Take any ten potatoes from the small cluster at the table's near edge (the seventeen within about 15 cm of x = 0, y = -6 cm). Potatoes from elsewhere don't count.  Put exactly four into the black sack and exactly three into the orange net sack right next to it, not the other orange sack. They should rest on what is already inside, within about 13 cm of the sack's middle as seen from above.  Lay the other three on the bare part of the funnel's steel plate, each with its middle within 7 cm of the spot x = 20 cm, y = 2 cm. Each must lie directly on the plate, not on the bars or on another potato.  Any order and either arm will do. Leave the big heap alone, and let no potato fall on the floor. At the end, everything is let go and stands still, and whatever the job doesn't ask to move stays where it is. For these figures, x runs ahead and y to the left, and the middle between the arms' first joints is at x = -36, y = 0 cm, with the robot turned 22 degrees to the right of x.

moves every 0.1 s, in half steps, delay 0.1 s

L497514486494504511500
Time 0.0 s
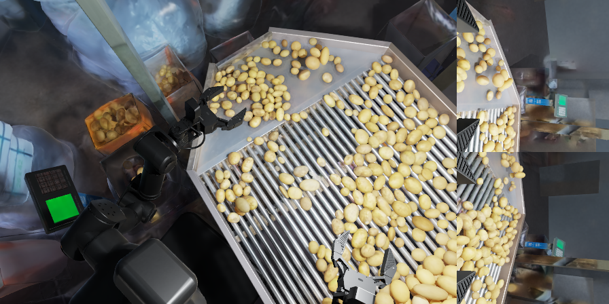C572 R574731256542526587590499457108e488761167 L483735368572525565567500426108e389763278

L494528474490510523500
L493526466490514528500
L492528464489514531500
L494528464489514531493
L494528466488514529493
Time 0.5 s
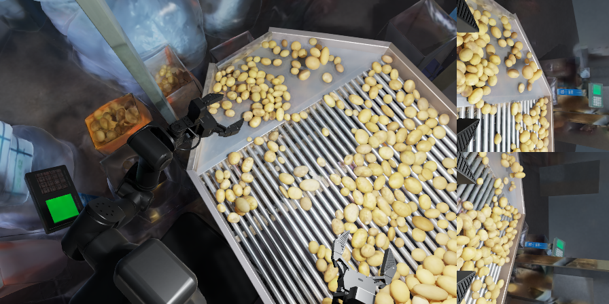C572 R574731256542526587590499457108e488761167 L481744361570547554559505419108e387759289

L486534471486512534489e428412620
L475540471484512539492e429392628
L468544464480514545491e441380626
L464548459477516548494e459376616
L458552461478514552491e477376602
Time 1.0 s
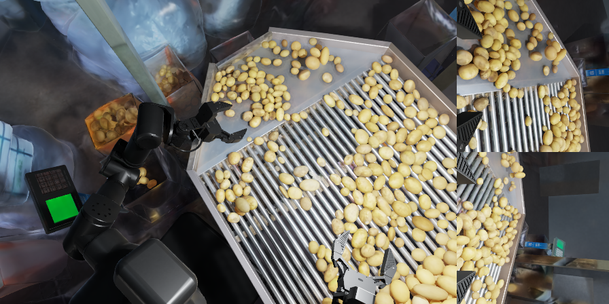C572 R574731256542526587590499457108e488761167 L482751352565564542547509412095e379746307

L458552465478514552493e493380587
L464552470481514549491e505390571
L474546478484512541493
L485542474487512536491
L486540471488512533493
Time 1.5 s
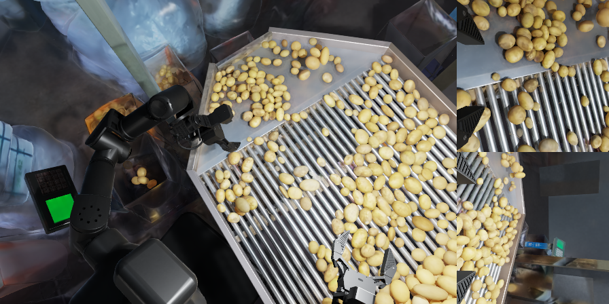C572 R574731256542526587590499457108e488761167 L475762342541589522532508406083e379723323

L488540470488512533491e542434524
L486540471488514533494e546426522
L488532475491512530493
L489528479492510527495
L491524482492508523500e542444507
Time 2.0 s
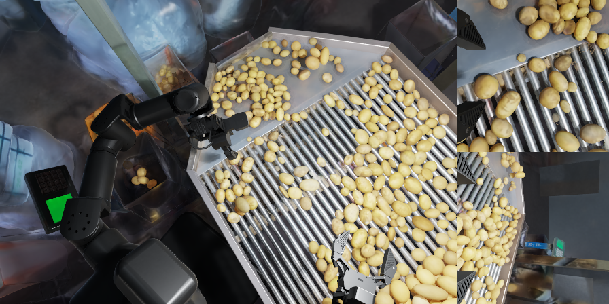C572 R574731256542526587590499457108e488761167 L473772334517598507519504402072e390708328

L492512497498504512500
L494510500499502509500
L494512492497504510500
L496512491497504510500
L495510493499502507500
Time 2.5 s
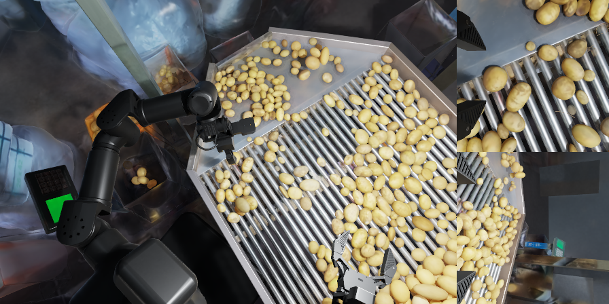C572 R574731256542526587590499457108e488761167 L471775330506600503514502401070e397701329

L495512493497502508500e514476498
L495512489497504508500e517472499
L497506497500504506500
L497504499
hold
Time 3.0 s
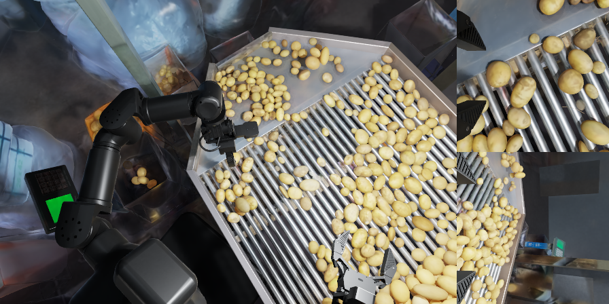C572 R574731256542526587590499457108e488761167 L471778328501600500512500401070e400697329

hold
hold
L502524504
L505548507
L504564498
L503562497e506512498
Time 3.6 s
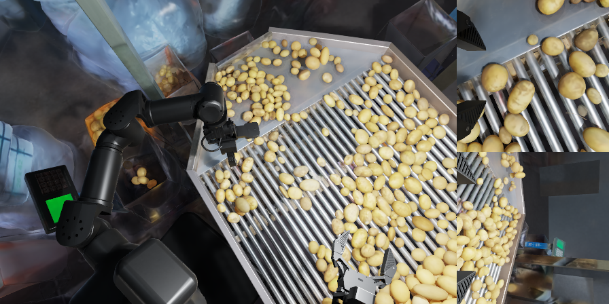C572 R574731256542526587590499457108e488761167 L471784330500600501512501401070e401700328

L502540495e503490501
L496530502
L499532503
L499536498
L500530494e506492500
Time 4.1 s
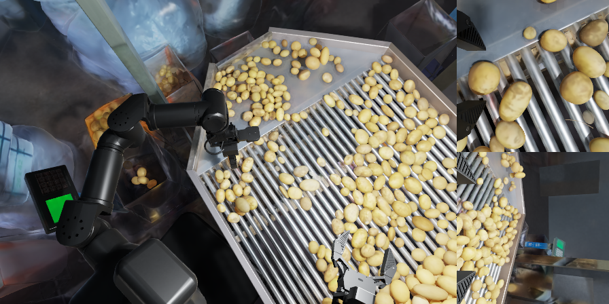C572 R574731256542526587590499457108e488761167 L472794330500600501512501401070e402702328

L500524496e507482501
L497518503
L498516501
L499516498
L499518498
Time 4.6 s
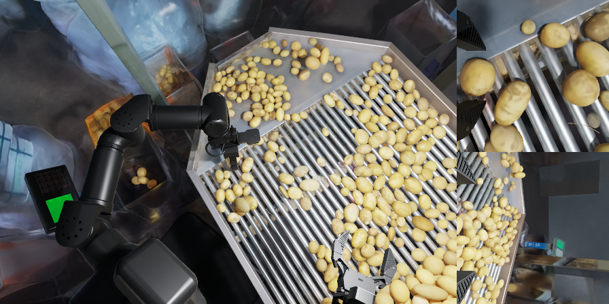C572 R574731256542526587590499457108e488761167 L472799330500600501512501401070e403700328

L499516498e506490500
L499510498500498500460e506488500
L499502503501500502460
L500500500500500500460
L502500499500500500460
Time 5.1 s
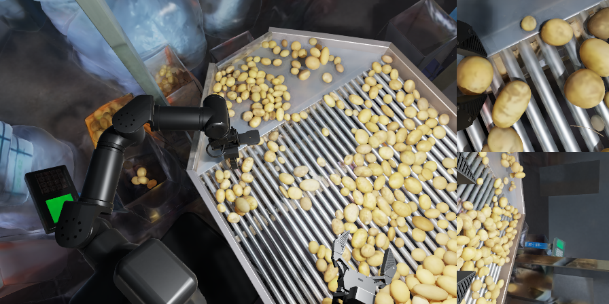C572 R574731256542526587590499457108e488761167 L471801329500600500512500401053e404700327

L502500499500500500460
L500500500500500500460
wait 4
L499478507
L497456514
L490454539500494500490
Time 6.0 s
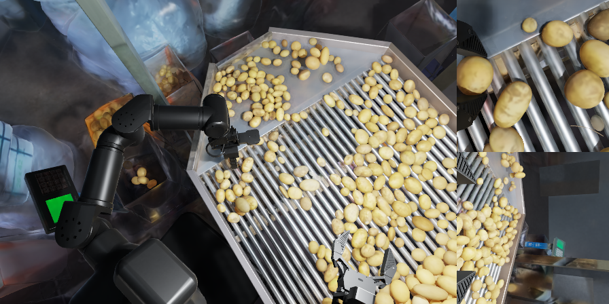C572 R574731256542526587590499457108e488761167 L471799330499600500512500401053e403699328

L485466558499490498490
L478482574502488499490
L478490574502488499490e496476502
L479498569501490502490e502478499
L477502574503490501490
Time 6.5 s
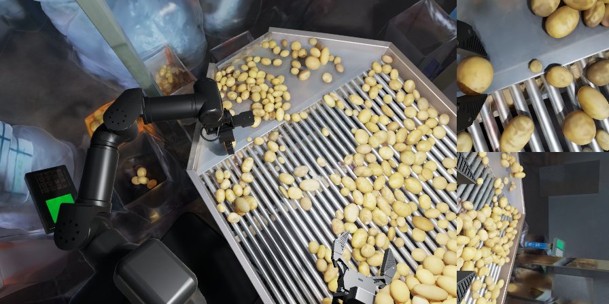C572 R574731256542526587590499457108e488761167 L467794344501600500520500402053e401694329

L486502545500492500490
L487510536501494502490
L488514535501494502490
L490516532500494500490
L489514526
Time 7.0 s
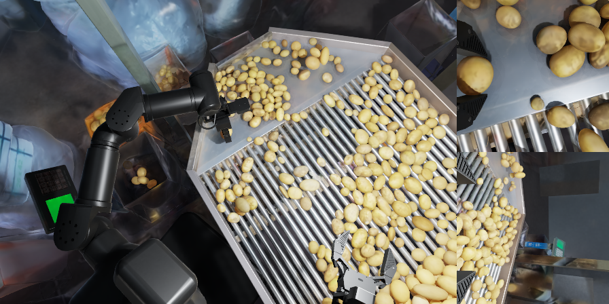C572 R574731256542526587590499457108e488761167 L464795356500600500526500403053e402693328

L493516516500496500490
L497518508
L497518503e510500498
L497516503e510498498
L494512507501498502490
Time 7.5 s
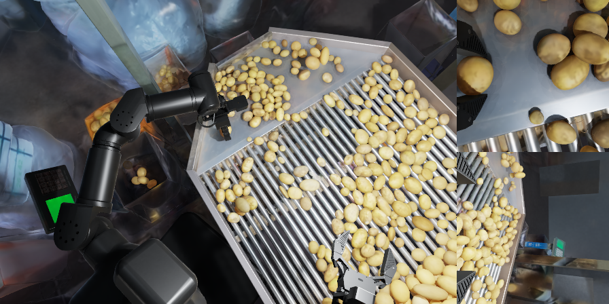C572 R574731256542526587590499457108e488761167 L463800359501600500528500404053e403695328

L496512506
L499512503
L498508501501498502517
L500502500501498502517
L499500498500500500515
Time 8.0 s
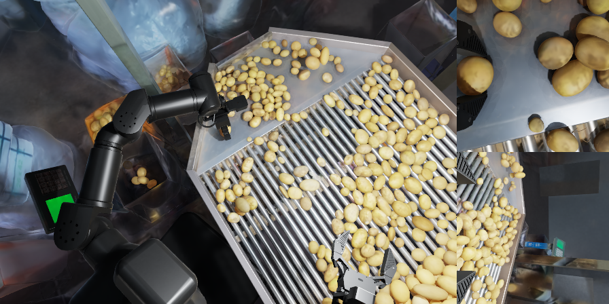C572 R574731256542526587590499457108e488761167 L462802360500600501529501404057e404695328

L499500498500500500507
hold
hold
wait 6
L501474497500498500500
L504450494500494500500
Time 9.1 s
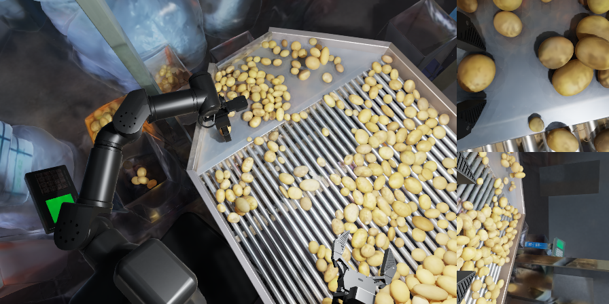C572 R574731256542526587590499457108e488761167 L462801359499600501530501404068e404695328

L518440482499482498500
L528446467499470498500
L531458459499466498500
L529470456500466500500
L530480453500468500500
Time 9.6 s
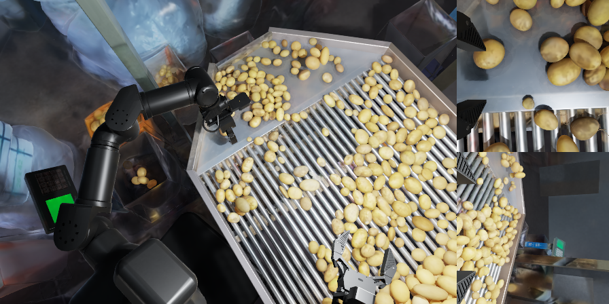C572 R574731256542526587590499457108e488761167 L468789351500600500550500413068e402692328

L529484449500468500500
L527484450503468501496
L528482447500468500500
L529482445500470500495
L527482446500468500500
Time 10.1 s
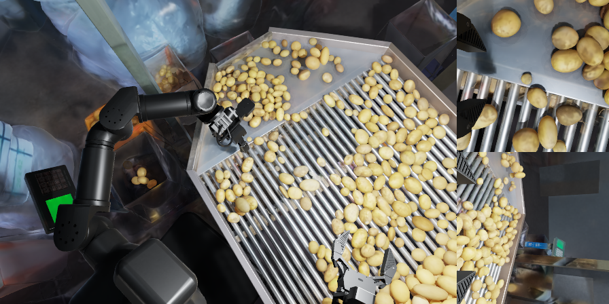C572 R574731256542526587590499457108e488761167 L476784339500600500574500433065e397692329

L527484446500472500500
L523486456500478500500
L520486466500482500500e498518501
L513490479502490499500e496522500
L512496478499492498500
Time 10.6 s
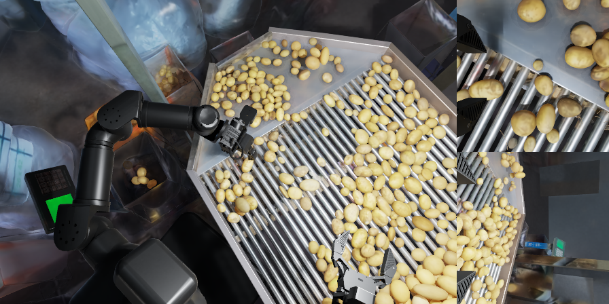C572 R574731256542526587590499457108e488761167 L482780328499600500587501450063e396693329

L510494483500490500500
L510494483500490500500
L508494484499494498500
L507496486500494500500
L507496486500494500500
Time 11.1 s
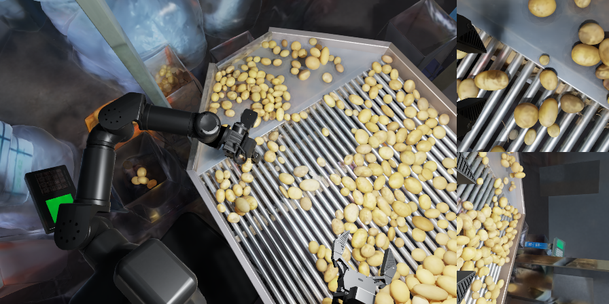C572 R574731256542526587590499457108e488761167 L484779325500600500590500457063e397695329

L509496485500494500500e502516499
L508496488e502518499
L505498491
hold
hold
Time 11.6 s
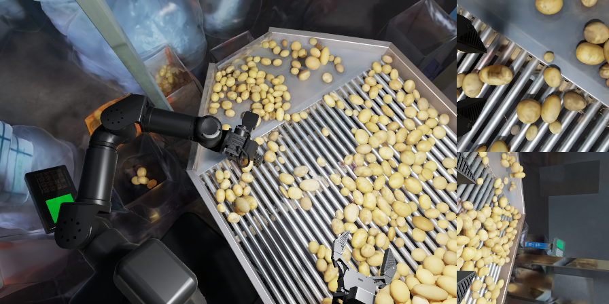C572 R574731256542526587590499457108e488761167 L485778322499600500592500460063e398697329

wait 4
L500524500500498500500
L500548500
L497564497
L497562499
L497540499e500530496
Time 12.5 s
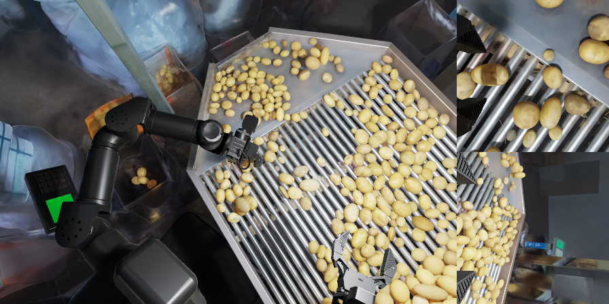C572 R574731256542526587590499457108e488761167 L485787322500600500592500461063e398700329

L497534499e498530496
L501532497
L502534499
L501528497
L497518499
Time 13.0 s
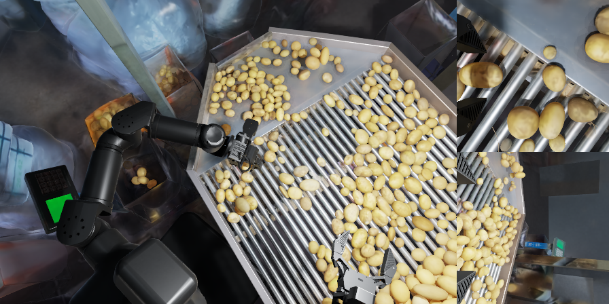C572 R574731256542526587590499457108e488761167 L485795322500600500592500461063e399706328

L499514498
L500514500
L499518498
L500518500e498518496
L499518498e498520496
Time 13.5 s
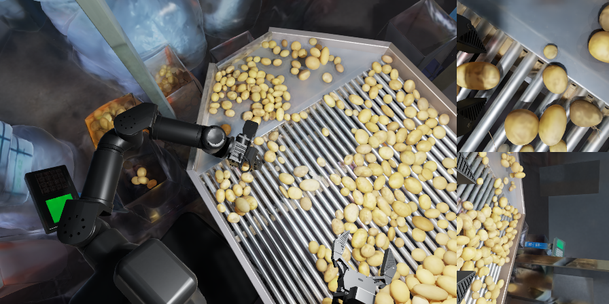C572 R574731256542526587590499457108e488761167 L485799322500600500592501461063e400707327

L501514497
L502506499500500500460
L502502499499500498460
L502500499499500498460
L502500499500500500461
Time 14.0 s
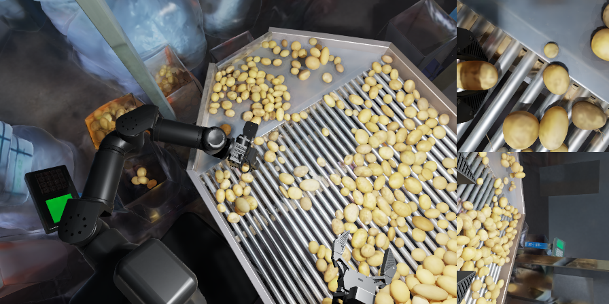C572 R574731256542526587590499457108e488761167 L485801322500600500592500461040e400710327

L502500499500500500461
L502500499500500500461
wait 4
L497482503
L492462506
L479456522501512497490
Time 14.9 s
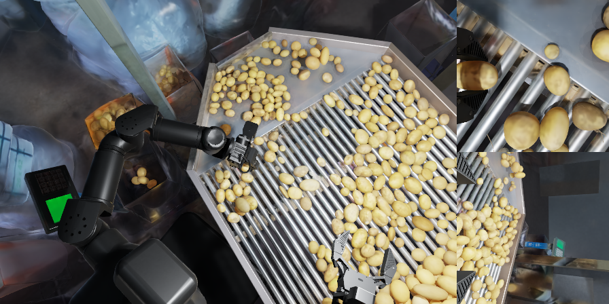C572 R574731256542526587590499457108e488761167 L484799322499600500592501461040e399709327

L465464532501524497490
L457478542500526500490
L455488544500526500490
L453496548502526499490
L450498547501526502490
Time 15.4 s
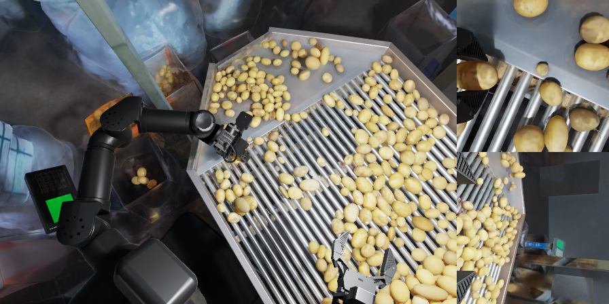C572 R574731256542526587590499457108e488761167 L475793330500600500582500443040e392704329

L451502544501524502490
L455502544500522500490e481500501
L468502528500514500490
L478508520500512500490
L478512515500516500490
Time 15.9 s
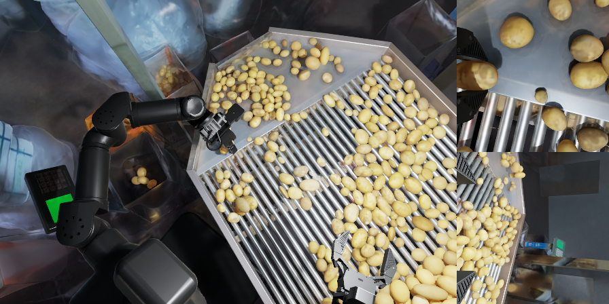C572 R574731256542526587590499457108e488761167 L465794340500600501570501428040e387703330

L477514518500512500490
L483510516500510500490
L489506509
L495506504498504501490
L498510501
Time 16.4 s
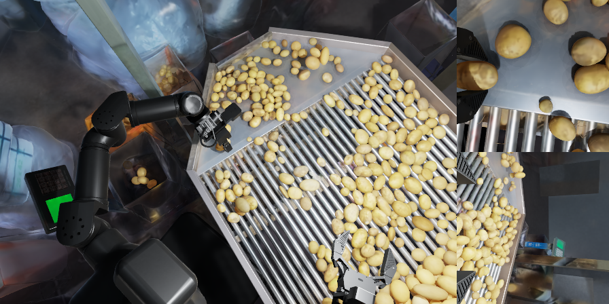C572 R574731256542526587590499457108e488761167 L461797343500600501563501422040e387703330

L496514502500504500490
L496514500
L496514500499504498490
L497512499
L497506499498502501517
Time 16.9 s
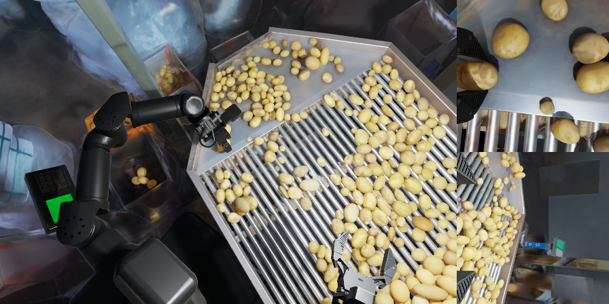C572 R574731256542526587590499457108e488761167 L460800344500600501561500421040e388704329

L497502499498502501517
L500500500500500500515
L500498500500500500507
hold
hold
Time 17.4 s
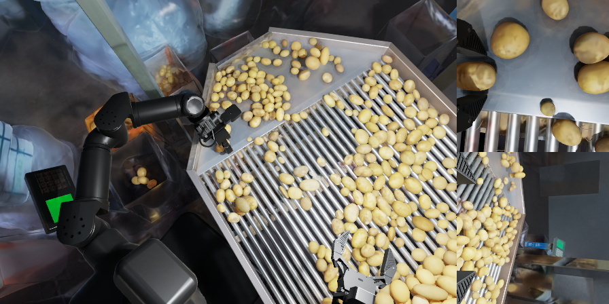C572 R574731256542526587590499457108e488761167 L460800344500600500560500420055e388704329

hold
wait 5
L498472496
L499444492
L499436477502504499500
L496442458503506501500
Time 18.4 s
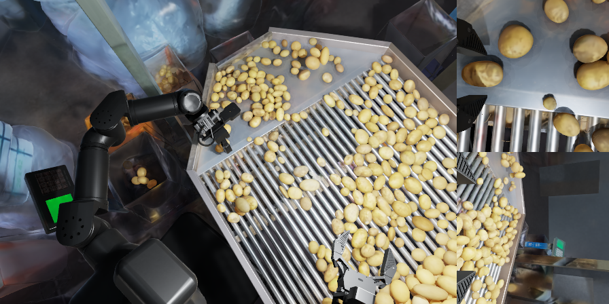C572 R574731256542526587590499457108e488761167 L460793342500600500560500420056e386702330

L494458442503506501500
L495468440502506499500
L490478435500506500500
L490480435500506500500
L492484438500506500495
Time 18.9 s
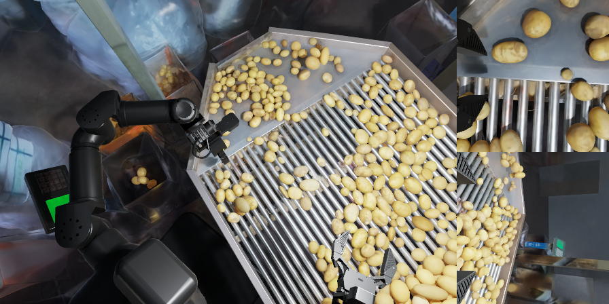C572 R574731256542526587590499457108e488761167 L459783328500600500557500418056e379698330

L494488448501506502495
L494490459
L497496477
L497496482
L495496483
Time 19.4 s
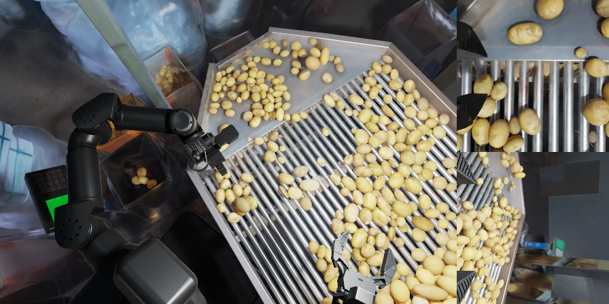C572 R574731256542526587590499457108e488761167 L458780318500600500554500416051e377697330

L495496478500502500500
L496498484
L497498486
L497498486
L496498484
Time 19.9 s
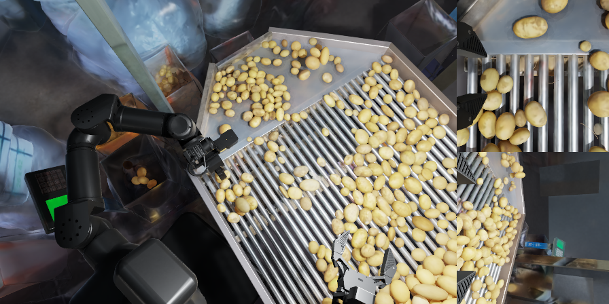C572 R574731256542526587590499457108e488761167 L457779313500600500554500416051e376697330

L497498486500502500500e503482501
L498500494e503482501
hold
hold
hold
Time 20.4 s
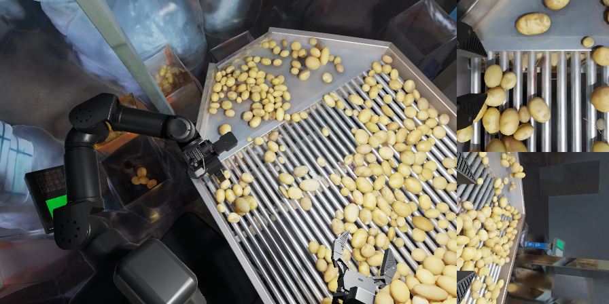C572 R574731256542526587590499457108e488761167 L457779312500600500553500415051e377695330

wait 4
L525500498500490500500
L552500496500480500500
L565500495501474502507
L565500495501474502507
L565502495500474500510
L566506497500474500506
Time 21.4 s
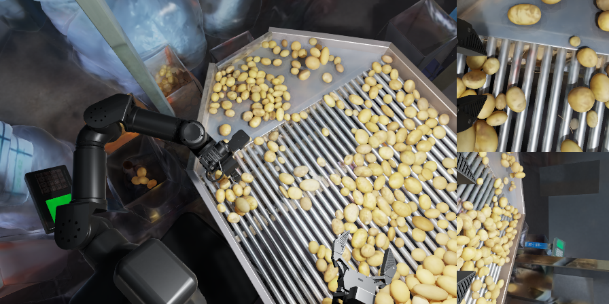C572 R574731256542526587590499457108e488761167 L471779311500600501568501427057e387696330

L559520497498472501508
L555534497498472501506
L538552497498472501508
L524558495500476500506
L507542497501486502500
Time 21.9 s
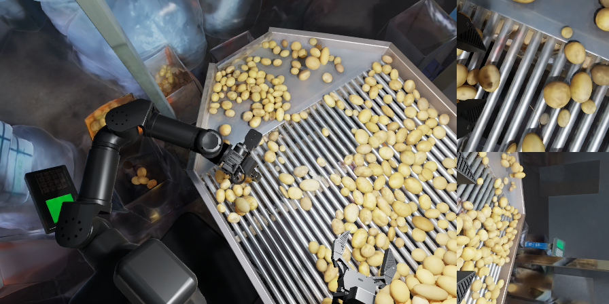C572 R574731256542526587590499457108e488761167 L485786310500600501584500445068e399700328

L500538496498492501500
L501538502498492501500
L496540500499492503500
L499532498
L497526499
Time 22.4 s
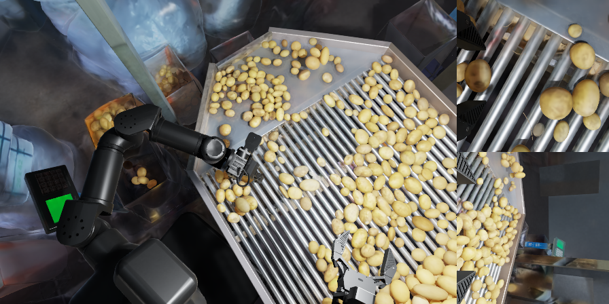C572 R574731256542526587590499457108e488761167 L485795310500600500588500452070e401705327

L497522499
L497518499
L497516499
L498518501
L498518501
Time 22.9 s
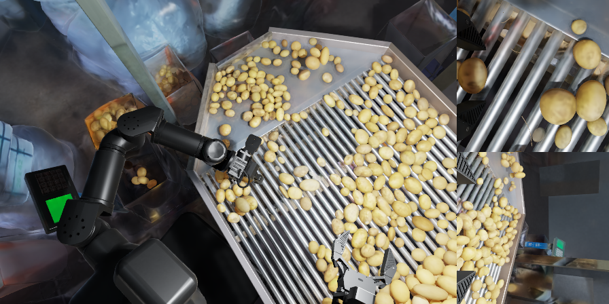C572 R574731256542526587590499457108e488761167 L485800310500600500588500452070e402707327

L497512499
L497506499500500500460e497512497
L499504498500500500460e497512497
L497502499498498501460
L497500499498500501460
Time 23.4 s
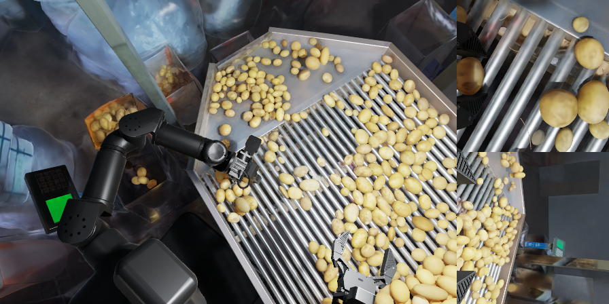C572 R574731256542526587590499457108e488761167 L485802310500600501588500453050e402709326

L498500501500500500460
L498500501500500500460
hold
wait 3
L500480506
L499460513500502500490
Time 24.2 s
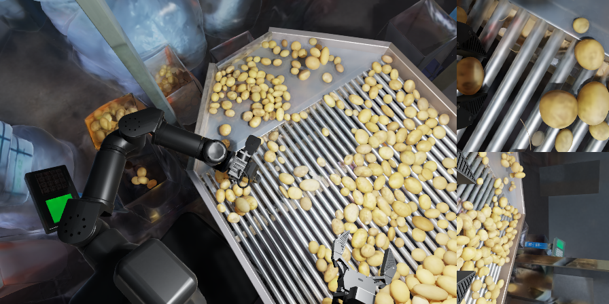C572 R574731256542526587590499457108e488761167 L485801310499600500588501453050e401709326

L499458535502518499490
L497468551502534499490
L495482567502536499490
L494488570500534500490
L493494568500536500490
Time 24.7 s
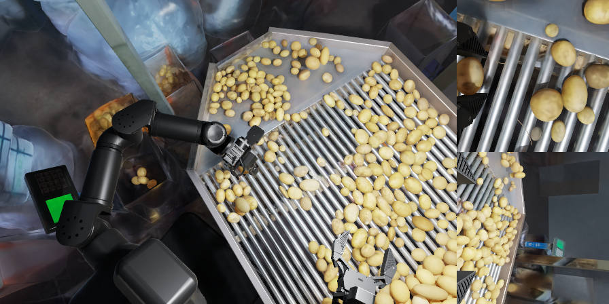C572 R574731256542526587590499457108e488761167 L483794319500600500575500433050e401703328

L493494568502536499490
L491496568503534501490e533494491
L492496566501534502490e540496488
L497498562499534498490
L497498562499534498490
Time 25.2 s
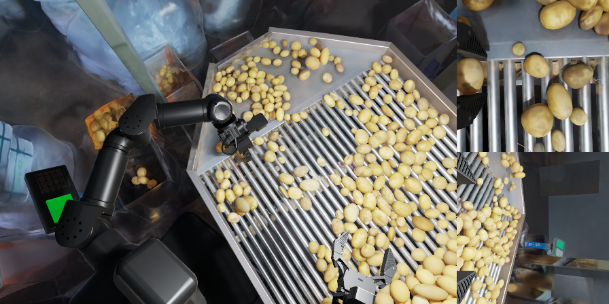C572 R574731256542526587590499457108e488761167 L481794335499600501547501412050e409700326

L496498560500536500490
L499498555500534500490
L500498532500522500490
L496504528501518502490
L498510527500522500490e513478495
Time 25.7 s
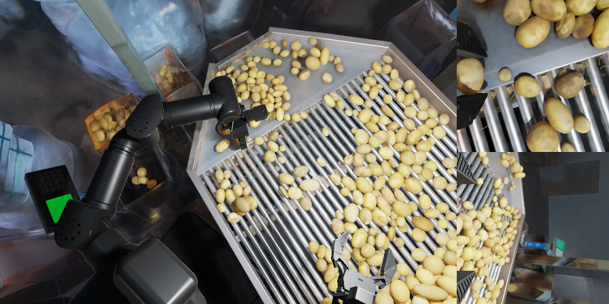C572 R574731256542526587590499457108e488761167 L480795348500600500523500403050e416697323

L495510530502520499490e509480496
L491508530503516503490
L495510519501512502490
L500512511500508500490
L497512510502506499490
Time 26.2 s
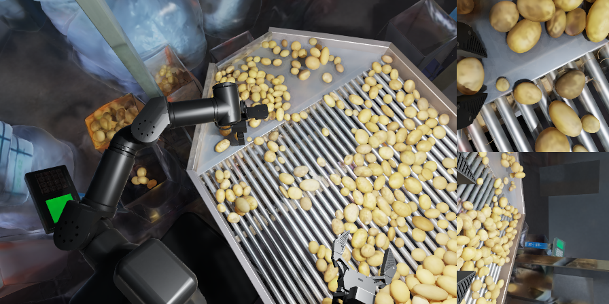C572 R574731256542526587590499457108e488761167 L479798353500600500508500400050e418694323

L499514507
L498516505500506500490
L498514505498506501490
L499508503500504500517
L499502503501502502517
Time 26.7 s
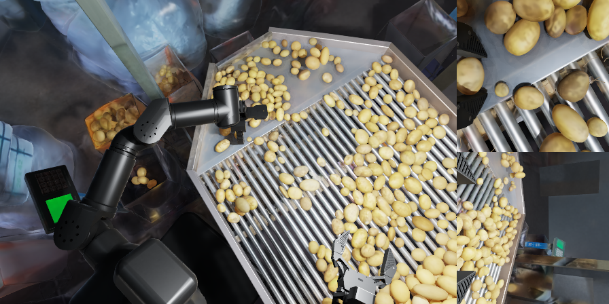C572 R574731256542526587590499457108e488761167 L479801355500600500504500400050e418696322

L500500500500500500515
L501500502500500500507
hold
hold
hold
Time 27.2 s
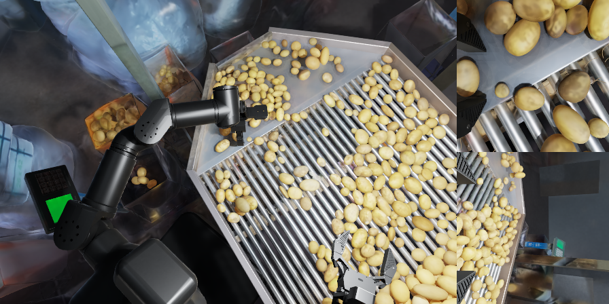C572 R574731256542526587590499457108e488761167 L479801355500600500503500400066e418695322

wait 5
L501474497
L502446495
L504444472502492499500
L505460448502484499500
L503476429497484499500
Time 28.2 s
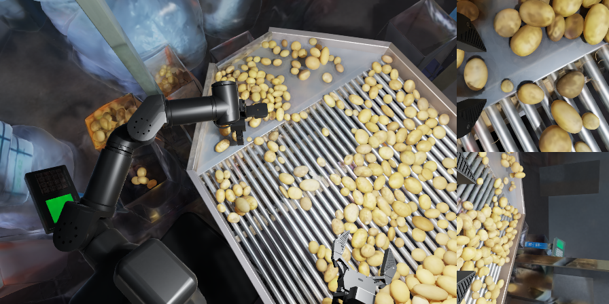C572 R574731256542526587590499457108e488761167 L478793352499600502508502400066e416692323

L505480429497484499500
L501486428497484499500
L503486429497484499500
L500488431497484499505
L501488433500484500505e475492508
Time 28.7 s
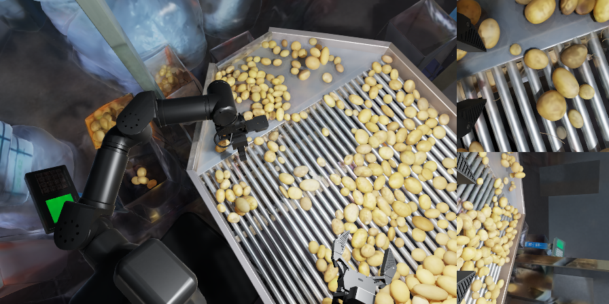C572 R574731256542526587590499457108e488761167 L479788334500600501524501403066e410693326

L497490434500484500505e475486508
L494490438503484501500
L493490436501484502500
L495490431500486500500
L496488432500486500500
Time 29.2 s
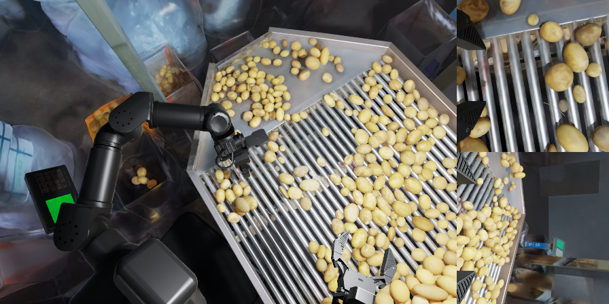C572 R574731256542526587590499457108e488761167 L480786317500600501539501408072e405692328

L495488431498484501500
L497488430500484500500
L497488430500484500500
L496486426498486501505
L496486428500486500505e498516501
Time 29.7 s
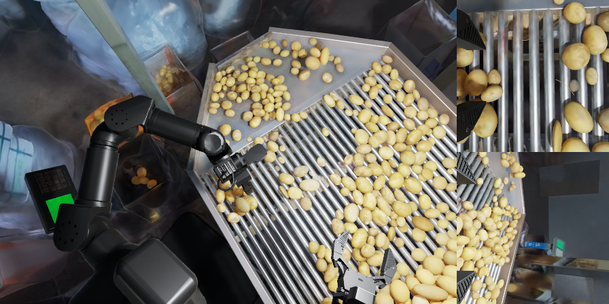C572 R574731256542526587590499457108e488761167 L480783301500600501553501415072e402692328

L499488434500486500505e502518499
L498490438497488499500
L498492453498490501500
L497494471
L499496477500498500500
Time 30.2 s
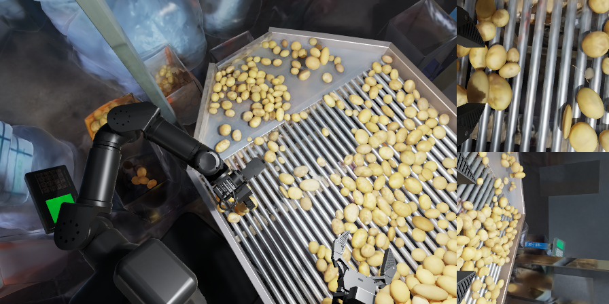C572 R574731256542526587590499457108e488761167 L480780288500600501563501422077e403694328

L499494477500496500500
L498496473
L498496479500498500500
L499496481500496500500
L499496481
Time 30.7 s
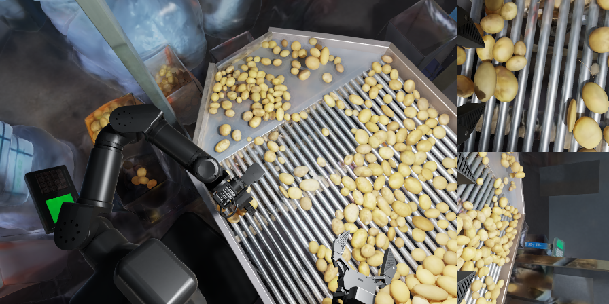C572 R574731256542526587590499457108e488761167 L480780283500600501565501424077e405695328

L497496482498498501500
L498496484
L498496490
L498498494
hold
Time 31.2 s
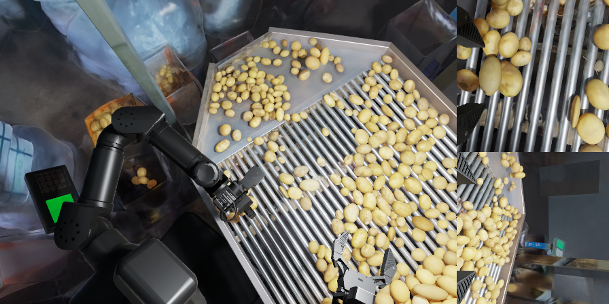C572 R574731256542526587590499457108e488761167 L480779280500600500566500425077e406695327

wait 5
L497522499
L494542496
L494536496
L497530499
L503530501
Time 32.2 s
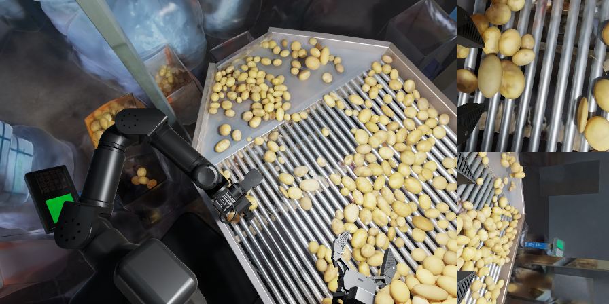C572 R574731256542526587590499457108e488761167 L479784279500600500566500425077e406698327

L498534501
L500528500
L501518502
L500514500
L501514502
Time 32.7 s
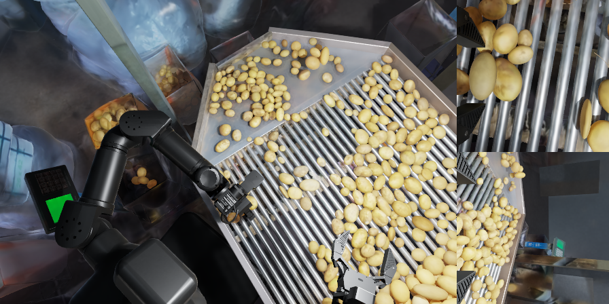C572 R574731256542526587590499457108e488761167 L479790279499600500566500425077e407701326

L500518500
L500518500
L500518500
L501514502
L501508502500498500460
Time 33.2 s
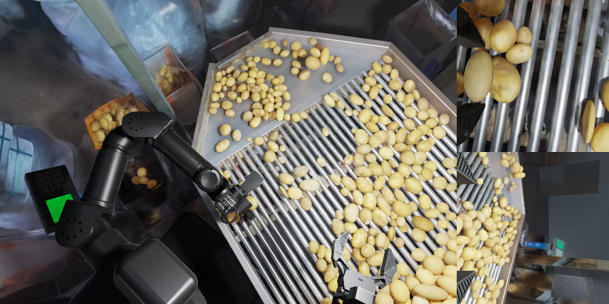C572 R574731256542526587590499457108e488761167 L479794279499600500566500425077e407702326

L501502502500498500460
L500502500500500500460
L500502500500500500460
L500502500500500500460
L500502500500500500460
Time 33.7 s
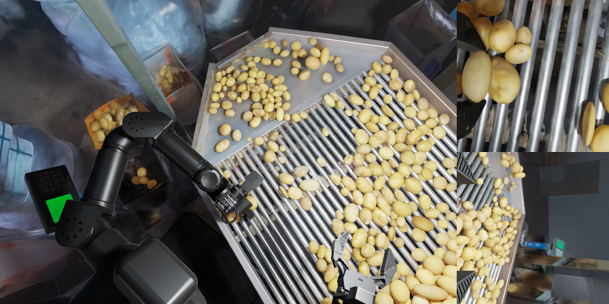C572 R574731256542526587590499457108e488761167 L479794279499600500567500426068e407702326

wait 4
L500476500
L500450500
L487430510501504497490
L471426518501508497490
L452444526502510499490
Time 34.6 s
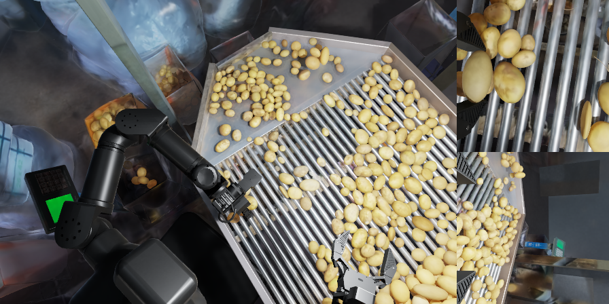C572 R574731256542526587590499457108e488761167 L476785280499600500566501425068e403698328

L449462528501510497490
L440478529502510499490
L437484530500510500490
L436490528500510500490
L437492530501508497490
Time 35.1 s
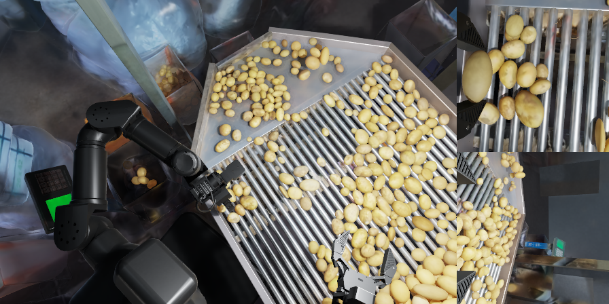C572 R574731256542526587590499457108e488761167 L461779287499600500559501419068e386693330

L436496528500510500490
L437496530500510500490
L437496530502508499490
L437496530500508500490
L438496528499510498490
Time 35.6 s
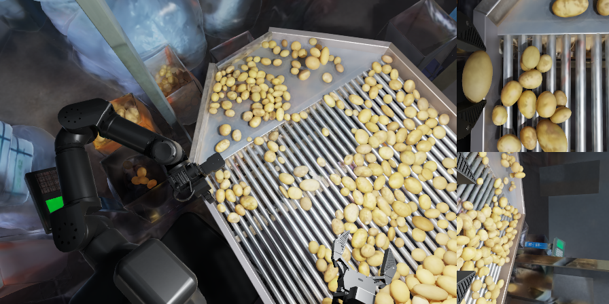C572 R574731256542526587590499457108e488761167 L445778295499600500552501415068e367693328

L438496532501508497490
L437496530500506500490
L439496530500506500490
L439496531
L438496532
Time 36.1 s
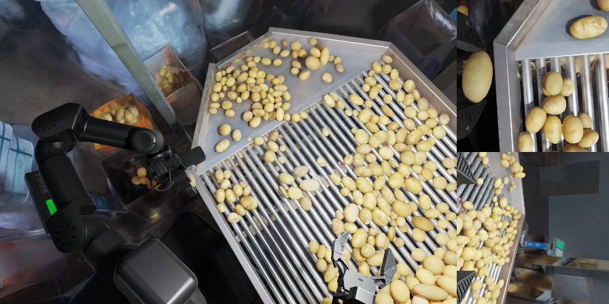C572 R574731256542526587590499457108e488761167 L428778302500600500546500411068e350693322

L438494532
L438494534
L439492536
L441492535
L441492535
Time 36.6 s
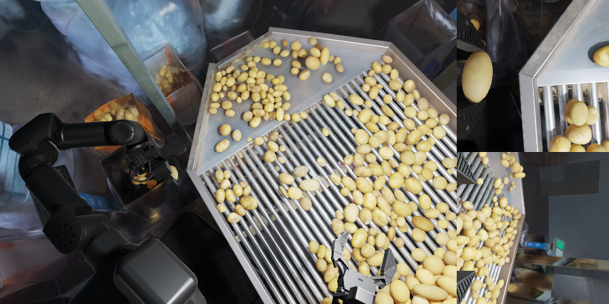C572 R574731256542526587590499457108e488761167 L412777309499600500546500411068e335696312

L438492534
L439490536
L439490536
L439490536
L439492536
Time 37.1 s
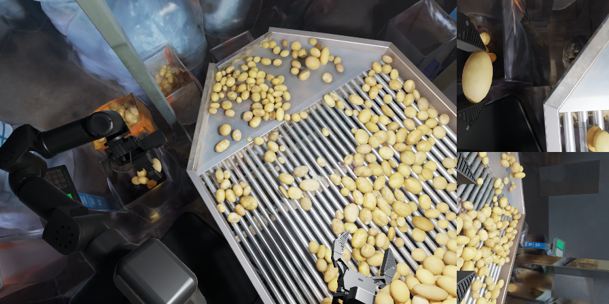C572 R574731256542526587590499457108e488761167 L395776317499600500546500411068e325697302

L440492538
L440492538
L435490536
L434492534
L438496534503498501490
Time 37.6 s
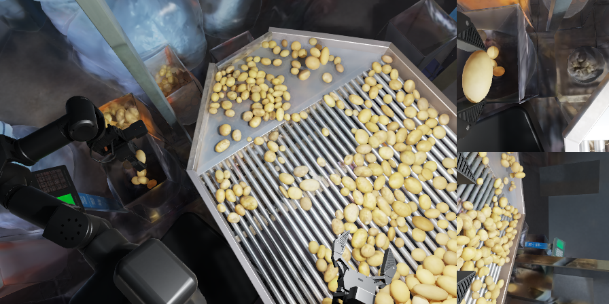C572 R574731256542526587590499457108e488761167 L380776326500600500547500412068e319691293

L440500533
L443502534504484498490e484466461
L444504532506472500490e486460467
L435504542509464501490
L438504545508464499490
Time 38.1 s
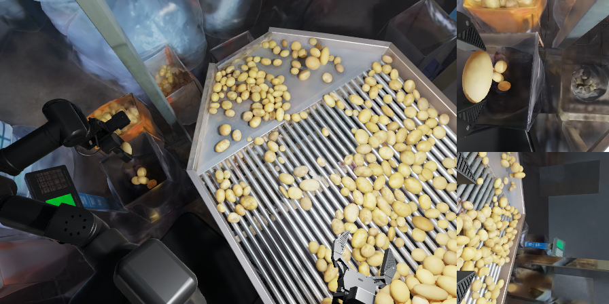C572 R574731256542526587590499457108e488761167 L365776335500600504558503419068e315686284

L440508544508464499490
L444508547510464498490e498472484
L444510547510464498490e500466489
L435510546507464501490
L438510545508464499490
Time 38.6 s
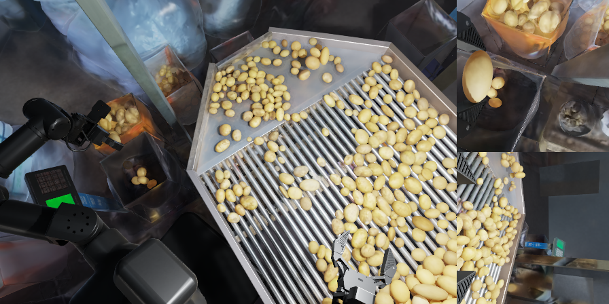C572 R574731256542526587590499457108e488761167 L351779346500599511581507441068e313682280

L441512546508464499490
L443512545508464499490
L444512549508466499490
L446518548508466499490
L448522547510464498490
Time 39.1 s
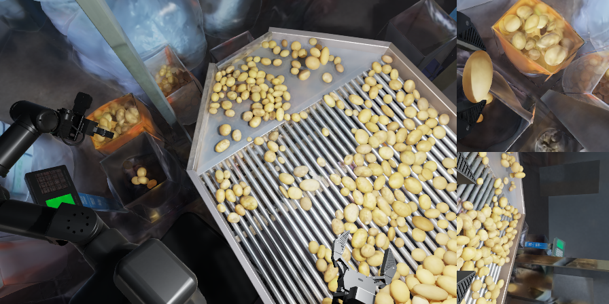C572 R574731256542526587590499457108e488761167 L336782358496598517595509469068e313683280

L453532543510464498490e505506513
L454538541508466499490e506508519
L461548536506466500490
L464552534506464500490
L475554528506468498490
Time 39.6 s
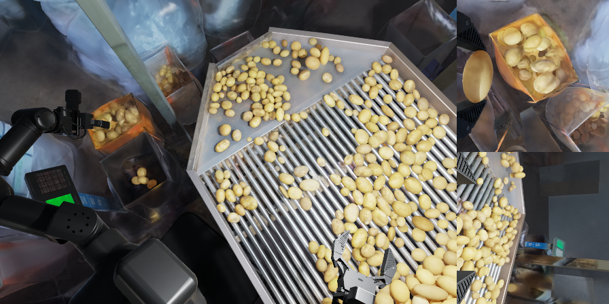C572 R574731256542526587590499457108e488761167 L326792368492597523600508501068e315686284

L481548521506474500490
L487538516504478500490
L495522509502488499490
L495516509502492499490
L496516510504490498490
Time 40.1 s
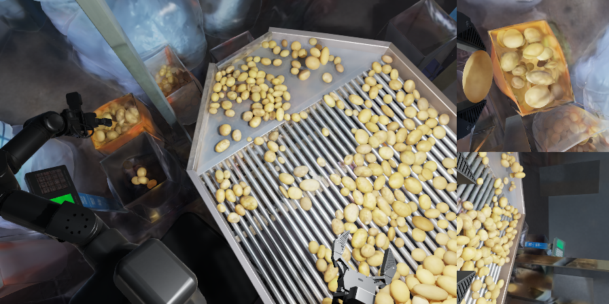C572 R574731256542526587590499457108e488761167 L322801373488596524598507520068e316691288

L497518510504490498490
L497516508502492499490
L497514508502494499490
L499512509503494501490
L499510507502494499490
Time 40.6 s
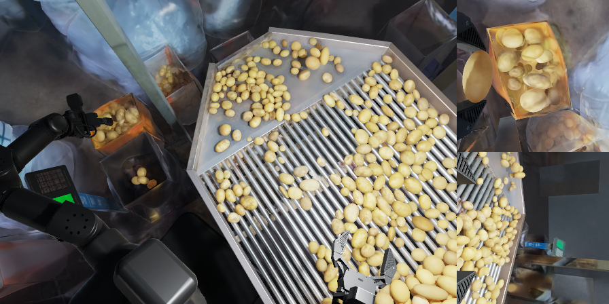C572 R574731256542526587590499457108e488761167 L321806374487596526596506526068e317692290

L500510506502494499490
L499506507
hold
L502498504
L502496504
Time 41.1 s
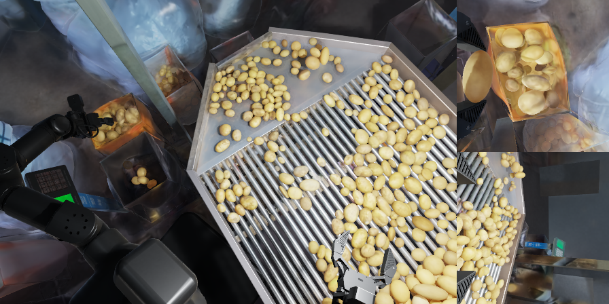C572 R574731256542526587590499457108e488761167 L321808375486596526595506529068e318693291

L502496504
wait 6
L494524511503498501490
L488548524507496501490
L485564528508494503490
L478566526506494504490
L480568525506496504490
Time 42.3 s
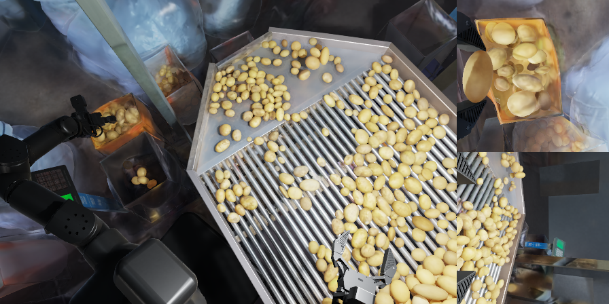C572 R574731256542526587590499457108e488761167 L319816381485594531594504533068e322697297

L475568523509494505490
L475570519509494505490
L476570516507496508490
L477572514506498508490
L478570509505498507490
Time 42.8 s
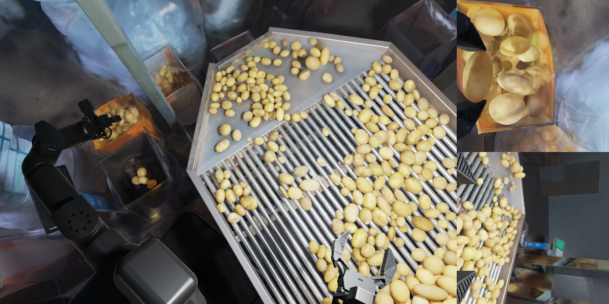C572 R574731256542526587590499457108e488761167 L317833389482591538592502539068e335706310

L479544502503498507490
L481536497502500506490
L489538500
L495542498
L493530499
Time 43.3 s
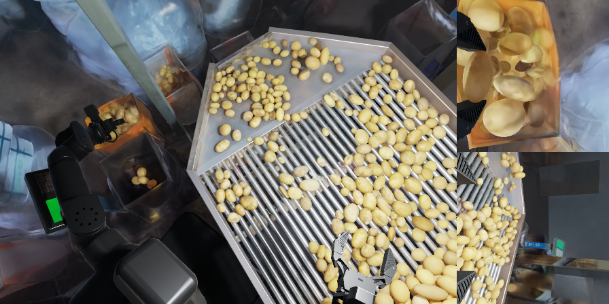C572 R574731256542526587590499457108e488761167 L315845390479589540591503541068e346718315

L491524499e505536485
L496520500e501534482
L495518498
L497516499
L499516498
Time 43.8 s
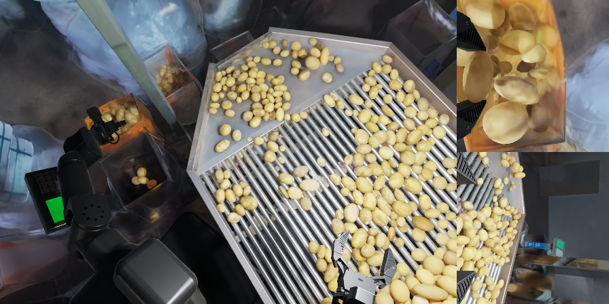C572 R574731256542526587590499457108e488761167 L314850390479589540591504541068e349727312

L497516499
L497516499
L497508499501500502517
L497502499501500502517e493504494
L497500499501500502515
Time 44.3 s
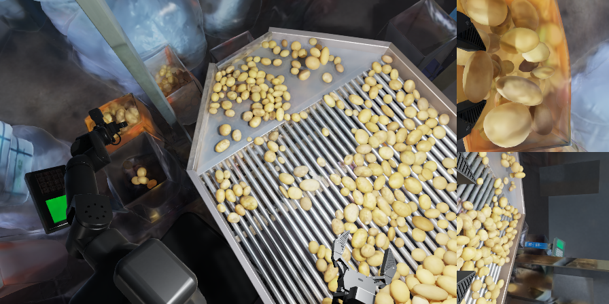C572 R574731256542526587590499457108e488761167 L314853390478589540591504540073e352733310

L499502498501498497507
hold
hold
hold
hold
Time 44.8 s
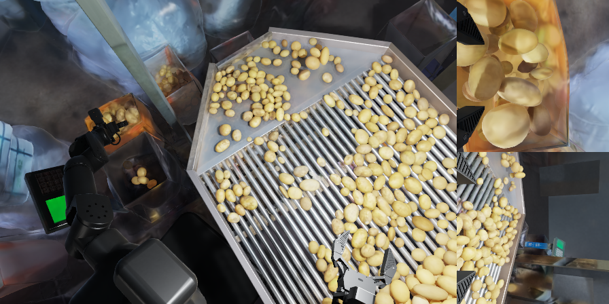C572 R574731256542526587590499457108e488761167 L314853390478589540591504541084e351732310

hold
hold
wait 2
L502468499
L502438499
L506408498499504498500
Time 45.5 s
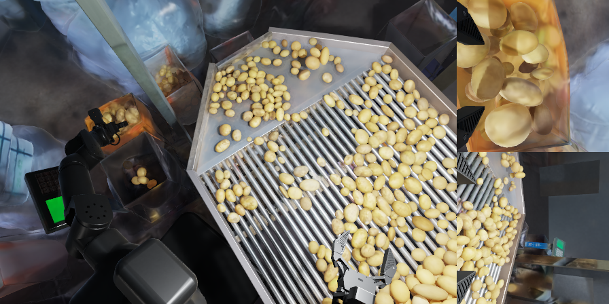C572 R574731256542526587590499457108e488761167 L313849389477589540591505540084e347726310

L521408487495512498500
L523408482493522499500
L529416475491530499500
L528420469489534500500
L528418469489534500500
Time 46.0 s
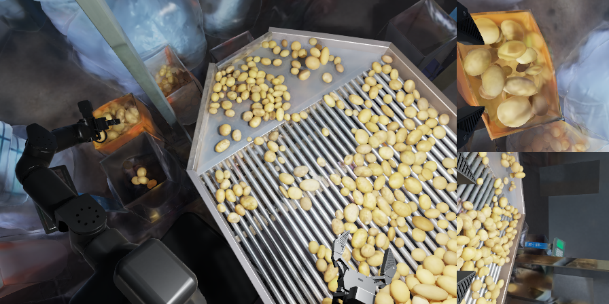C572 R574731256542526587590499457108e488761167 L315827384483591538597509521084e329701306

L529418466489534500500
L530418468490536502500
L535424464490536502500e478438463
L541428462489536500500e485438469
L541440453488536503500
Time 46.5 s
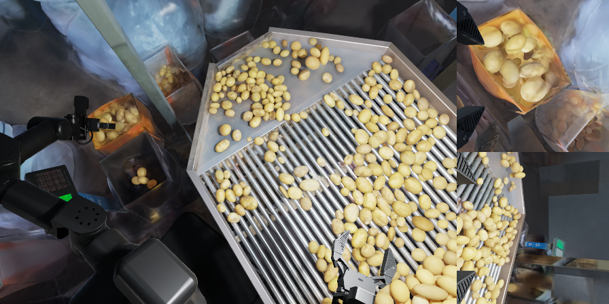C572 R574731256542526587590499457108e488761167 L322808375492594532598512488084e320686294

L544446454490532502500
L550460453490532502500
L551466455490532502500
L555474454490530502495
L555478454492530501495
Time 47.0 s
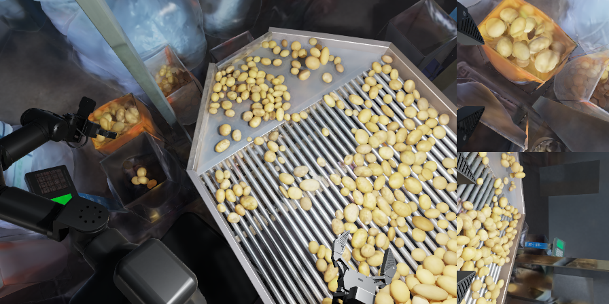C572 R574731256542526587590499457108e488761167 L332797363498597524590512458083e318676288

L557486450490530502494
L557492450491530504500
L560494452490530502500
L557494450490530502500
L556492453490532502500
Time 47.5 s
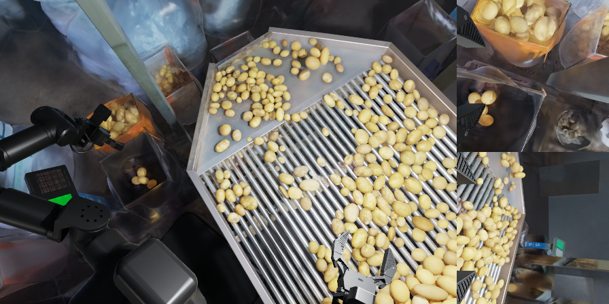C572 R574731256542526587590499457108e488761167 L346794351500599516575510435077e319671287

L560492452490532502500
L558492452491530504500
L560494452490530502500
L563492453490532502500
L562492455490532502500
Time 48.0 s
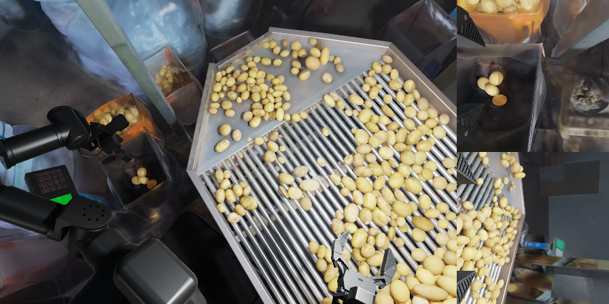C572 R574731256542526587590499457108e488761167 L360792339501600507555505417077e321670290

L563492454492528501495
L562490455492526501495
L562490457496516500495
L563488459
L561488460
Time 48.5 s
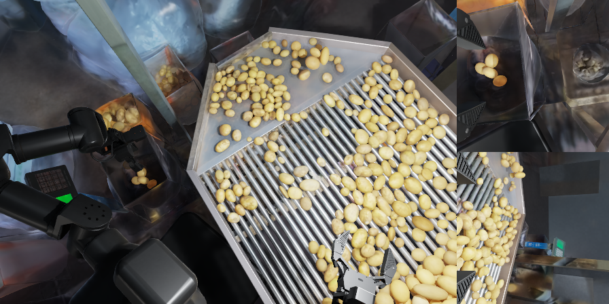C572 R574731256542526587590499457108e488761167 L375790328500600500538500408073e323673295

L563486463
L563486463
L565486463
L563486463
L561486464
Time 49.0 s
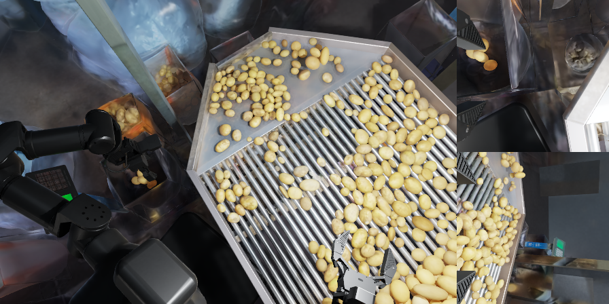C572 R574731256542526587590499457108e488761167 L390787318500600500538500407072e326680301

L561486464500502500495
L563486463500502500495
L562486466500500500495
L562488466
L562488466
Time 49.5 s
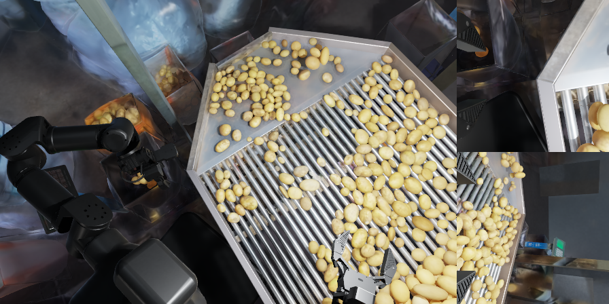C572 R574731256542526587590499457108e488761167 L406783308499600501537501407067e332692310

L561488464
L561488464
L562488462
L562488462
L561488460
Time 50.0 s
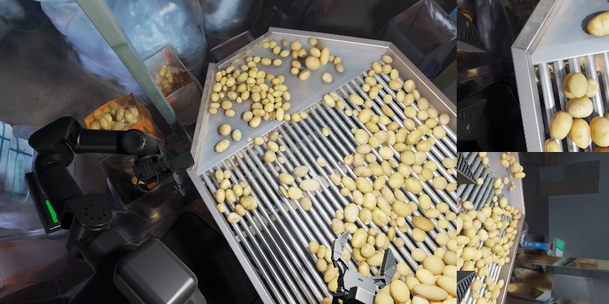C572 R574731256542526587590499457108e488761167 L421780299499600501538501407066e343707316

L561490460500502500495
L561492460500502500495
L560494462500502500495
L558494463
L558498463
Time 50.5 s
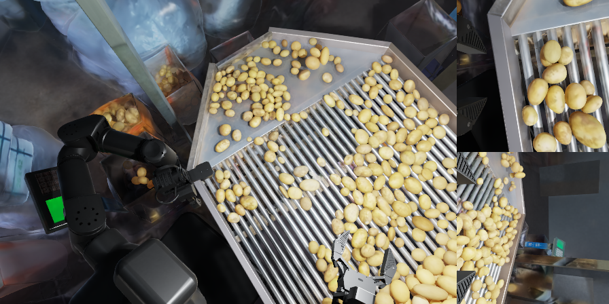C572 R574731256542526587590499457108e488761167 L437778289500600500537500407061e359713323

L559500465
L559502465501496502500
L559502465501492502500
L559502465502486499500
L557502466502480499500
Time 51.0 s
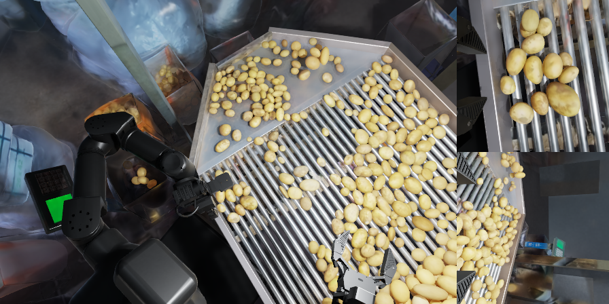C572 R574731256542526587590499457108e488761167 L453778280500600500541500409061e379713327

L552502468501480502500e566488503
L543502474501484502500e561482501
L535500479500488500500
L519500488500494500500
L516502491501494502500
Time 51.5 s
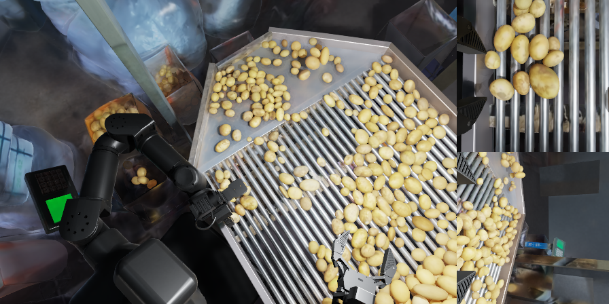C572 R574731256542526587590499457108e488761167 L464778273500600500554500416061e393711327

L518502491501492502500e532466504
L517502489501494502500e533456506
L513500499503496501500
L508502494
L510502494500496500500e522468502
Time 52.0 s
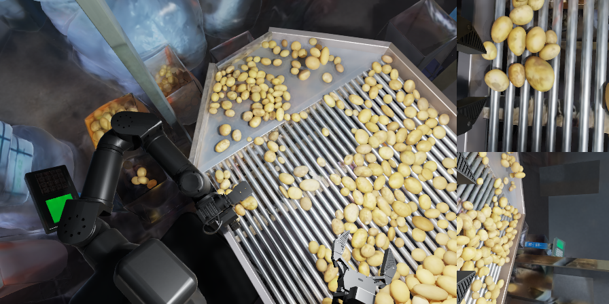C572 R574731256542526587590499457108e488761167 L469779270500600500557500418061e400707327

L510502494500494500500e526458500
L511500500
L503500497
hold
Le504482500
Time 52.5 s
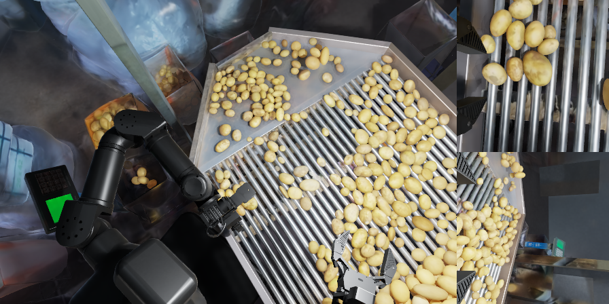C572 R574731256542526587590499457108e488761167 L471779268500600500559500419061e404702327

Le504482500
L500500504
hold
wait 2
L497522499
L497542499
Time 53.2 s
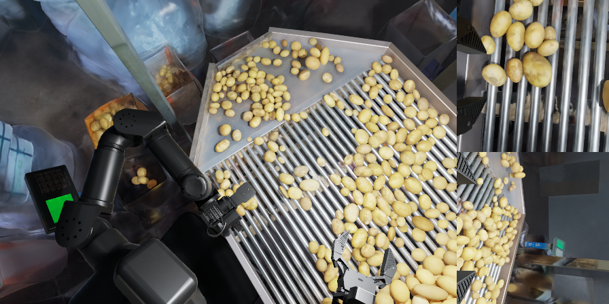C572 R574731256542526587590499457108e488761167 L471779269500600500560500420061e404700327

L495556498
L497556499e515506494
L497538499e516492496
L500530504
L502528504
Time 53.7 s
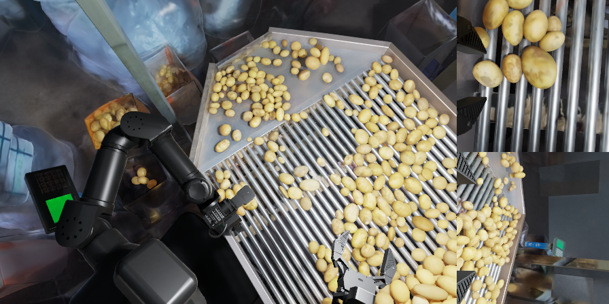C572 R574731256542526587590499457108e488761167 L470790268500600500559500420061e406702326

L499530503
L498526501
L500516500e510492498
L500514500e512488497
L502512506
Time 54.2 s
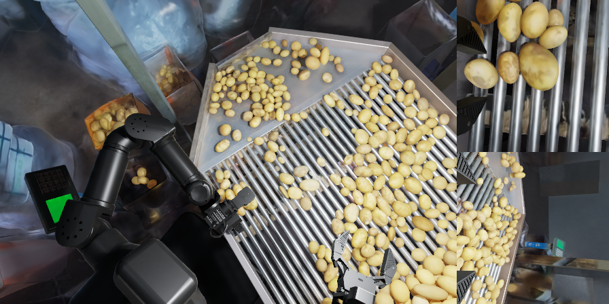C572 R574731256542526587590499457108e488761167 L470796268500600500559500420061e407704326

L502516504
L501516502
L500516500
L501510502
L501504502500498500460
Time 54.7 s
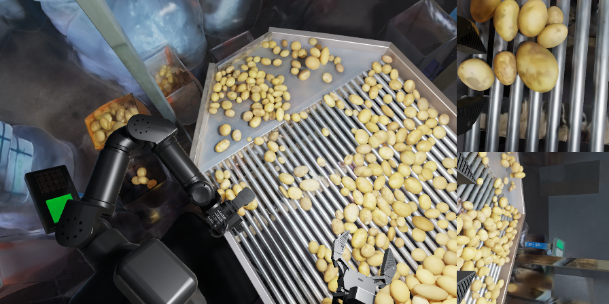C572 R574731256542526587590499457108e488761167 L470799268500600500560500420061e408704325

L501502502500498500460
L500502500500500500460
L500502500500500500460
L500502500500500500460
L500502500500500500460
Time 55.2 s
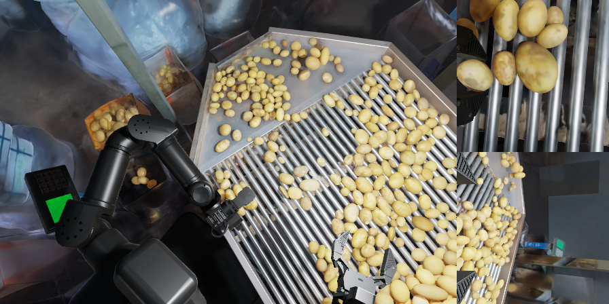C572 R574731256542526587590499457108e488761167 L471799269500600500560500420044e408704326

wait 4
L500476500
L500450500
L491420510501506497490
L479406517501510497490
L466422527501510497490
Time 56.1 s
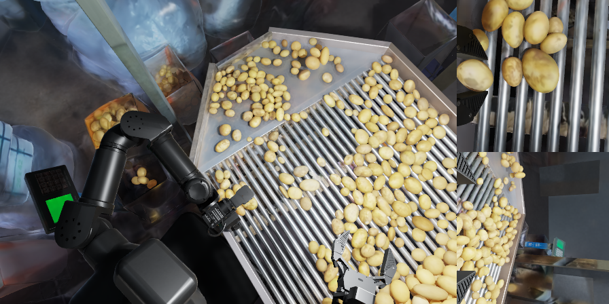C572 R574731256542526587590499457108e488761167 L468789269499600500558501419044e405699327

L459444532501510497490
L447464535500510500490
L445472535500510500490
L442484537502510499490
L442490537502510499490
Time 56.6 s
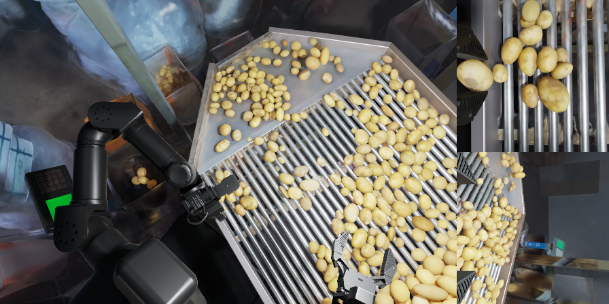C572 R574731256542526587590499457108e488761167 L456779277499600500551501414044e388691330

L439494536500510500490
L442494537499510498490
L442496537499508498490
L442498537500508500490
L442500537502508499490
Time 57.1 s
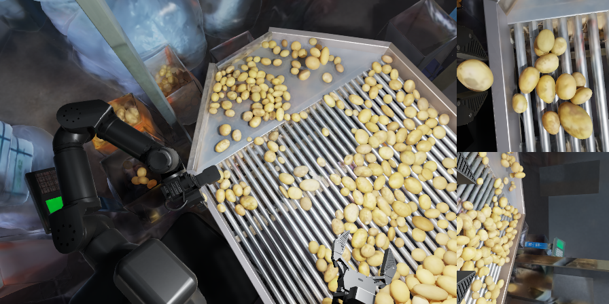C572 R574731256542526587590499457108e488761167 L440778287499600500543500410044e367691328

L442502539502508499490
L441504535500506500490
L442504539500504500490
L442506539
L445508540
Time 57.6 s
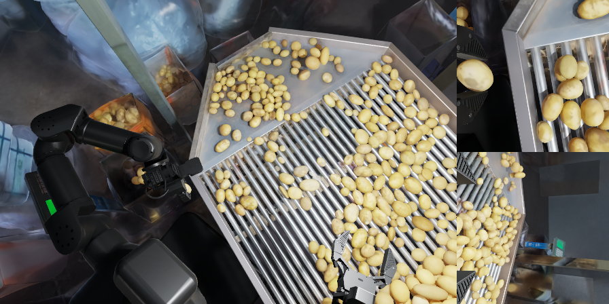C572 R574731256542526587590499457108e488761167 L425780296499600500537500407044e349693322

L442510539
L442510539
L444510538
L445508540
L446508542
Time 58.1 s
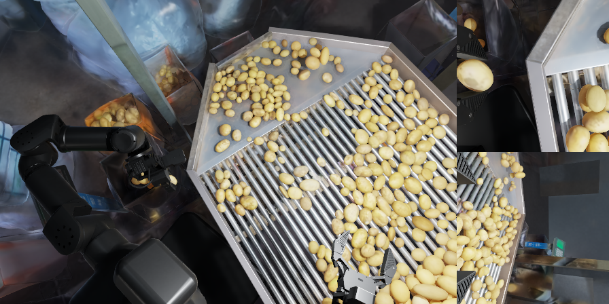C572 R574731256542526587590499457108e488761167 L409783305499600500537500407044e335696312

L446508542
L445508540
L445508540
L446508542
L446508542
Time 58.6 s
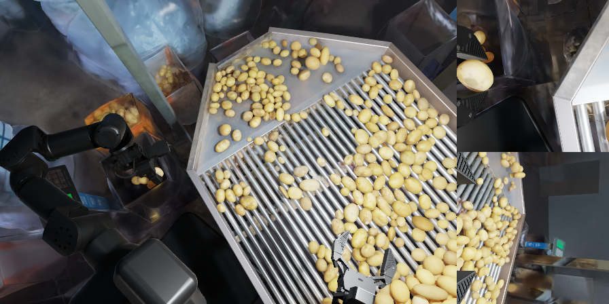C572 R574731256542526587590499457108e488761167 L394787314499600500537500407044e326699302

L445508540e470500458
L446506537e472492458
L444506536
L444508536
L446508533
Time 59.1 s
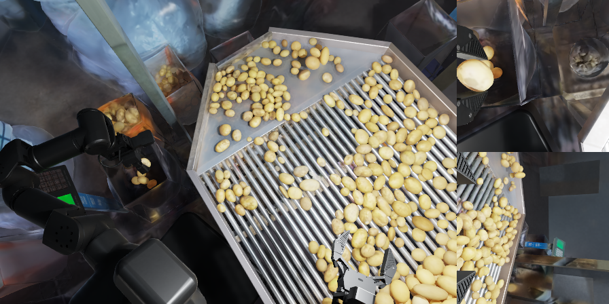C572 R574731256542526587590499457108e488761167 L379790325499600500538501407044e319700292

L445508534e482448473
L445508534504486498490e485458474
L440508538506470500490
L445508540508464499490
L448506543510462498490
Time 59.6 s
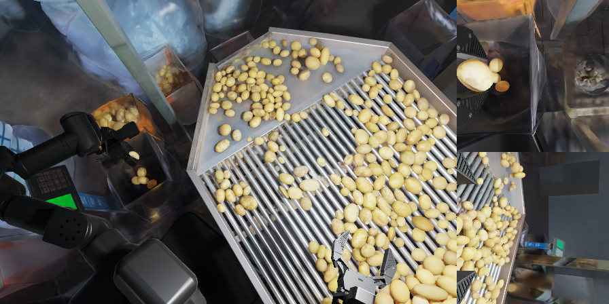C572 R574731256542526587590499457108e488761167 L366792333500600503549502413044e315695284

L450506542509460496490e492498480
L450506542509460496490e494492485
L445506544509462501490
L447504544508462499490
L449504545509462496490
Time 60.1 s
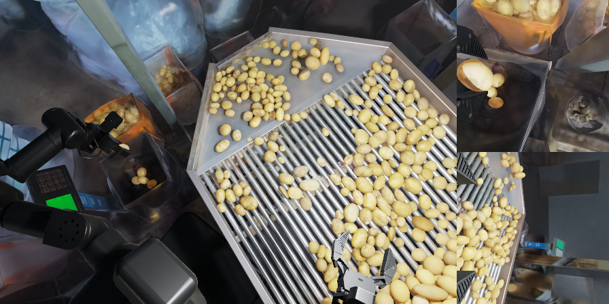C572 R574731256542526587590499457108e488761167 L353794343499600510575507434044e313696280

L449506545510460498490e496498491
L450506542510460498490e498494494
L446506542508462499490
L446506542510462498490
L448506543510460498490
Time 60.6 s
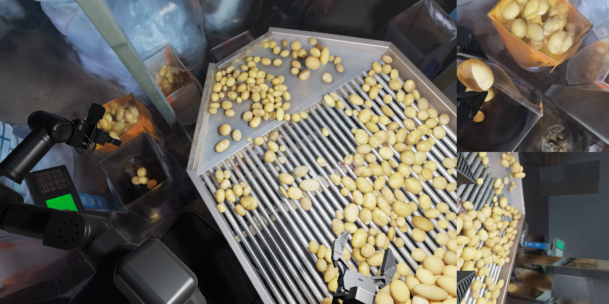C572 R574731256542526587590499457108e488761167 L341796353497598517593509464044e312697278

L450508542509460496490
L450512547509462496490
L454516545508462499490
L457518543508462499490
L463522541508464499490
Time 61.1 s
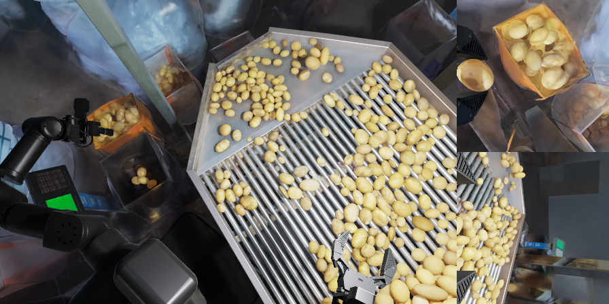C572 R574731256542526587590499457108e488761167 L328799364492597522600509498044e313701278

L469522534508470499490
L479518528506476498490
L490508517504486498490e505498511
L493508516502490499490e503496514
L493510514502490499490
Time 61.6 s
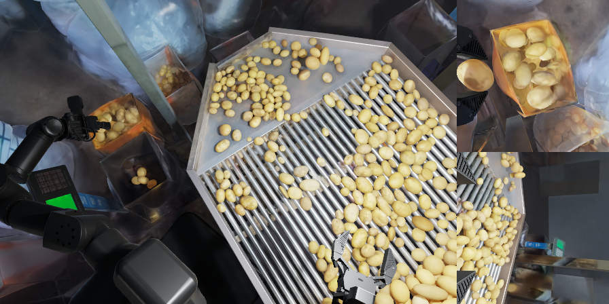C572 R574731256542526587590499457108e488761167 L322804370488596525598507520044e314703281

L491510515502490499490
L493508514502492499490
L495506513502492499490
L495506513504492498490
L495508513504492500490
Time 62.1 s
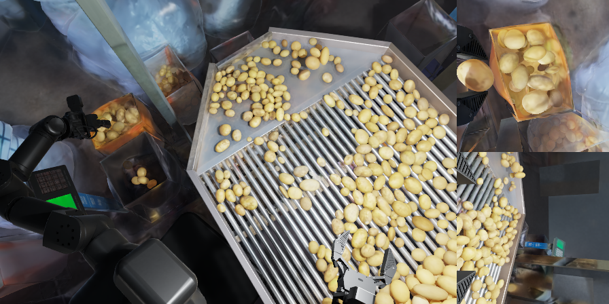C572 R574731256542526587590499457108e488761167 L320807373486596525596507527044e315703284

L497506510502494499490
L500502506
L500498506
L503498503
L503496503
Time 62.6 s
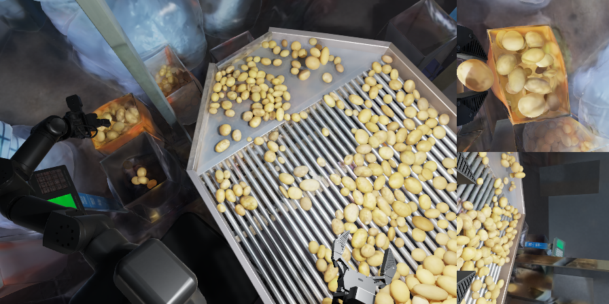C572 R574731256542526587590499457108e488761167 L319808374485596525595507530044e316704285

L503496503
L503498503
L503498503
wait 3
L508516519503498501490
L514534535507496501490
L519546540508496503490
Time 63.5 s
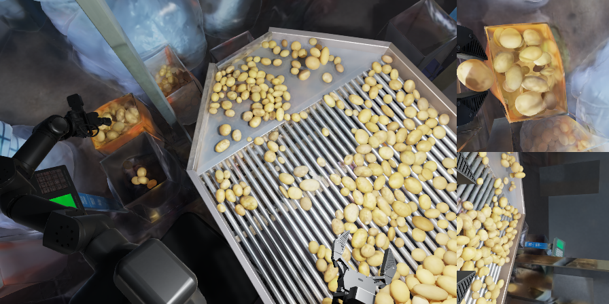C572 R574731256542526587590499457108e488761167 L321809378485595527595505532044e317704287

L515552537506496504490
L515554537506496504490
L513554536506496504490
L509556533506496504490
L505556533507498506490
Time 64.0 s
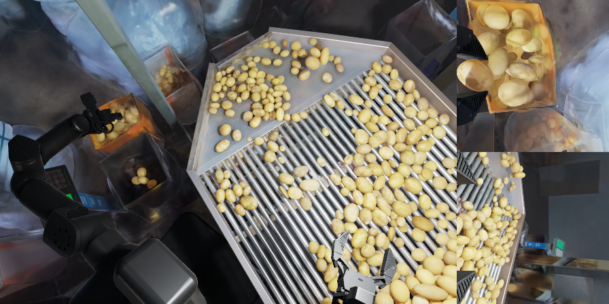C572 R574731256542526587590499457108e488761167 L327822389484593534593503536044e327705301

L495558526504498509490
L483564518502500514490e596530566
L485574506503498512490e563566526
L494568511507496506490
L500542506
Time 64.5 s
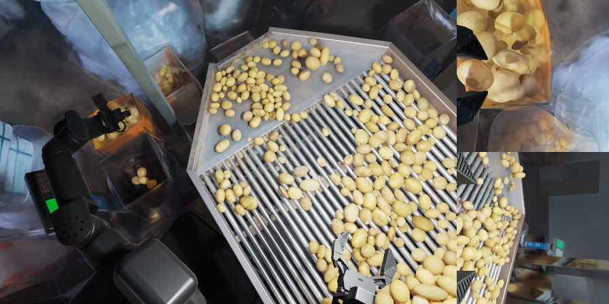C572 R574731256542526587590499457108e488761167 L329836397480590539591503541044e348708319

L493534499
L492534501
L499540498e511552485
L494530500e499544481
L490522497
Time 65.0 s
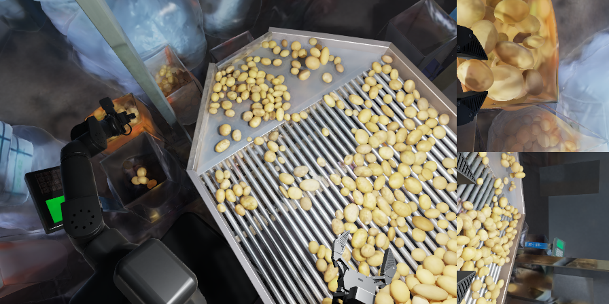C572 R574731256542526587590499457108e488761167 L330845398479589540592504540044e355719319

L495520498
L499518498
L496516500
L496516500
L497516499e499530483
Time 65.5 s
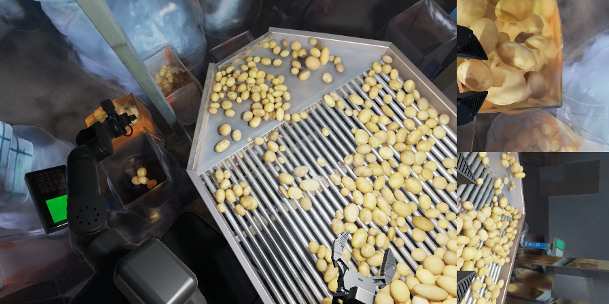C572 R574731256542526587590499457108e488761167 L329850398479589540591504541044e357726316

L497512499e495524483
L495506498502496499517
L495500498501498502517
L497502497500500500515
L497500499500500500507
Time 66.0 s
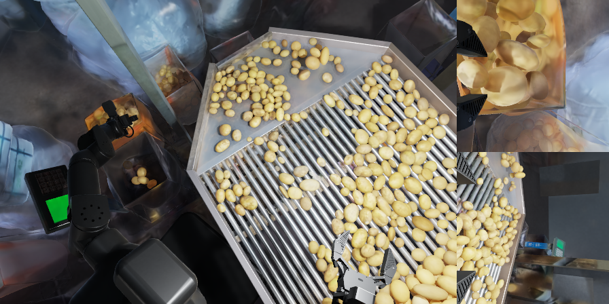C572 R574731256542526587590499457108e488761167 L329851398478589540591504541056e357730314

hold
hold
hold
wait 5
L500468500
L500438500
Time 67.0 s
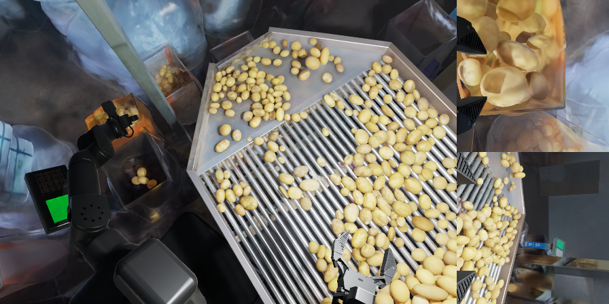C572 R574731256542526587590499457108e488761167 L329851397478589540591505540060e355728314

L506412498499504498500
L520412485497512497500
L519412477492522497500
L519420468488532498500
L518424465488534498500
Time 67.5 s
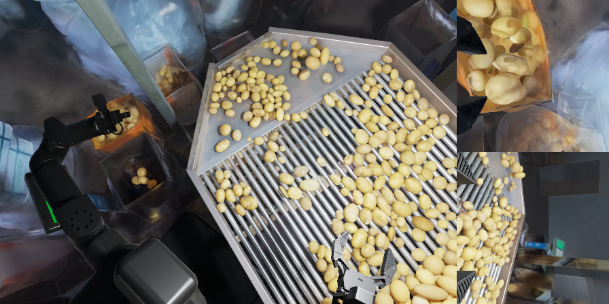C572 R574731256542526587590499457108e488761167 L328830394480590539596509528060e337706312

L517424463488534498500
L516424461489536500500
L517424463489536500500
L524428458489536500500e467456457
L526428457491536499500e473454461
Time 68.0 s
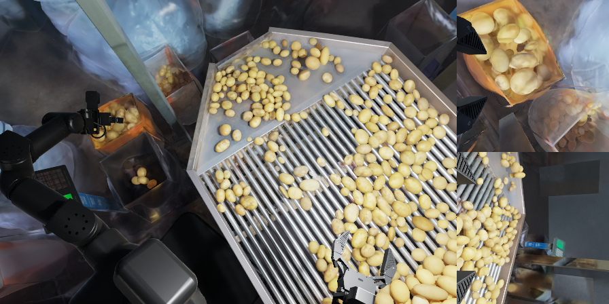C572 R574731256542526587590499457108e488761167 L330811382490594533599513495060e322695298

L528440447488536503500
L528448447488532503500
L541458447490532502500
L538464445490532502500
L544474443490532502500
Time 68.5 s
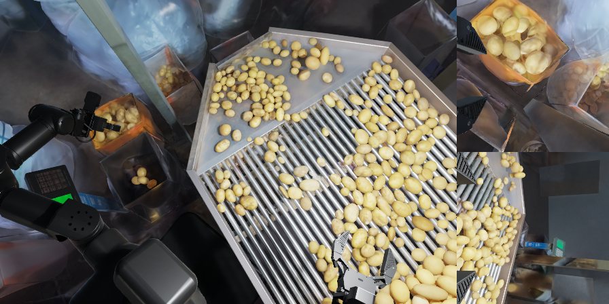C572 R574731256542526587590499457108e488761167 L337798369496597526592513464060e317686289

L544478445490532502500
L550486443488532503500
L551490445488532503500
L550494443490532502500
L548494443490530502500
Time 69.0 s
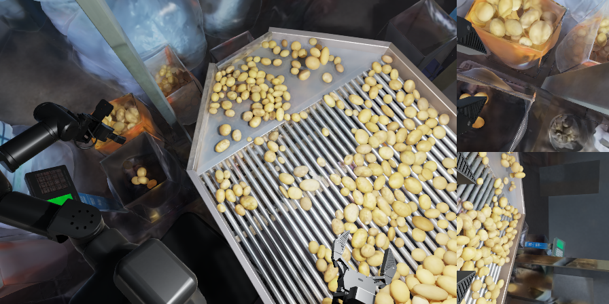C572 R574731256542526587590499457108e488761167 L348794356500598518578511438060e316682286

L550494443488532503500
L553494446488532503500
L555494445488532503500
L556494447488532503500
L555492449491532504500
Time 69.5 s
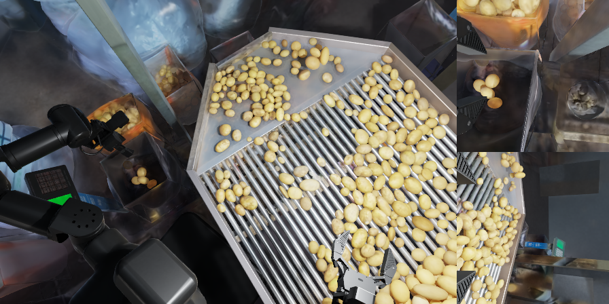C572 R574731256542526587590499457108e488761167 L360792342501600508558506419060e317680288

L555490449491532504500
L557490450490526502500
L558490452492522501500
L560490456496512502500e515506526
L561488458e516508528
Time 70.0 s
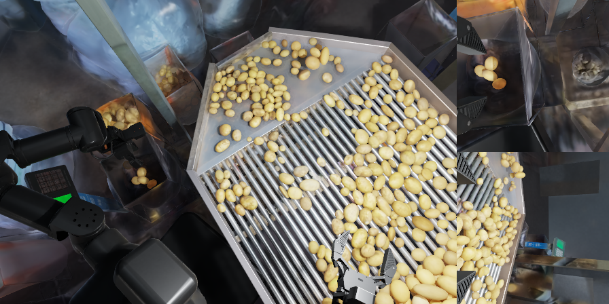C572 R574731256542526587590499457108e488761167 L374790330500600501539501408060e320682293

L559488459
L558486461
L562486466
L562486468
L562486468
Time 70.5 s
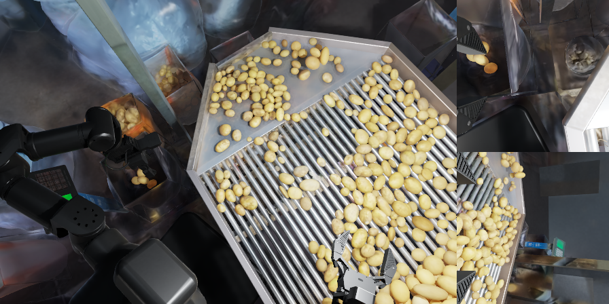C572 R574731256542526587590499457108e488761167 L390787320499600501538501407060e324686301

L561486469
L561486469
L561486469
L562486468
L562486468
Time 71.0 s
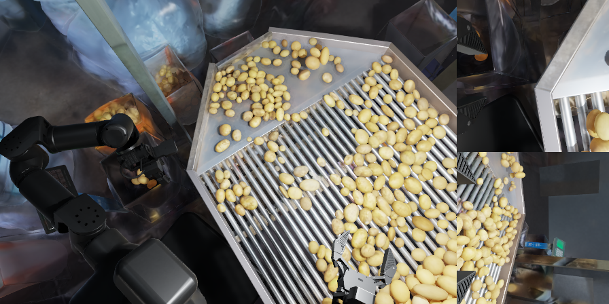C572 R574731256542526587590499457108e488761167 L405783312499600501537501407060e332694310

L564488467
L564488467
L564490465
L564490465
L564492465
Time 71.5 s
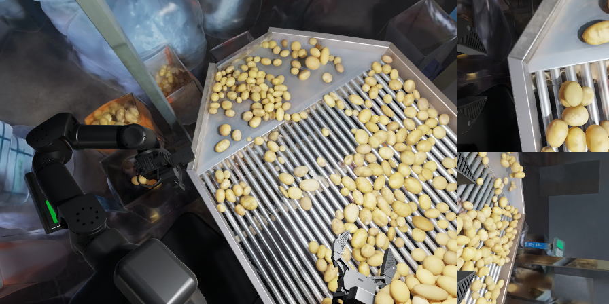C572 R574731256542526587590499457108e488761167 L421779304499600501538502407060e344704317

L563494463
L563496463497498499500
L565498463497496499500
L564500465500482500500
L564500465500470500500
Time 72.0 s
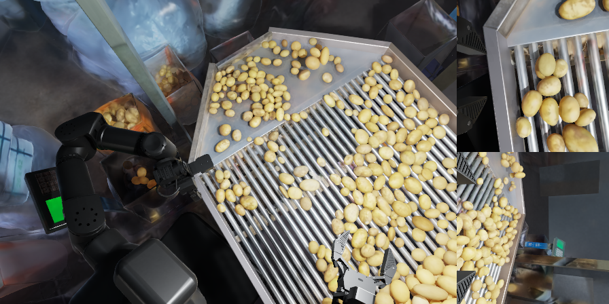C572 R574731256542526587590499457108e488761167 L437778296500600501542501409060e358712323

L562500462500466500500
L561502464500466500500
L561502464500468500500
L561502464500468500500
L561502464500468500500
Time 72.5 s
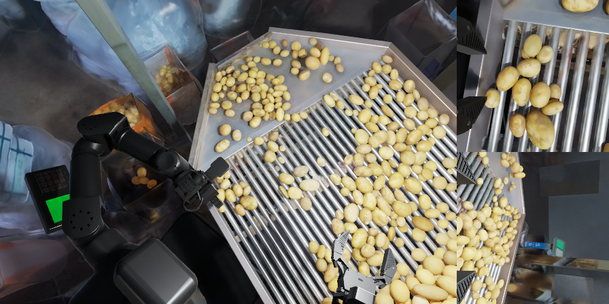C572 R574731256542526587590499457108e488761167 L454778287500600501568501427060e373713326

L561502464500466500500
L536500477500482500500
L528500480500486500500
L535502481498478501500e556482501
L538502478498480501500e565478499
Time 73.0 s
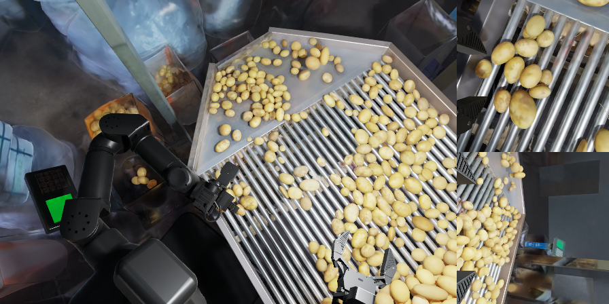C572 R574731256542526587590499457108e488761167 L466779281500600500583500445060e389712327

L522502491503490501500
L518502491500492500500
L520502490500490500500
L521502489500490500500e539470499
L517502489500492500500e537460500
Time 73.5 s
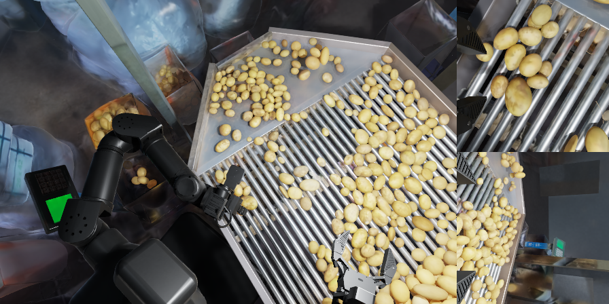C572 R574731256542526587590499457108e488761167 L472779277500600500589500455060e399710327

L514498498503494501500
L513502495500494500500
L515502494500494500500
L514502492500494500500e524480496
L508502494e517480499
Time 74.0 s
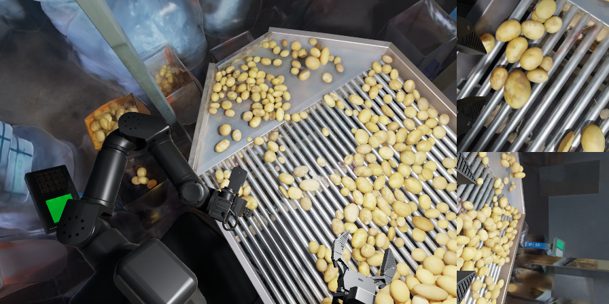C572 R574731256542526587590499457108e488761167 L475779276500600500592500460060e405705326

L503500503
hold
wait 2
L502524499
L500546500
L495562498
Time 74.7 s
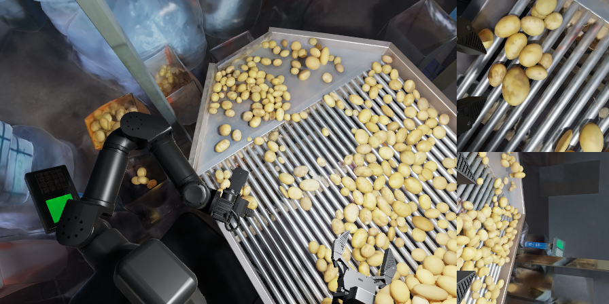C572 R574731256542526587590499457108e488761167 L477781276500600501592500461060e407704326

L497562497
L497542497
L497534497
L499534498
L497536497
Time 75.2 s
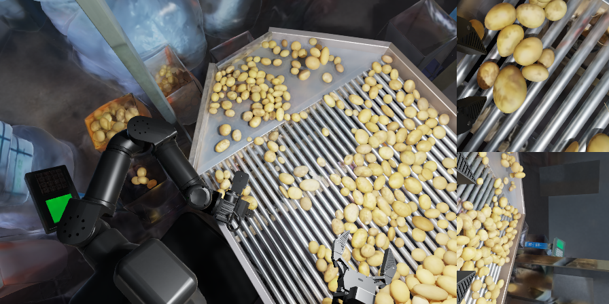C572 R574731256542526587590499457108e488761167 L476793276500600501592500461060e408709325

L497528497e506502498
L498516496e506496500
L498512501
L500512500
L499516498
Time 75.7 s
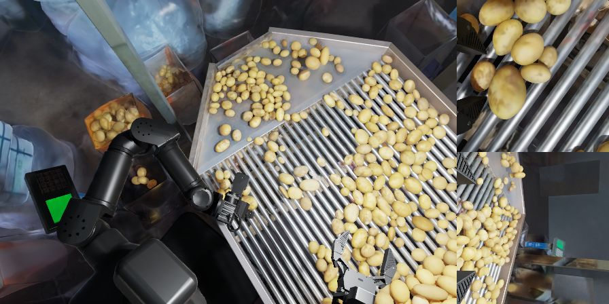C572 R574731256542526587590499457108e488761167 L476798276500600501592500461060e409710324

L498518496
L499518498
L499514498
L499508498498500501460
L498502496498502501460
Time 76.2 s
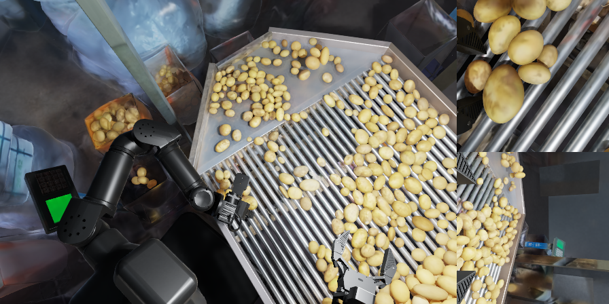C572 R574731256542526587590499457108e488761167 L476801276500600500592500461056e409711324

L497502497500500500460
L493504499501500502460
L495504498499500503460
L495504498499500503460
L495504498
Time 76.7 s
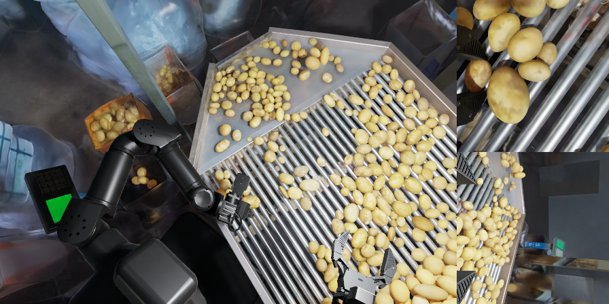C572 R574731256542526587590499457108e488761167 L477801276500600500592500461044e409711324

L495504498
L495504498
L495504498
L495504498
L495504498
L495504498
L495504498
L495478498
L495454498
L493422505499516498490
L488404513500532496490
L473414524502534495490
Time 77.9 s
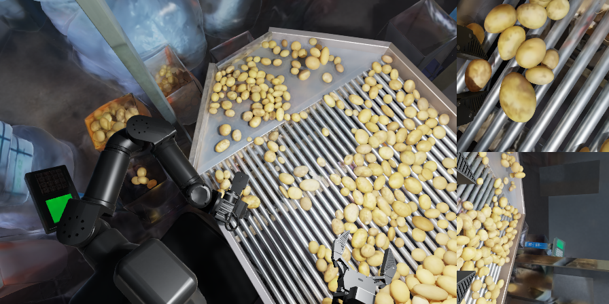C572 R574731256542526587590499457108e488761167 L473792276498600499589502454044e405706326

L461432527501532497490
L447456528500530500490
L448466532501528497490
L445480534501528497490
L442486532501528497490
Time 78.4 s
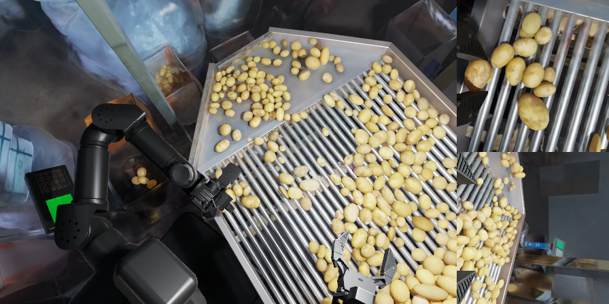C572 R574731256542526587590499457108e488761167 L461779283498600500572501431044e388695330

L440492533501528497490
L440494533501528497490
L440496533499528498490
L440496533500528500490
L442498537502526499490
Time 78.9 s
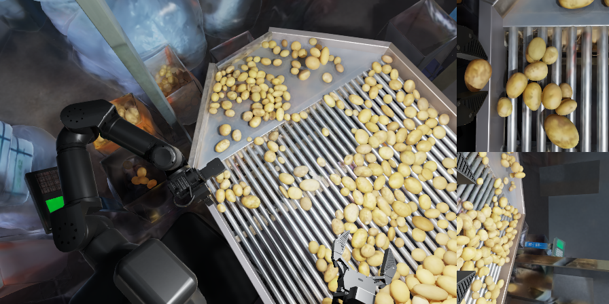C572 R574731256542526587590499457108e488761167 L445778291499600500552500414044e369693329

L442498537501526497490
L441498535499518498490
L442500537502508499490
L441504535
L440504533
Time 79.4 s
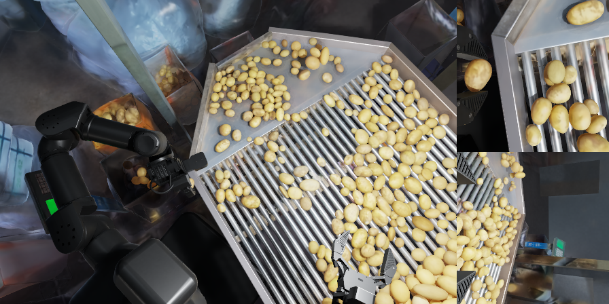C572 R574731256542526587590499457108e488761167 L429779299499600500538501407044e353693323

L439506531
L442508532
L443510534
L444510536
L442510537
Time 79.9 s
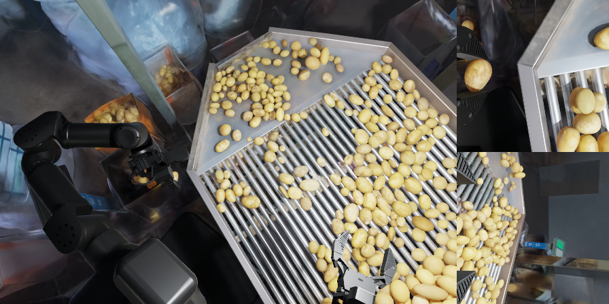C572 R574731256542526587590499457108e488761167 L412782307499600500537500407044e338695314

L442510537
L444512536
L444512536
L442510537
L444508536
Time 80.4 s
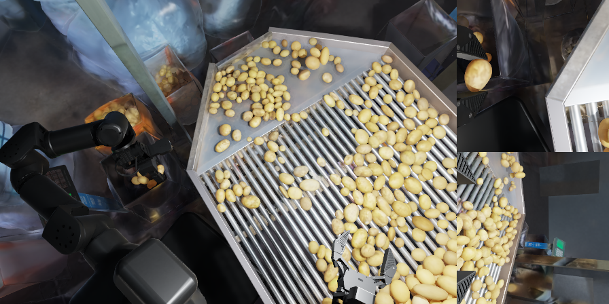C572 R574731256542526587590499457108e488761167 L396786315499600500537500407044e327698304

L444508536
L443510534e471494460
L446510533e473482459
L442510532
L444510532
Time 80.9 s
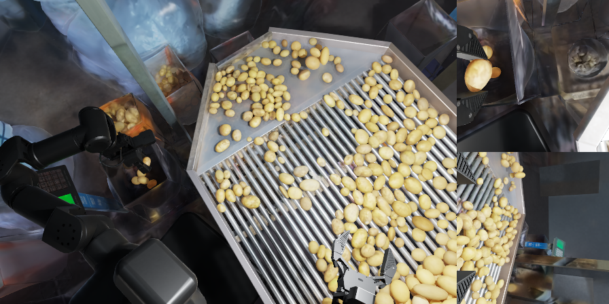C572 R574731256542526587590499457108e488761167 L381789325499600501538501407044e320698294

L445510534
L445510534502490499490e485464474
L445510534504478498490e488472475
L443508541508468499490
L446506542510462498490
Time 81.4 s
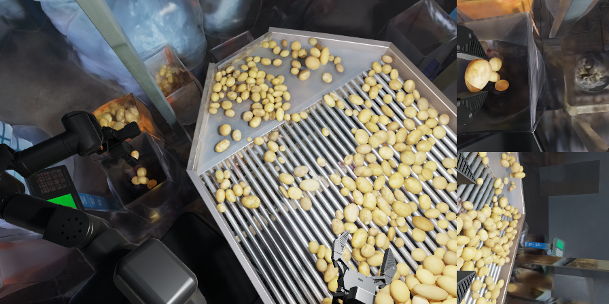C572 R574731256542526587590499457108e488761167 L367792333500600502547502412044e315693286

L450506542510462498490
L451506544510462498490e493496483
L450506542509462496490e495490487
L443506545510460498490
L445506546510460498490
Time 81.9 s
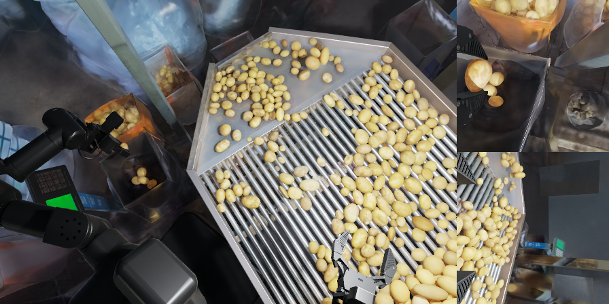C572 R574731256542526587590499457108e488761167 L354794342500600510574507433044e313694280

L452506546510462498490
L452504546510462498490
L451506544509460496490e499500498
L450506547509460496490e500498500
L444508542509462501490
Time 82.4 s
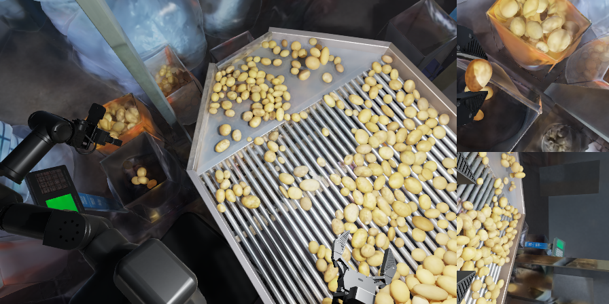C572 R574731256542526587590499457108e488761167 L341796353498599517593509464044e312697278

L449510545508462499490
L454512545510462498490
L454516547510462498490
L458518545510462498490
L463520546508464499490
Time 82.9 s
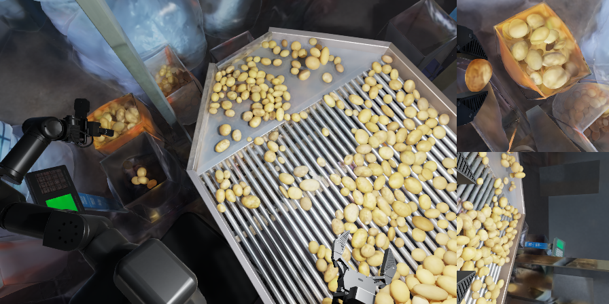C572 R574731256542526587590499457108e488761167 L328800363492597522600509498044e313699279

L472522537507470497490
L479518533506478500490
L488510518504488500490
L494508518504490498490
L494510518504490498490
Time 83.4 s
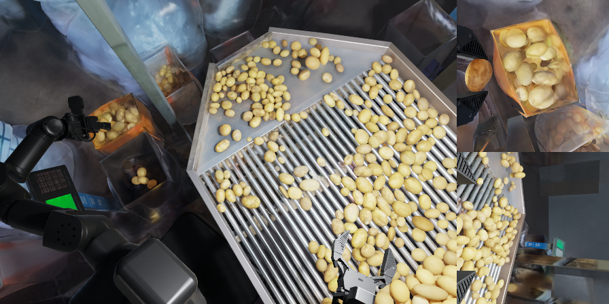C572 R574731256542526587590499457108e488761167 L322804370488596524598508519044e314702282

L492510518503490501490
L496508517502492499490
L495506515504492498490
L495506515504492498490
L497506514502494499490e505496511
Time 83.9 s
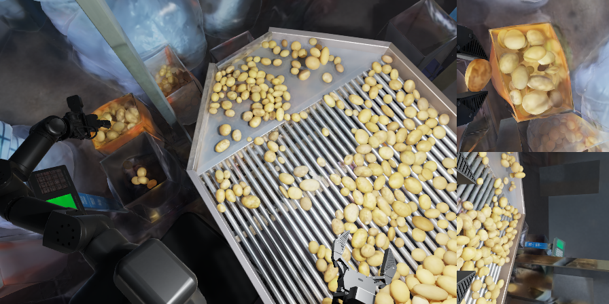C572 R574731256542526587590499457108e488761167 L320807373486596525596507527044e315703284

L497504514503494501490
L499502507
hold
L502498504
L502496506
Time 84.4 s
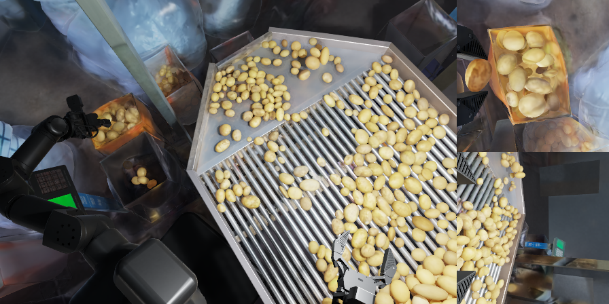C572 R574731256542526587590499457108e488761167 L319808374485596525595507531044e316702286

L504496505
L503498503
L502498504
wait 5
Le503472512
Le507446527
L498502494e513436536
L497504493e517438536
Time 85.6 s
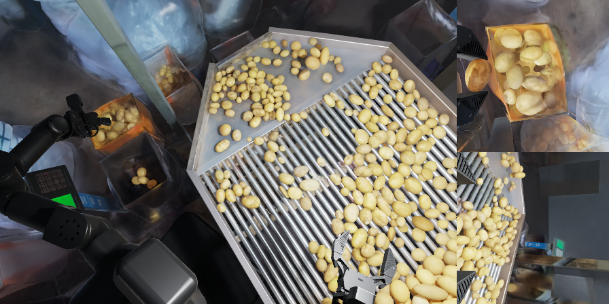C572 R574731256542526587590499457108e488761167 L319807375485595526595506531044e316698288

L509500505
L525498518504502494490
L531496524505500491490
L522496517504500494490
L510498509
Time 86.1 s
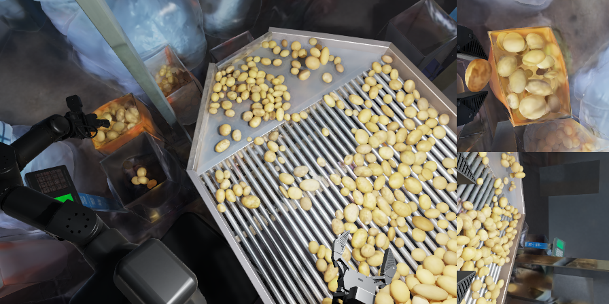C572 R574731256542526587590499457108e488761167 L319808374485596525595507530044e318692291

hold
hold
hold
hold
Le511476515
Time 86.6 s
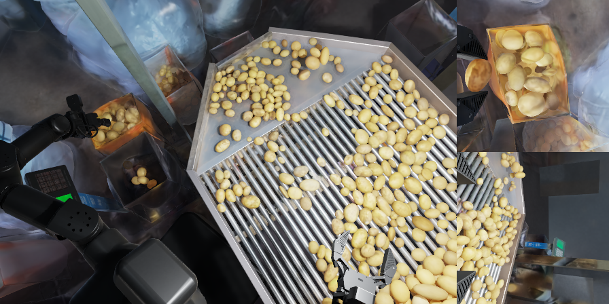C572 R574731256542526587590499457108e488761167 L320808375486596526595506530044e319690293

Le522456532
L498502494e532448541
L498504494e538450545
L511500506e547450552
L523496519506498493490
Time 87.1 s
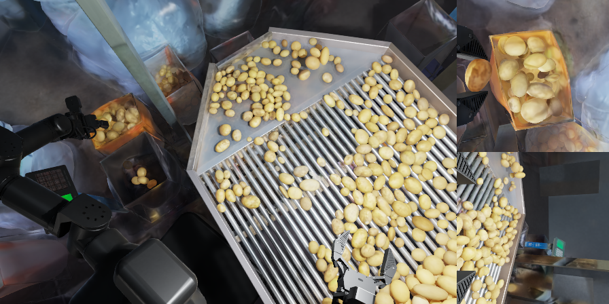C572 R574731256542526587590499457108e488761167 L316808372483596523595509530044e323683298

L529496523506500493490e532472535
L523498514504500494490e531474533
L513500505
L505502502
L506502504
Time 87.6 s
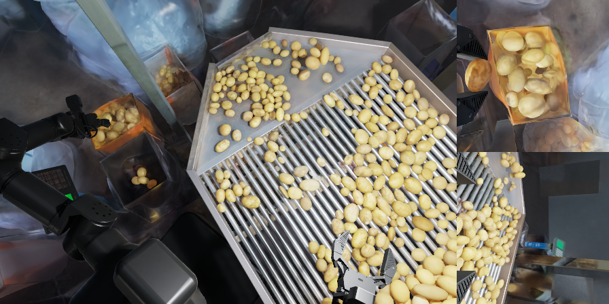C572 R574731256542526587590499457108e488761167 L319808374485596525595507530044e326680301

L506500504
L505500502
hold
hold
hold
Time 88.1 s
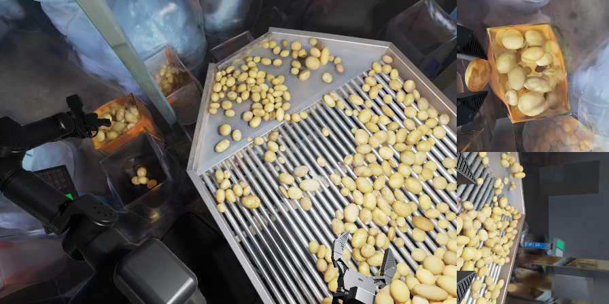C572 R574731256542526587590499457108e488761167 L320808375486596526595506530044e327679303

Le520486518
Le540474535
L496502495e553472545
L498504494e558476547
L509500507e565480549
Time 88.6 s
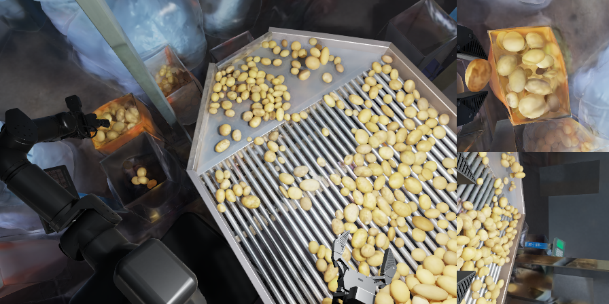C572 R574731256542526587590499457108e488761167 L318808373485596524595507531044e333675308

L524496521e573484552
L527496524505502496490
L521502515
L516502508e538496525
L511500506e535494522
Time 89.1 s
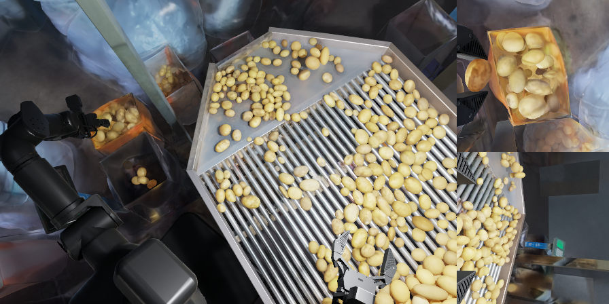C572 R574731256542526587590499457108e488761167 L319808375485596525595506530044e339673313

L502504499
L503504497
hold
hold
hold
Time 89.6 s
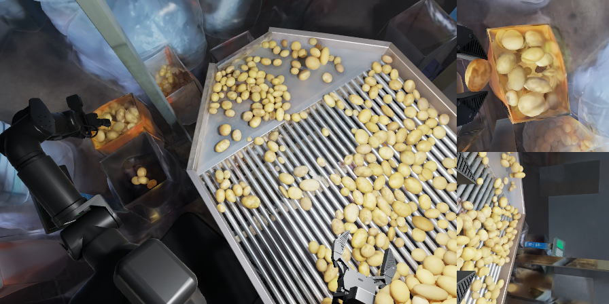C572 R574731256542526587590499457108e488761167 L320808375486596526595506530044e343672315

hold
hold
hold
L493518520504498500490
L485536538510496503490
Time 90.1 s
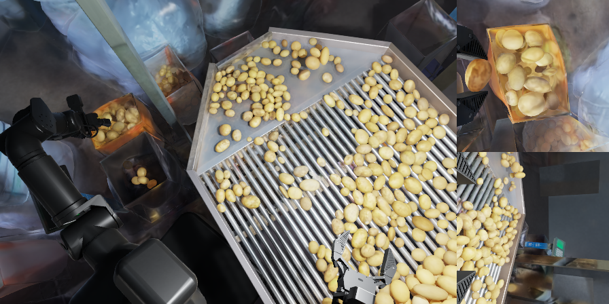C572 R574731256542526587590499457108e488761167 L320808375486595526595506530044e343674315

L478548546512494504490
L479548548512494504490
L479550548512494504490
L479552550512494504490
L481554544512494504490
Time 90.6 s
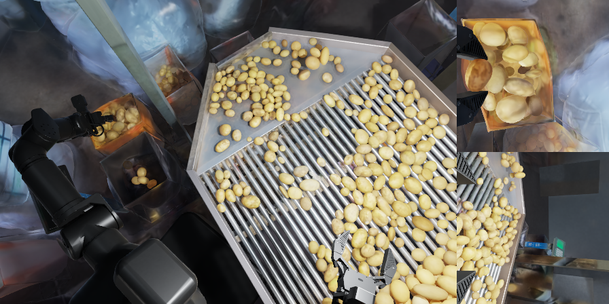C572 R574731256542526587590499457108e488761167 L315821386481592534594506534044e336692312

L481552544514492503490
L486554540515490500490
L493554540514490498490
L499532529510494498490
L502530514506496500490
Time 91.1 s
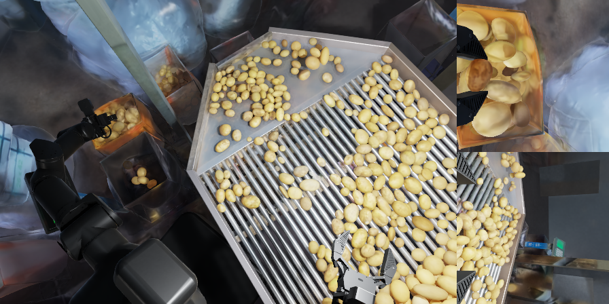C572 R574731256542526587590499457108e488761167 L311835394477588542592505539044e332720302

L497534508
L500542500
L497526503
L497520503
L500520500
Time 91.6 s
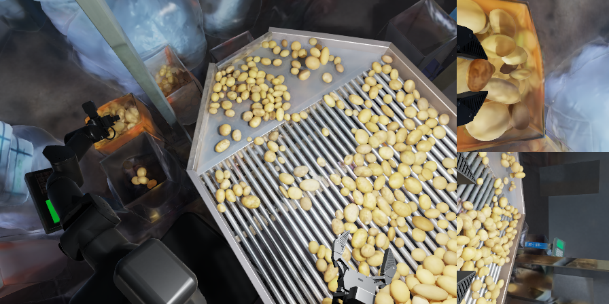C572 R574731256542526587590499457108e488761167 L311842396476587544592505540044e340730302

L501520497
L497516499
L499516498
L500516500
L500514500
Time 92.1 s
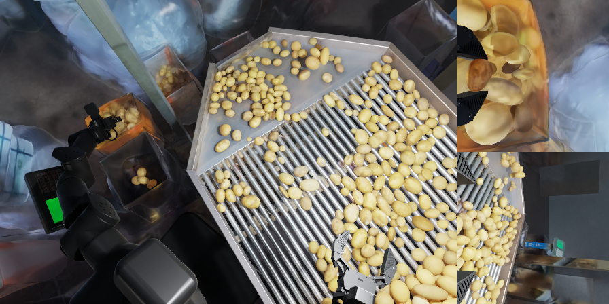C572 R574731256542526587590499457108e488761167 L311847396477587544592505540044e347735304

L499508498500498500517
L497502499500498500517
L497500499500498500515
L499500498500500500507
hold
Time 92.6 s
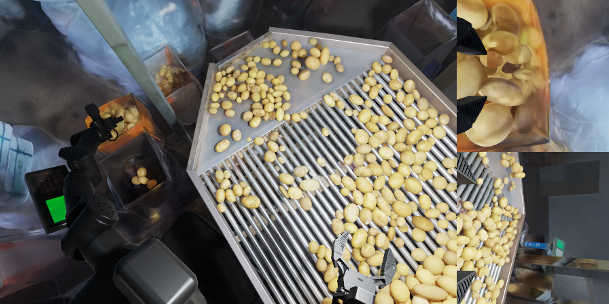C572 R574731256542526587590499457108e488761167 L311848396477586544591504540059e351737306

hold
hold
hold
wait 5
L498474501e443470482
L500470500e436464481
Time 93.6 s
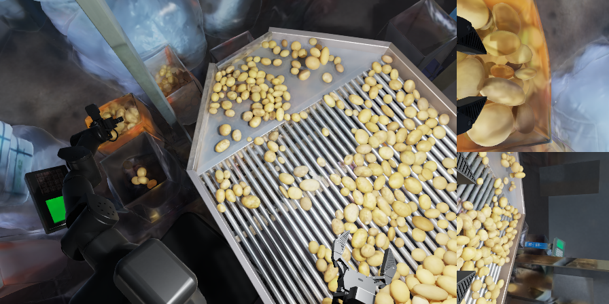C572 R574731256542526587590499457108e488761167 L311847396476587544591504541060e348735305

L501452497
L514436486496506500500
L507406486495514504500
L518416469489528505500
L523434450483538507500
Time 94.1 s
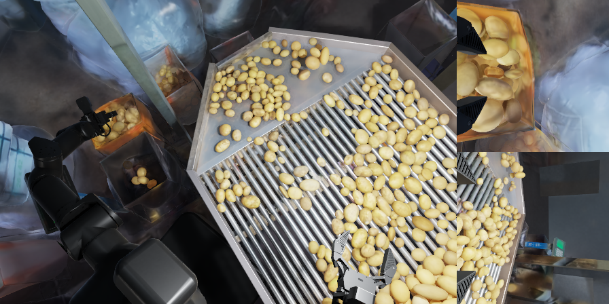C572 R574731256542526587590499457108e488761167 L312829396479587545593504537060e332713304

L519446436482540509500
L506452420479540513500
L503448419480536510500
L516436439483536507500
L524440443485536506500
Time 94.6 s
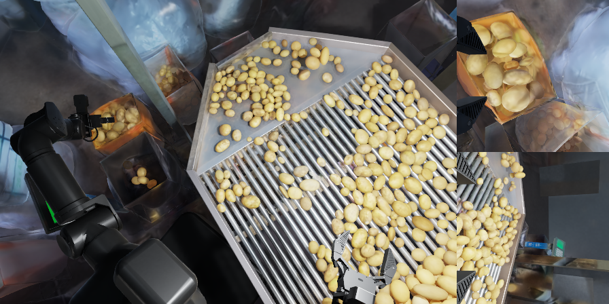C572 R574731256542526587590499457108e488761167 L319812383489591539599511502060e345680318

L526444442487534505500
L530454442486530503500
L532460446488528503500
L537466448489528505500
L540472445489528505500
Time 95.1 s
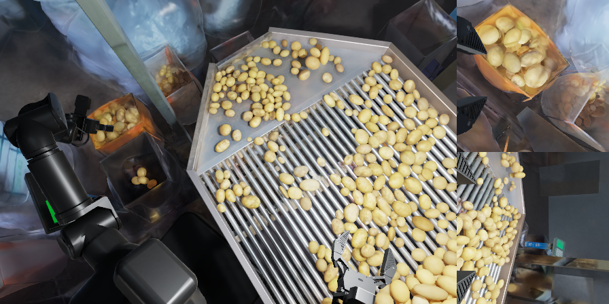C572 R574731256542526587590499457108e488761167 L327800370495595531595514472060e355664319

L545476447488530503500
L545480447488528503500e544472501
L549486450488528503500e545478503
L549492445488530503500
L550494449488528503500
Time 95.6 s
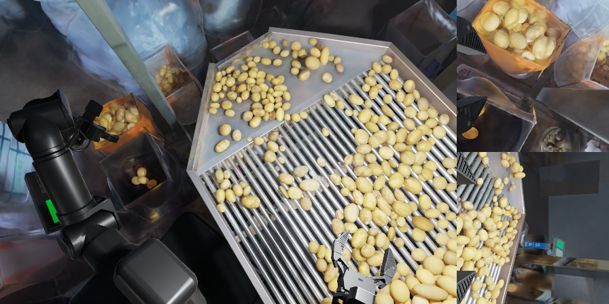C572 R574731256542526587590499457108e488761167 L340794358500597523583513446060e366656319

L549494452489528505500
L554496452488530503500
L556496451488530503500
L555496454489528505500
L556494453488528503500
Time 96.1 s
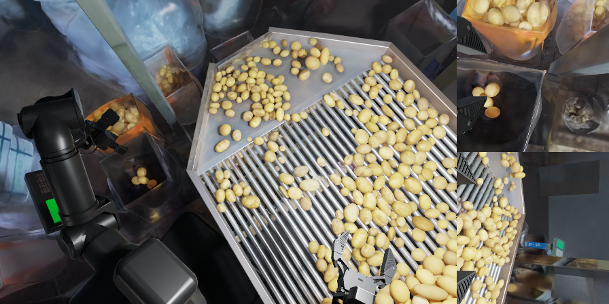C572 R574731256542526587590499457108e488761167 L353793346501599513566509425060e376652319

L556494453488530503500
L555492456488530503500
L558492457489530505500
L558490457489530505500
L561490458492520501500
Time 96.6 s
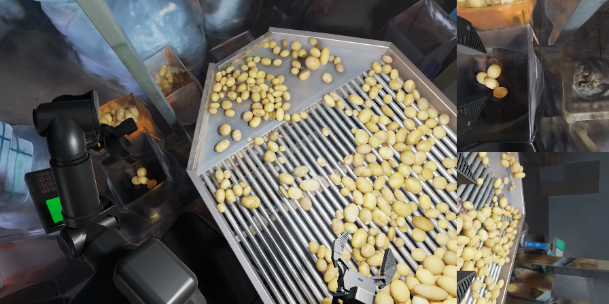C572 R574731256542526587590499457108e488761167 L367791335500600503544503410060e388648316

L560490462496510500500
L561488464
L564486465e505466470
L564486465500500500505e492462469
L571484469499500498505
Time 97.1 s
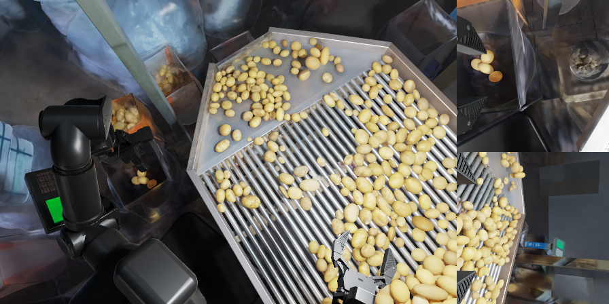C572 R574731256542526587590499457108e488761167 L382788326499600501538501407060e396642311

L570482469
L566482471e491472473
L566482471e475472476
L574480474
L571482473
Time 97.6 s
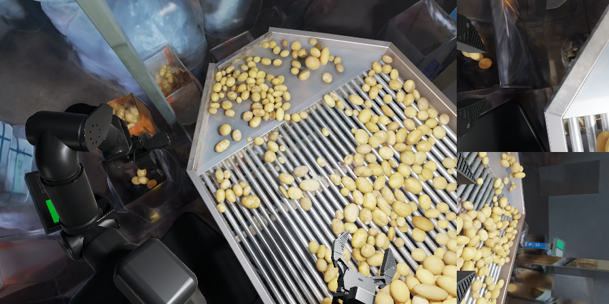C572 R574731256542526587590499457108e488761167 L398784319499600500538500408064e395636304

L567482473e487484484
L567482473e473488492
L574482476
L573486479
L568488476e495502504
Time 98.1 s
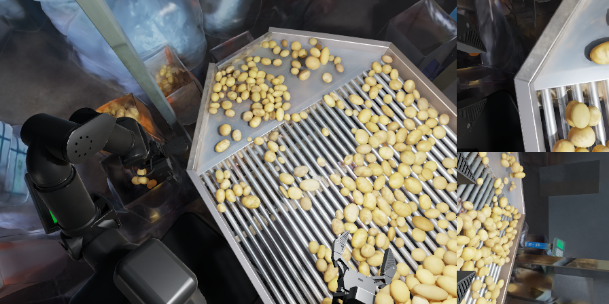C572 R574731256542526587590499457108e488761167 L415780312500600500538500408064e396632300

L567490475e485508515
L574490474
L573494477
L567498475e511520521
L567500475e504526531
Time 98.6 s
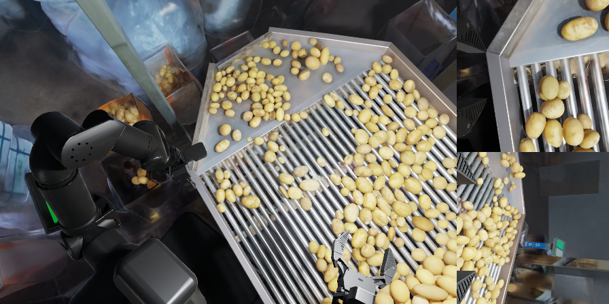C572 R574731256542526587590499457108e488761167 L431778306499600500538501407064e399634301

L572500470
L571502473
L569502474e526528522
L569500474500512500500e518536529
L572500470497520499500
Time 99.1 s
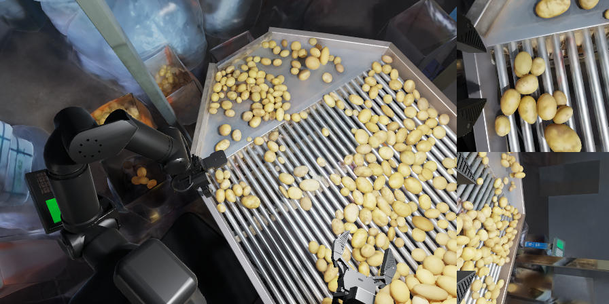C572 R574731256542526587590499457108e488761167 L448778299499600501536501407064e405639305

L572500475499528498500
L572502475499534498500e539534512
L569502474500536500500e535542518
L573502472499534498500
L573500472499534498500
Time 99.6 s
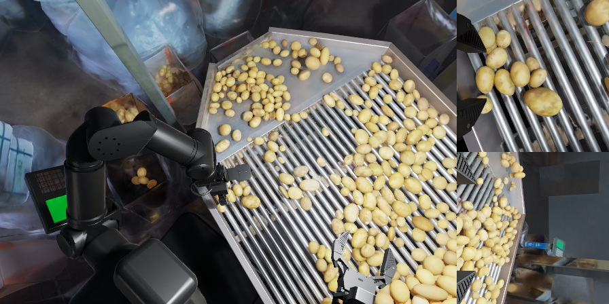C572 R574731256542526587590499457108e488761167 L465779293499600501510501401064e414647308

L571500473500534500500e547538498
L543500484500520500500e518540518
L541500483497516499500
L540500486499520498500
L545498484499522498500e525534503
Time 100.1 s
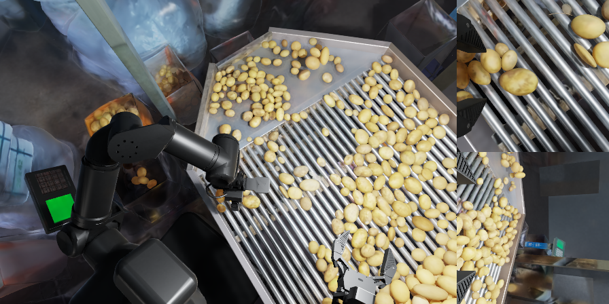C572 R574731256542526587590499457108e488761167 L478779288500600500487500401064e423655308

L525500492500512500500e508538519
L522500491498506501500
L522500491498508501500
L523500493500510500500e509528507
L517500495500508500500e504534516
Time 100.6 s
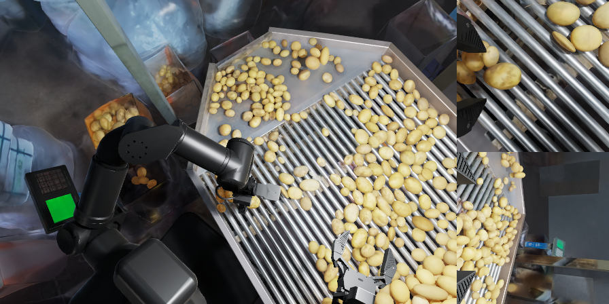C572 R574731256542526587590499457108e488761167 L484779285499600501475501403064e428660308

L516500491497506499500
L517498493499506498500
L514500497500506500500
L514500497e506530508
L508500499e501528513
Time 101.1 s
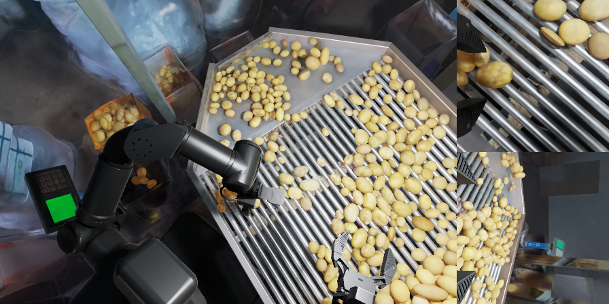C572 R574731256542526587590499457108e488761167 L488779284500600501470501405064e430665309

L505500496
hold
hold
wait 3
L501522502500502500500
L501544502
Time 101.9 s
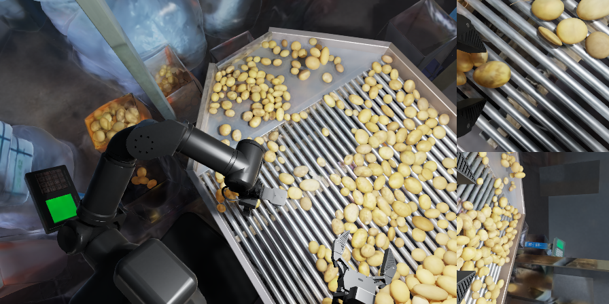C572 R574731256542526587590499457108e488761167 L489779283500600500469500405064e430669311

L496560495
L495558498e505556513
L496538500e500550515
L497532493
L502530495
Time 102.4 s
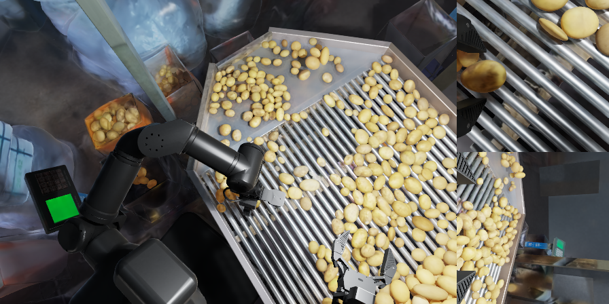C572 R574731256542526587590499457108e488761167 L489791284500600500469500405064e431679313

L499532498
L499526498e499536507
L498516496e495534509
L500514494
L501514497
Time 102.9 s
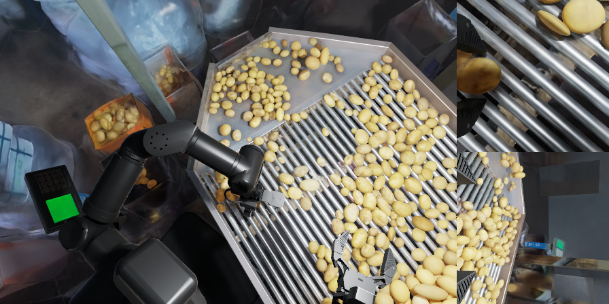C572 R574731256542526587590499457108e488761167 L489796284500600500469500405064e431686314

L499516498
L499516498
L499516498e495530504
L499512498e494530507
L500506494498500501460
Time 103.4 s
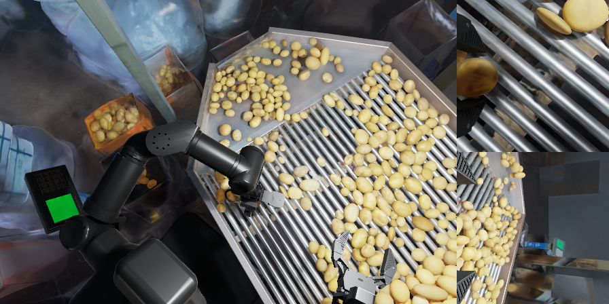C572 R574731256542526587590499457108e488761167 L489800284500600501469501405064e431689314

L500500496500500500460
L501500497500500500460
L501500497500500500460
L501500497500500500460
L499500498500500500460
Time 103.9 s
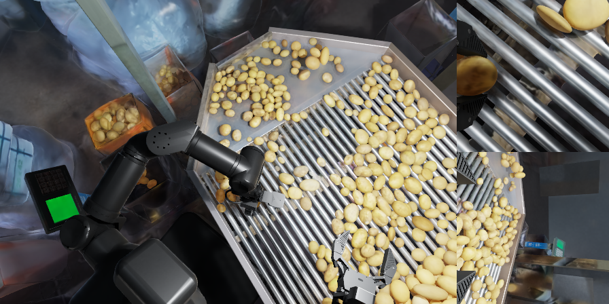C572 R574731256542526587590499457108e488761167 L489800284500600501469500405053e430691315

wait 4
L500476500
L500452500
L490422508501488497490
L477408514501474497490
L463424522501470497490
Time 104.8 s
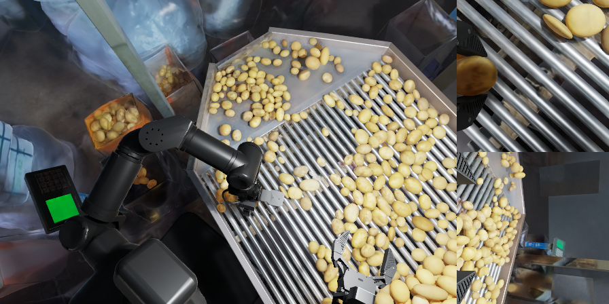C572 R574731256542526587590499457108e488761167 L486790283499600500475500403053e427685317

L453446523502474499490
L437470526501476502490
L437476526500476500490
L433486525500476500490
L432492524502476499490
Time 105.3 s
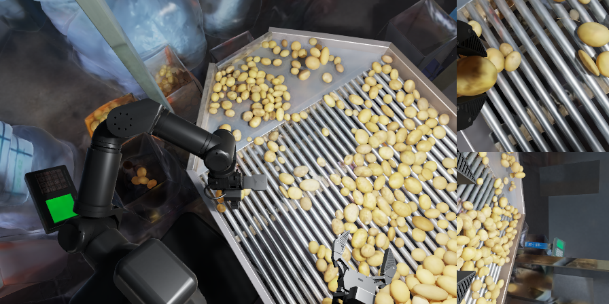C572 R574731256542526587590499457108e488761167 L473779289500600500499500400053e410677324

L431498522500476500490
L430498520500476500490
L431500522500476500490
L431500522500478500490e418494506
L431500522500476500490e418494499
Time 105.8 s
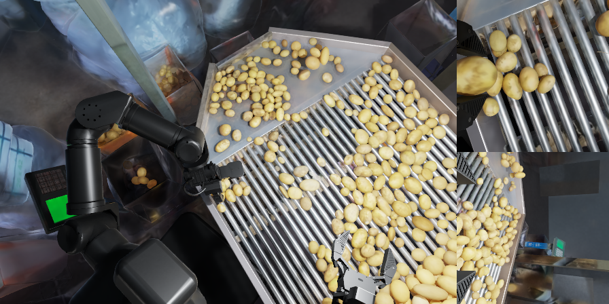C572 R574731256542526587590499457108e488761167 L457778295500600500521500402053e389677328

L431498522500476500490
L431500522498482501490
L433500521498488501490
L434500523500494500490
L433502521
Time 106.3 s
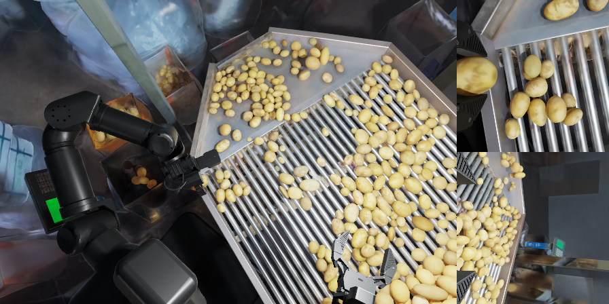C572 R574731256542526587590499457108e488761167 L440778301500600500537500407053e367679327

L434504523
L436504522
L436506522
L436508522
L436510522
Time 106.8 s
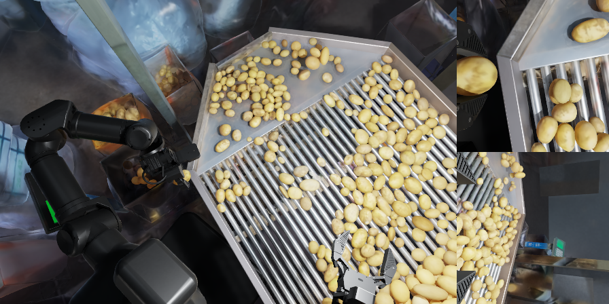C572 R574731256542526587590499457108e488761167 L423779307500600500537500407053e348686321

L436510524
L437512526
L437514526
L438514523
L439514525
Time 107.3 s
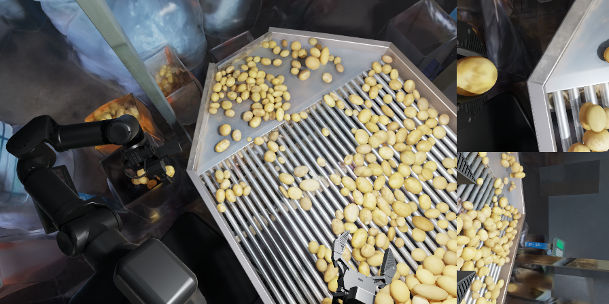C572 R574731256542526587590499457108e488761167 L406783312500600500536500407053e333697310

L439516525
L439516525
L441514524
L439514525
L435512520
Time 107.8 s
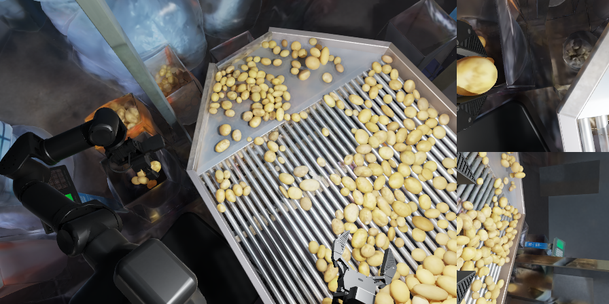C572 R574731256542526587590499457108e488761167 L390787319501600500537500407053e323705298

L433514517
L433514517
L437516515
L463510504e484460476
L462510503e489456485
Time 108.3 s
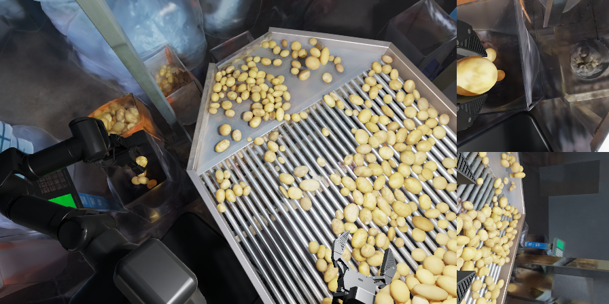C572 R574731256542526587590499457108e488761167 L375791324501600500537500407053e316700286

L458510513
L451512512
L474508504
L478506505
L480504508
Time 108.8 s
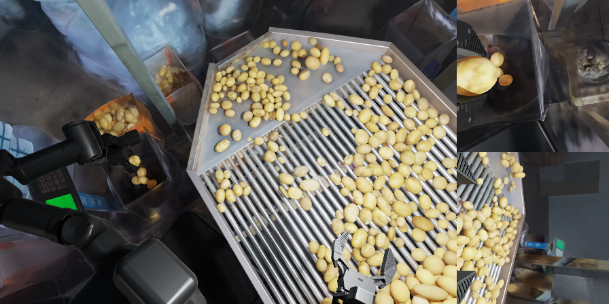C572 R574731256542526587590499457108e488761167 L367793326500600500537500407053e314693282

L475504508e498476494
L481504506e499478498
L481504506
L481504506
L483504505
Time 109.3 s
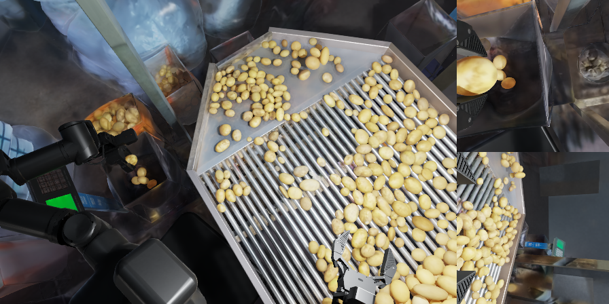C572 R574731256542526587590499457108e488761167 L363794328500600500537500407053e313689281

L483504505
L489502505
L494500500
hold
hold
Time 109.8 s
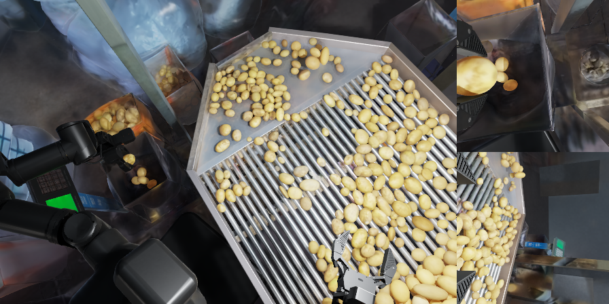C572 R574731256542526587590499457108e488761167 L361795328500600500537500407053e313689281

L499526503
L498552505
L499568503
L499570503
L499570503
L497570503
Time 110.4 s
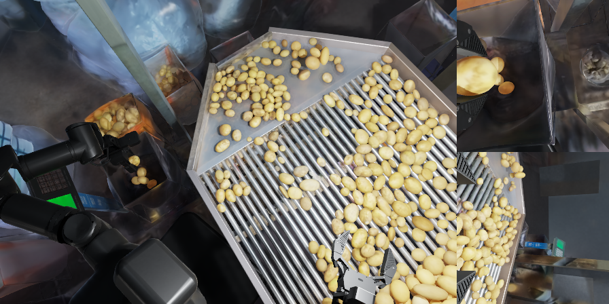C572 R574731256542526587590499457108e488761167 L361808330500600500537500407053e315692286

L497570503
L498570505
L498570505502496499490
L496570506505492496490
L494570502507486491490
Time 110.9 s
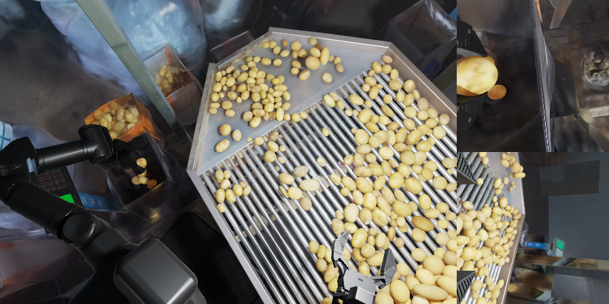C572 R574731256542526587590499457108e488761167 L362826332502600502538501408053e320697295

L493570505509484490490
L491572504507484491490
L493572505507486491490
L490570506509486490490
L487572505510486492490
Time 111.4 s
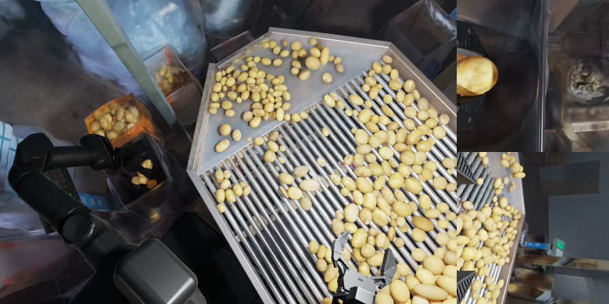C572 R574731256542526587590499457108e488761167 L364843334513599511551503414053e327702303

L480574504508486493490
L483570501506488493490
L479546496504494498490e553540528
L482540494504496498490e541542516
L491538504505494496490
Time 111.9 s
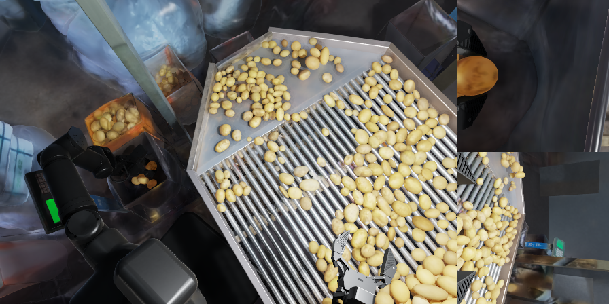C572 R574731256542526587590499457108e488761167 L364857336519596519561504421053e342712314

L493540499503494497490
L493530499503496497490
L497524499
L497520499
L498518501
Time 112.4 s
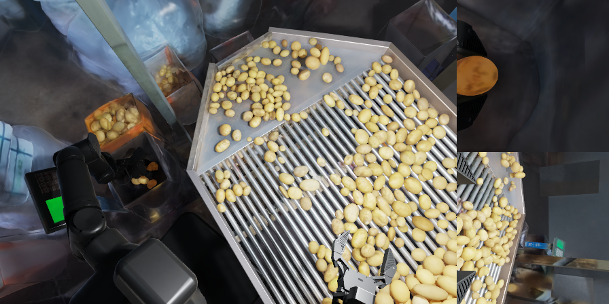C572 R574731256542526587590499457108e488761167 L363865337521595523564504423053e348722314

L501516502
L500516500
L501514502
L500512500
L501506502500498500517
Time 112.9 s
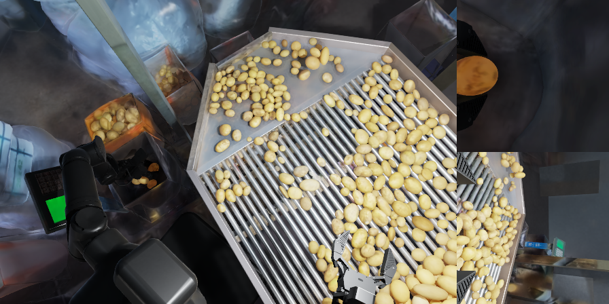C572 R574731256542526587590499457108e488761167 L362869337521595523564504423053e350726313

L501502502500498500517
L501500502500500500515
L500500500500500500507
hold
hold
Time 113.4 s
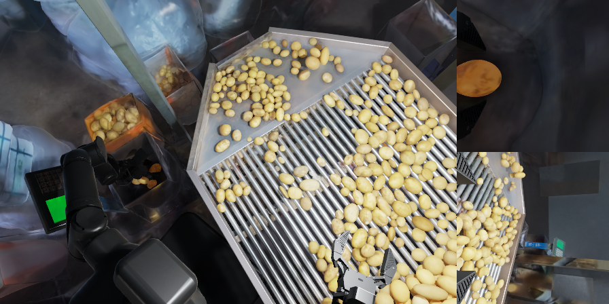C572 R574731256542526587590499457108e488761167 L363869337521595523565504424068e350726313

hold
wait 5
L499470498499502503500
L500440496497506503500
L500406496493512509500
L501400491489518515500
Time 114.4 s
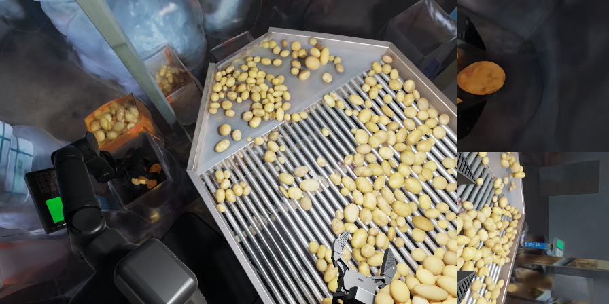C572 R574731256542526587590499457108e488761167 L361862335518596519561504421069e345718313

L516426502494510507500
L526440496492508501500
L513444495494510507500
L516414507494514511500
L523386508490522513500
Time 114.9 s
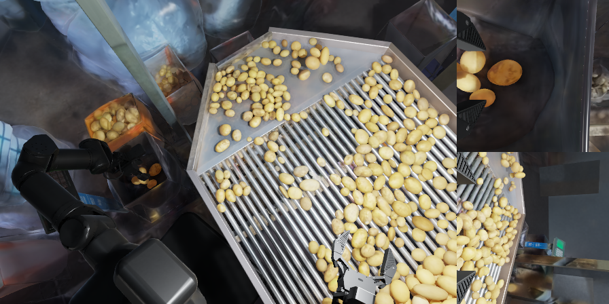C572 R574731256542526587590499457108e488761167 L358845330508599508549503413069e325703301

L519372509491524515500
L510376498493516509500
L507378497499506503500
L503380492
L507380491
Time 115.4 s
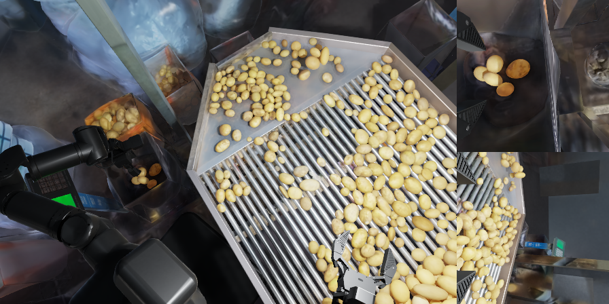C572 R574731256542526587590499457108e488761167 L360815329499600500538500408069e316698287

L526394489
L546406485
L562430483
L563450489
L567464490
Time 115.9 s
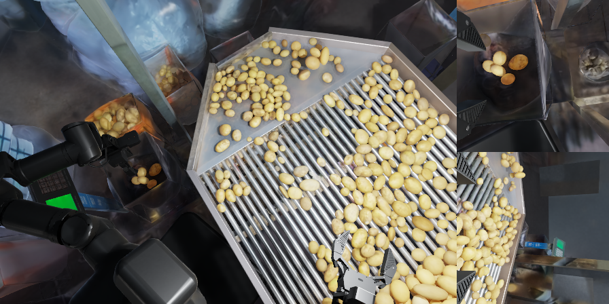C572 R574731256542526587590499457108e488761167 L368792324499600500538500408069e314695282

L570470491
L569476489
L568480492e532488562
L565482490
L563486489
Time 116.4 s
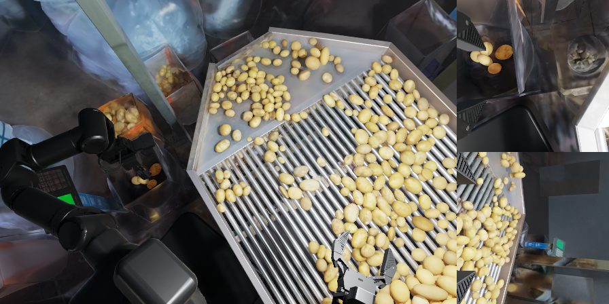C572 R574731256542526587590499457108e488761167 L385786319500600501537500407069e320699295

L562488488
L564488487
L566488486
L565488484
L564488482498500501495
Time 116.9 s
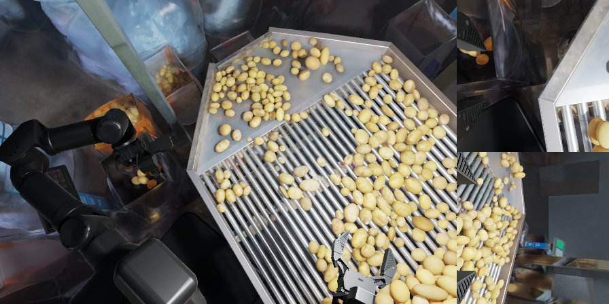C572 R574731256542526587590499457108e488761167 L402782315500600501537501407069e330696308

L567488483500500500495
L567490485
L566492482
L565494480
L566496482
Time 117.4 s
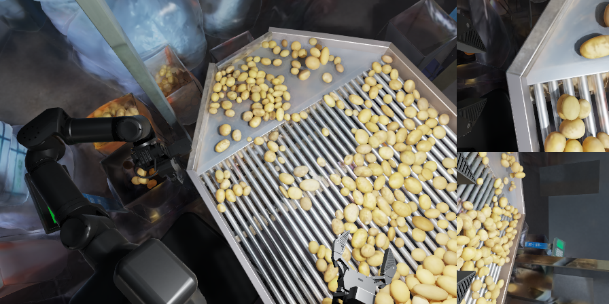C572 R574731256542526587590499457108e488761167 L419778311500600501537501407064e343695318

L566498482
L566500482
L566502482
L566502482
L566504482e574482523
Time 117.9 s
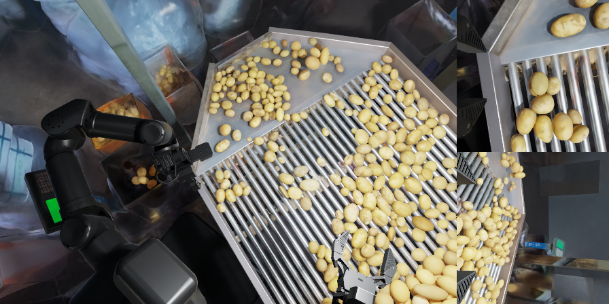C572 R574731256542526587590499457108e488761167 L437778306500600501537501407064e359695326

L566504482e577480520
L566502486
L567502485
L567502485500500500495
L569502483500500500495
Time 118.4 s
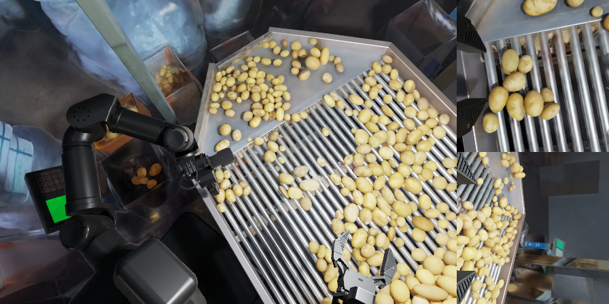C572 R574731256542526587590499457108e488761167 L454778301500600501537500407064e377692330

L542502491
L536502492e542486498
L540502492e547484498
L542500491
L523500497
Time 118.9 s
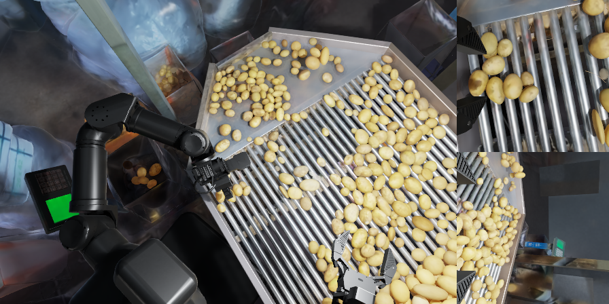C572 R574731256542526587590499457108e488761167 L466779298500600500537500407060e390690330

L520500496
L522500495
L522502495
L518502497
L516500498
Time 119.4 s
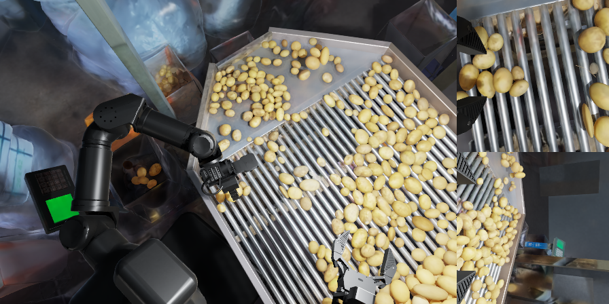C572 R574731256542526587590499457108e488761167 L471779297500600501537501407060e396690329

L516500496
L516500496
L516500496
L510500498
L504500498
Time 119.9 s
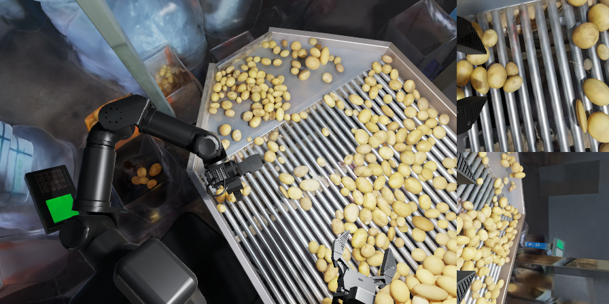C572 R574731256542526587590499457108e488761167 L474779296500600501537501407060e400690329

hold
hold
L502524499
L502546499
L497560499
L496558500
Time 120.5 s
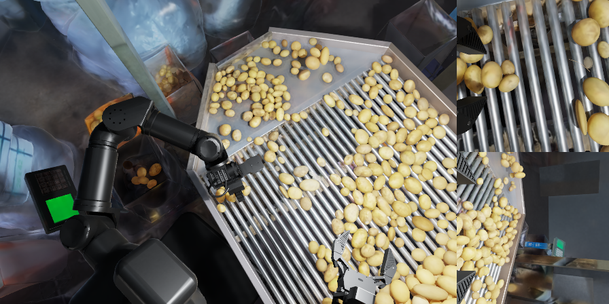C572 R574731256542526587590499457108e488761167 L475784296501600501537500407060e401692329

L497538499
L498532501
L501532502
L498534501e512506497
L498528501e512502497
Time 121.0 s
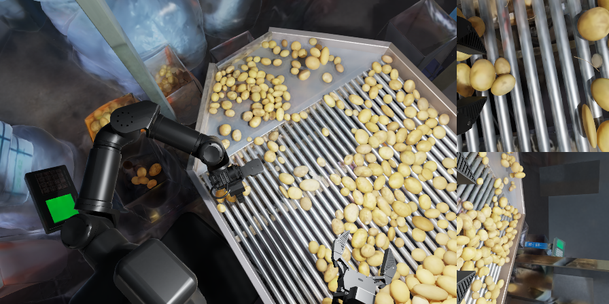C572 R574731256542526587590499457108e488761167 L475794295500600500537500407060e402697328

L498516505
L500512504
L500516500
L498518501
L498518501
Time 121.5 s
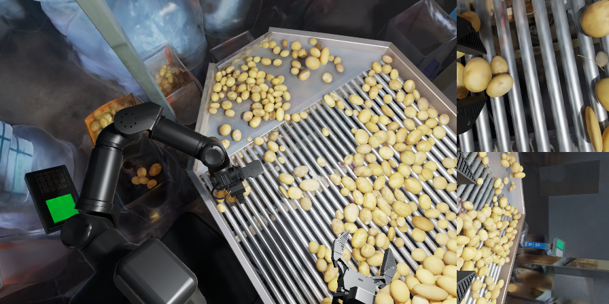C572 R574731256542526587590499457108e488761167 L475798296500600500537500407060e403698328

L499518503
L498514501
L498506501501500502460
L500502500501500502460
L499502503500500500460
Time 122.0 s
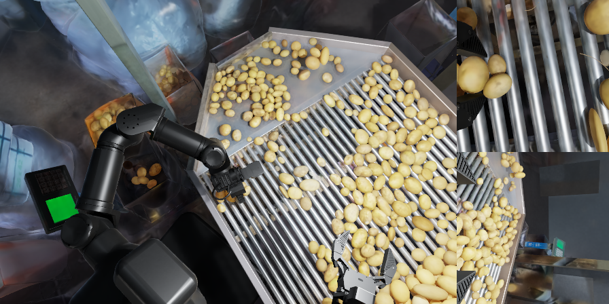C572 R574731256542526587590499457108e488761167 L475800295500600500537500407050e404699327

L499502503500500500460
L499500503500500500460
L499500503500500500460
hold
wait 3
L500474500
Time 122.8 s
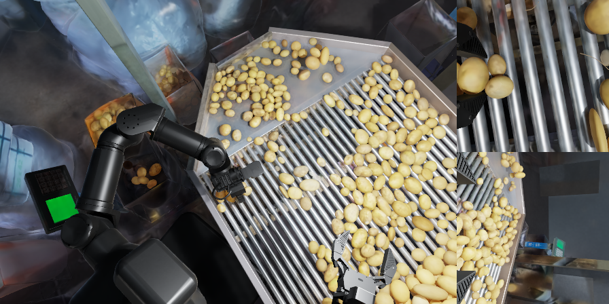C572 R574731256542526587590499457108e488761167 L475800295500600500537500407049e403699328

L500448500
L488420503
L475404508
L460420512e448444510
L451442513e442454506
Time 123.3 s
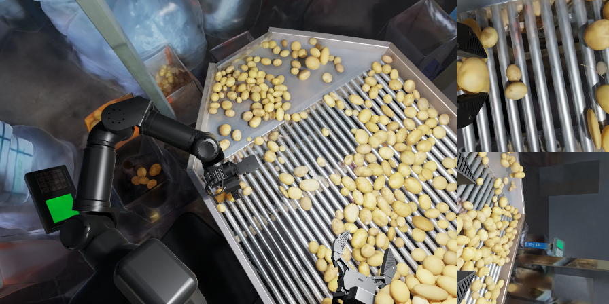C572 R574731256542526587590499457108e488761167 L470785297499600500538500407049e397692329

L437466515
L433476515
L431486515
L431492515
L431496515
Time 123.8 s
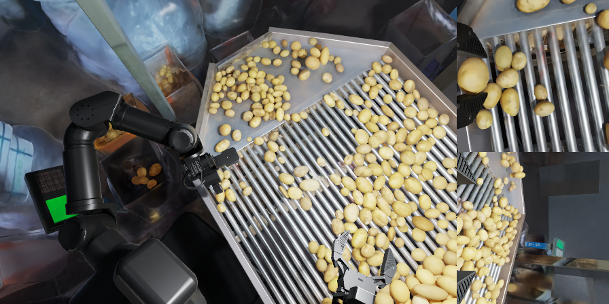C572 R574731256542526587590499457108e488761167 L454778302500600500537500407049e379686330

L431496515e431494489
L431498515e431496485
L431498517
L433500515
L433500515
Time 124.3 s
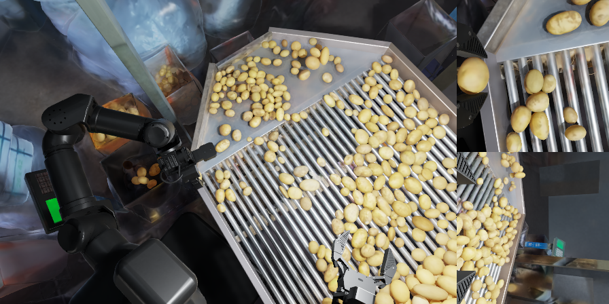C572 R574731256542526587590499457108e488761167 L436778307500600500537500407049e361687326

L433502515
L433504515
L434506514
L434508514
L433510517
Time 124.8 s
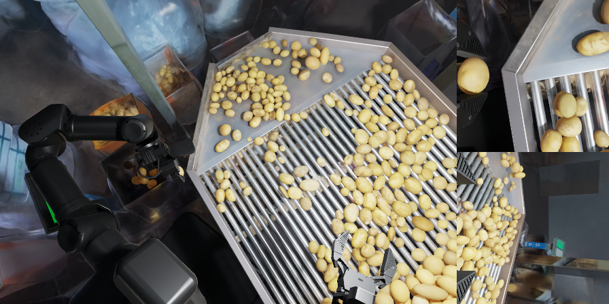C572 R574731256542526587590499457108e488761167 L418780312500600500537500407049e343692318

L436510518
L438510517
L437512520
L437514520
L439514519
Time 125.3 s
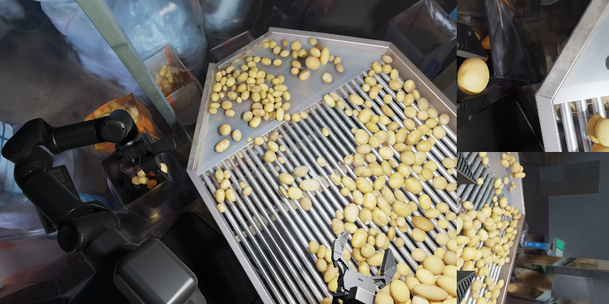C572 R574731256542526587590499457108e488761167 L400784316499600500537500407049e330698307

L439514519
L440514516
L440514516
L437512515
L436514513
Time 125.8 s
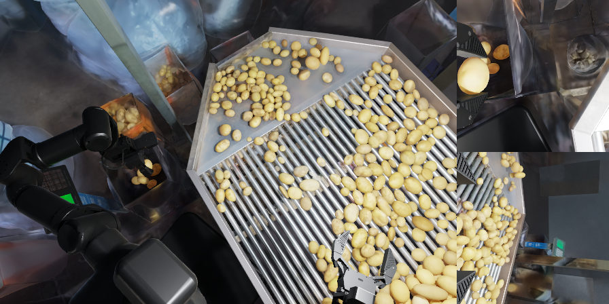C572 R574731256542526587590499457108e488761167 L383788322500600500538500407049e320702294

L437516511
L464508502e482462473
L465508499e488456481
L461510510
L454512508
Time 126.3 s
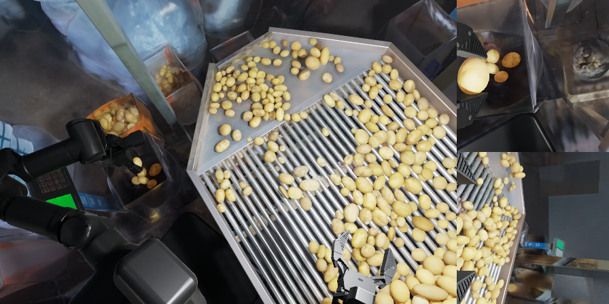C572 R574731256542526587590499457108e488761167 L371791325500600500537500407049e315696284

L476506504
L482504503
L483504507
L479506507e498474496
L484504504e500476500
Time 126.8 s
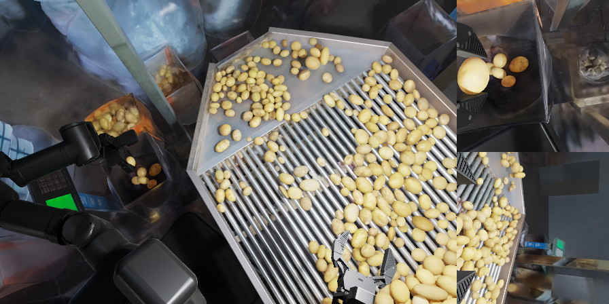C572 R574731256542526587590499457108e488761167 L364793326500600500537500407049e313691280

L484502504
L487502505
L487502505
L486504503
L493502503
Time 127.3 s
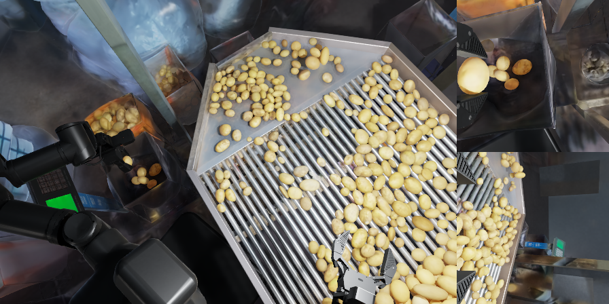C572 R574731256542526587590499457108e488761167 L360794327500600500537500407049e313688279

hold
hold
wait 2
L507524497
L511550495
L513566488
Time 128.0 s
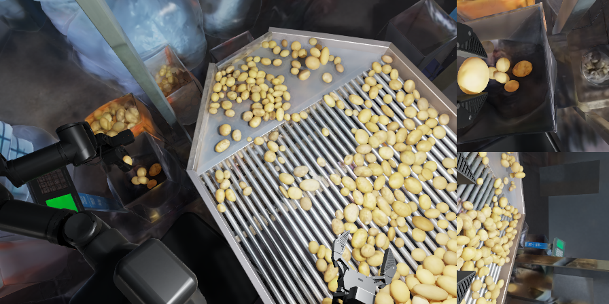C572 R574731256542526587590499457108e488761167 L360798328500600501537501407049e313689280

L511568489
L511568489
L511568489
L510568492
L509568490
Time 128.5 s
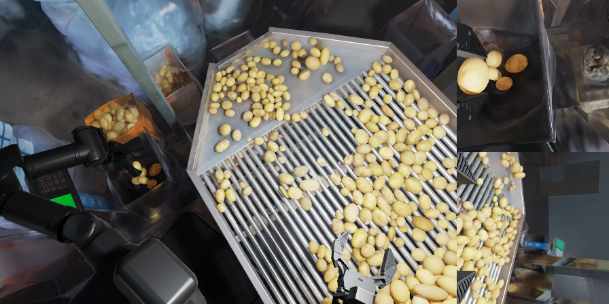C572 R574731256542526587590499457108e488761167 L363814326500600501537500407049e316694288

L509568490498498496490
L511568489499496492490
L507568491498494490490
L508568488498492486490
L509568490498492484490
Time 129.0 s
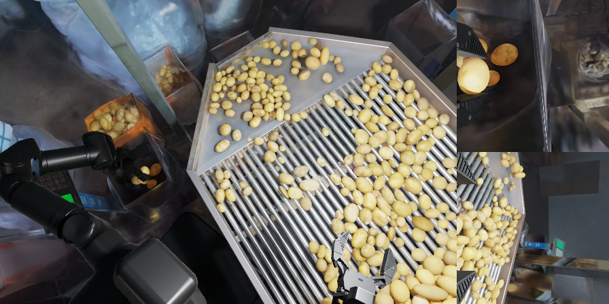C572 R574731256542526587590499457108e488761167 L367831324508600500539497408049e321699296

L505568485496494484490
L508566488498494486490
L505568485498492486490
L503568481497494486490
L499568481497496488490
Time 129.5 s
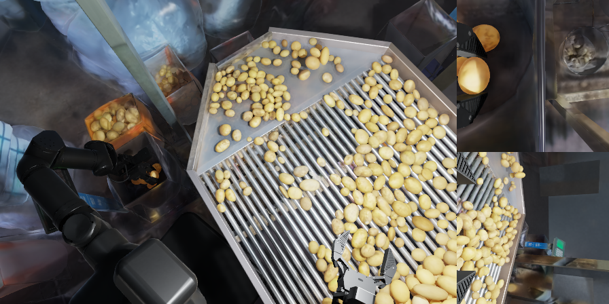C572 R574731256542526587590499457108e488761167 L373847322525597500545489411049e332704307

L491544484e558536537
L491538482497498497490e545538520
L499536492499496492490
L503538490499498492490
L496530491498498494490
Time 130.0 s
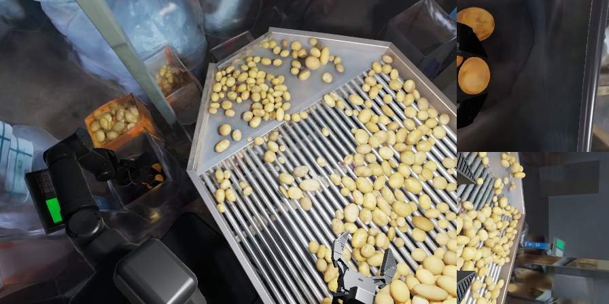C572 R574731256542526587590499457108e488761167 L374858320533594500546483413049e345715315

L500524496
L499520498
L500518500
L500516500
L502516499
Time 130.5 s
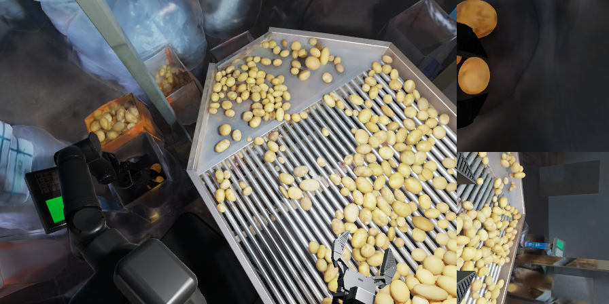C572 R574731256542526587590499457108e488761167 L374864319535594499547482413049e349722315

L502516499
L503512501
L501506502500500500517
L501502502500500500517
L503500501500500500515
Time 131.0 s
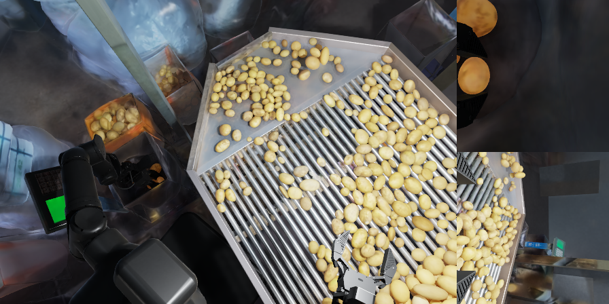C572 R574731256542526587590499457108e488761167 L374866319535594499546482413053e351725314

L503500501500500500507
hold
hold
hold
hold
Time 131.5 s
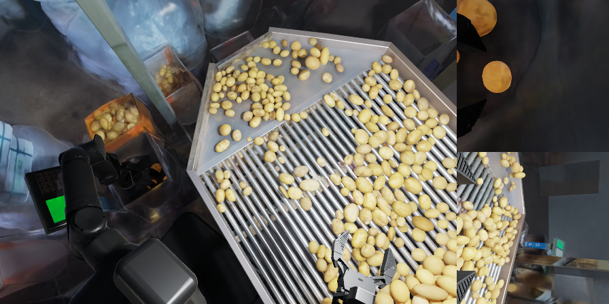C572 R574731256542526587590499457108e488761167 L374866319535594499546482413064e351724314

hold
hold
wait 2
L497470499501500502500
L496438500500502506500
L484408513502504516500
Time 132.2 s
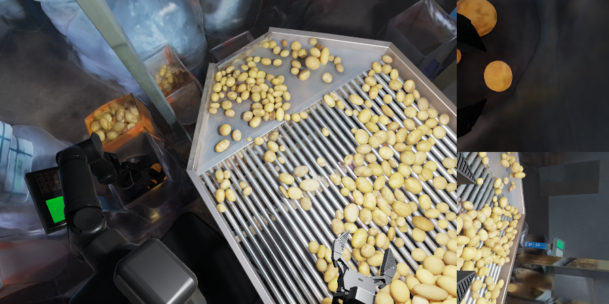C572 R574731256542526587590499457108e488761167 L373863318533594499546483413064e347720314

L481404523504506520500
L503430523505504511500
L518440512500504506500
L503444514502504510500
L497418529507502517500
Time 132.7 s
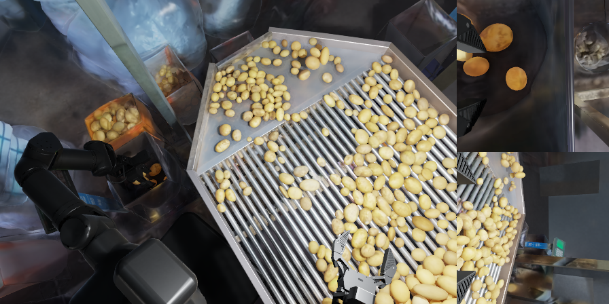C572 R574731256542526587590499457108e488761167 L367845320517598497542490410064e327703303

L495392530507510523500
L494378526506512526500
L496378521503508514500
L495380519
L490382517
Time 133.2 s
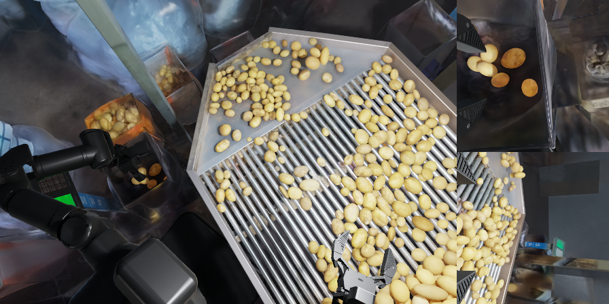C572 R574731256542526587590499457108e488761167 L364819324500600499537499407064e317699289

L493382516
L519396509
L542410502
L562434498
L564452502
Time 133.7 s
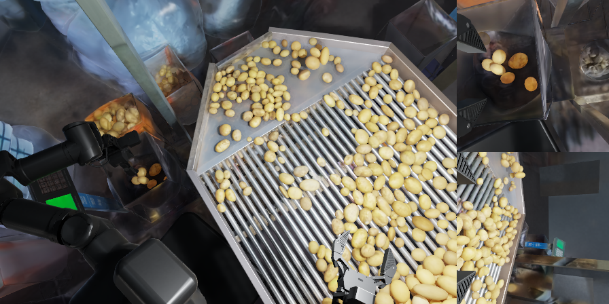C572 R574731256542526587590499457108e488761167 L368793325500600499538499408064e314695283

L566466497
L567472494
L567478494502500499494e534494562
L566480497503500501494e537478563
L563484496503498501494
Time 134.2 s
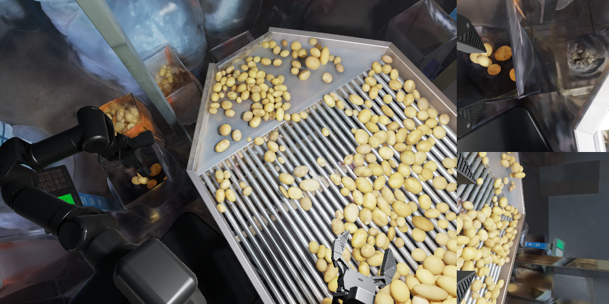C572 R574731256542526587590499457108e488761167 L385785321500600500537500407062e321699295

L562486494
L561488490
L563488489
L565488489
L565488489
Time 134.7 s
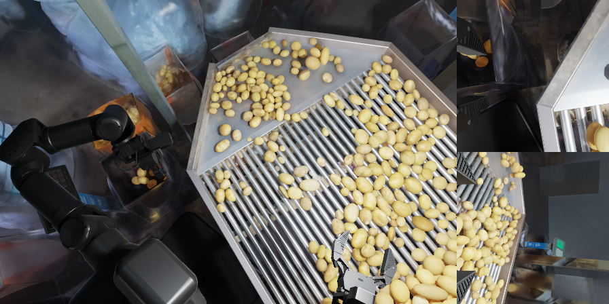C572 R574731256542526587590499457108e488761167 L402781318500600501537501407058e331695308

L565490489500500500494
L566492488500500500494
L566494488501500502493
L566496486
L566498486498506501500
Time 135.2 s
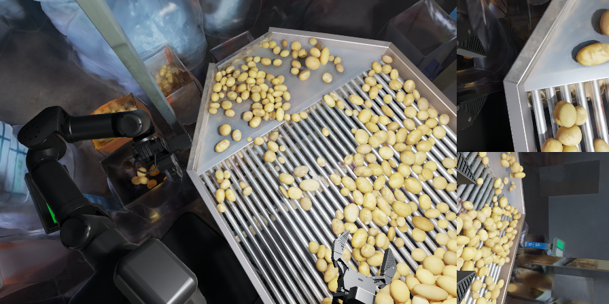C572 R574731256542526587590499457108e488761167 L419778315500600501537501407051e344695319

L566500486498514501500
L568500487500524500500
L570502486500532500500
L569502489502536499495e594478528
L569502489500534500495e595476521
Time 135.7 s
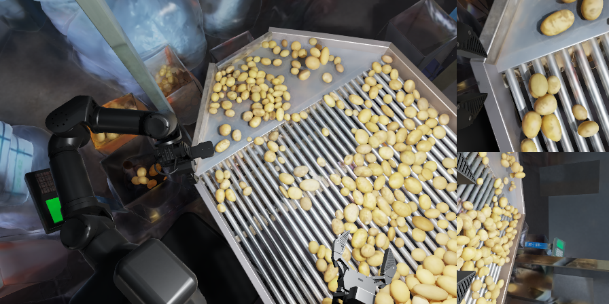C572 R574731256542526587590499457108e488761167 L437778310500600500517500402050e364694327

L566500492501534502494
L570502491501534502500
L571502488500534500500
L570502486499534498500e585490497
L571500484499534498500e581486493
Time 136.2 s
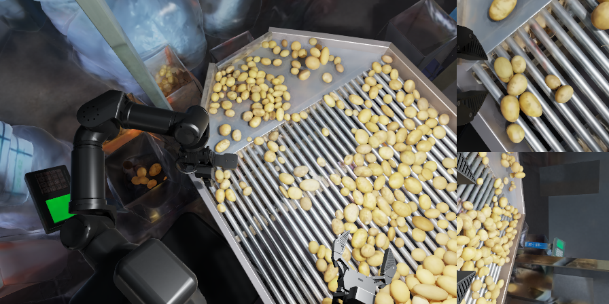C572 R574731256542526587590499457108e488761167 L454778307500600500485500401044e387692330

L571498488502536499500
L566500486500532500500
L553500482498526501500e555484486
L544500486500522500500e540460488
L522500500502512499500
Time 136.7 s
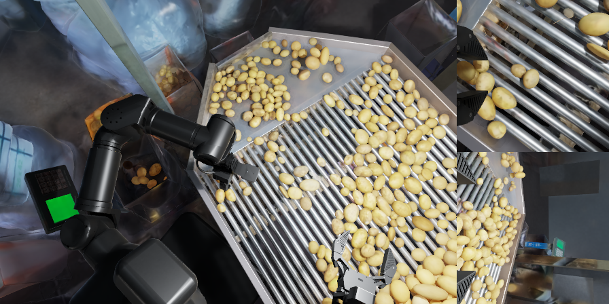C572 R574731256542526587590499457108e488761167 L470778303500600500458500409043e405690328

L514502498500508500500
L519502499500510500500e520464490
L524502495502510499500e525454488
L516500507504508500500
L512502504
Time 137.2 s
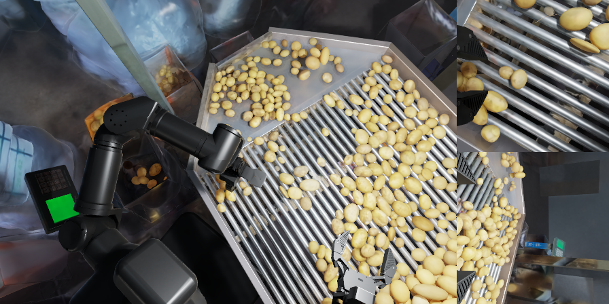C572 R574731256542526587590499457108e488761167 L475778302500600500450500413043e410682325

L515502500500506500500
L515502500500506500500e516470487
L514502498500506500500e516466487
L507500506
L502500506
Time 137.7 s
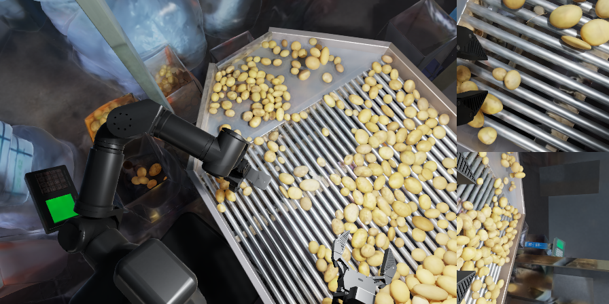C572 R574731256542526587590499457108e488761167 L479779301500600500445500416043e414677323

hold
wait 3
L502524504500504500500
L502546504500508500500
L496564500499510503500
L495562498498510501500
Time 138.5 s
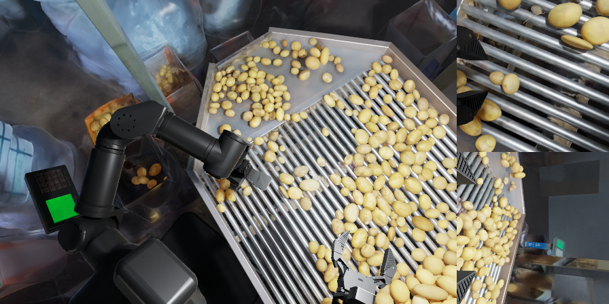C572 R574731256542526587590499457108e488761167 L480784303501600501442501418043e415679323

L495540498500506500500
L495534498e507508497
L499532498e511508495
L496534502499502503500
L498528501
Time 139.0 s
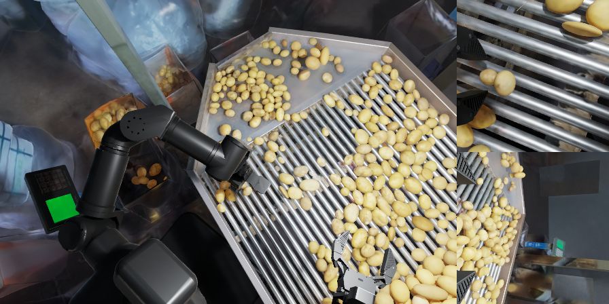C572 R574731256542526587590499457108e488761167 L480794302501600501439501421043e417683322

L497518499
L497514499
L500514500
L498518501
L500518500
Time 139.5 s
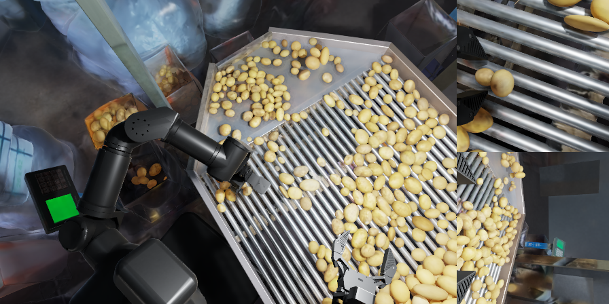C572 R574731256542526587590499457108e488761167 L479798302500600500438500421043e418685322

L500518500
L500514500
L498508501502500499460
L500504500502500499460
L497502497500500500467
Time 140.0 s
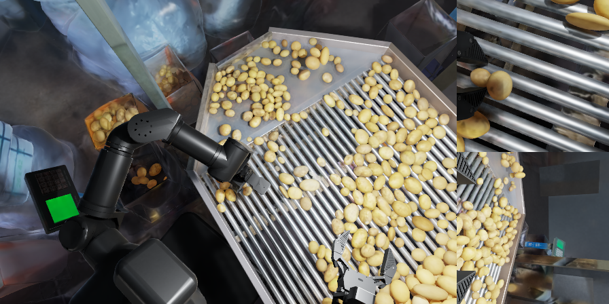C572 R574731256542526587590499457108e488761167 L479801303500600501438501421028e418687322

L499502498500500500480
L499500498500500500480
L499500498500500500480
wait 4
L500476500
L500452500
L497434503500486500490
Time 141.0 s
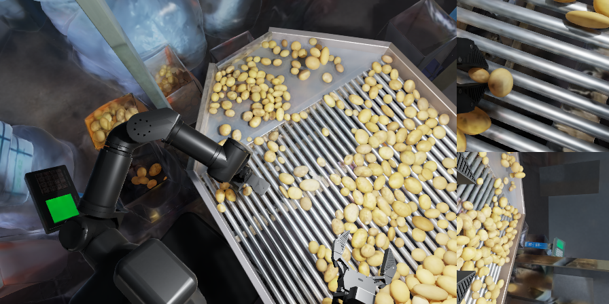C572 R574731256542526587590499457108e488761167 L479798302500600501438500421022e417686322

L492430507500472500490
L483434511501466497490
L475438512501464497490
L459452515501462497490e451464512
L453460517501462497490e445458509
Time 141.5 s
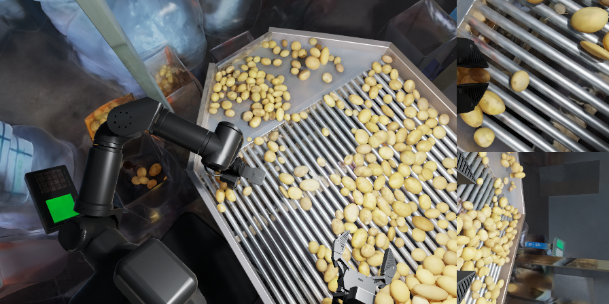C572 R574731256542526587590499457108e488761167 L473783302500600499462499408022e409680325

L442472526503462501490
L440480522503462501490
L437490521502462499490
L435494520502464499490
L434498518500464500490
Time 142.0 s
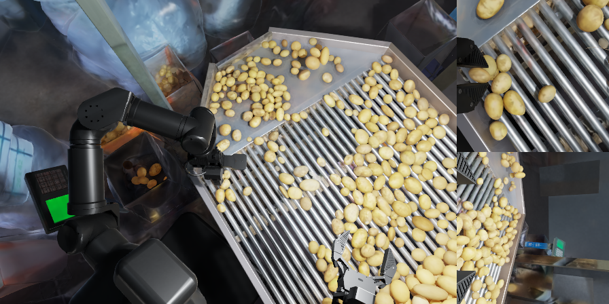C572 R574731256542526587590499457108e488761167 L458778307500600500495500400022e392674328

L435500516500462500490
L433500517500462500490
L433500515500462500490e414498490
L435500516500466500490e414502486
L433498517503472501490
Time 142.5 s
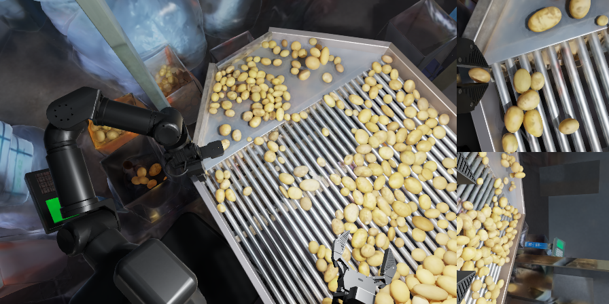C572 R574731256542526587590499457108e488761167 L441778310500600500529500404021e371676327

L433500517500486500490
L434502514
L433504517
L433504515
L435506516
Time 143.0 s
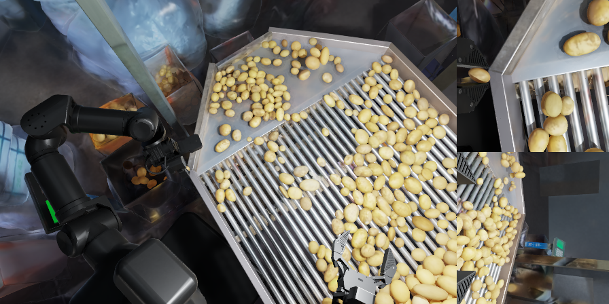C572 R574731256542526587590499457108e488761167 L424779314500600500537500407022e351682322

L435508516
L435510516
L435512516
L438514517
L439514521
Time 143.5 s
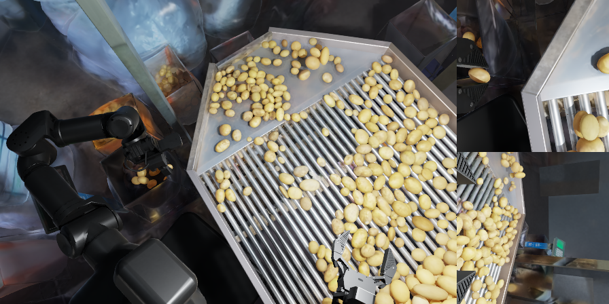C572 R574731256542526587590499457108e488761167 L406782317499600499536500407021e335695312

L439514521
L439516519
L440516518
L434514514
L433516510
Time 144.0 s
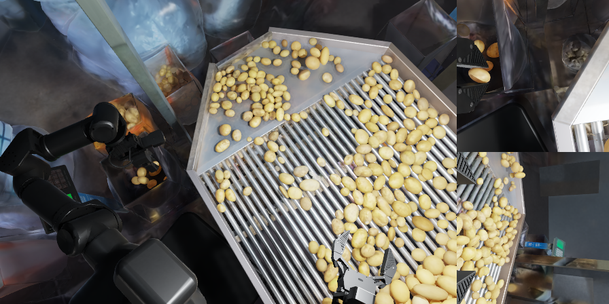C572 R574731256542526587590499457108e488761167 L391786322500600500537500407021e325702300

L433516510
L437516509
L438518508
L442518506e474454457
L448516504e483452468
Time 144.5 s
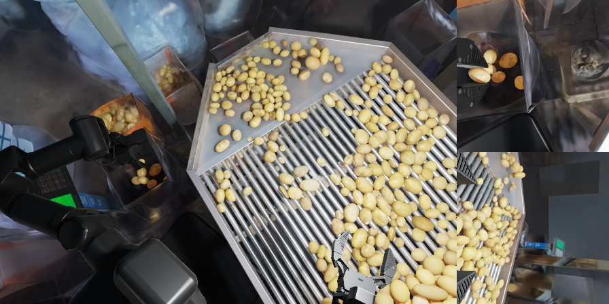C572 R574731256542526587590499457108e488761167 L374791326501600500537500407021e316699287

L453512506
L471508503
L477506503
L479506507
L477506507
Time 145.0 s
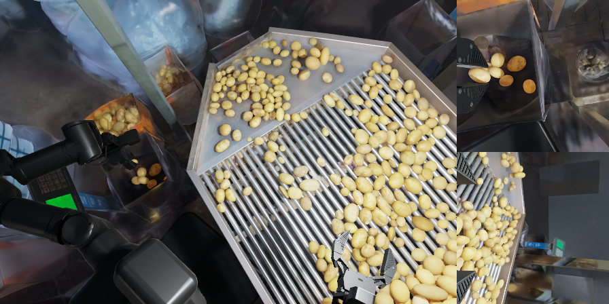C572 R574731256542526587590499457108e488761167 L366793327500600500536500407021e314692282

L483504505e498480496
L484504504e498480496
L481504506
L481504508
L485504506
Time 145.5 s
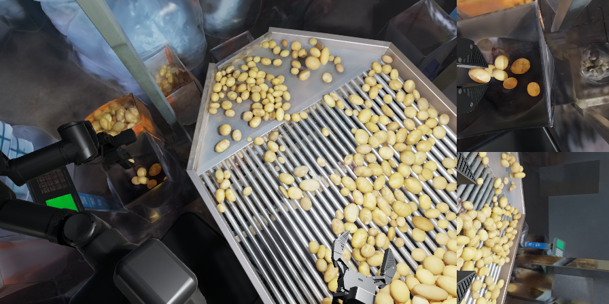C572 R574731256542526587590499457108e488761167 L362794327500600500537500407021e313689280

L491502504
L496500502
hold
hold
L498526494
L495550489
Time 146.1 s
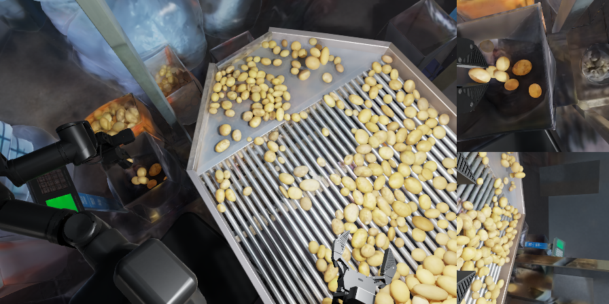C572 R574731256542526587590499457108e488761167 L361795328500600500537500407021e313689280

L494564481
L497566482
L496568480
L496566480
L494566481
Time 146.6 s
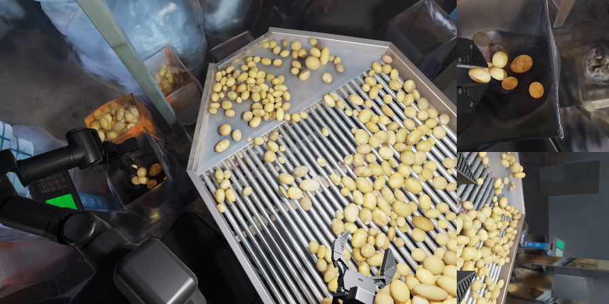C572 R574731256542526587590499457108e488761167 L360811324500600500537500407021e314692283

L494568481
L494568481498496501490
L493568479496494500490
L492566481493490499490
L491566482489488500490
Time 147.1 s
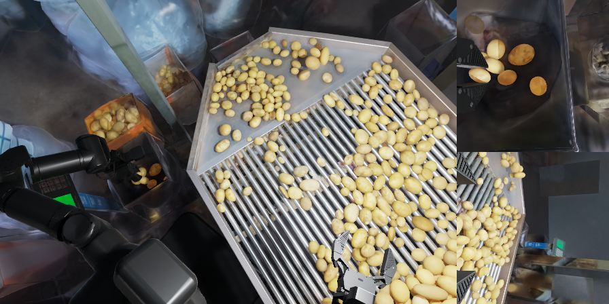C572 R574731256542526587590499457108e488761167 L359827319501600498540498408021e317697290

L491566482490488502490
L489566483492488501490
L486566477491488499490
L484564476492490501490
L480562473490490502490
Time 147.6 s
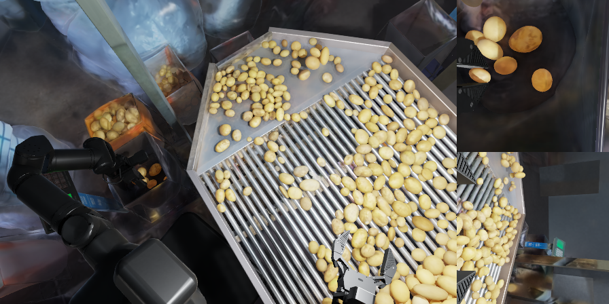C572 R574731256542526587590499457108e488761167 L359844314503599490550490414021e326702302

L479562470490490502490
L476564467490490502490
L475560465490490502490e575544545
L477538475493496503490e547530524
L479532481495498504490
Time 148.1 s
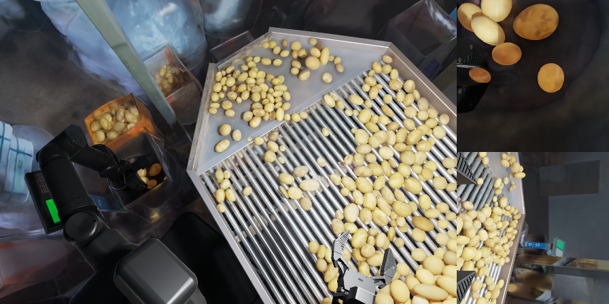C572 R574731256542526587590499457108e488761167 L357858307506598482558482421021e343710315

L490534487494494502490
L497534486494494500490
L494526492
L496522495497498499490
L500518500
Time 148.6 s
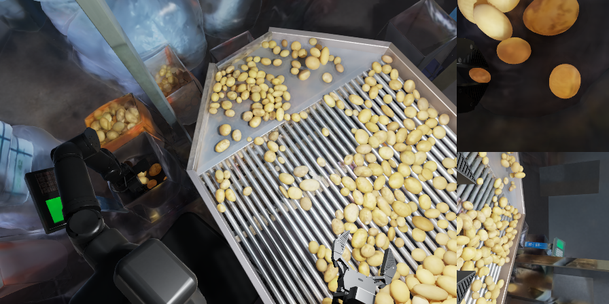C572 R574731256542526587590499457108e488761167 L355865304505597478562479424021e349717317

L500518504500498500490
L501516502
L501516502497498499490
L501514502
L500512504
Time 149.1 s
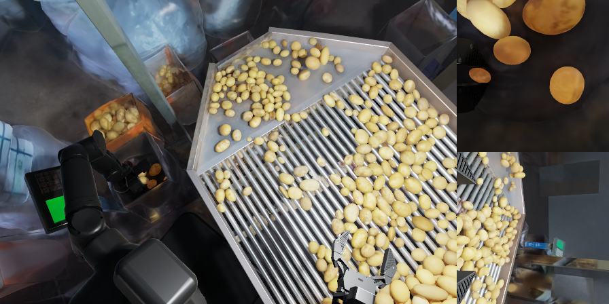C572 R574731256542526587590499457108e488761167 L355869303506597476563478426021e352722316

L501506502500498500518
L503502503500498500518
L503500503500500500515
L501500502500502500506
hold
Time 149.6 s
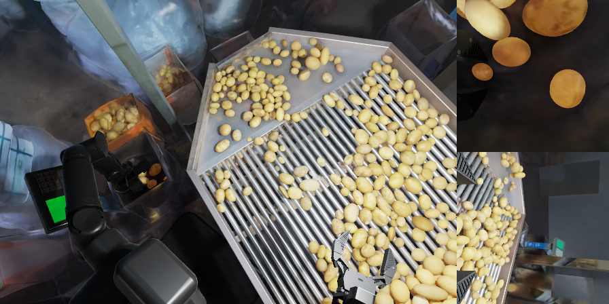C572 R574731256542526587590499457108e488761167 L354870303506597476564478426036e353723316

L503500503
hold
hold
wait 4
L499470503502502499500
L500438506504504500500
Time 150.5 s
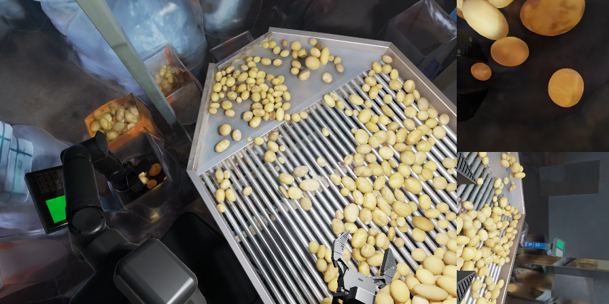C572 R574731256542526587590499457108e488761167 L355870304506597476563478425037e351721315

L510410529511510500500
L526398548515518500500
L530400552516516498500
L537434537513510495500
L542430539515510494500
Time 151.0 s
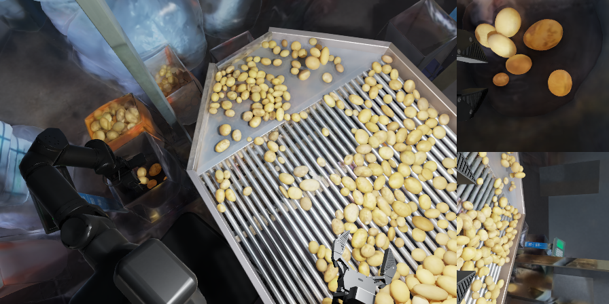C572 R574731256542526587590499457108e488761167 L353848311500599485552487416037e331703306

L532402547518518497500
L529380551522518495500
L527376545518518497500
L517378532511512500500
L518380534506506500500
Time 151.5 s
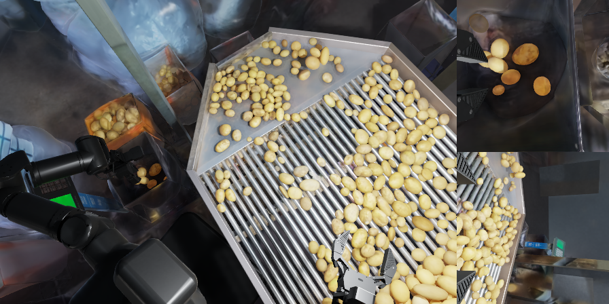C572 R574731256542526587590499457108e488761167 L358823320499600498539499408037e315699285

L514380533
L529386529
L544392523
L562418509
L566440503
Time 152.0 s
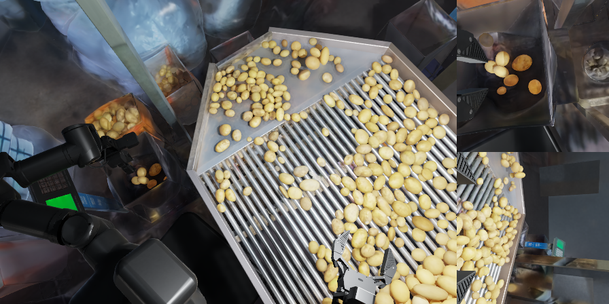C572 R574731256542526587590499457108e488761167 L364796325499600499539500408037e314694281

L569458495
L572466496
L572472492e529510555
L571476493e532488558
L566480492
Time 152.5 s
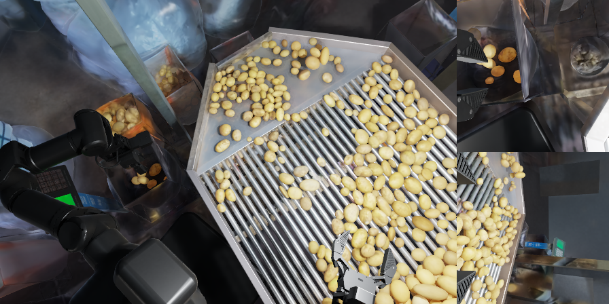C572 R574731256542526587590499457108e488761167 L382787322499600500537500407037e319699293

L565484489
L566486488500500500505
L567486485500500500505
L567486483500500500505
L567486483
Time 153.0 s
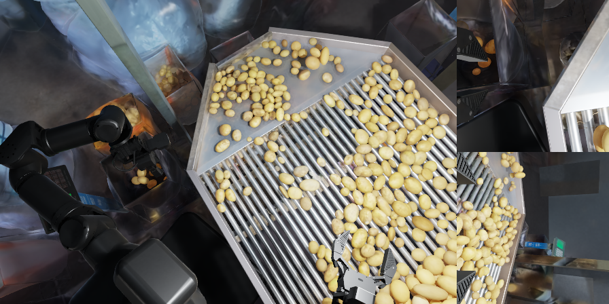C572 R574731256542526587590499457108e488761167 L399782318500600500537500407041e329696306

L567486483
L567486483
L568490481
L568492481
L567494479
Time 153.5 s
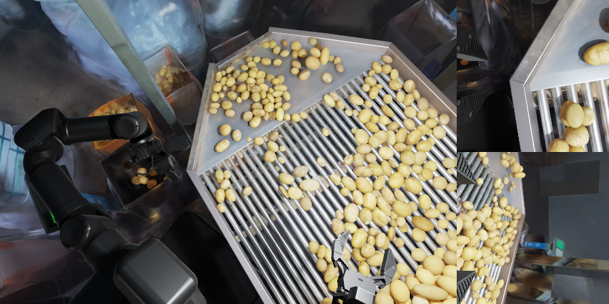C572 R574731256542526587590499457108e488761167 L417779313500600500537500407042e342695317

L568496481
L568498481
L568500481
L570502480
L570502480
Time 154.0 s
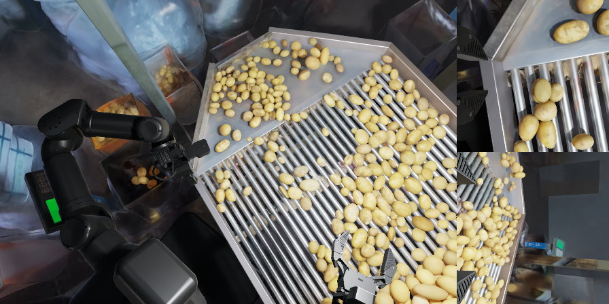C572 R574731256542526587590499457108e488761167 L435778309500600500537500407042e357694325

L568502481500500500505e571484521
L568502481500500500505e572482518
L569500483500496500500
L569502483500490500500
L569502483500478500500
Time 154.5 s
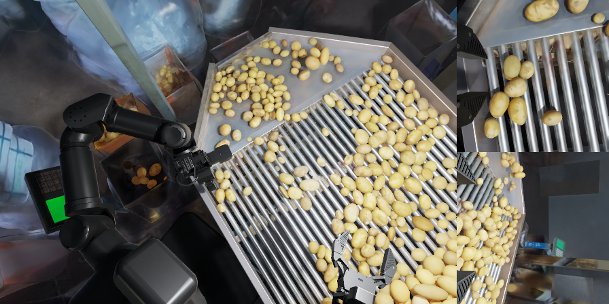C572 R574731256542526587590499457108e488761167 L452778304500600500539500408047e375692330

L568502481500468500500
L568502481500466500500e561488501
L569502478500466500500e564484498
L563502485501470502500
L551502488501474502500
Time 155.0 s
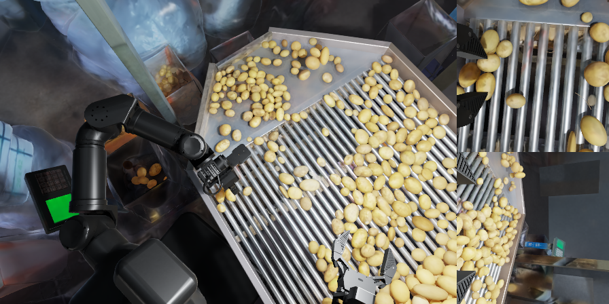C572 R574731256542526587590499457108e488761167 L470778299500600500563500422047e390690330

L543502489500478500500
L524500490500488500500
L519500492500492500500
L521500493498490501500
L521500493498490501500
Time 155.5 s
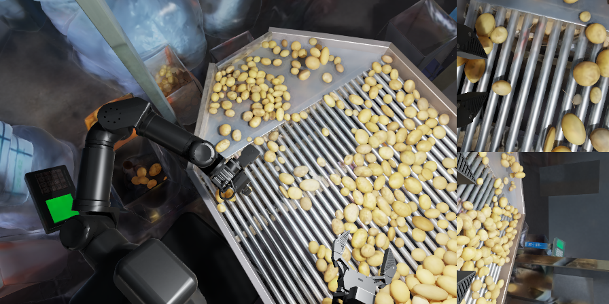C572 R574731256542526587590499457108e488761167 L478779297500600501573501432047e398691329

L517500495500492500500
L515500494500492500500
L513500495500494500500
L513500495500494500500
L515500494498492501500
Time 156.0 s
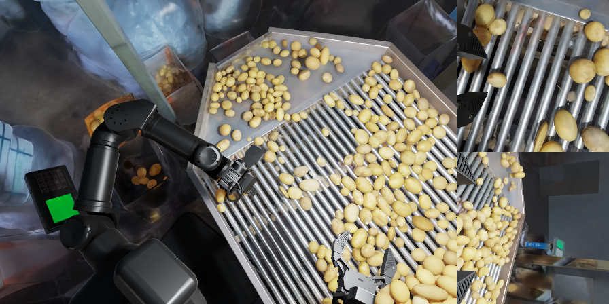C572 R574731256542526587590499457108e488761167 L483779296500600501577501436047e402692328

L509500496
hold
Le496512502
Le496512502
hold
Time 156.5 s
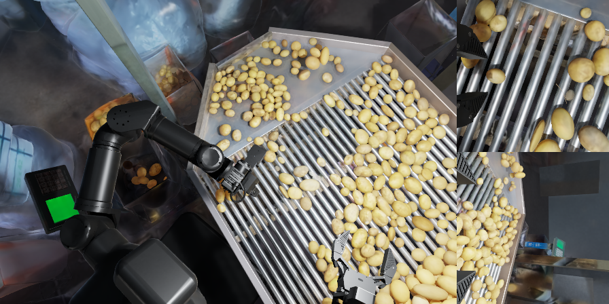C572 R574731256542526587590499457108e488761167 L484779295499600500579501438047e404693328

hold
hold
L500522500
L500546500
L497562497
L497562497
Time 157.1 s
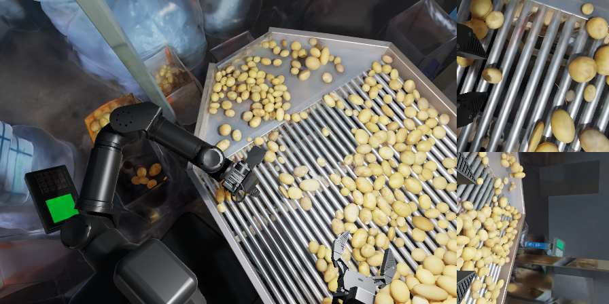C572 R574731256542526587590499457108e488761167 L485784295500600500579500439047e404696328

L497540497
L497534497
L502532499
L497536497
L497528499
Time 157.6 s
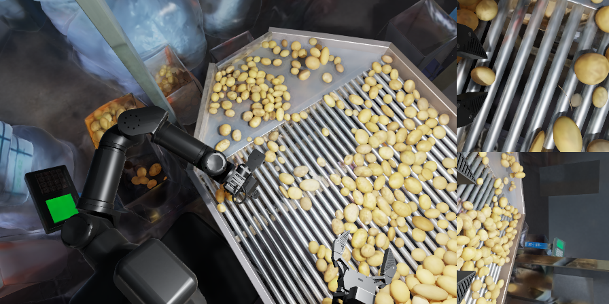C572 R574731256542526587590499457108e488761167 L484794295500600500579500439047e405700327

L499518498
L501514497e497520499
L501516497e497522497
L498516496
L499516498
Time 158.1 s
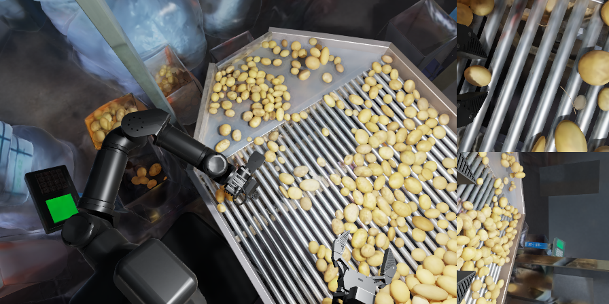C572 R574731256542526587590499457108e488761167 L484798295499600500579501439047e406704326

L501516497
L499514498
L499508498500502500460
L499504498500502500460
L498502496500500500462
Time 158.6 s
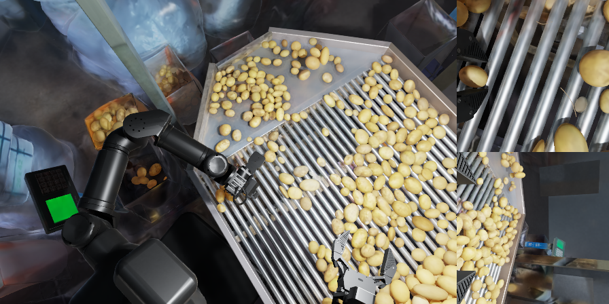C572 R574731256542526587590499457108e488761167 L484800296499600500579501439034e406705326

L498502496500500500473
L499502498500500500473
L499502498500500500473
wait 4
L499478498
L499452498
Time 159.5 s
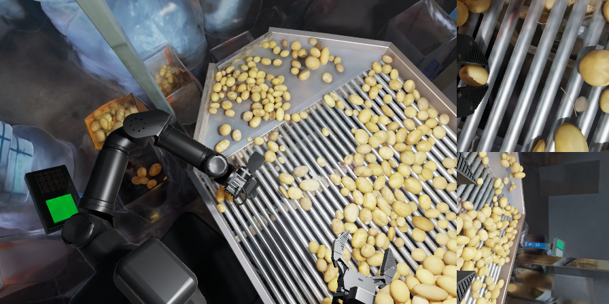C572 R574731256542526587590499457108e488761167 L484800295499600500579501439029e405704326

L491420504501510497490
L480404508501522497490
L462418513501524497490
L455438516501520497490
L442460517500518500490
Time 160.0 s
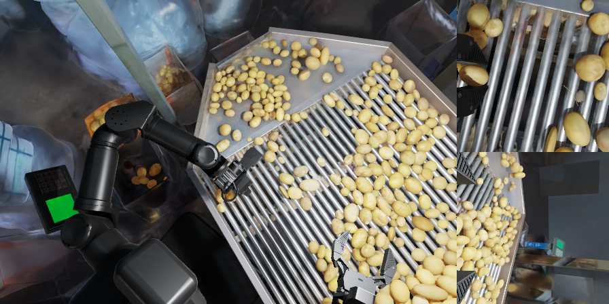C572 R574731256542526587590499457108e488761167 L478783297500600500570500429029e398696329

L440470518500518500490e445462508
L437482520500518500490e441464505
L433488521502518499490
L432494519502518499490
L433496517500518500490
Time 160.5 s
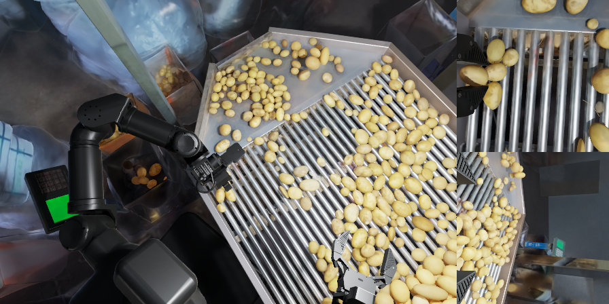C572 R574731256542526587590499457108e488761167 L462778301500600500557500418029e383690330

L433496517500518500490
L434496518500518500490
L434498518500518500490e443486489
L434498518500518500490e443488487
L432496519500514500490
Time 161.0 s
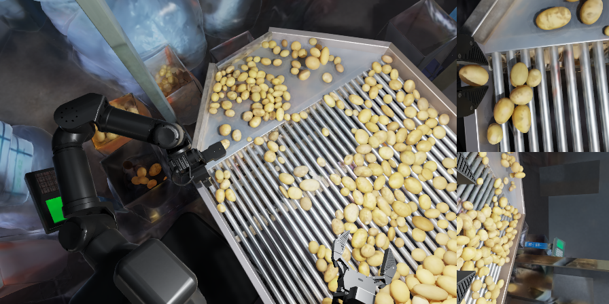C572 R574731256542526587590499457108e488761167 L444778306500600500543500410029e368689328

L434498518500510500490
L436500518
L435500516
L435502516
L435504516
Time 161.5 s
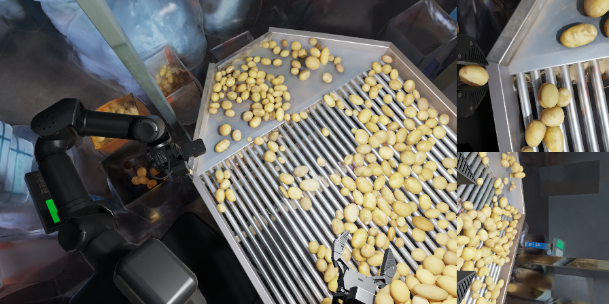C572 R574731256542526587590499457108e488761167 L427779311499600500537501407029e352691323

L435506516
L435508516
L438508517
L439508519
L439510519
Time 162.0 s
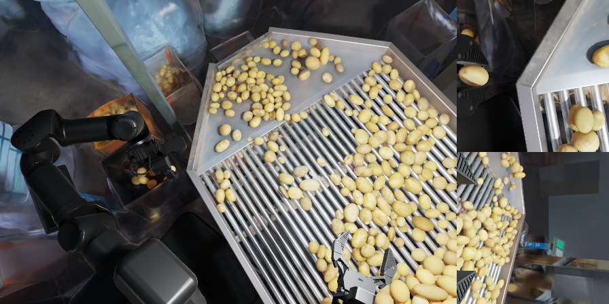C572 R574731256542526587590499457108e488761167 L410781315499600500537500407029e337695314

L439512519
L440514518
L440514518
L440514518
L441514515
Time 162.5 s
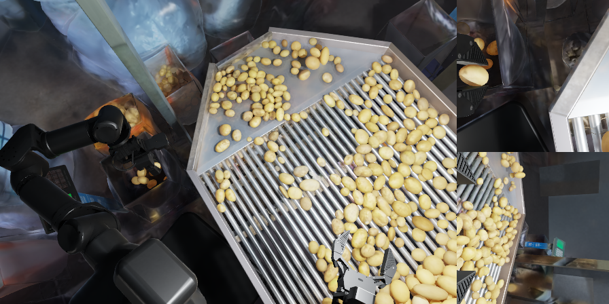C572 R574731256542526587590499457108e488761167 L393786320499600500537501407029e326699302

L441516515e462510444
L443514515
L440514512
L439516510
L445516508e473454455
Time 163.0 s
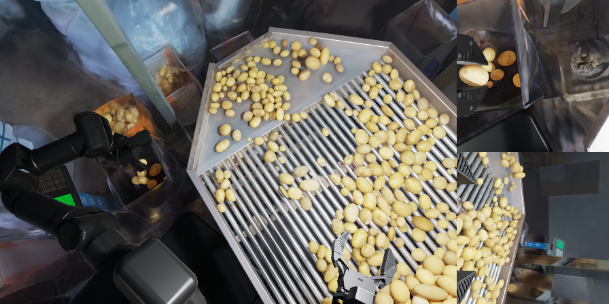C572 R574731256542526587590499457108e488761167 L377790325500600501537501407029e318701290

L450514505e481450469
L455510507
L474506504
L480504504
L481504508
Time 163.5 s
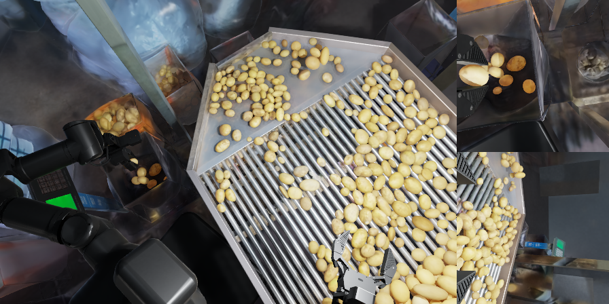C572 R574731256542526587590499457108e488761167 L367793326499600500537500407029e314693283

L479506507
L485504506e498480494
L485502506e498480494
L483502507
L485504506
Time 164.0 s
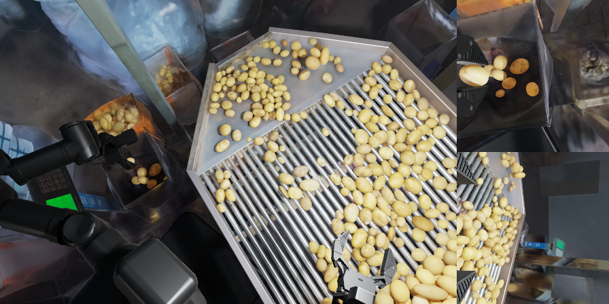C572 R574731256542526587590499457108e488761167 L363794327500600500537500407029e313690281

L489502505
L493502503
hold
hold
hold
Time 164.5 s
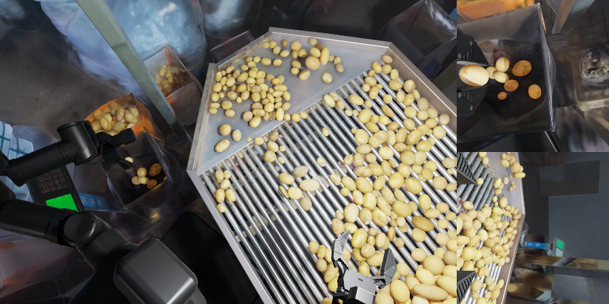C572 R574731256542526587590499457108e488761167 L361795328499600500537501407029e313689280

hold
L500524494
L497550488
L496566480
L496568480
L495568478
L496568480
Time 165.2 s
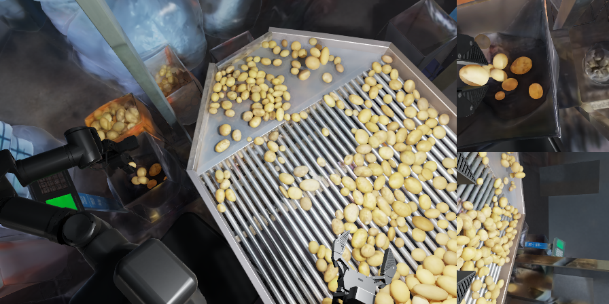C572 R574731256542526587590499457108e488761167 L360808325500600501537501407029e314692283

L496568480497496499490
L496568480493492499490
L494568481491488499490
L493568483494488500490
L491568482494488500490
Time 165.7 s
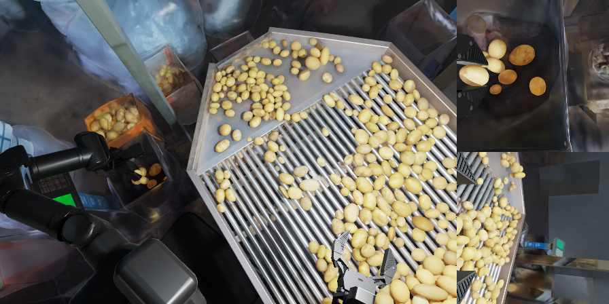C572 R574731256542526587590499457108e488761167 L359825320501600497542497410029e317697289

L492568480491488499490
L489568479491490499490
L486566477492490501490
L485566474492488501490
L486566476492488501490
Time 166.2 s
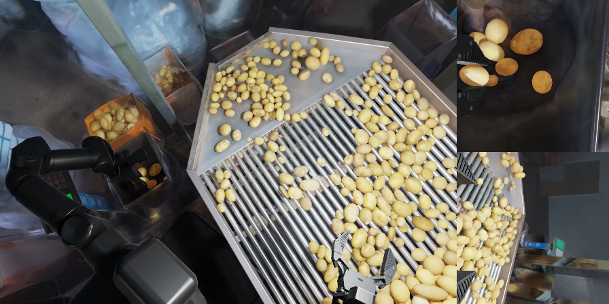C572 R574731256542526587590499457108e488761167 L359842315503599489552489415029e325702300

L480564472491490504490
L476562469491492504490
L479540476495496504490
L480534478495496504490
L489536485496494500490
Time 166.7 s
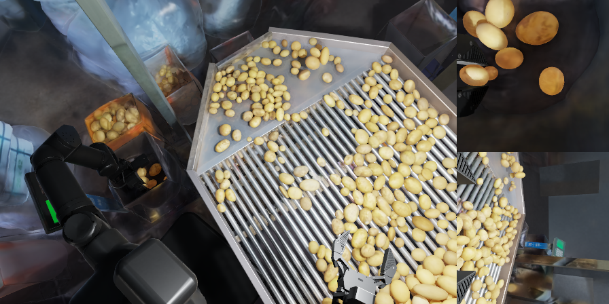C572 R574731256542526587590499457108e488761167 L356855309504599484559484421029e340707314

L494536485496496500490e543532519
L491526489496496502490e533526512
L495522493
L494520496498498501490
L499518498498496501490
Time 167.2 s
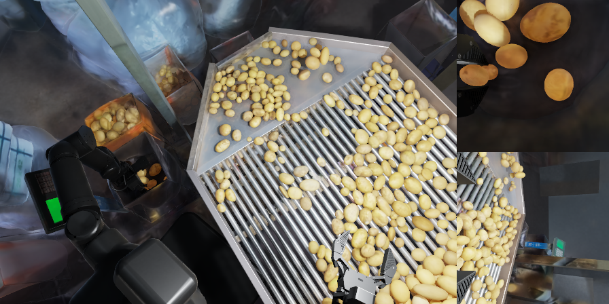C572 R574731256542526587590499457108e488761167 L355863306505598481562482423029e347714317

L501516502
L503516501
L503516501497498499490
L502514499
L502508504500498500517
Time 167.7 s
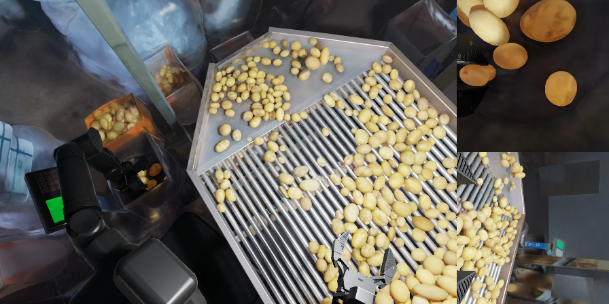C572 R574731256542526587590499457108e488761167 L355866306505598479563481425029e350718317

L503502501500500500517
L504500500500500500515
L504500500500500500507
L504500500
L504500500
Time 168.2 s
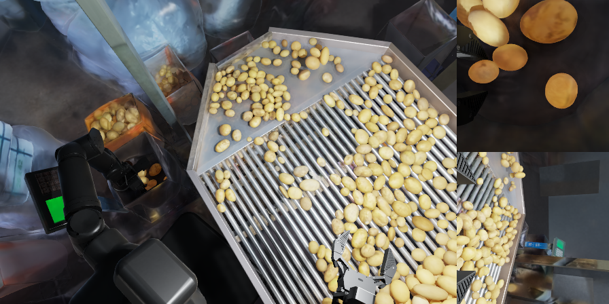C572 R574731256542526587590499457108e488761167 L355867306505598479564481425044e351719317

hold
hold
hold
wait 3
L499472503502502499500
L500444504
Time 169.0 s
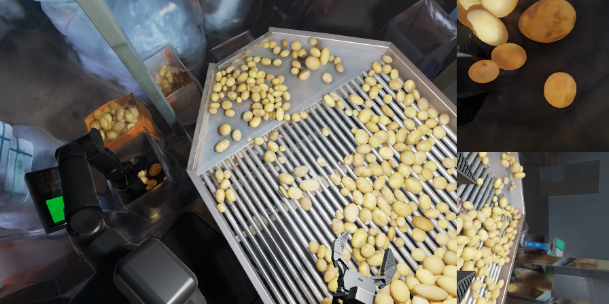C572 R574731256542526587590499457108e488761167 L355866306505598479563481425044e349717316

L505418522506508500500
L517406541513516499500
L528410542514516497500
L531440533511508495500
L536432541513508495500
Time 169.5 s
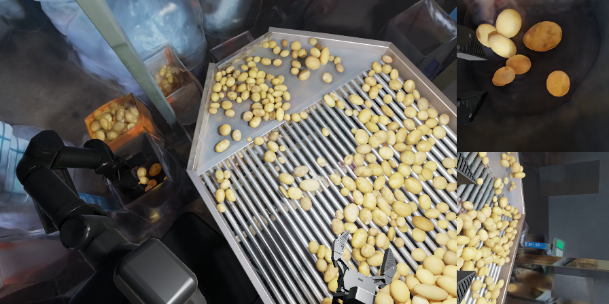C572 R574731256542526587590499457108e488761167 L354847311500599485554488417044e328703304

L525408544514516497500
L519392542514516498500
L516390534514518498500
L514390529514520498500
L509392522511514500506
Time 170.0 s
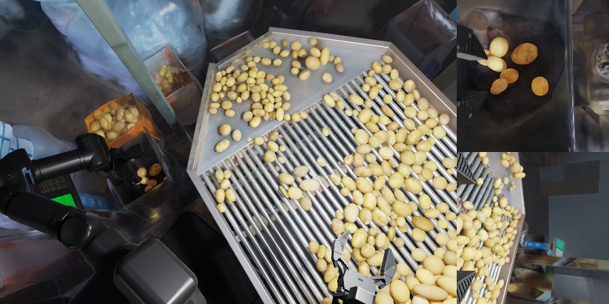C572 R574731256542526587590499457108e488761167 L358823320500600497542497409044e316699286

L510390524506506500506
L509390527504502500536
L508390529503502501534
L506398526502502499540
L504406526502500499535
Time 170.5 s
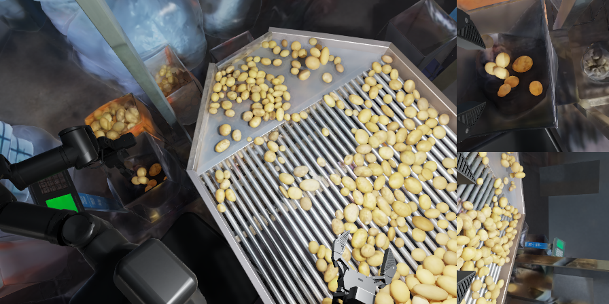C572 R574731256542526587590499457108e488761167 L361796326500600500537500407078e312692278

L500446515503500501525
L501482508503500501514
L497500497498500501505
hold
hold
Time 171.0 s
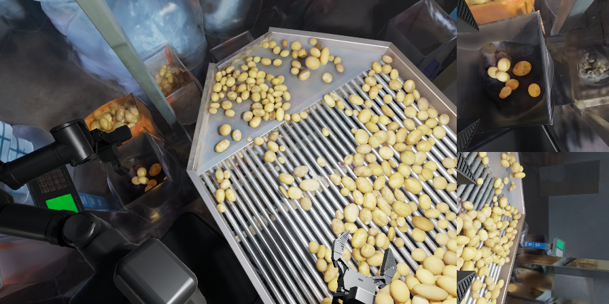C572 R574731256542526587590499457108e488761167 L361787328500600500537500407108e312689277

hold
hold
hold
hold
hold
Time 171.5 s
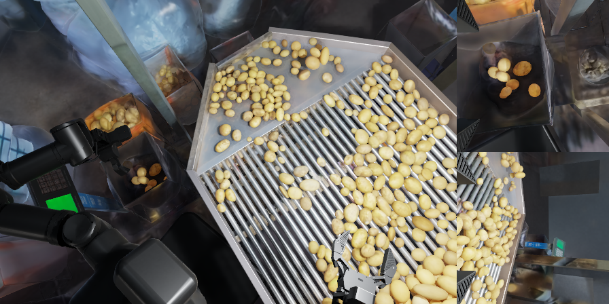C572 R574731256542526587590499457108e488761167 L361787328500600500537500407108e312688277

hold
hold
hold
hold
hold
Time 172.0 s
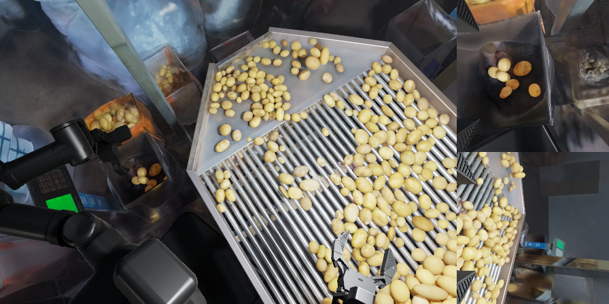C572 R574731256542526587590499457108e488761167 L361787328500600500537500407108e312688277

hold
hold
hold
hold
hold
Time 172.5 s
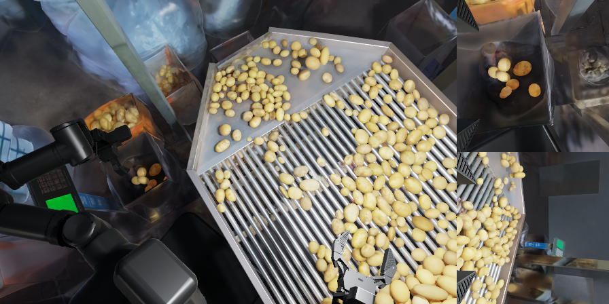C572 R574731256542526587590499457108e488761167 L361787328500600500537500407108e312688277

done
